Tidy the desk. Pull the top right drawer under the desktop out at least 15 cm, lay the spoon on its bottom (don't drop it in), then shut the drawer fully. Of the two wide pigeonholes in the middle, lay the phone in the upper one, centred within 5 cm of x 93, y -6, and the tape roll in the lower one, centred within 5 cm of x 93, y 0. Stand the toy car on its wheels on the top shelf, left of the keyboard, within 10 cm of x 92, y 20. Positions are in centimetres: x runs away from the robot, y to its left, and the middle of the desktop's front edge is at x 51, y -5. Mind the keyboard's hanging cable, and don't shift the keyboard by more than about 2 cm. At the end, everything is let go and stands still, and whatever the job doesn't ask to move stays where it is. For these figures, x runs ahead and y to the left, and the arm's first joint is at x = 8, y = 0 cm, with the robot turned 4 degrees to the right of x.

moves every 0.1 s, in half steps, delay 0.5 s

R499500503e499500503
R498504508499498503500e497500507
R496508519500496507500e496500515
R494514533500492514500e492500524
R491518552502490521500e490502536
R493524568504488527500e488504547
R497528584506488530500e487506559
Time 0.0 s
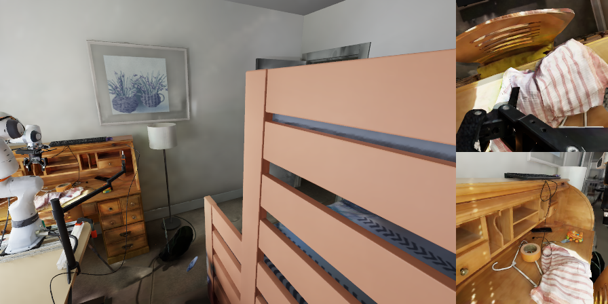C517 R137656623497598482401494488089e188556531

R500532597507486532500e485508568
R505538608511486534500e484510576
R510542619514486534500e486514582
R521548628518486534500e487518588
R534552636521486531500e491522593
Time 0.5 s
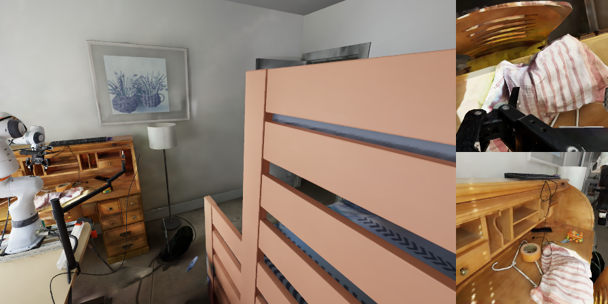C517 R137659628490598482403487482089e188557535

R550556642526486528500e493526594
R564560645530488526500e497530596
R580566646533490521500e502534595
R595570644536492517500e506538595
R609574639537492511500e509542593
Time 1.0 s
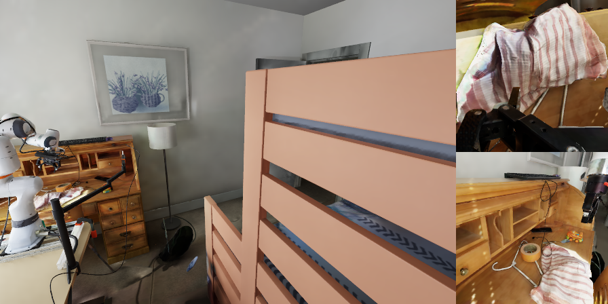C517 R139667646472595487409470472089e186558546

R620578631538492506500e513544590
R632580621539494500500e516548588
R640580611538496496500e518550584
R647580599536496493500e521550578
R649578585533496488500e522550572
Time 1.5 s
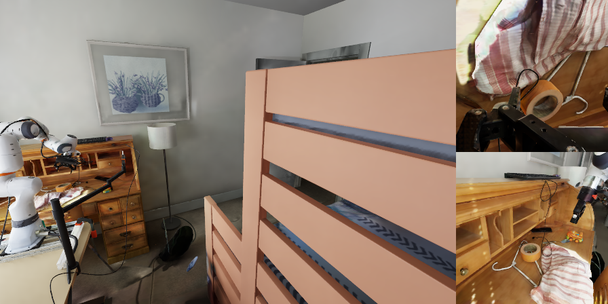C517 R154679669460592502416464459089e186563562

R649576573530498484500e523550566
R645572561527498482500e524550561
R636566551524498482500e523546555
R626558540521498481500e521544546
R612550533519498482500e520538540
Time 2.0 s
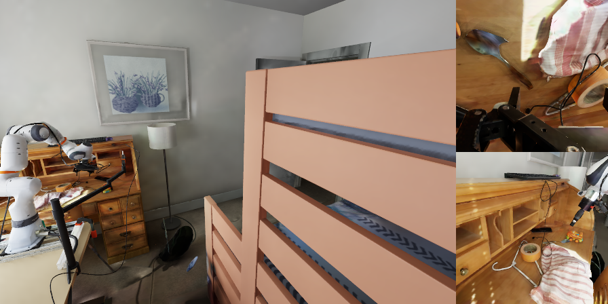C517 R182695688461589522417476449089e190572577

R593542527516498484500e517532532
R573530523513500487500e512526525
R552518520510500490500e508520519
R531508518507500493500e505512511
R518500517507500496500
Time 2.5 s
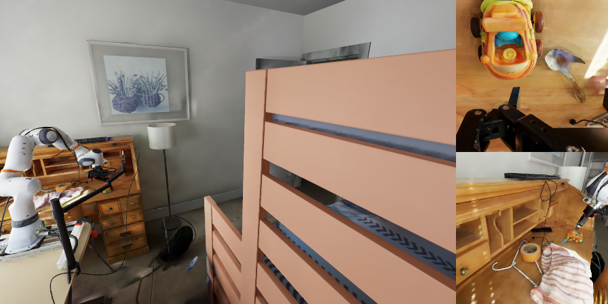C517 R205707694469590531416490446089e193578585

R513498515505502497500
R512496514505502497500
R512498511505502497500
R512498511505502497500
R508500509
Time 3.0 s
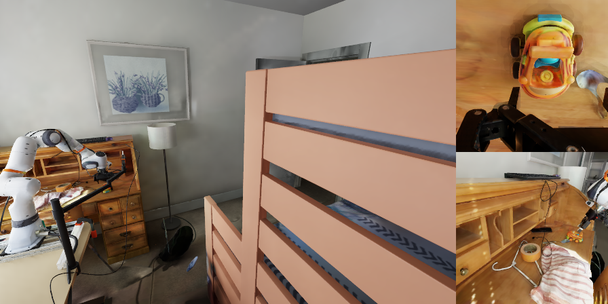C517 R215713695474590535417497445089e195582589

R504500507
R502500506
hold
hold
hold
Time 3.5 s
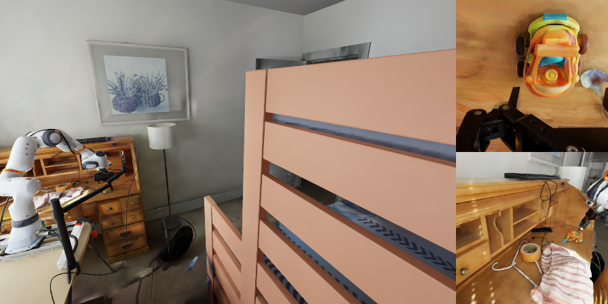C517 R216712696476590536416499445089e195582589

hold
hold
R495516503504498502500
R491534508506498506500
R491548511506498506500
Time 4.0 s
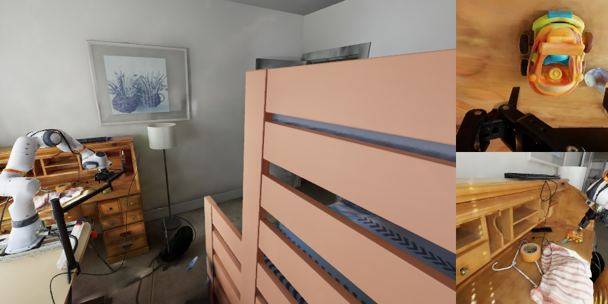C517 R217712697476590537416500446089e196583590

R495552513505498504500
R497546514
R496536515
R496522512
R498516511
R497514509
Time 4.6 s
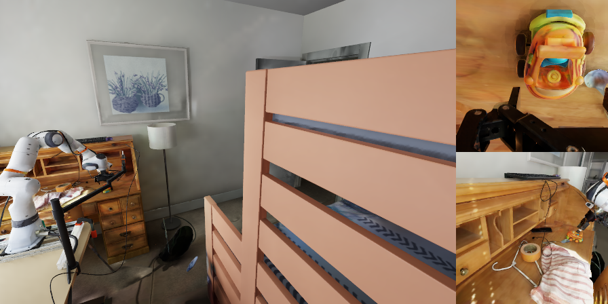C517 R215716698473588540417499445089e197585591

R498514508
R498518508
R499520506
R499516506
R501510504
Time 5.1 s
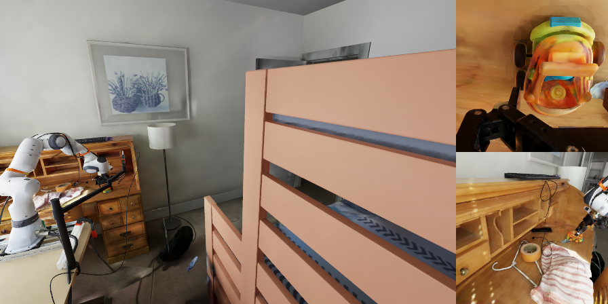C517 R214722699473587540417499445089e198589595

R501502504
hold
hold
hold
hold
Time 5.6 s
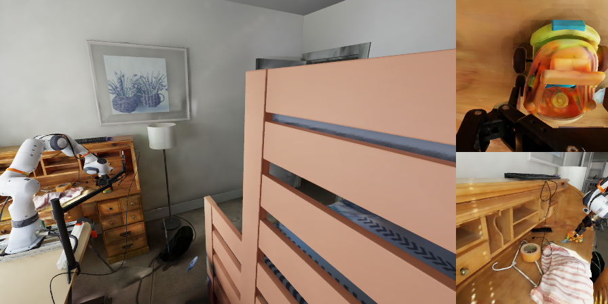C517 R214725700473587540417499445089e198591596

hold
hold
R499500498500498500460
R499500498500498500460
R499500498500500500460
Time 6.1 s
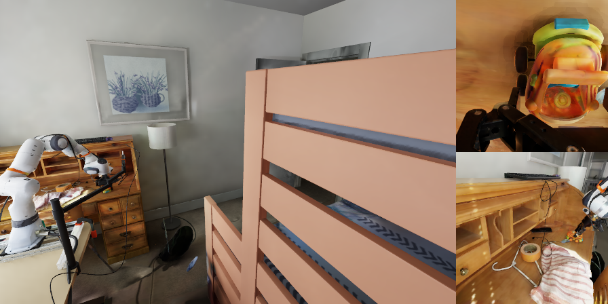C517 R214725701473587540417500445089e199592596

R499500498500500500460
R499502496500500500460
R499502496500500500460
R499502496500500500460
R499502496
R499502496
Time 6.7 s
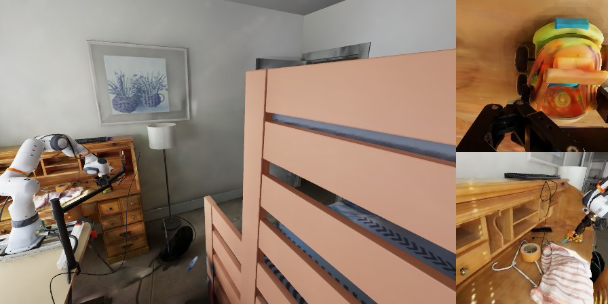C517 R214725701473587541417500444069e199592596

R499502496
R499502496
R500488493
R499472491
R499458488
R497442485
R498444489
R498452489
R498464489
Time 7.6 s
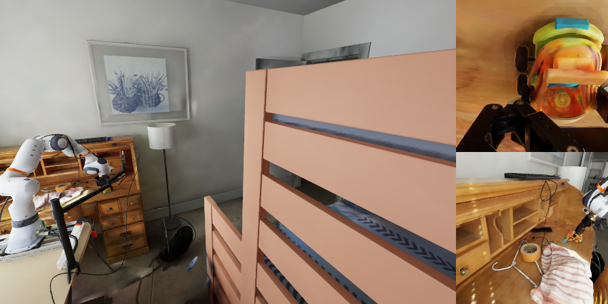C517 R214725701473587541417500444069e199591596

R498474489
R499478491
R500480493
R499480496
R495484496
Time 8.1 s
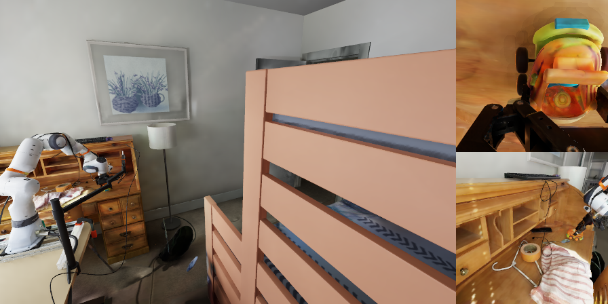C517 R214721700473587542417501444069e198589594

R493490497
R493496497
R496502498
R500504500
R501504502
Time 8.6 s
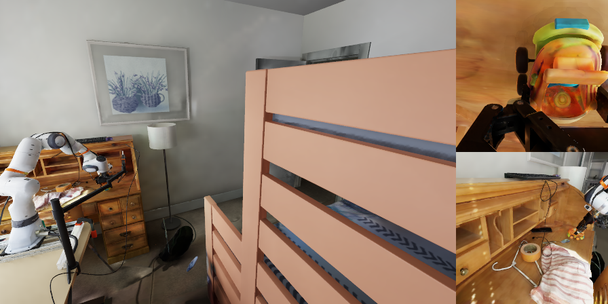C517 R215719699474587541417501444069e198587593

R502502503
R501502504
R501502504
R501502504
R501502504
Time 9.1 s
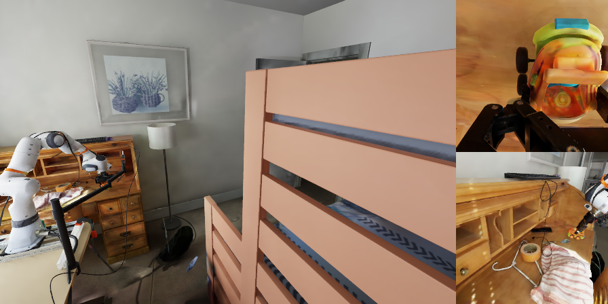C517 R213718699473587541417500444069e197586592

R501502504
R501502504
R491476504501498502490
R482452505501496502490
R467408505501494504490
R455370504502492506490
R442346500502490506490
R437336492502490506490
R432338481501492504490
R431344477499492503490
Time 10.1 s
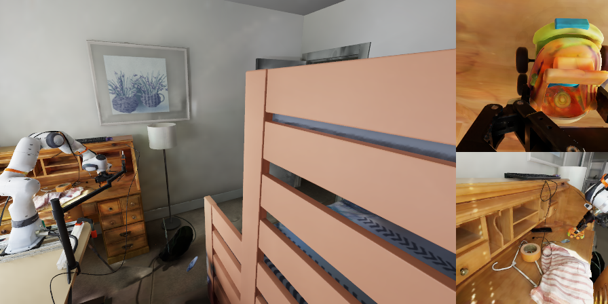C517 R212716699472587540418500443069e197585591

R429350473499492503490
R427354474499492503490
R427358474499494503490
R426360476499494503490
R423360475
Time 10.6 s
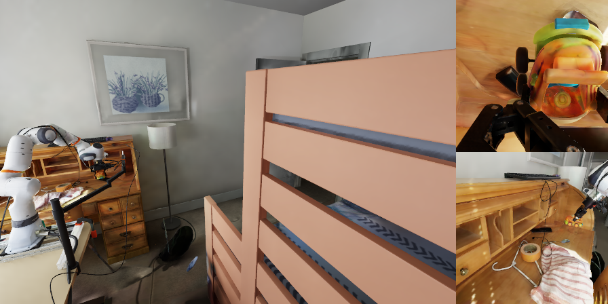C517 R202689703466586539422498437069e194575581

R419360477500496500490
R417360481500496500490
R415358485
R413360489500496500490
R412362492500496500490
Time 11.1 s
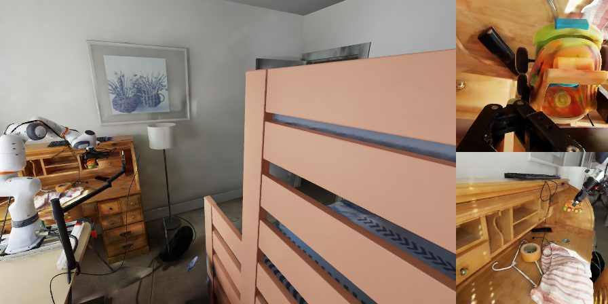C517 R189662701463585537426497433069e191566568

R405368492500494500490
R397372495
R386382495503494501490
R378390498
R384414499
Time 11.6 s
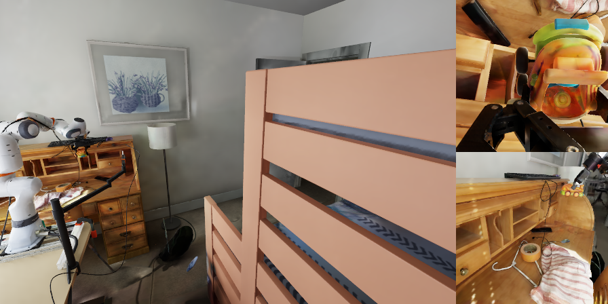C517 R172634697463586535428497431069e190561556

R392432501500496500490
R400446502
R427464506
R426472512500498500490
R418478514
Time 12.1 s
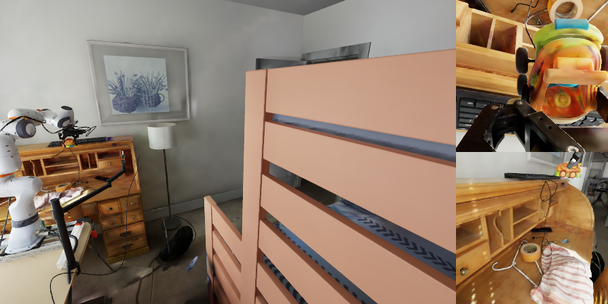C517 R152612695462586535430498428069e188560552

R404478515502496499490
R416482516
R411486514
R408490514
R399492515501496502490
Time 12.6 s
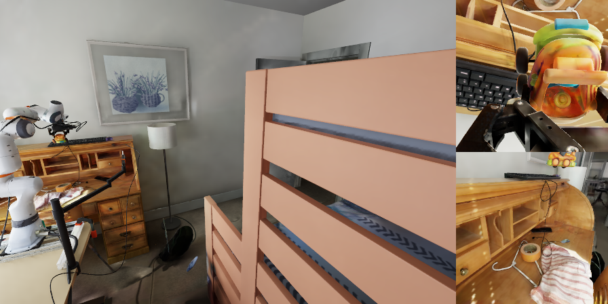C517 R139605692461586534431497428069e186560553

R414492515
R410498517
R407502517
R397504516
R410504517
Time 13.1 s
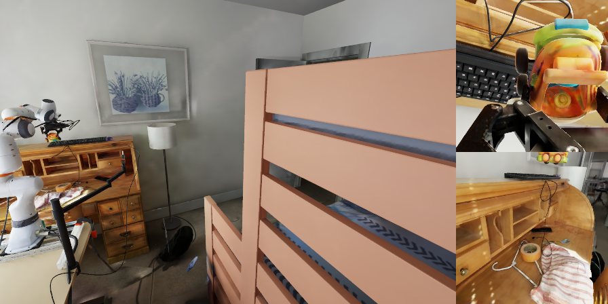C517 R125603692462586533432498426069e183561555

R407504519
R404506522504498502490
R395508523505498504490
R409506523505498504490
R405508523505498504490
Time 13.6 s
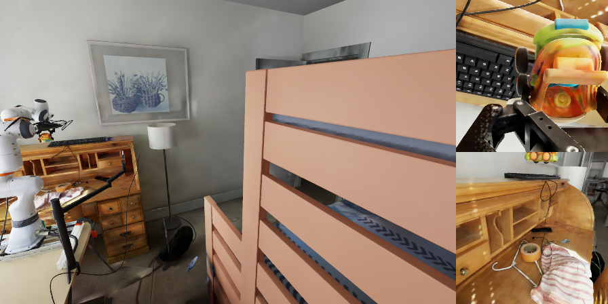C517 R110603691462587532433498425069e179563559

R400508524505498504490
R390508523506498506490
R405506523506500506490
R399506522506500506490
R398506523506500506490
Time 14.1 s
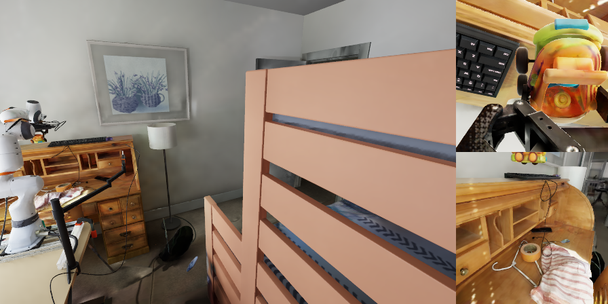C517 R094606690462587530435497424069e173566564

R389508522506498506490
R404506522506498506490
R411516522505498504490
R422522524505498504490
R432526524
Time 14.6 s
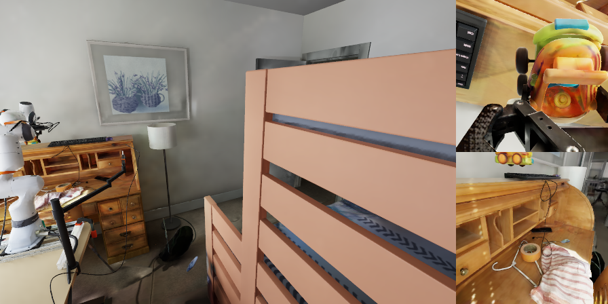C517 R081608690462587530435498424069e168570568

R438524523
R449516520503500505490
R457514519503500505490
R465514519503500505490
R471516517503500505490
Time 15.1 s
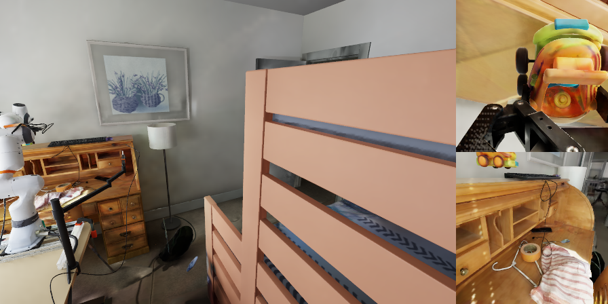C517 R068611690462587531436499423069e162575573

R473516518503500505490
R473516518506500506490
R473516518506500506490
R474514515506500506490
R475510512506500506490
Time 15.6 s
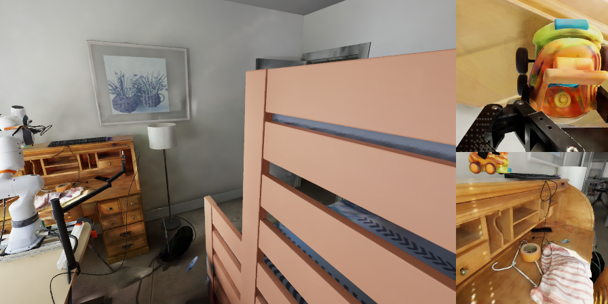C517 R064616692462587530436498423069e158579576

R476506511506500506490
R480504509504500507490
R481502508503500505490
R481502508503500505490
R483504507
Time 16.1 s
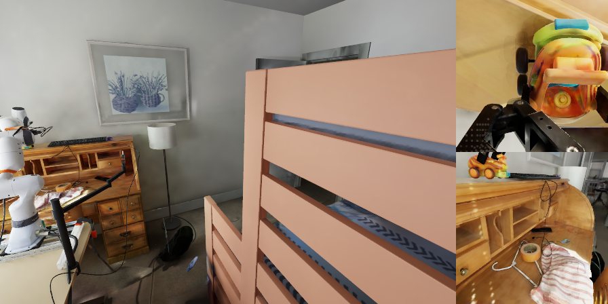C517 R063619693462587530436498423069e158580577

R486504505
R491502501
R496498501
hold
hold
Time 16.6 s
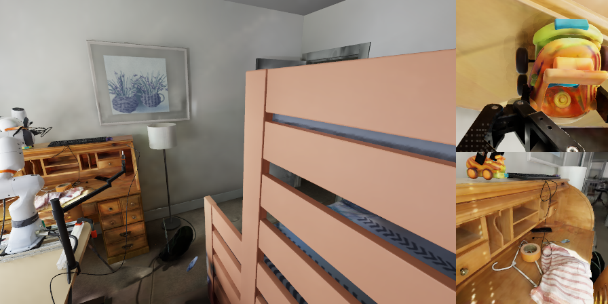C517 R061619694461587531436499424069e157581577

hold
R499498498500498500520
R499498498500498500520
R500498500500498500520
R500500500500498500514
hold
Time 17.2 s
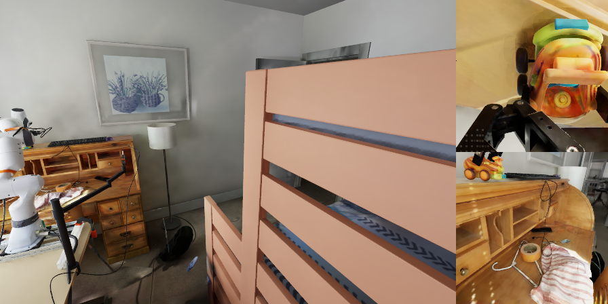C517 R060619694460586532436499424069e157581577

R502504499
R502504499
R502504499
hold
hold
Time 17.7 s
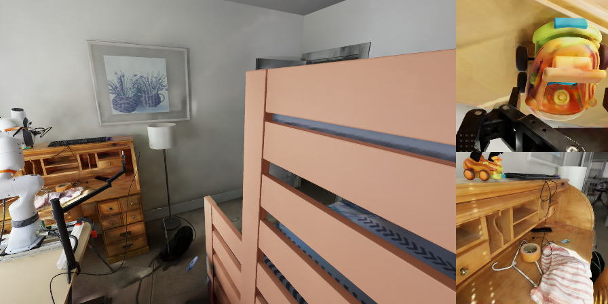C517 R060619694460586533436499423089e157581577

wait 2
R513480491
R522458483
R549432469
R575412454
R599436450
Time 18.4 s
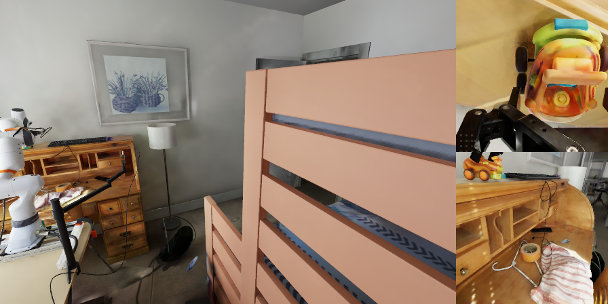C517 R060619694460586532436499423089e157581577

R612470448
R616506450495502496500
R616532453
R612542458
R608546463
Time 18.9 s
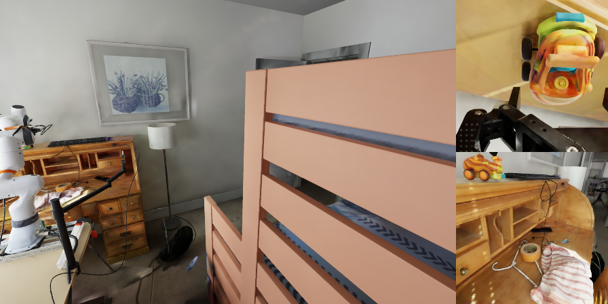C517 R064611693458585533436499423089e159578575

R608544463
R608542463
R607538462
R607538462
R607538462
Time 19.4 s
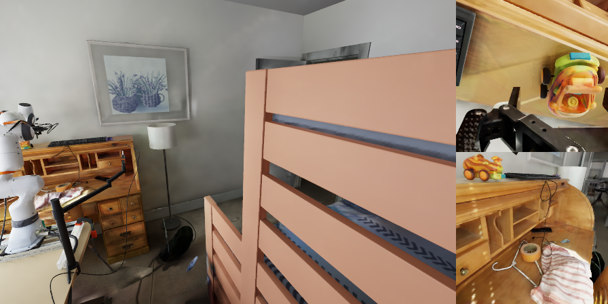C517 R081610689460586531437498423089e169568566

R605536463
R603536464504504502500
R603536464506504501500
R602536465506504501500
R601536463
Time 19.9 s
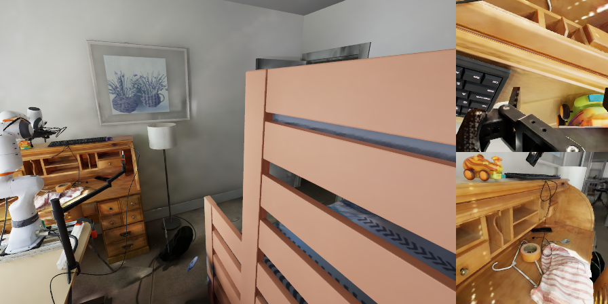C517 R099618686460586530437497423089e176563558

R600536466
R599534467
R596532467
R588528469
R576524470
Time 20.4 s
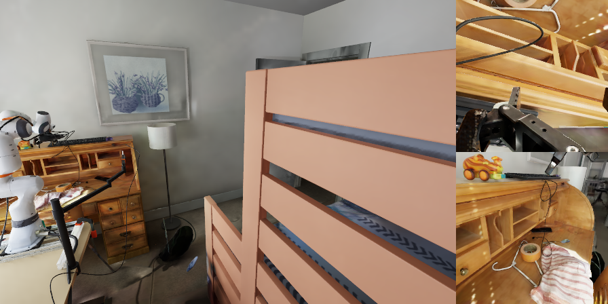C517 R118626683460586531436498423089e183559551

R563520475
R548514477
R538510481
R534508482
R530506484
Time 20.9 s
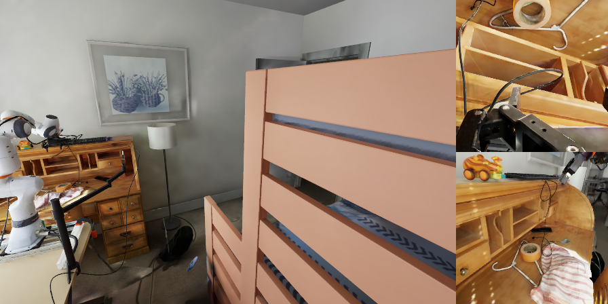C517 R133632680460586531436497423089e186558546

R529504485
R527504487
R527504487
R527504487
R523502487
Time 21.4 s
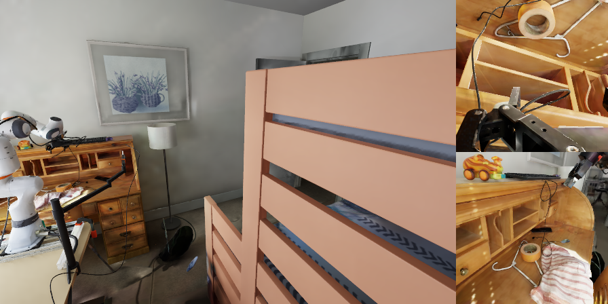C517 R140635678460586531436497423089e188557543

R518498488
R512496489
R510496490
R510496490
R510496490
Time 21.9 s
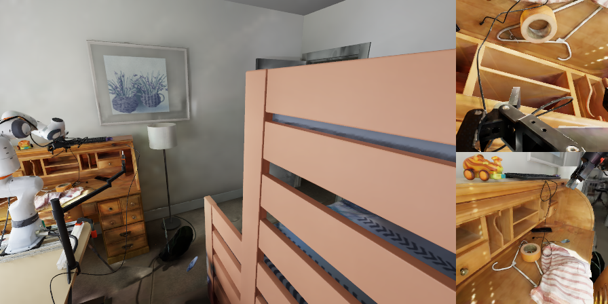C517 R144637678460586531436497423089e189557542

R508498490
R506498491
R502498496
hold
hold
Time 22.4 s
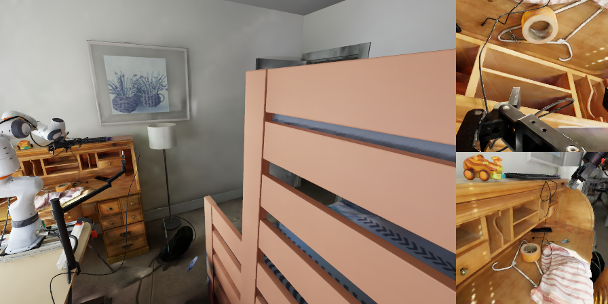C517 R145637677460586532436498424089e189557541

R498502504
R498502504
R498502504
R498502504
R498502504
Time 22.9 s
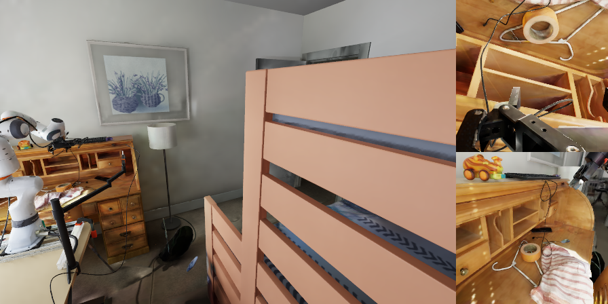C517 R146636676460585533435499424089e190557540

R498502504
R498502504
R500506507498502501500e497502509
R506516520496502505500e495504525
R517532539491504508500e489508548
R534550564489508512500e483514579
R546570590485510517500e477524609
R558590611484512523500e474538636
R571608626485512525500e469554658
R582622640488512525500e467572672
R591632649491510523500e467594679
R595638655499510520500e468614681
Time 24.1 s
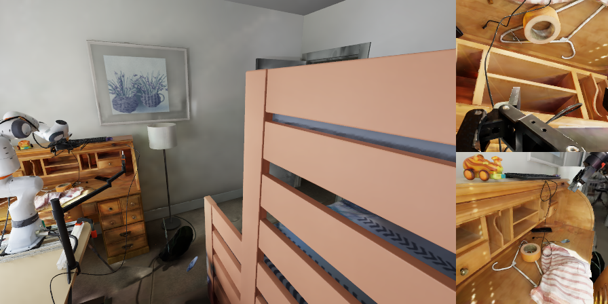C517 R148641680457584532432493427089e189558545

R599644657507508517500e471634679
R603646655512504514500e476652668
R601646646517500508500e483666657
R596644638523496502500e489678640
R581638626526490499500e495682622
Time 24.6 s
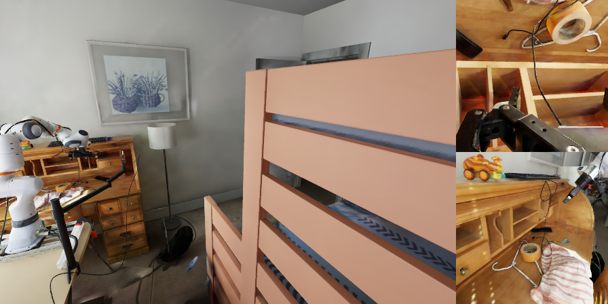C517 R165662700447578533427478436089e185567569

R563632612528484495500e501684601
R543624596527480494500e506678583
R525614580526476492500e509668564
R508602562524474493500e513652547
R495586549520474494500e514630534
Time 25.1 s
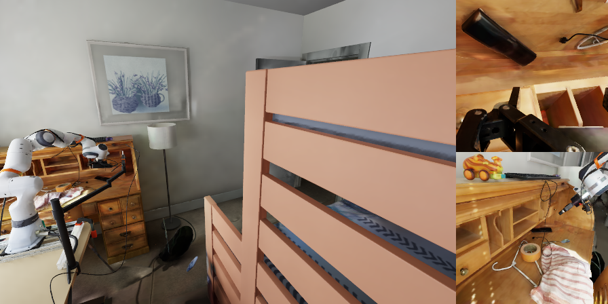C517 R188688724445570546423480439089e181591595

R486566536514478495500e516606523
R482544524509480499500e515576514
R480520516506484501500e513548508
R481504511502488503500
R483494507501490504500
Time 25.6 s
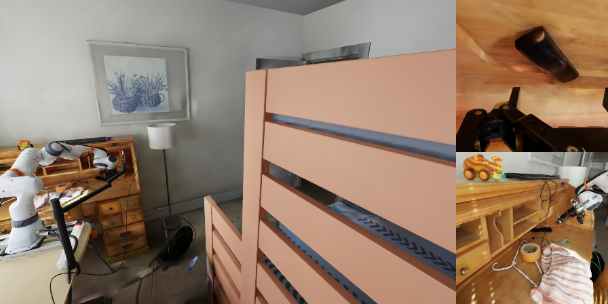C517 R199710738445564554426495432089e181617608

R483492504501492504500
R485492503499492506500
R484494501499492506500
R488498501498494504500
R493500500
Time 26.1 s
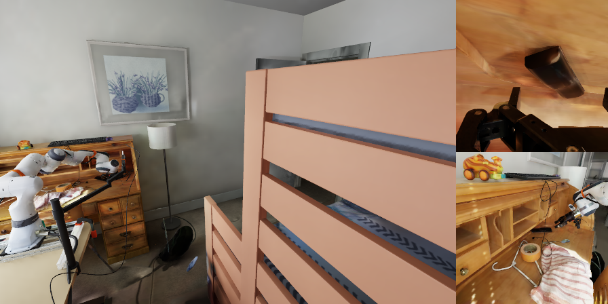C517 R199719741445563555430501428089e182628610

R496502501
hold
hold
hold
hold
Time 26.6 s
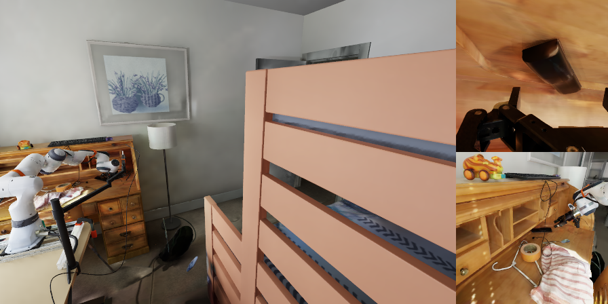C517 R197717742442561553433500426089e183629610

hold
hold
hold
hold
R490512510502502499500
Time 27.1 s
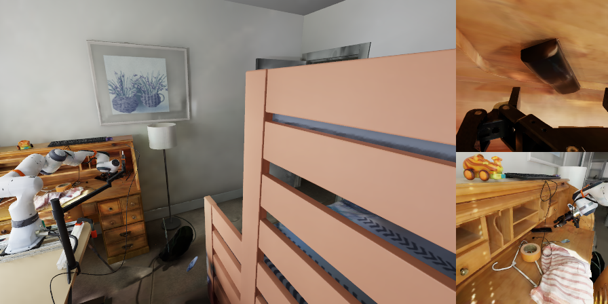C517 R197718742441561553433500426089e183630611

R480524523503506501500
R466540542505512504500
R460550556508518504500
R463552559508518504500
R469548555507516503500
R480538550507514503500
R487528545507512503500
R494520541507510503500
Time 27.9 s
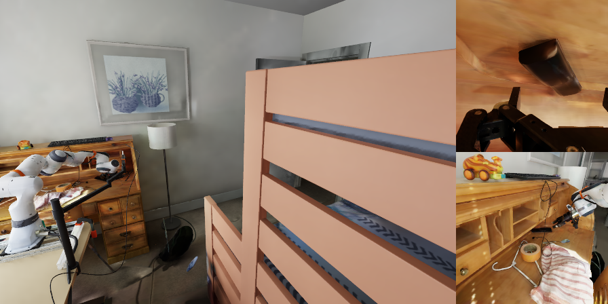C517 R194720744441561554432499427089e183633611

R497512536507508503500
R500510532507508503500
R500510529507508503500
R499510527507508503500
R496512527507506503500
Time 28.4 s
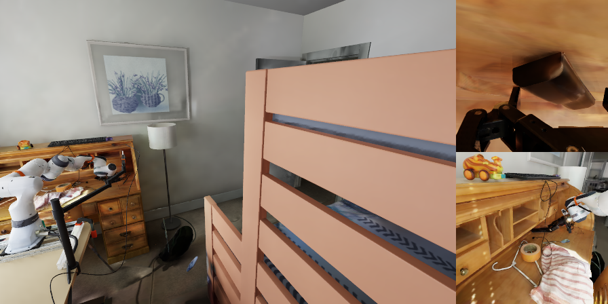C517 R187728750444560557428499431089e184643611

R495512525506506501500
R500508522506506501500
R503504519507506500500
R506500515507506500500
R507496514506506501500
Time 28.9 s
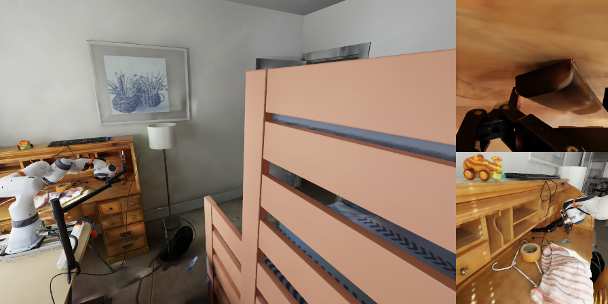C517 R186731753444559558427498432089e187649611

R507494514506506501500
R507494514506506501500
R505496511504506499500
R503500508
hold
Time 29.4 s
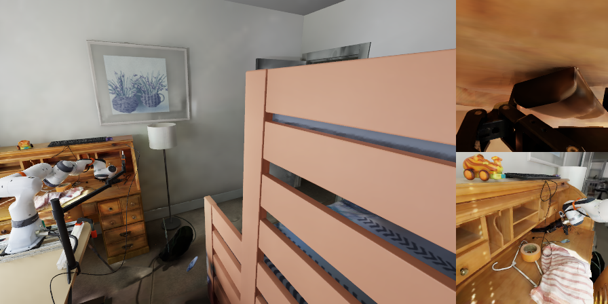C517 R185733754444559558427498431089e190653610

hold
hold
hold
hold
R499498491500492500500
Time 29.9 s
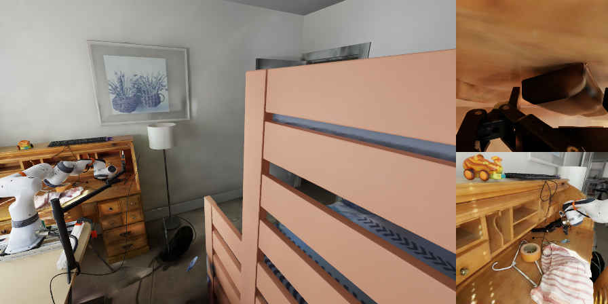C517 R186732756446558561425500434089e190653610

R496498483500486500500
R490498471500476500500
R489498462500470500500
R491498462498474501500
R494498463497474499500
R493498464496476498500
R491500462496476498500
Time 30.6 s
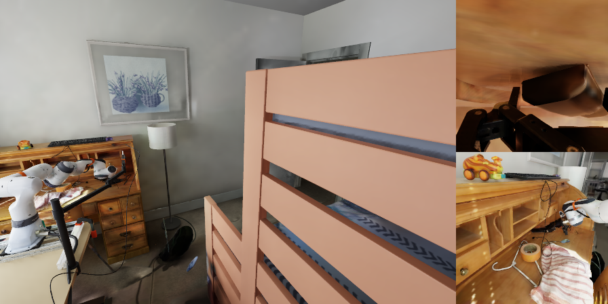C517 R185732756445557560426500433089e191654610

R493498464495476496500
R494494463495474496500
R497490463495474496500
R499490469495478496500
R500494476495484496500e517486500
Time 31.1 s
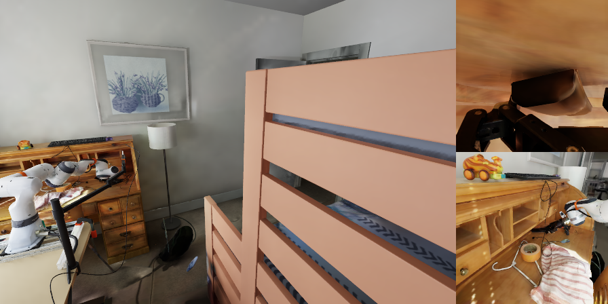C517 R184732752437555554435500424089e193654610

R501498480495488496500
R498496482496490498500
R499494488499492498500
R498494489498494497500
R496494491499494498500
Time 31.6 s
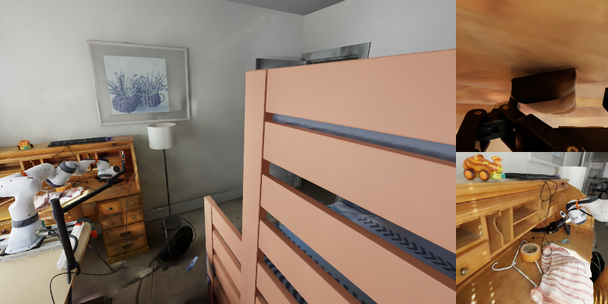C517 R183732749432556548442500419089e195654610

R496496491
R499498491
R502502492
R503502493
R502502496
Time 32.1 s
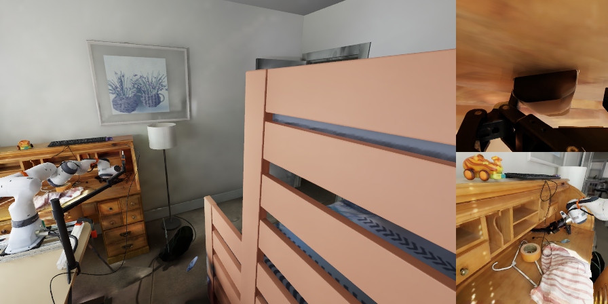C517 R183732747431557545445500417089e197653610

hold
hold
hold
hold
R498500501499500498460
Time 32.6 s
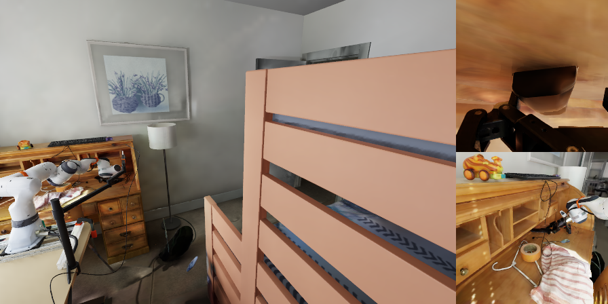C517 R183731746431557544446500416089e197652610

R500500500499500498460
R500500500499500498460
R500502500499500498460
R500502500499500498460
R500502500500500500460
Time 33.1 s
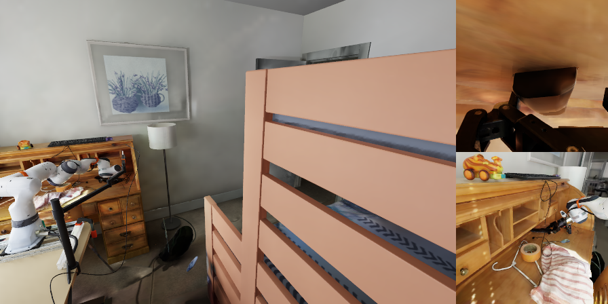C517 R183731746431557544446500416087e197652610

R500502500500500500460
R500502500500500500460
R500502500500500500460
hold
hold
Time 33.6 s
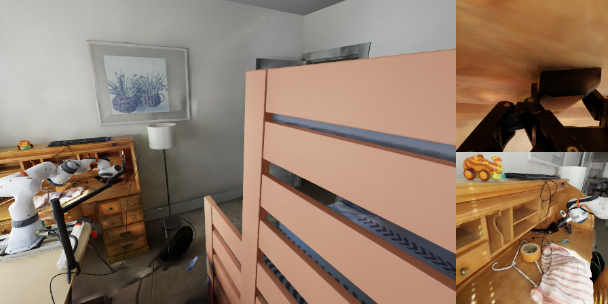C517 R183731746431557544447500415052e197652610

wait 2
R509488492
R516476484
R526462478
R530450473
R521454478
R513464484
R502478489
R499488491
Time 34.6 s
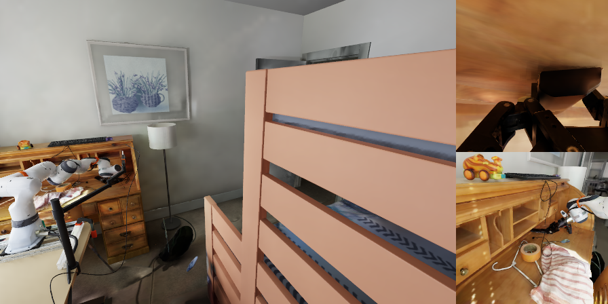C517 R184731745431557544447500415052e196650610

R497492492
R498492494
R501488497
R500488500
R501490502
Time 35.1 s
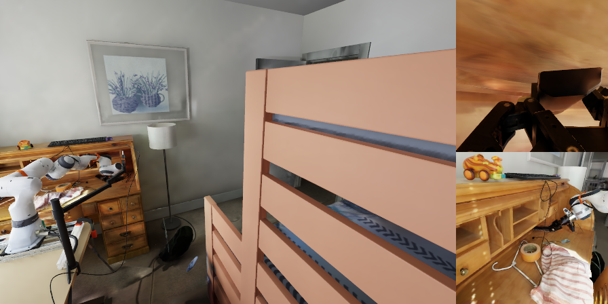C517 R188726743431557544446499416052e193642611

R501496502
hold
R498504501
R498504501
R498504501
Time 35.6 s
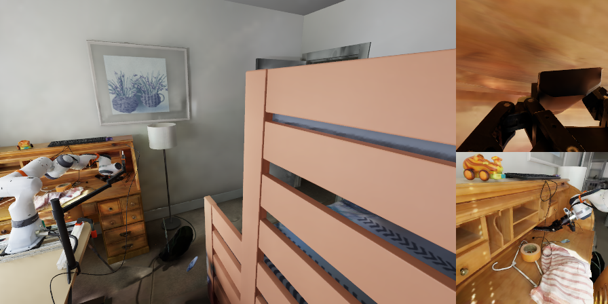C517 R188725742431557544447500415052e192640611

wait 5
R507490478499502498490
R510478454
R515462429496504498490
R513446412496504498490
R512436400494504499490
R508442415
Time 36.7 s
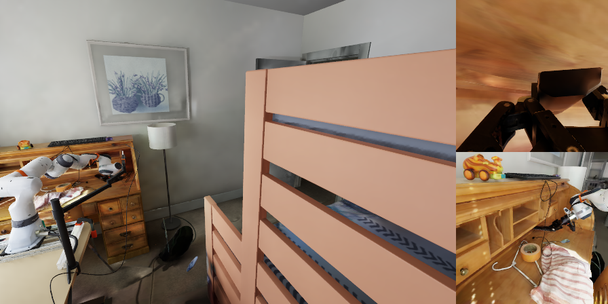C517 R188725742431557544447500415052e191637611

R510444411496506501490
R512444407497506499490
R517442399497506499490
R513446416
R515440415
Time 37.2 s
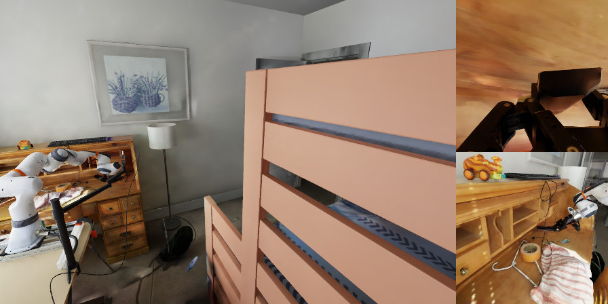C517 R190721732432559543446500416052e185626610

R517438414500506500490
R519434407499506498490
R516440424
R509436421501506502490
R506434419502506503490
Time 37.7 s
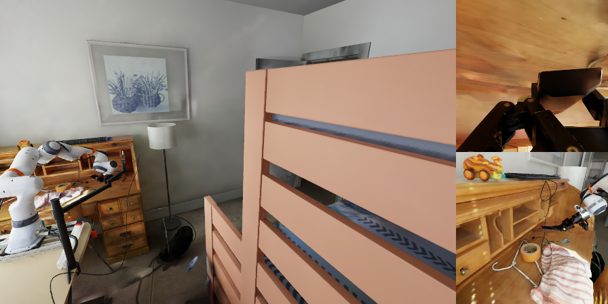C517 R192714719433561543445498416052e179611606

R504432410502508503490
R506438426502508503490
R495434428503508505490
R487432427506510506490
R479430422506512506490
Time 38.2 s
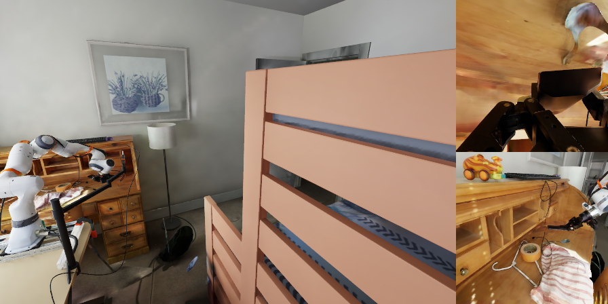C517 R194708705434562542444497417052e176599600

R486438437508512504490
R478438442508514504490
R470436445511514505490
R462434444512516507490
R471440457512516507490
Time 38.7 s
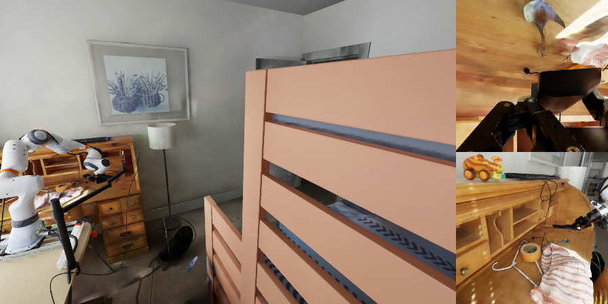C517 R192701691433560543443495418052e174587591

R464436469511520509490
R458432480511524509490
R448428487514528510490
R459436494512524507490
R456436506510526508490
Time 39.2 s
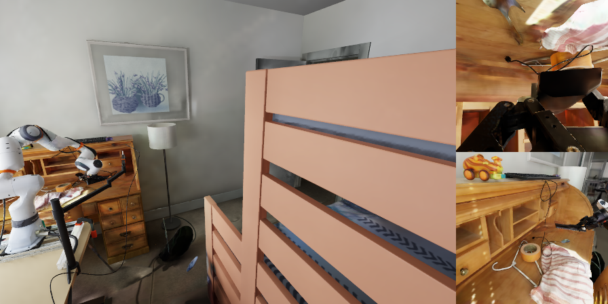C517 R183694679432557546441495419052e174575579

R456438520507528507490
R449436532507530507490
R461446531505526504490
R459450535505524504490
R459450542503526505490
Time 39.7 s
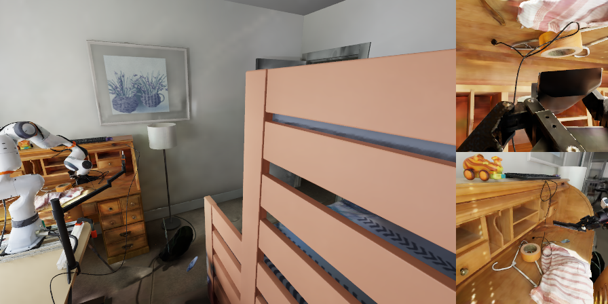C517 R170687673432552553436495423052e177567567

R453448551503528505490
R466452550504526502490
R462454557503524501490
R460458566501524502490
R454458575501524502490
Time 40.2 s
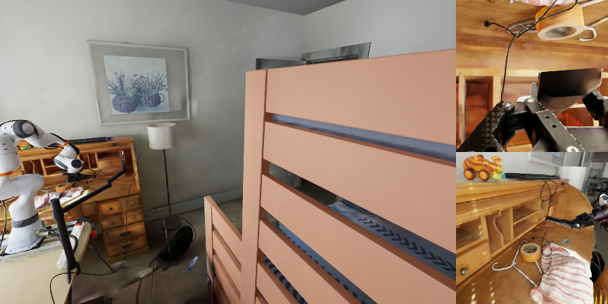C517 R158681676436548560430495429052e179563560

R451464584501522502490
R448476591500520500490
R453486592497518499490
R455494598497518499490
R455498605499516498490
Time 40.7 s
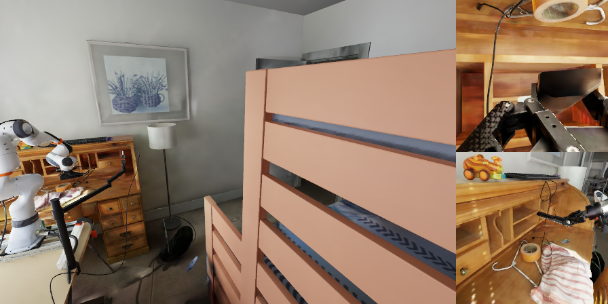C517 R145675681440547565424494435052e176563558

R462498601499516498490
R465500598499514498490
R472500591499514498490
R479498584499514498490
R487496577500514500490
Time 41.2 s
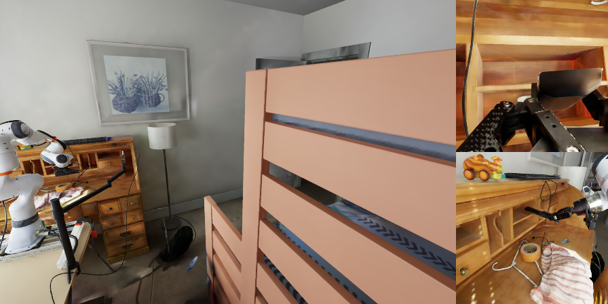C517 R132671691442545567422493437052e169566561

R493494568500514500490
R503494558500514500490
R510494554500514500490
R512496550500514500490
R512496550501512502490
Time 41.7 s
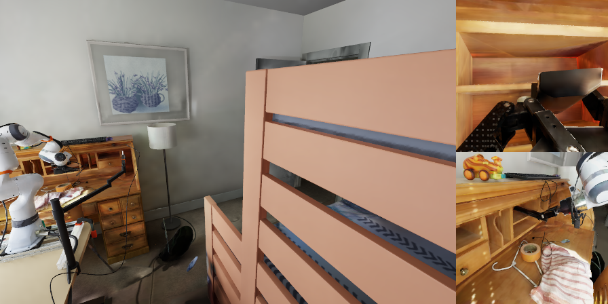C517 R122672701442546567422493438052e159572566

R510496551501512502490
R510498551501512502490
R509496549501512502490
R510494544501512502490
R514492539501512502490
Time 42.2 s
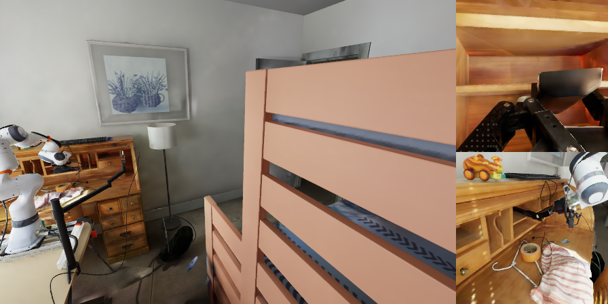C517 R119672705443547568421494438052e155576569

R516492535499512503490
R518490534499512503490
R519490531499512503490
R519492531501512502490
R513492527501510502490
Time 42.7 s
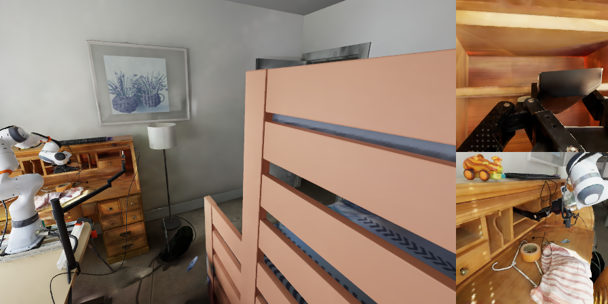C517 R118673708444547568421494438052e153578571

R508496519501508502490
R502498511
hold
hold
hold
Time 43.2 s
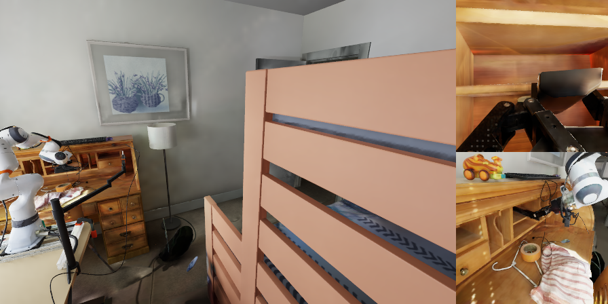C517 R119673710445547570420494441052e153579571

hold
hold
hold
hold
hold
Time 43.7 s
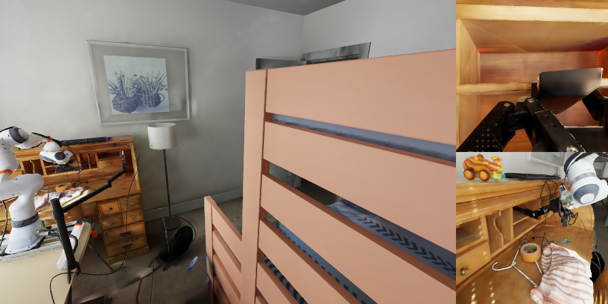C517 R120672713447546571418493443052e152580572

hold
hold
R501498497500498500516
R501498497500498500516
R501498497500498500516
R501498497500498500510
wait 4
R501502497
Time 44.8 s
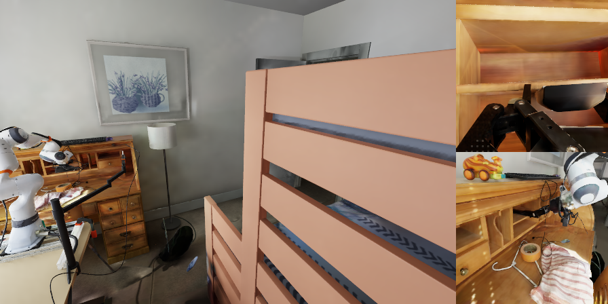C517 R120672713447546571418493443068e152580572

R501502497
R499502496
R515502475
R529500454
R544498429
R550492413
R544488415
R532502408494502499500
R521518406488506496500
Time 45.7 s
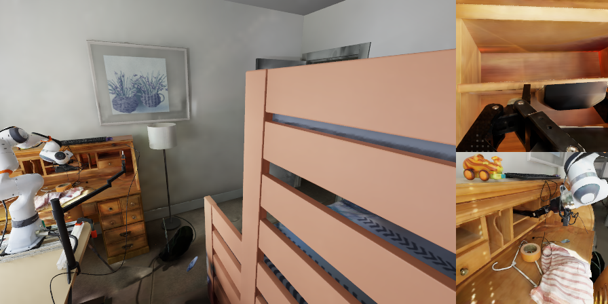C517 R121672712447546571418494443068e153579572

R508520427489506495500
R485538450485512488500
R465552473483516485500
R453564488479520483500
R441574499483522482487
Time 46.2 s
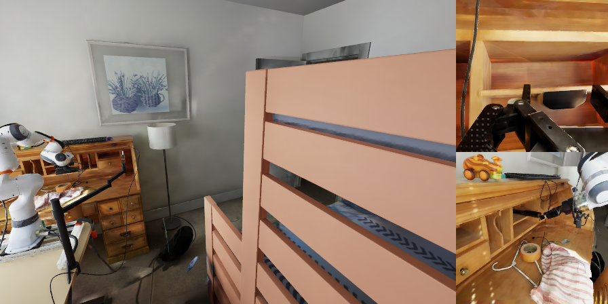C517 R130674700448548570418494443068e160572566

R436584509487524480487
R435592515491526480490
R450576519493522483500
R452576518496522483494
R456570517499522484494
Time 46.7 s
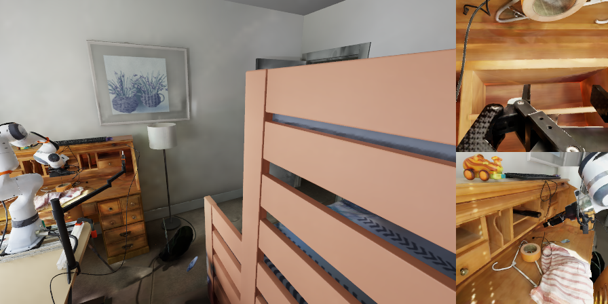C517 R126680690454558567415493447067e159571563

R458566514502522484494
R459560511503518486500
R467548512504516488500
R475540512505514489500
R482532512506512491500
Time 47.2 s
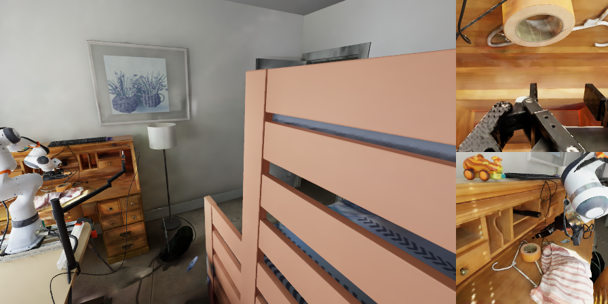C517 R116692689465566567411498455052e146579565

R486528512506512491500e434564474
R488526508506510491500e437562470
R485524506506510494500
R481524503506508494500
R482522505506508494500
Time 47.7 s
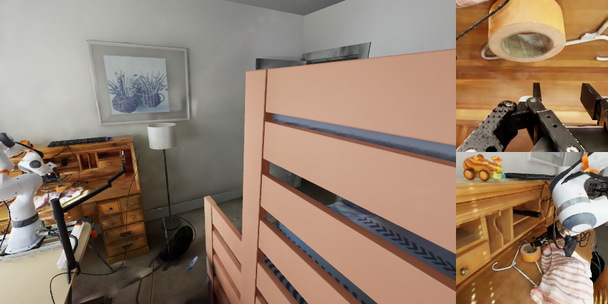C517 R109701688472567569408503460049e136588564

R487518509507508496500e452556475
R491512511505508497500e459548479
R492508510505508497500
R490506510505506497500
R491504508503504498500
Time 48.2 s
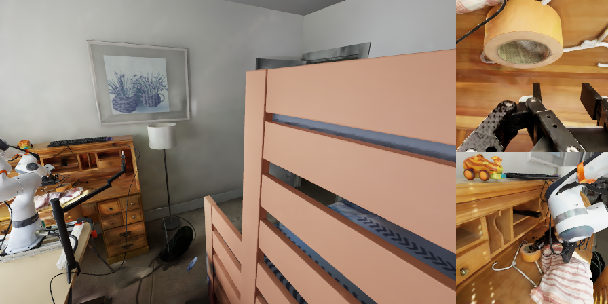C517 R107704687475567570408506462049e129594561

R492502510
R494504509
R496504505
hold
hold
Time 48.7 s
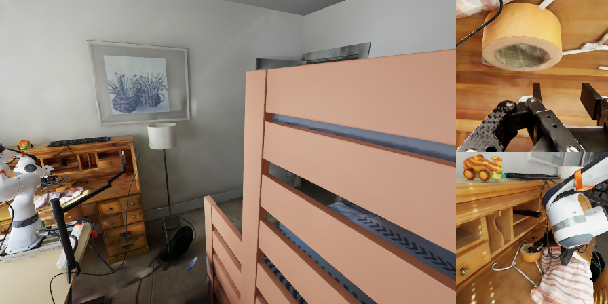C517 R106706687478566571407507464049e126598558

hold
R503498498
R502496499
hold
hold
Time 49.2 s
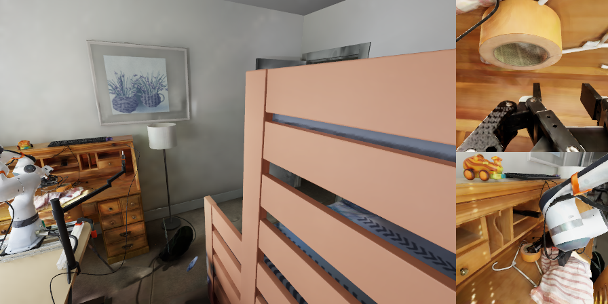C517 R105707689479566572407508465049e124601558

hold
hold
hold
R497514509
R493528522
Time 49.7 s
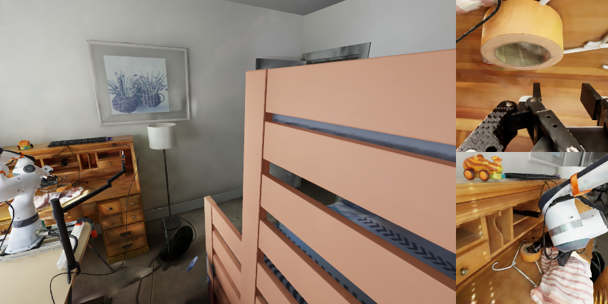C517 R106706689480566573407509466049e123602558

R487548538498498501500
R486564551
R488570557498496501500e488574547
R491570552e486576541
R489566541
R485560532
R484552526
R486540522
R490534521
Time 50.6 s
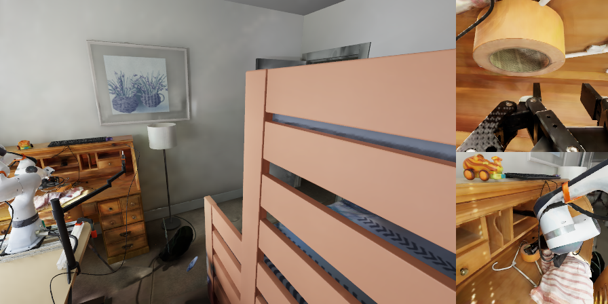C517 R104712694479566572407508465049e123607562

R493532519
R495534518
R494536516
R493536514
R492532513
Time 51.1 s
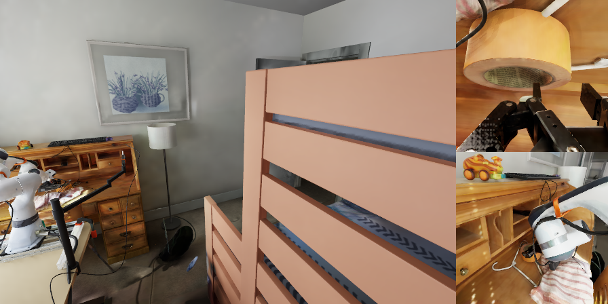C517 R103719697480566572407509465049e121615565

R493526512498496504500
R492522510499496506500
R494518509499496506500e499516506
R494518509499496506500
R496518508
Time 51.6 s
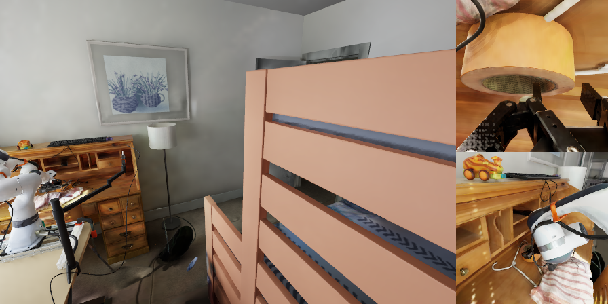C517 R103721699480566572407510465049e121618566

R498514508
R501510509
R500502507
R498498504
R497496499
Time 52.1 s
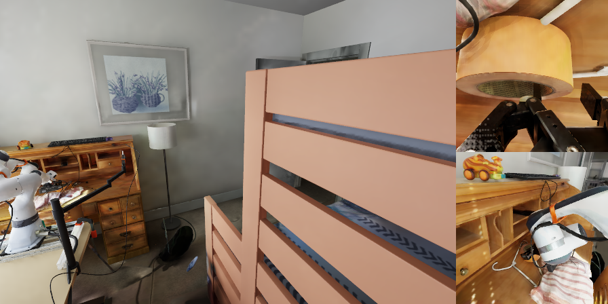C517 R102723699478566572407509464049e120619566

R497496499
hold
hold
hold
hold
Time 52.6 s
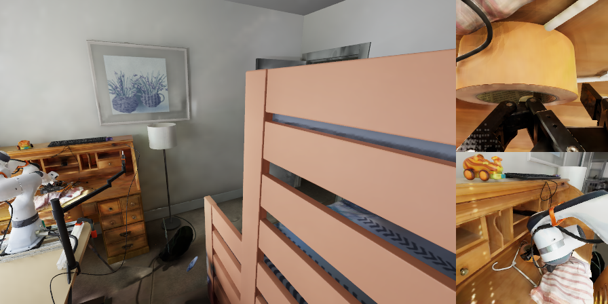C517 R103725700477566571407508463049e120621567

hold
hold
hold
hold
hold
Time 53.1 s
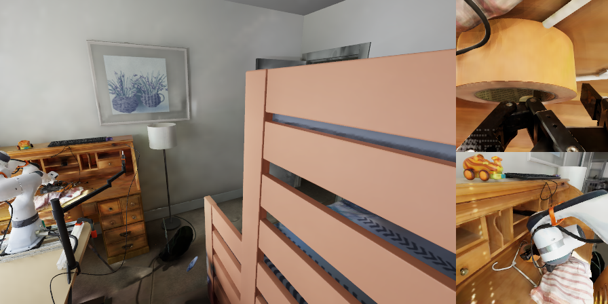C517 R102724700477566572407508463049e120621567

hold
hold
R502500496499502498460
R502500496499502498460
R502500496499502498460
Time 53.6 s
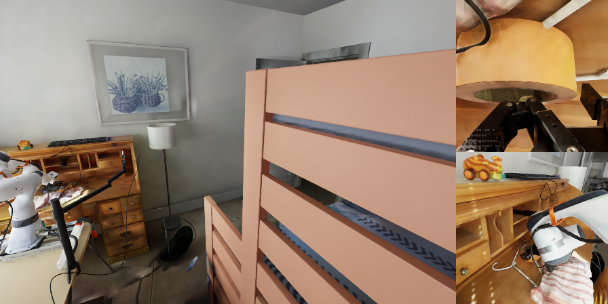C517 R102724700477566572407508463049e120621567

R502500496499500498464
R501500497499500498474
R499500496499500498475
R501500497500500500475
hold
hold
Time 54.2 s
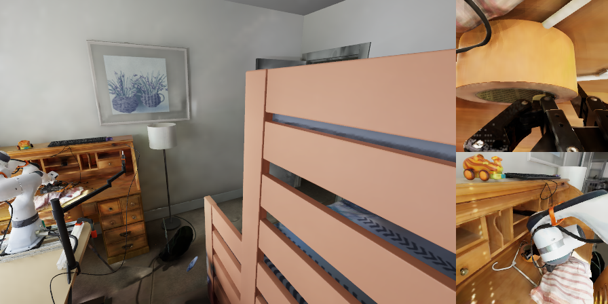C517 R102724700477566572407507463025e120621567

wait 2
R498476494
R499452491
R494420463502496503490
R489394437503492508490
R486378408504486509490
R483374389506482513490
R489368394510478518490e523370381
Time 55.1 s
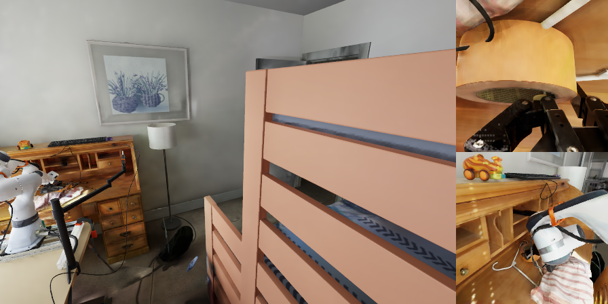C517 R103724700478566572407508463025e120619566

R499364406513474523490
R516370463522474526490
R526378514532476529490
R531398549535480527490e505486482
R528412566537486523490e493510500
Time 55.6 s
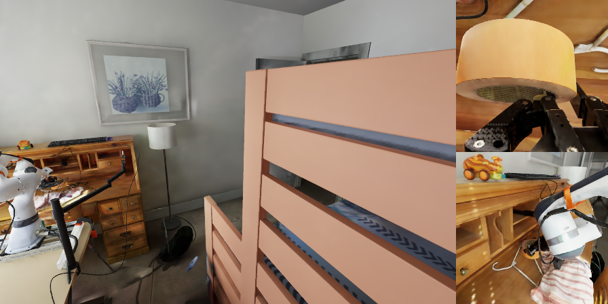C517 R100709689474564572409508460025e120607556

R513434554529490514490
R497450538522492507490
R486462529517492503490
R484464526515494504490
R486462526515494504490
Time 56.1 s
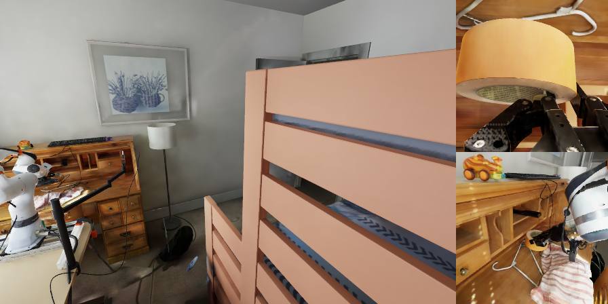C517 R103691683457552574413501450025e123594543

R486462526514496503490
R488466522513496501490
R491476516508498502490
R491488508
R494498502
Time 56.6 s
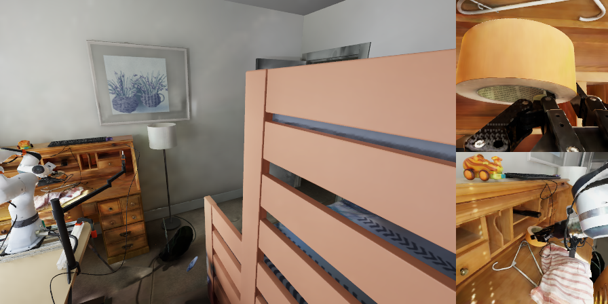C517 R105689686454546576414500448025e123595543

hold
hold
hold
hold
hold
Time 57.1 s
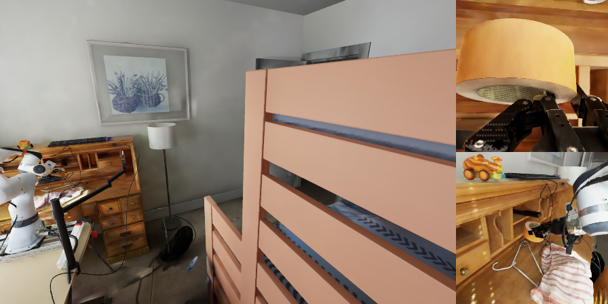C517 R104684689452541578415502447025e122596543

hold
R491498518499500498490
R477496537
R462494557498502497490
R459498569497504495490
R465508562494504492490
R472514558494502492490
R477514552494502492490e490540538
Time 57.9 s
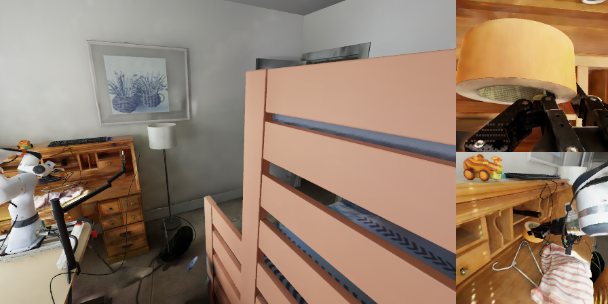C517 R102683690451540578416503446025e121597544

R483514546494504492490e491538533
R485512539494504492490
R486512533496504493490
R491514526496502493490
R494514523494502494490
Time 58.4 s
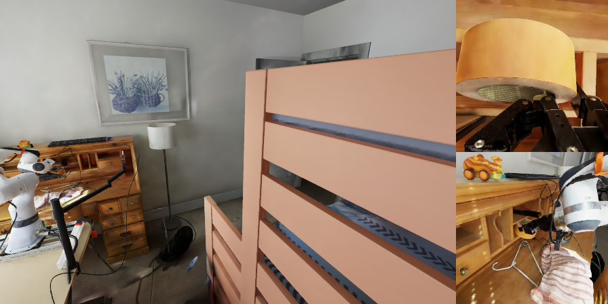C517 R095681698452539578416504446025e120601548

R497514524494504494490
R498514526495504496490e500518524
R498514526495504496490
R501516519494504494490
R503516515496504493490
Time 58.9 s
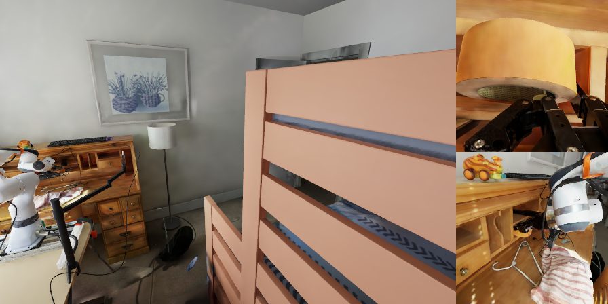C517 R092681703452540578416505446025e119606552

R505514511496504493490
R506514508495502496490
R508512509495502496490
R508512509495504496490
R507510507495504496490
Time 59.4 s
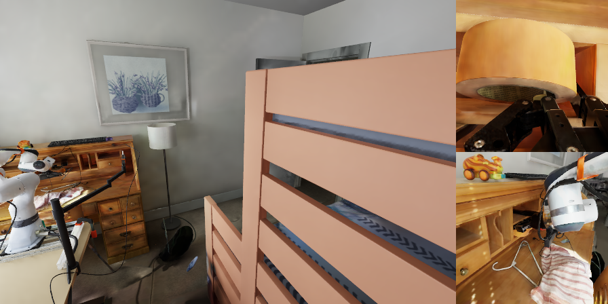C517 R090681706453540578416505446025e119608554

R502506503
hold
hold
hold
hold
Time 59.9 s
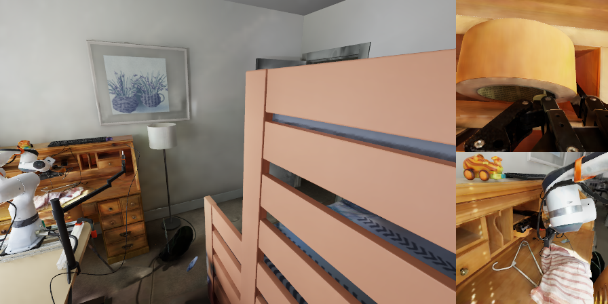C517 R091683707454542578415506447024e119609554

hold
hold
R501500497501498502520
R501500497501498502520
R501500497501498502520
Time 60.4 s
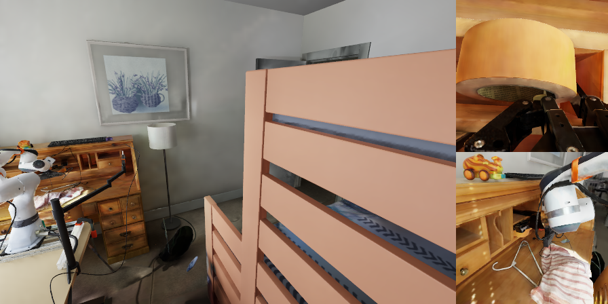C517 R091683708455543578415506448025e119609555

R501500497501498502512
hold
R494500494
R494500494
R497500495
R497500495
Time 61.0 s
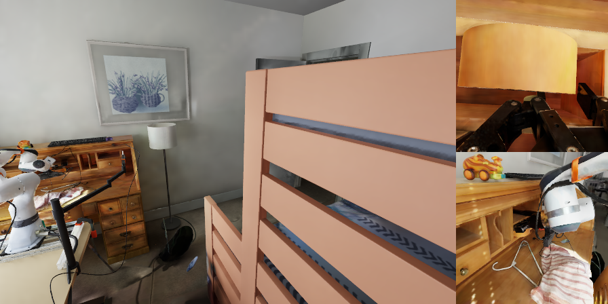C517 R091683708455543578415506448043e119609555

R497500495
R498500497
R498500497
R498496494
R498494494
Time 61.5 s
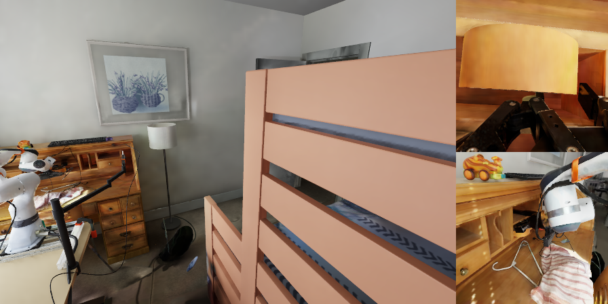C517 R091683708455543578415506448044e119609556

R504488488500500500506
R507484481500500500506
R510480472500500500505
R510476462
R516472456
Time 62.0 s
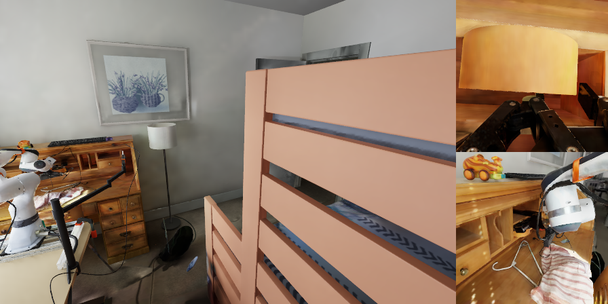C517 R091683708454543578415505447044e119609555

R520470450
R530466437
R541464429e509452431
R548472417496504501500e514448425
R547478415493504500500
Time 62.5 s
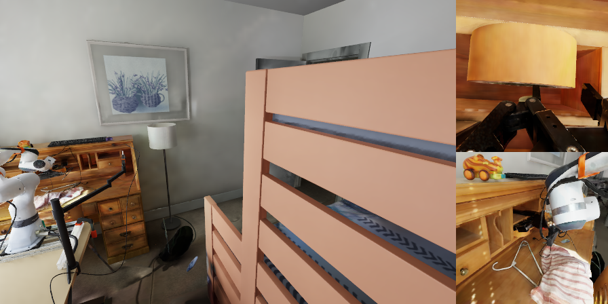C517 R093681705454543578415506447050e119606552

R540486420493504500500
R532488437493504500500
R534486453487504499508
R534482468483506497508
R536478478481508496507e540446499
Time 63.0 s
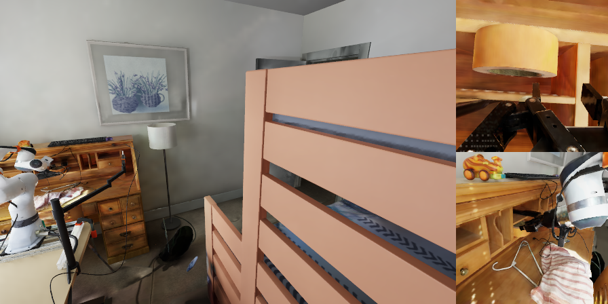C517 R097677693454543577415505447050e121598543

R533472485482510498500e541446504
R531472489483512500500
R527474494487510499500
R525476495486512497500
R527478496483512497500
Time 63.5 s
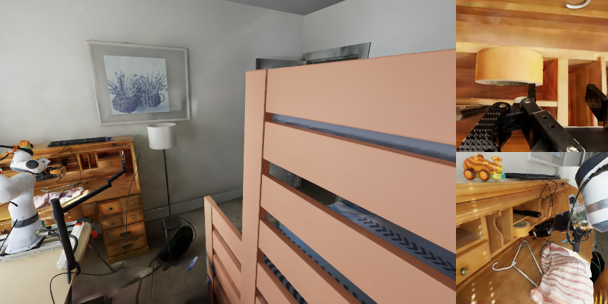C517 R101678681454549574415502447058e124591535

R527478496482512495500
R523478499485512496500
R521476505491510497500
R521478513496510498500
R521480517498510497500
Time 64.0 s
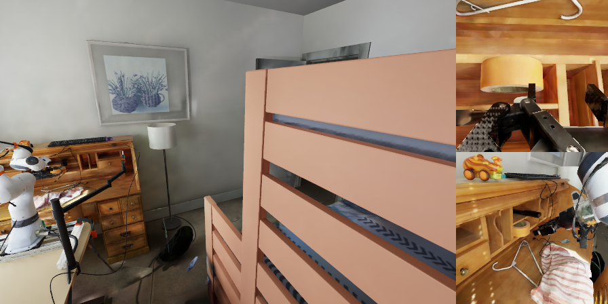C517 R104677677455556570414497448058e130584536

R522482519499510496500
R521482520499510496500
R515482519501508497500
R508484519
R503488515
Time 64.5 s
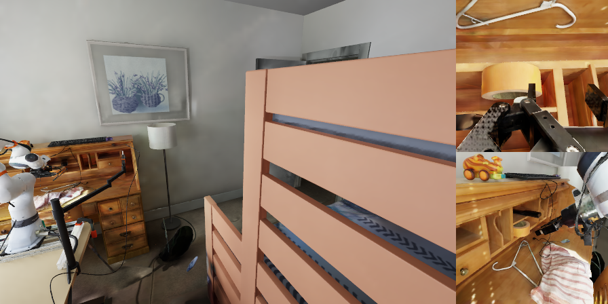C517 R104677674456560567414493450058e135579537

R501494509
hold
R499504498
R498504497
R499504498
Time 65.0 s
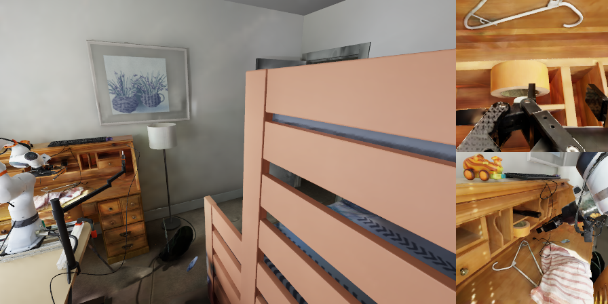C517 R107675676460562568412494453058e136578537

hold
hold
hold
R504504502e498502501
R513510505499500498500e497504507
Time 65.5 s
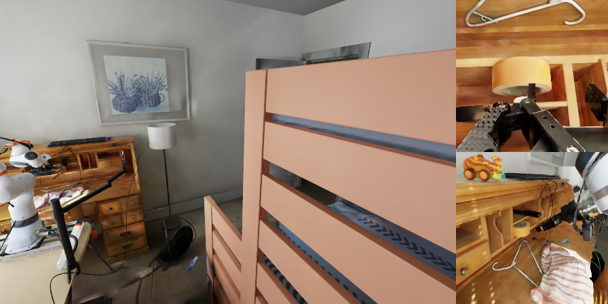C517 R107674677460561568412494453058e136578538

R529520511497502495500e500504517
R548534518494502492500e500504529
R568546522492502488500e504504541
R586556527489502488500e507504553
R600566527487504487500e513504561
R613574525484504487500e519504571
R623580521481502486500e528502577
R632584517478502488500e537500584
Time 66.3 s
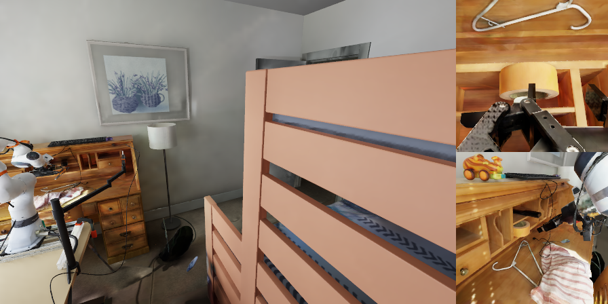C517 R111677678462563567411496454058e136579541

R639586510477502491500e548498588
R644588502474502494500e559496591
R645588493473500496500e569496591
R646588483473500499500e578496587
R645586475472500502500e588494583
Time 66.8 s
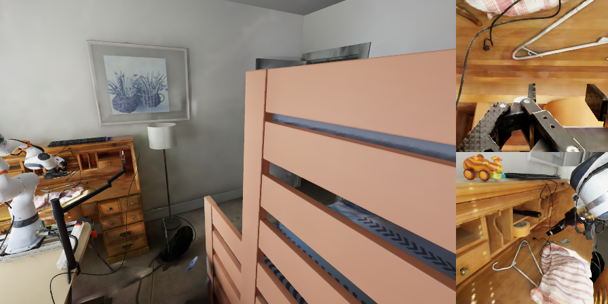C517 R133690684473573563409502458058e138580553

R643582466473500504500e596494578
R641578458473498506500e603494570
R635572450474498508500e609494561
R631568443473498511500e614494554
R623562436475498512500e618494543
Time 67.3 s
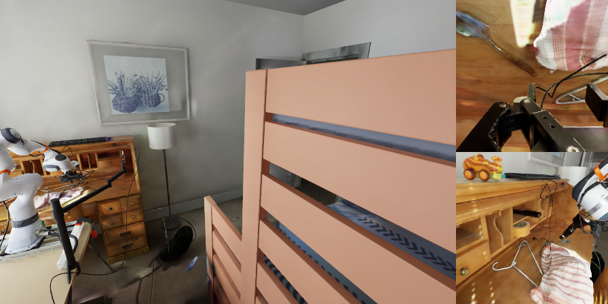C517 R163706685482584552408505460058e148581569

R617556430476498514500e619494533
R609550426478498515500e619492523
R603544423480498516500e617492513
R593540420481498518500e613492503
R587534417483498518500e609492494
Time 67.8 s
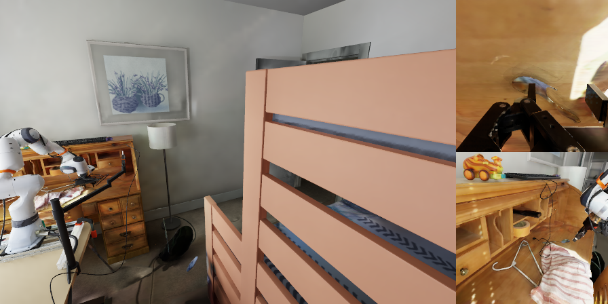C517 R192718681483590539408501460058e167580582

R580530415483498518500e605492487
R573526415485498517500e597492480
R563524414487498516500e591492474
R554522415487498516500e582492471
R544520415487498516500e574492470
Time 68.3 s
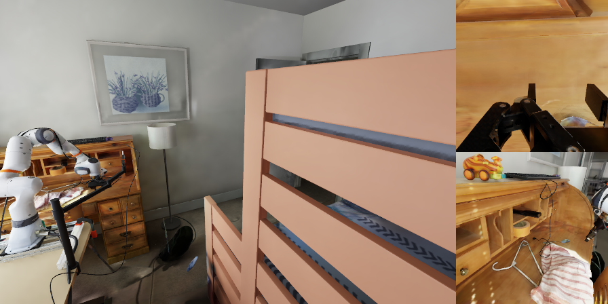C517 R217722674480593531409495459058e189579586

R537520415487498516500e565492468
R529518418488500515500e558494468
R518520420488500515500e549494469
R509522424488500515500e540494473
R497524427488500515500e531496479
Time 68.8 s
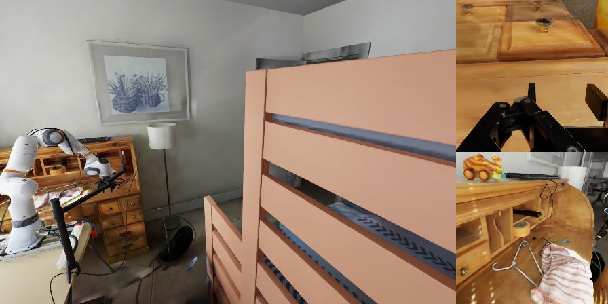C517 R239721667478593529410492457058e208578582

R484526434488500515500e523498484
R473530439487498516500e515500490
R463532445487498516500e508500494
R458534449487500516500
R456534450487500516500
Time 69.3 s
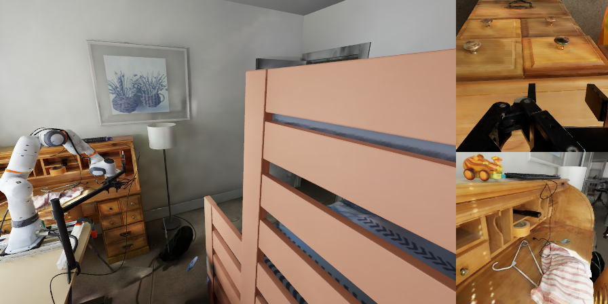C517 R251719662478593530411493456058e217576577

R456536450487500516500
R456536450487500516500
R459536450487502516500
R468532456489502512500
R480522470493502507500
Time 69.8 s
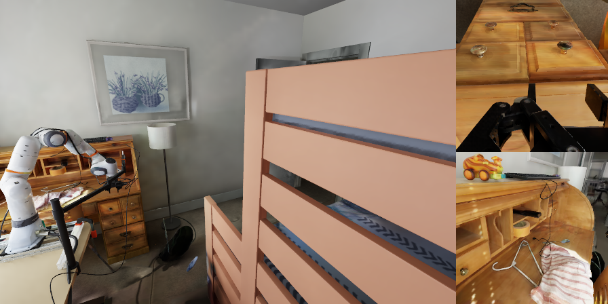C517 R254718660477593530411493455058e219576574

R491512487
R499506498
R502502503
R503500505
R503500505
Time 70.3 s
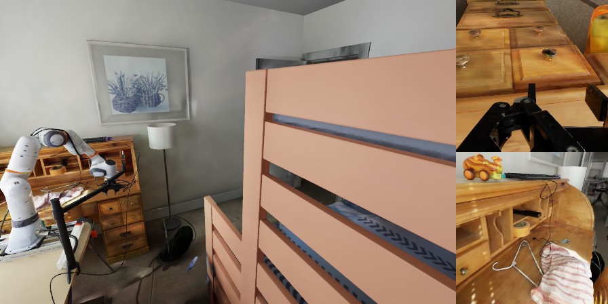C517 R249721655472593526412485456058e220576574

R503500505
R503500505
R502500506
R502500506
R501502504
R501502504
R499502503
hold
R491526508
R485550513
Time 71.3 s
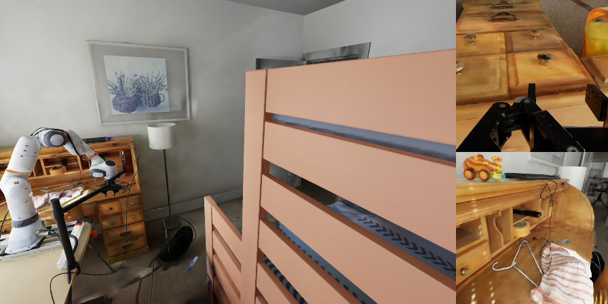C517 R248722653471592525411484456058e220576574

R477576520
R476592528
R477600535
R477602537
R480602538504502495500
R480600538504502495500
R488574532505502497500
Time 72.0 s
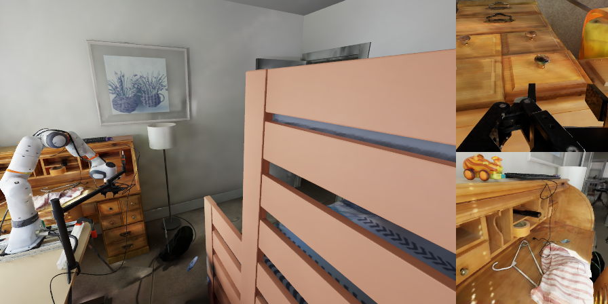C517 R246727654470592523412482456058e221579578

R490570531507502496500
R491564530507502496500
R491560530507502496500
R492556527505502497500
R496542522505504497500
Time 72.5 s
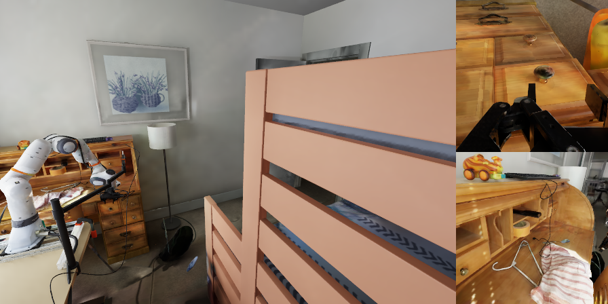C517 R239747658469593522412481456058e225592587

R497536521504504495500
R498530518506504494500
R497526517506502494500
R496522515505502497500
R497522514505502497500
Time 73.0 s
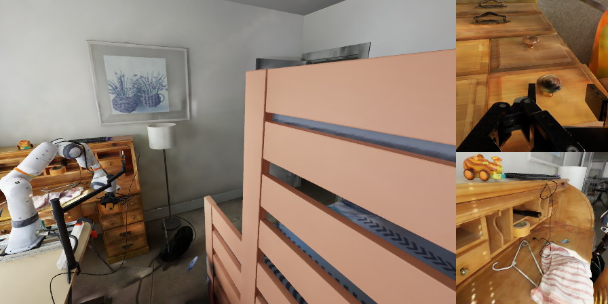C517 R237756661469593522412481455058e227600592

R500520514505502497500
R500520514504502495500
R499516513504504495500
R501512512504504495500
R501508509504504495500
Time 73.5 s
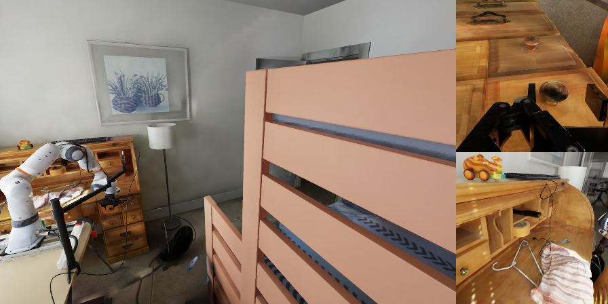C517 R235761663469593522412482456058e228605594

R503504508504504495500
R504502507504504495500
R503500508505504497500
R502500506505504497500
R501500504
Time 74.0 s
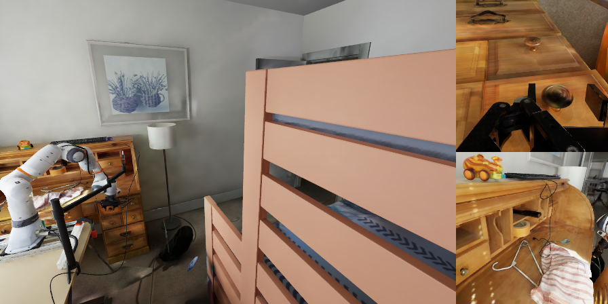C517 R235764664469593522412482455058e228607595

hold
hold
R502498496
R502498496
R502498496
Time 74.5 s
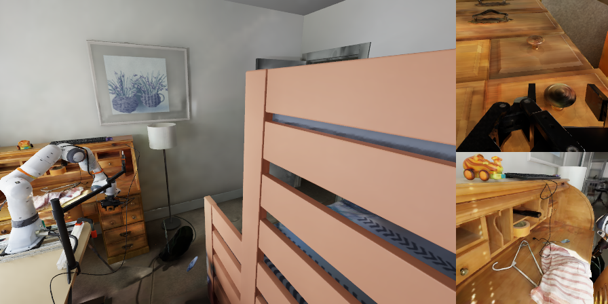C517 R235764665471593524412483456058e228608596

hold
R498498497
R496500498
R496500498
R496500498
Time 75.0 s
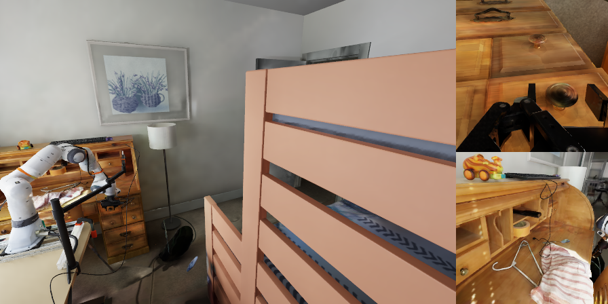C517 R235764665471593525411484457058e229608596

hold
hold
hold
hold
R500498500499498498460
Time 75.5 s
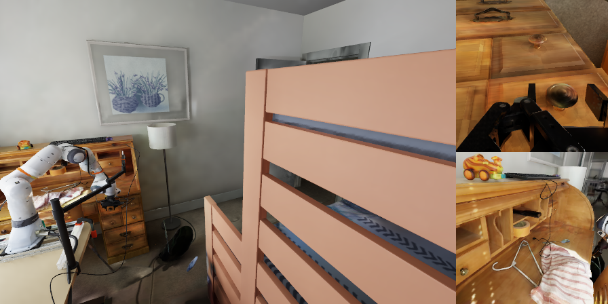C517 R235764665471592525411484457058e229608595

R500498500499498498460
R500498500499498498460
R500498500499498498460
R499498498500498500465
R497498499500498500466
R497498499500498500465
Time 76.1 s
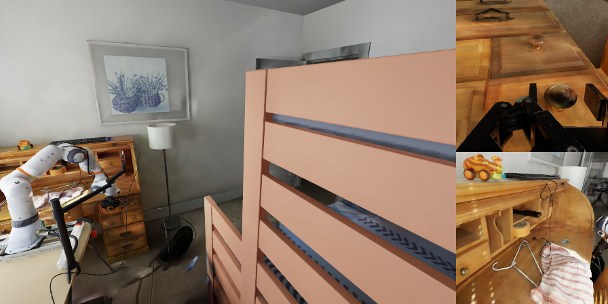C517 R235764665471592525411484457051e229608595

R497498499500498500465
hold
hold
hold
hold
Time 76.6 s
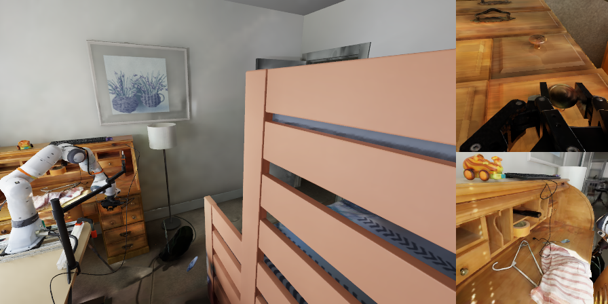C517 R235764665471592525411484457035e230608595

R509498474
R521498449
R535498423
R547498398
R554498386
R556498383
R556498383
R553498389
R551498390
R551498393
R549498397500506500490
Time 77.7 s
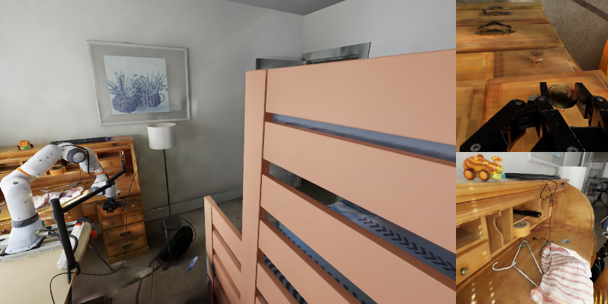C517 R240764655471593524412484454035e234606591

R549498397500506500490
R546498404500506500490
R540498413500506500490
R535498423500506500490
R526498442500506500490
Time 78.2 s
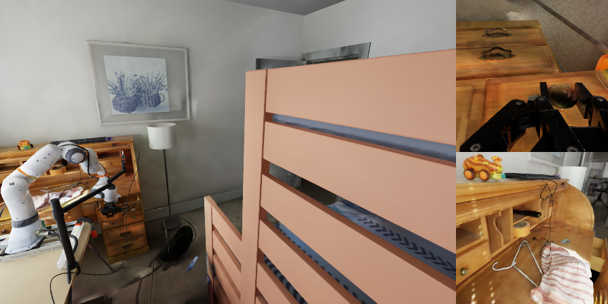C517 R249764638470593524413484454035e242602583

R522498451500506500490
R519498456500506500490
R518498459500506500490
R518498459500506500490
R518498459500506500490
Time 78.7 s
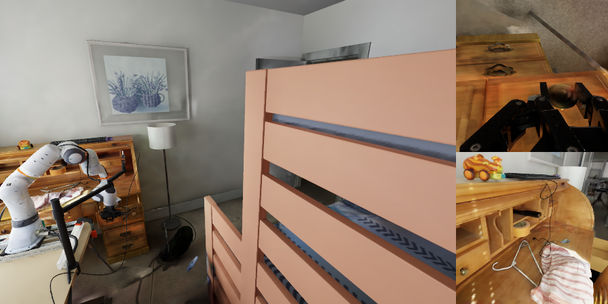C517 R256764624471593524413484454035e247600576

R518498459500506500490
R518498459501506502490
R516498460501506502490
R514498467501506502515
R511498473501506502515
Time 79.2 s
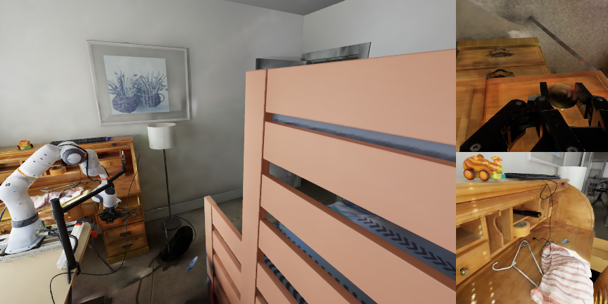C517 R258764620471593524413484454035e248600574

R509498477501506502515
R508496483501506502510
R509494496501506502500
R508492504
R502494511
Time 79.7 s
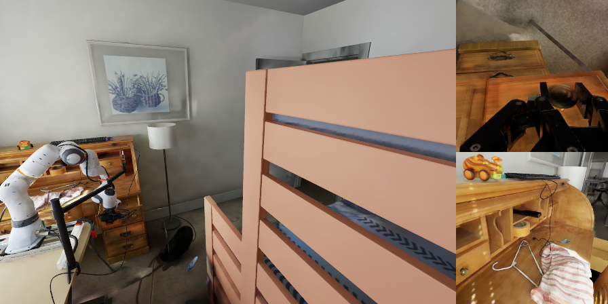C517 R259764616471593524413485454037e249599572

R498496511
R495498511
R496500508
R496502505
hold
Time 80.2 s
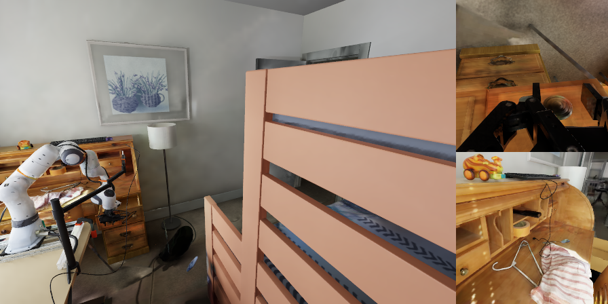C517 R261764612472593524412484456050e250599570

hold
hold
hold
hold
hold
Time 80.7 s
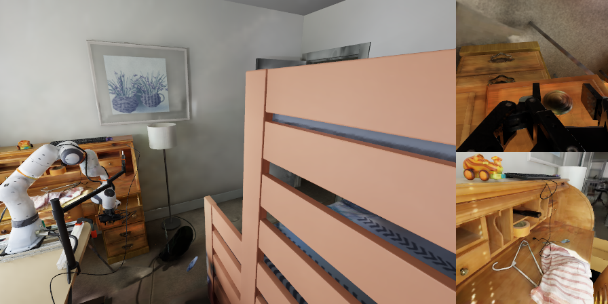C517 R260764614471593524412484456050e250598570

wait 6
R502502499
R503502498
R510476490
R519452485
R529406478501492497500
R534366472498484494500
R524336482496472491500
R509320492494464487500
R476354518495468489500
R448396538494474492500
R433436548496478493500
R444470531494484494500
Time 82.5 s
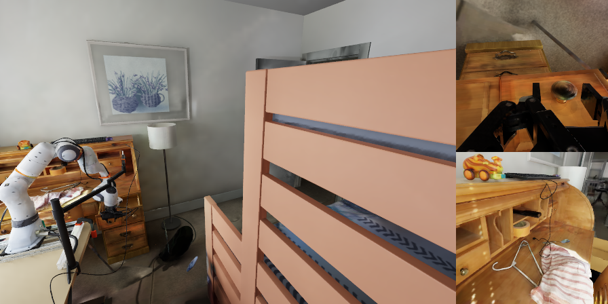C517 R266755613471593525413485453050e245592569

R449482532495486496492
R454484539495488496492
R453482549497486495494
R464482544497488495500
R464480553498488494500
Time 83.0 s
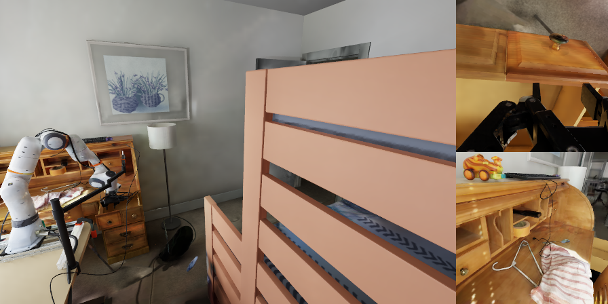C517 R263733622473594520420490440050e230577567

R462480557498488494500
R458478567498488494500
R467482554498490494500
R463482556499488496493
R460484559499488496493
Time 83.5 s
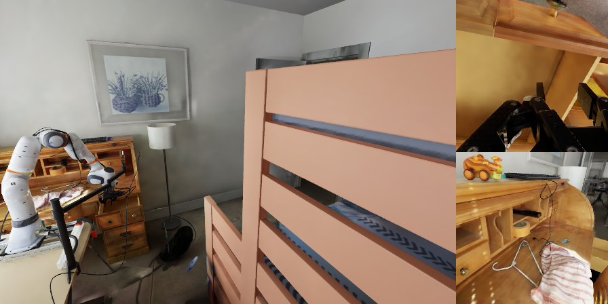C517 R252731633472595517425489435043e224576571

R456484564499488496494
R464488553498490497500
R459490554498488497500
R457492558497488495500
R454492565497486495500
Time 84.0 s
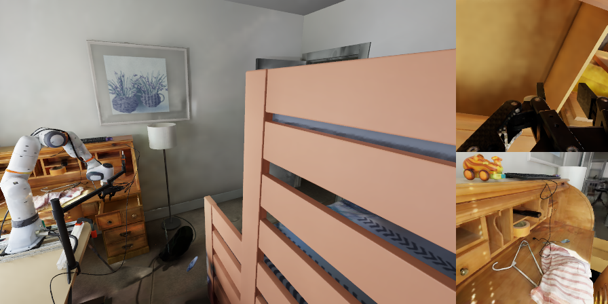C517 R245728644473595515428491431039e220576574

R464496553498488497500
R460498556498488497495
R459498557497488495495
R453498563498488494500
R463500552498490494500
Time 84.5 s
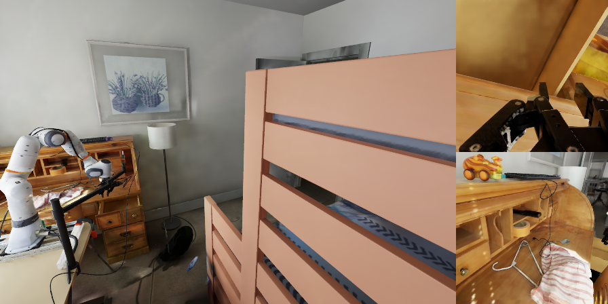C517 R235724657474596514433493426036e216576577

R458500552498488494500
R457498554498488494500
R451496560498488494500
R463498549497490495500
R459500550497490492500
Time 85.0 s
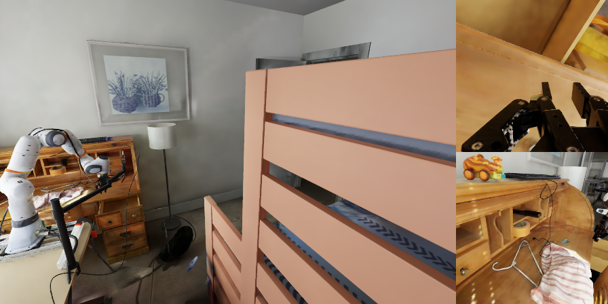C517 R225721667475596513437494423031e212577580

R457500551497488492500
R450500558497488492500
R460502549497490492500
R459500550497490492500
R456500549499488491500
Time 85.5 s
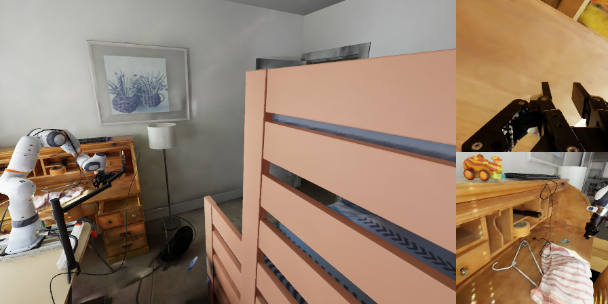C517 R213719678475596512442495419031e207579584

R449498556499488491500
R459502547499490491500
R455502547499490491500
R458502545499490491500
R460502544499490491500
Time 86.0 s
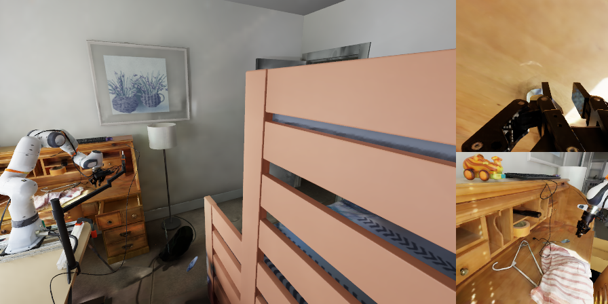C517 R203717686477597510446496416031e203582588

R466502542499490491500
R479506533497492492500
R487508528497494492500
R494510523498496494500
R497510521498496494500
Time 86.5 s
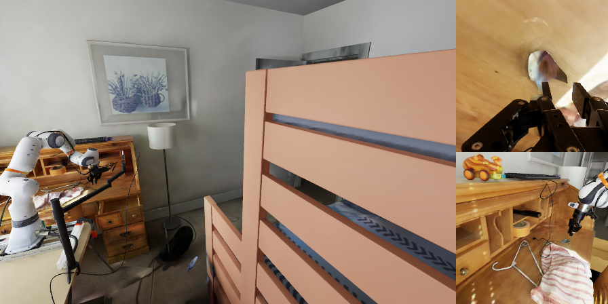C517 R189714695479597510452498413031e198584591

R498510518498496494500
R500508517500496493500
R501508516500496493500
R500508514500496493500
R502508513498496494500
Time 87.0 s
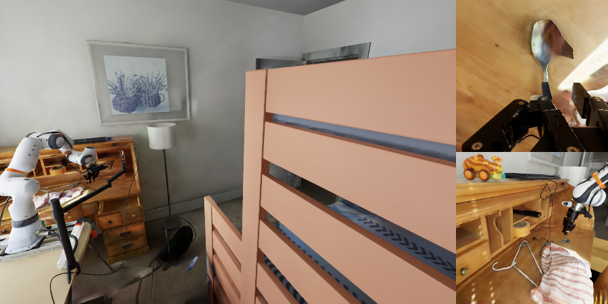C517 R183713700480598509454499411031e195587593

R507510510498496494500
R511510509498498494500
R514512507498498494500
R515512504498498494500
R517512503498498494500
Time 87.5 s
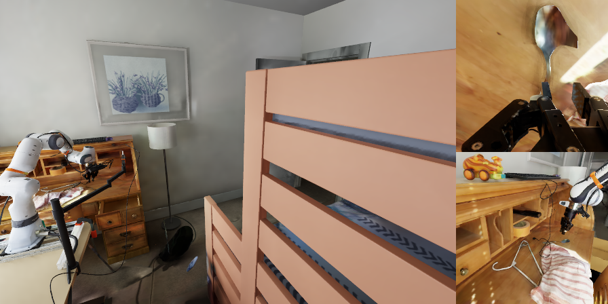C517 R180712702480598509456499410031e194588594

R517510503498498494500
R514510503
R507506503
R503504501
R500500500
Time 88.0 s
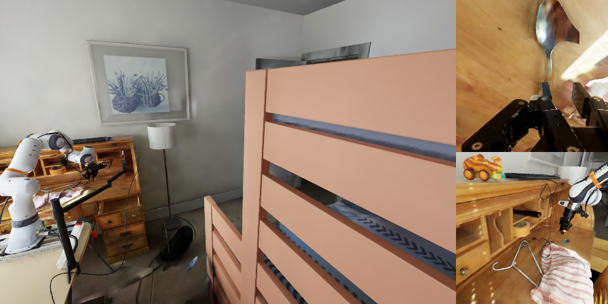C517 R179712703481598509456499410031e193589595

hold
hold
hold
hold
hold
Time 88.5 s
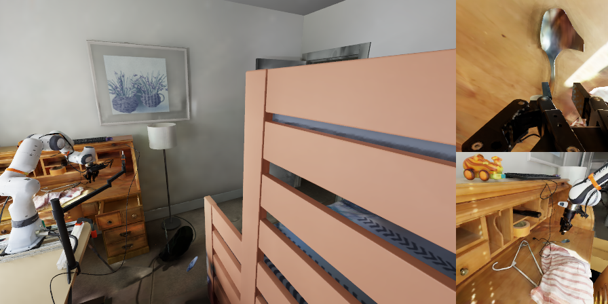C517 R181714703483598508457500410031e193590596

R493516500
R485534503
R479556505
R476568511
R478568517503500498500
R486552522
R490544521506500498500
R496536522506500498500
R499530520506500498500
R499528520506502498500
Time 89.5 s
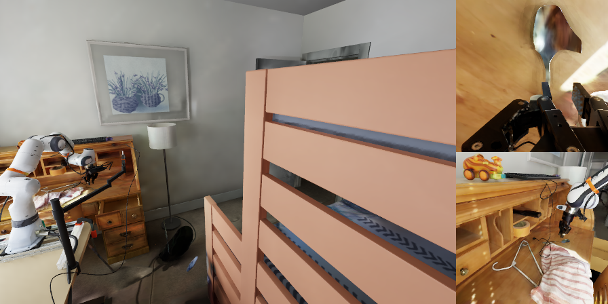C517 R178720702483598505457497410031e193593598

R501522519506502498500
R500522517508502497500
R500522517508500497500
R500524517508500497500
R501524516507500500500
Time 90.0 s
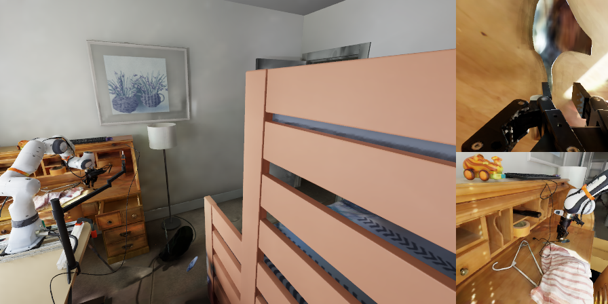C517 R176727703483598504458496409031e191598601

R501518516507502500500
R503514515507502500500
R503508515507502500500
R503506515507502500500
R503504515507502500500
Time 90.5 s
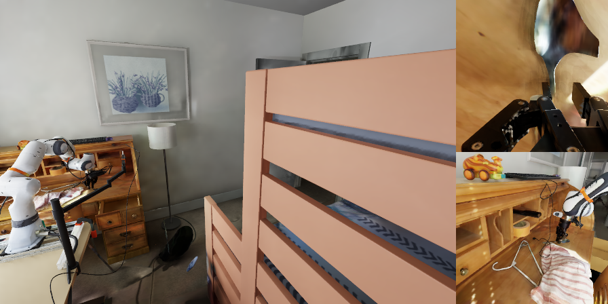C517 R175731703483599504458497409031e191600602

R502504513507502500500
R501506509
R501504504
hold
hold
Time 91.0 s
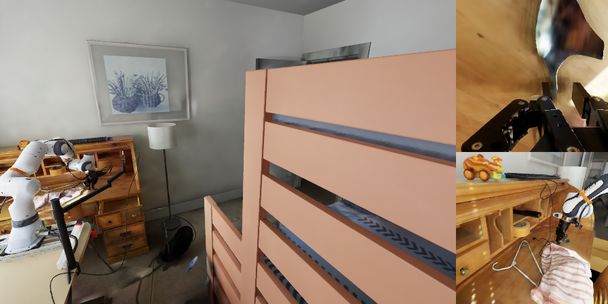C517 R175732704483598505458497409031e191601603

hold
hold
hold
hold
hold
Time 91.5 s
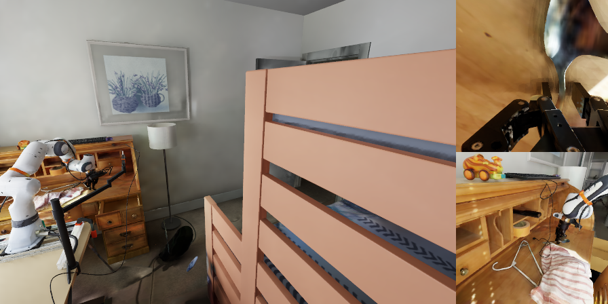C517 R176733705484598508457500410031e191602603

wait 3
R498498497500500500469
R499498498500498500469
R501498497500498500472
R501498497500498500482
R501498497500498500490
R501498497500498500490
R501498497500498500491
hold
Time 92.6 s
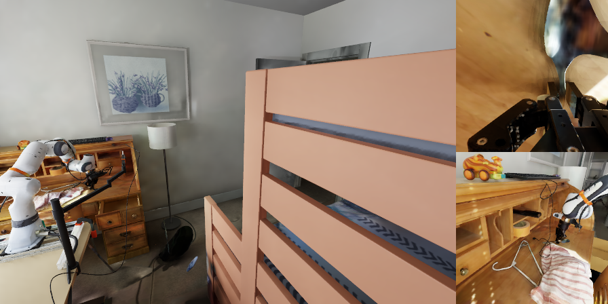C517 R176733705484598508457500410014e191602603

hold
hold
hold
R511492495
R519486492
R527484489
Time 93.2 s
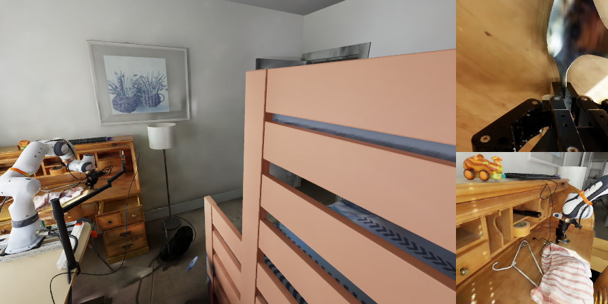C517 R176733705484598508458500409010e191602603

R523486492
R522486493
R519488492
R519488492
R519488492
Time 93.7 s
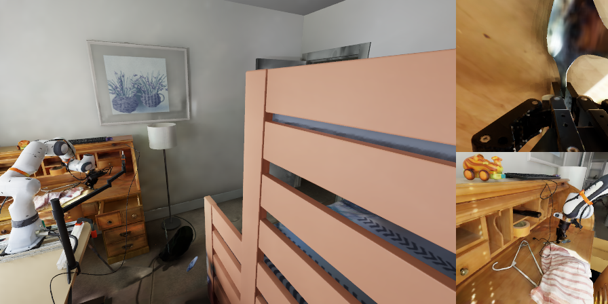C517 R176732704484598508458500409010e191601603

R522488493
R518488495
R512492497
R509494499
R504496499
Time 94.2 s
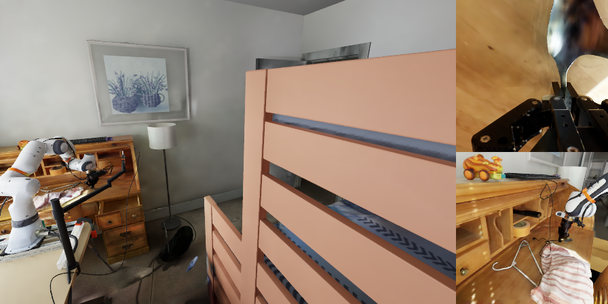C517 R180730703484598508458500409010e192599601

R504498502
R504498502
R502498503
hold
hold
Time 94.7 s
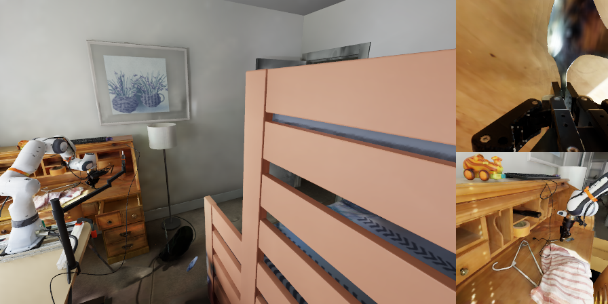C517 R182729702484598507458500409010e193597600

hold
hold
hold
hold
hold
hold
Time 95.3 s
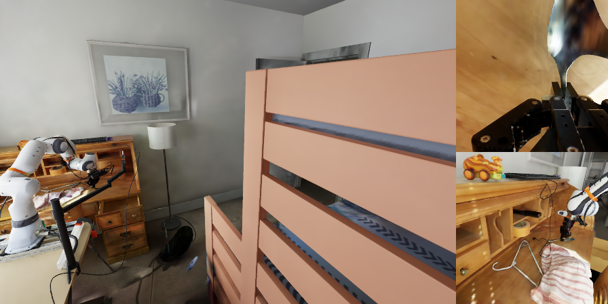C517 R182729702484598508458500409010e194597600

R524492489499496498491
R545484474499492498491
R567476460499490498491
R580470446497488499491
R583466437497486499491
R558472446497490499491
R553476443497490499491
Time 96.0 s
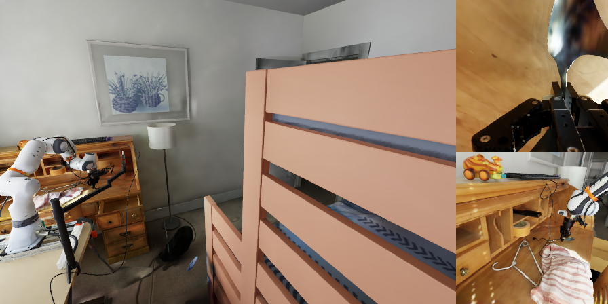C517 R183728702483598508459500409010e195596600

R551478439496490501491
R559478434496488501491
R550482445496490501491
R555482441496492501491
R557484437496492501491
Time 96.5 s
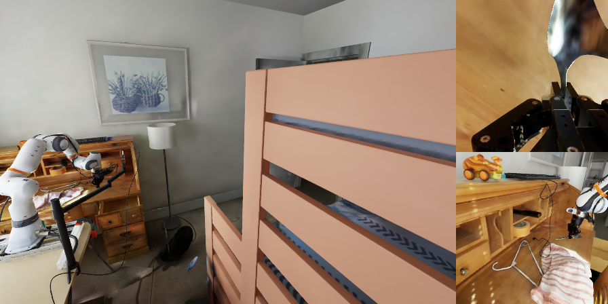C517 R198724695484598507465501407010e201591595

R562484431496490501491
R548486443497492502491
R552486441497494502491
R553488440497494502491
R560490435497492502491
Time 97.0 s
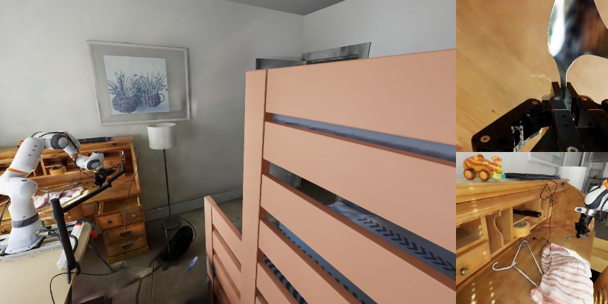C517 R210722686484599506471501404010e205585590

R546490447498494501491
R551492446498494501491
R554492444498494501491
R562494439498494501490
R551494451
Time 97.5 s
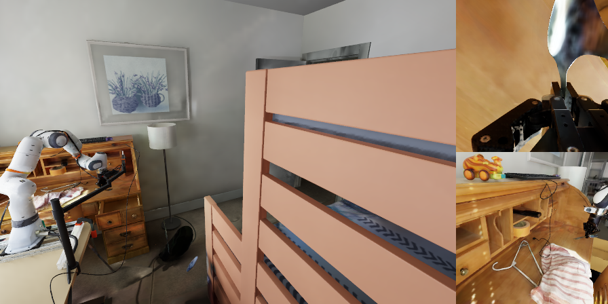C517 R221721677484599504475500403010e209581586

R556496447498496501490
R558498446500494500490
R566500441500494500490
R555498453
R559506455500496500490
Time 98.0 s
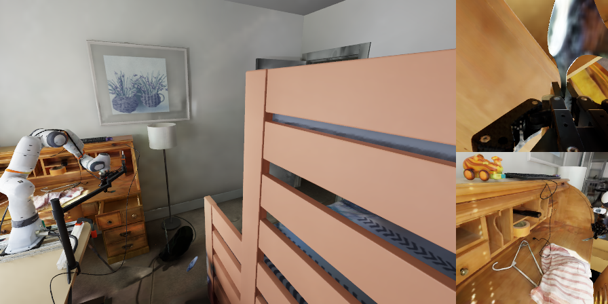C517 R232721667484599503479499402010e213579581

R560514457500494500490
R567524452500492500490
R555522463
R549544476502494499490
R544566490502492499490
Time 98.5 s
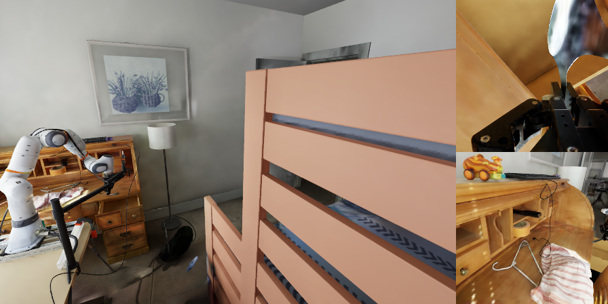C517 R244722657484599502483499402010e217577578

R544588497503492501490
R536578503501494502490
R530586516501494502490
R524592532501494502490
R519600543504494502490
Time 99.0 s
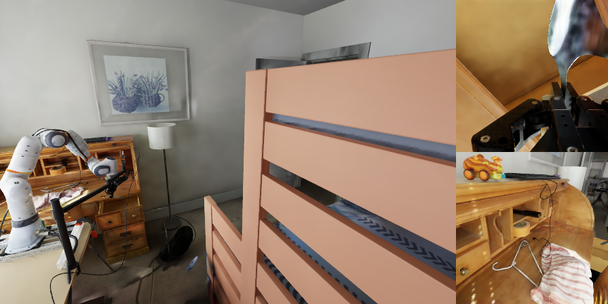C517 R254725649484599501487499401010e221578576

R515588540502494503490
R511594541502494503490
R510596544504494502490
R511604548504494502491
R509588542504496502491
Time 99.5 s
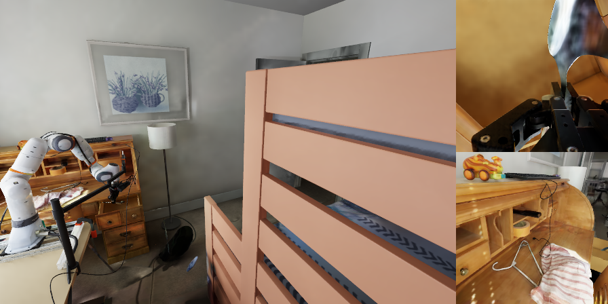C517 R258739647483599501492500400010e227586581

R510588537
R510582532501496502490
R510576529
R509570528
R510558525
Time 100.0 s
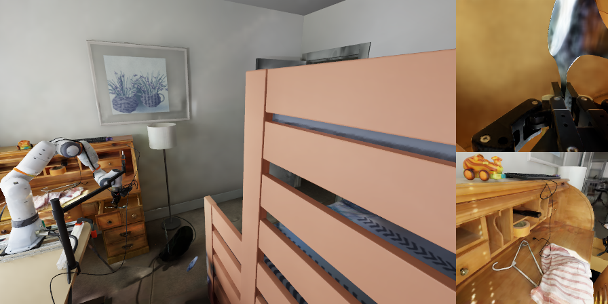C517 R258752651482598501496501400010e232597587

R509552520
R510546518
R507542514
R506540513
R506540513
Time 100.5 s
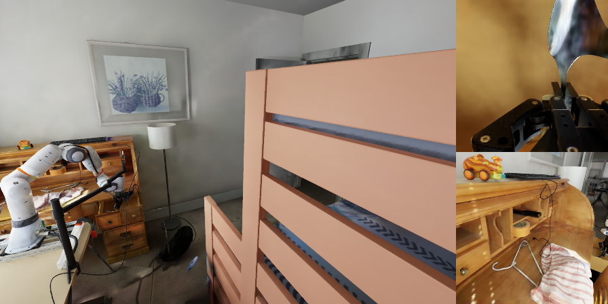C517 R258763654480598502497501400010e235607591

R506540513
R505538511
R505534511
R505528511
R505522511
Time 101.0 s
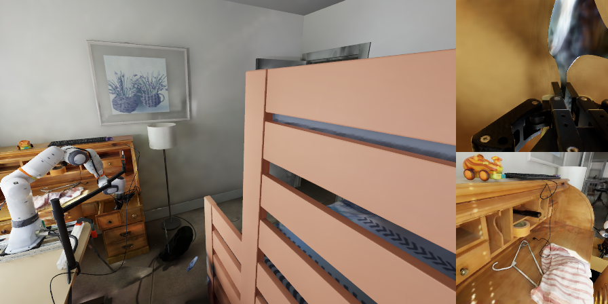C517 R258768655480598502497501400010e236611592

R505520511
R504518509
R503518508
R502514503
R503510501
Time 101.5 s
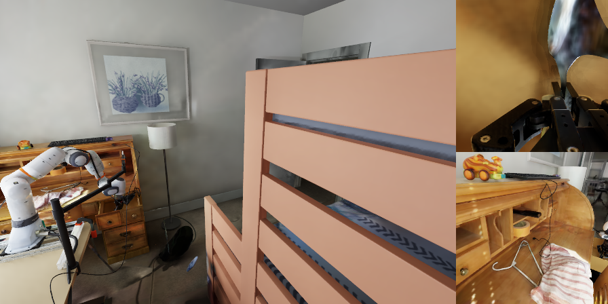C517 R258770655480598502497501400010e236614593

R506504498
R508498497
R505496497
R502496496
R499496496
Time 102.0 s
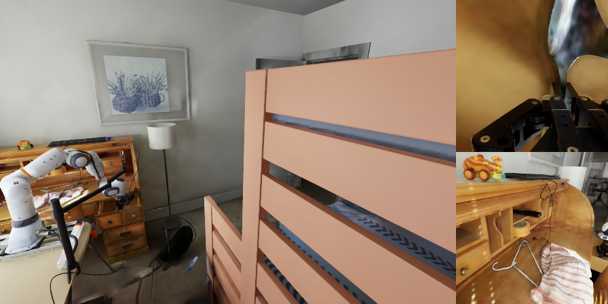C517 R258773657480598502497502400010e236616594

R498496497
R498496497
R498496497
R498496497
R498496497
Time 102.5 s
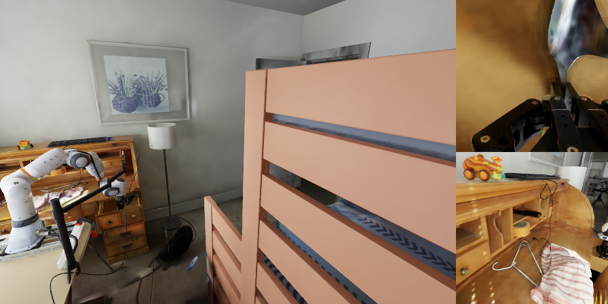C517 R259773657481598502498502400010e236617594

R498496497501500502519
R498496497501500502519
R498496497501500502519
R498496497501500502509
R498496497
R498496497
R499496498
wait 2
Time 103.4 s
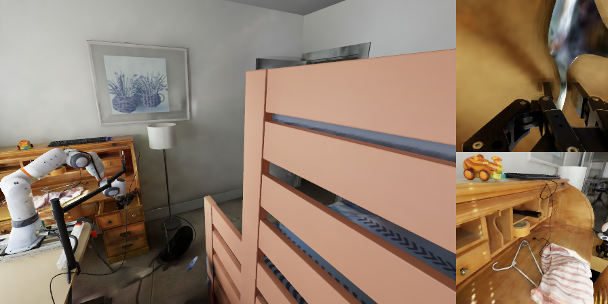C517 R259773657481598502498502400029e236617594

hold
hold
R503474501
R509448499
R518406490502506506500
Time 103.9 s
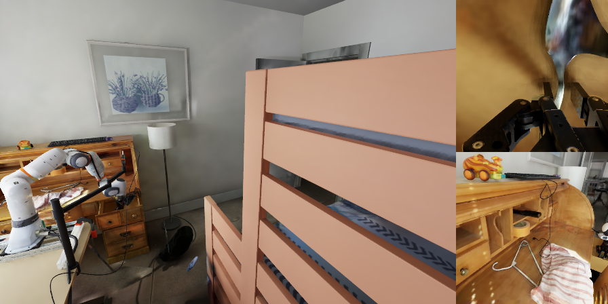C517 R259773656481598502498501400028e236616594

R524372482502514513500
R527348465504524524500
R527336455505532533500
R532346433507536536500
R534362414507538536500
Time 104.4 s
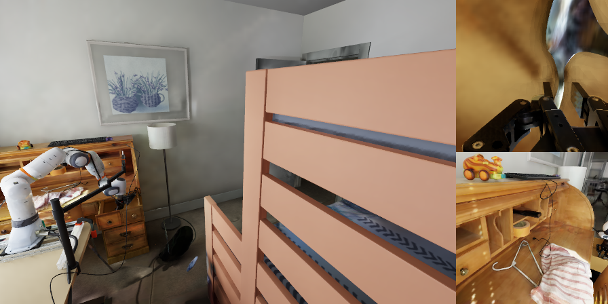C517 R260770657481598503497503400028e237613592

R531404407507532529500
R524438407507528524500
R518464413505524521500
R505480443504516517500
R507488449505516514500
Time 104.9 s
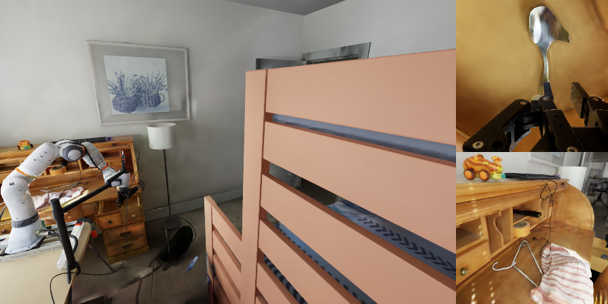C517 R268744651470595511481505402028e241597579

R513490448506518515500
R521490438506520515500
R519490449506516513500
R520510450508522516500
R517528454509530520500
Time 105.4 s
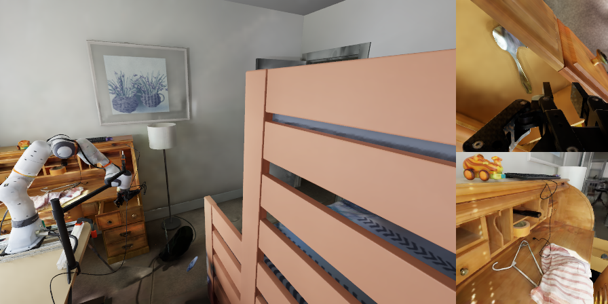C517 R276735633462591518465504407028e244587565

R513536465509528520500
R504558488509528520500
R498570511511528519500
R493574529511526517500e555572492
R498572540511522512500e553572493
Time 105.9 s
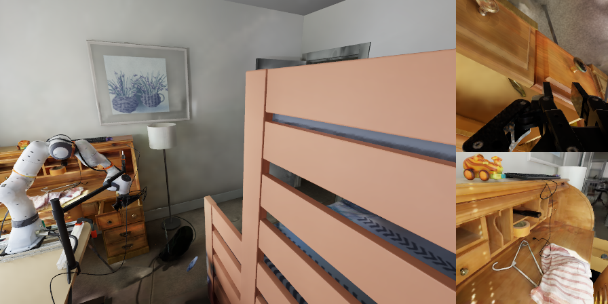C517 R280736621459588524454503411028e247587559

R508556540510518508500
R514548539509516506500
R517540539508516504500
R517536539507514503500
R515536536505512504500
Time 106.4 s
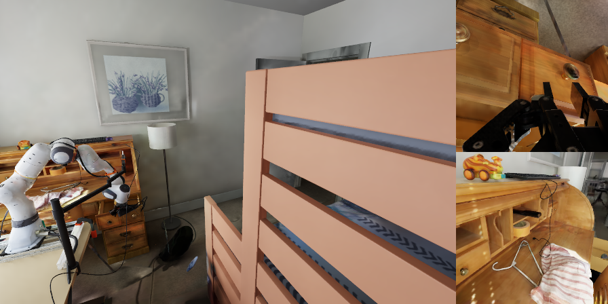C517 R277744615454582533441500420028e253592555

R515534533505512504500e527544496
R515534533505512504500e527546494
R516534530505514504500
R515534526505512504500
R516528523502510503500
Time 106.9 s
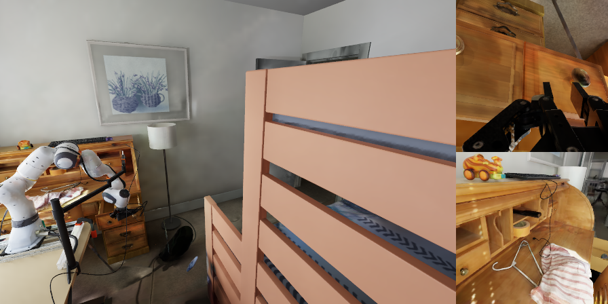C517 R276750617454580538436499423028e258598553

R517524522501508502500
R517520522501508502500
R519516521501508502500
R518516519501506502500
R517516518501506502500
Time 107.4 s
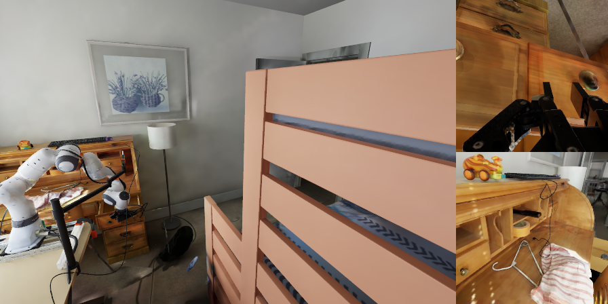C517 R275753619454579541433500425028e260601552

R514516517
R508514512
R504508509
R501502504
hold
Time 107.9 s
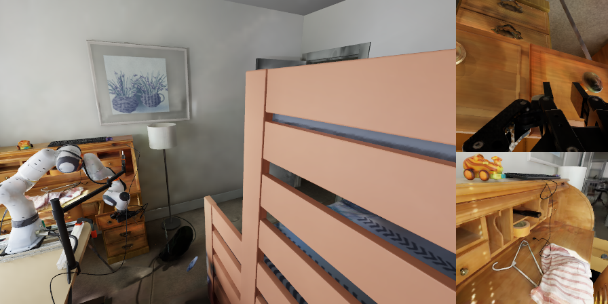C517 R276754620454578542433500426028e261603552

R498494501
R497494499
R497496499
R498496497
R499496496
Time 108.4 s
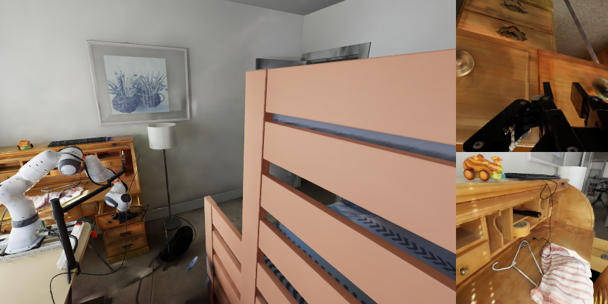C517 R278757622454578543431499428028e262606552

R499496496
R501496494
R501496494
R494496506
R488496518
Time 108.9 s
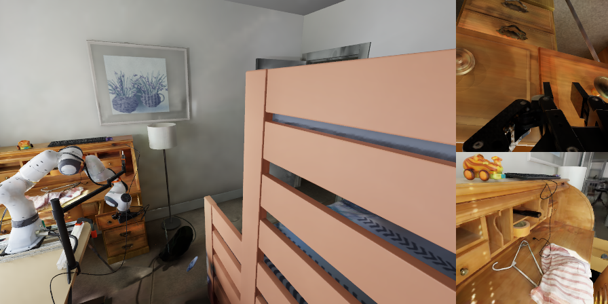C517 R277757623454578543431499428028e262606553

R480498528
R477500535
R471500551
R469500565
R463502581
R457500597
R450500609
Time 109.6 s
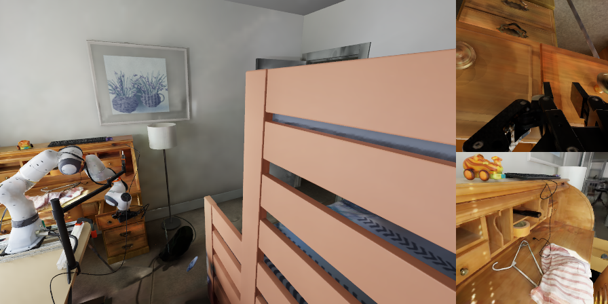C517 R276756625454578543431500427028e262605554

R450502616
R453504619
R454508618506504501500
R454510618506504501500
R454510618504504502500
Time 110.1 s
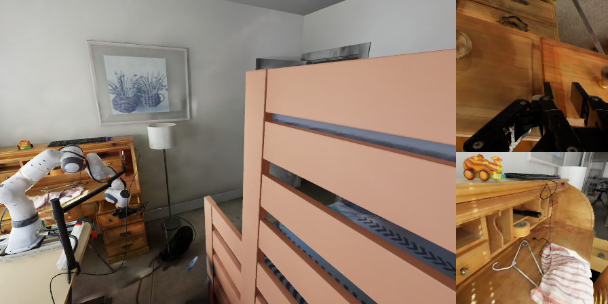C517 R271756634454579541432499427028e259605560

R456510617504504502500
R455510615504504502500
R459510607505504504500
R465510598505504504500
R473510581505504504500
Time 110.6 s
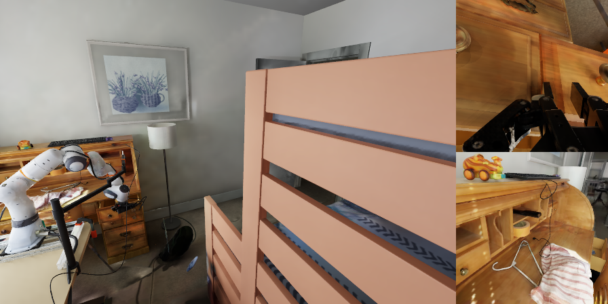C517 R262755650455579541432499426028e256607568

R479512569505504504500
R483512560504506502500
R485512553504506502500
R490512546504506502500
R490512543504504502500
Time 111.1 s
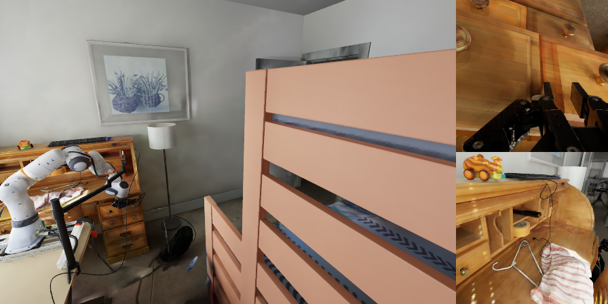C517 R254755666455579541432499426028e252610576

R492512542504504502500
R492512542504504502500
R491512544504504502500
R492512542504504502500
R494512538
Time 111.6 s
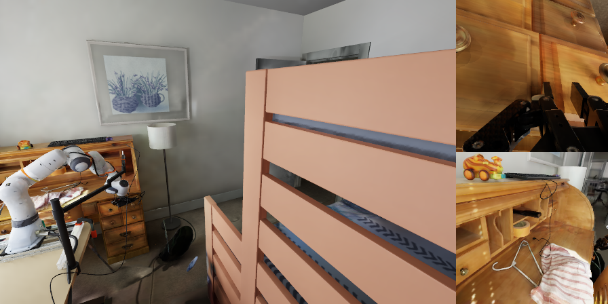C517 R251755672455579541432499426028e250612580

R497512531
R499512527
R500512524
R500512524
R500510524
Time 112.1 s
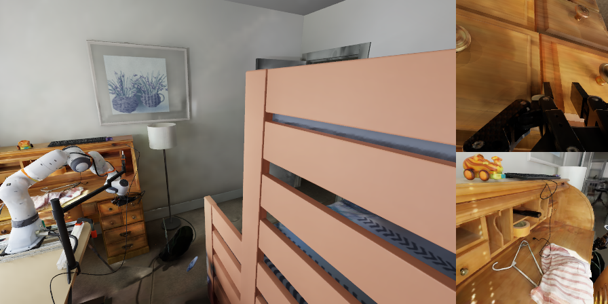C517 R250755675454579541432499426028e249613581

R500506524
R500502524
R500500524
R500498524
R500498524
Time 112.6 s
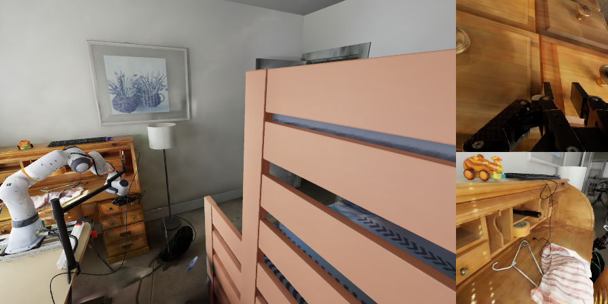C517 R250756675454579541432499427028e249614582

R500498524
R500498524
R500498524
R500498524
R500498524
R511498505
R520498484
R532498462503502501515
R541498439503502501515
R535498438503500501512
R528498430503498501521
R517496433501498502518
R507492442501496502519
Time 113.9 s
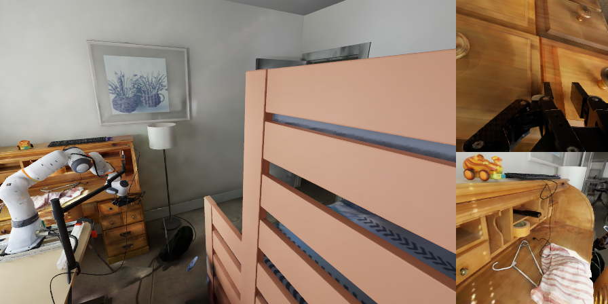C517 R250756675455579542431499427029e250615581

R504490445501496502530
R501488448501494502521
R501486448501494502517
R502484450501494502510
R500482454
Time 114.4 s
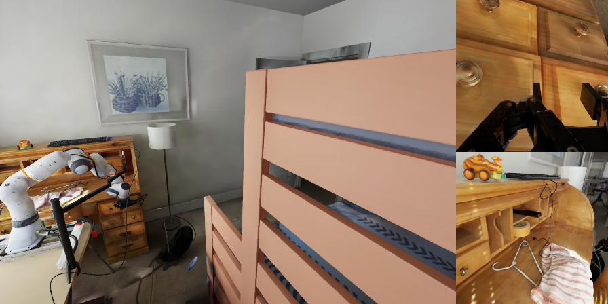C517 R258758668456579544429500429054e253615577

R497482453501496502510
R497480453501494502510
R496480452501494502509
R497480456
R493482461
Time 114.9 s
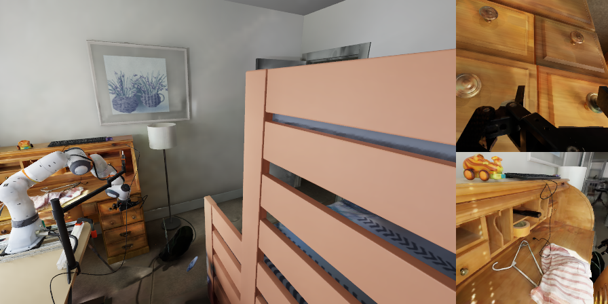C517 R260759664456578544429500429079e255615574

R491482465
R489482469
R490482471
R490482471
R492482474
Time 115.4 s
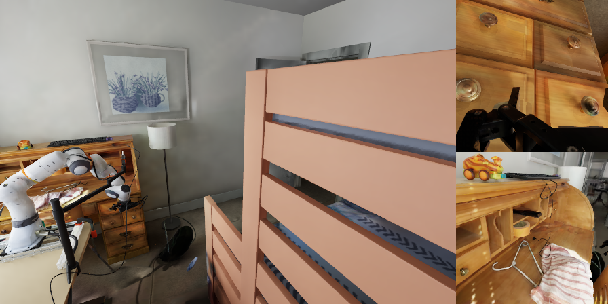C517 R261759661456578544429500429089e256614573

R494486480
R495490489
R496496498
R497500502
R499504506
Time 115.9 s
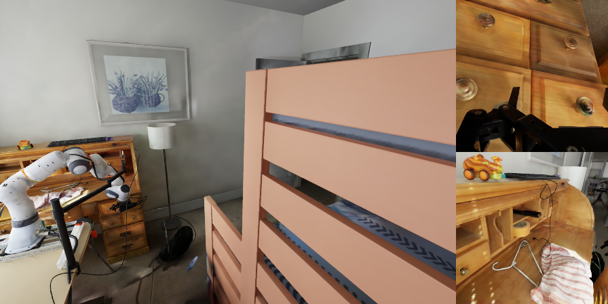C517 R261758659456578544430501428089e256613572

R501506504
R502506503
R502506503
R502506503
R502506503
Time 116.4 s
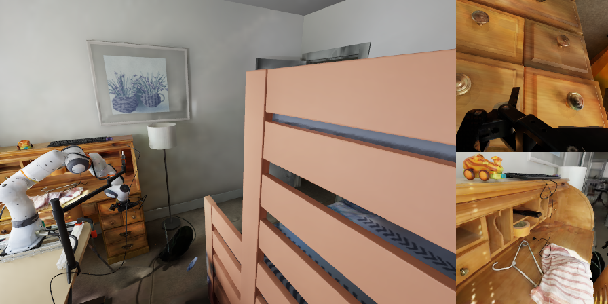C517 R260756657454578543431500427089e256610570

R502506503
R502506503
R502506503
R502506503
R502506503
R502506503
R502504503
R504504502
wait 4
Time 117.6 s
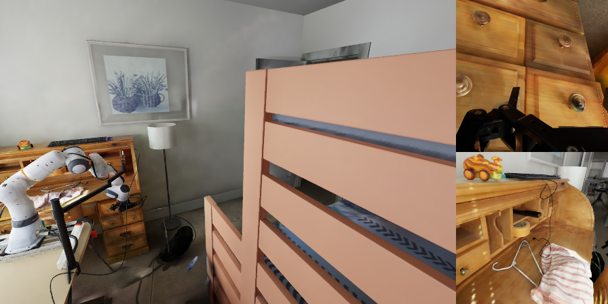C517 R260756657454578543431500427089e256611570

done
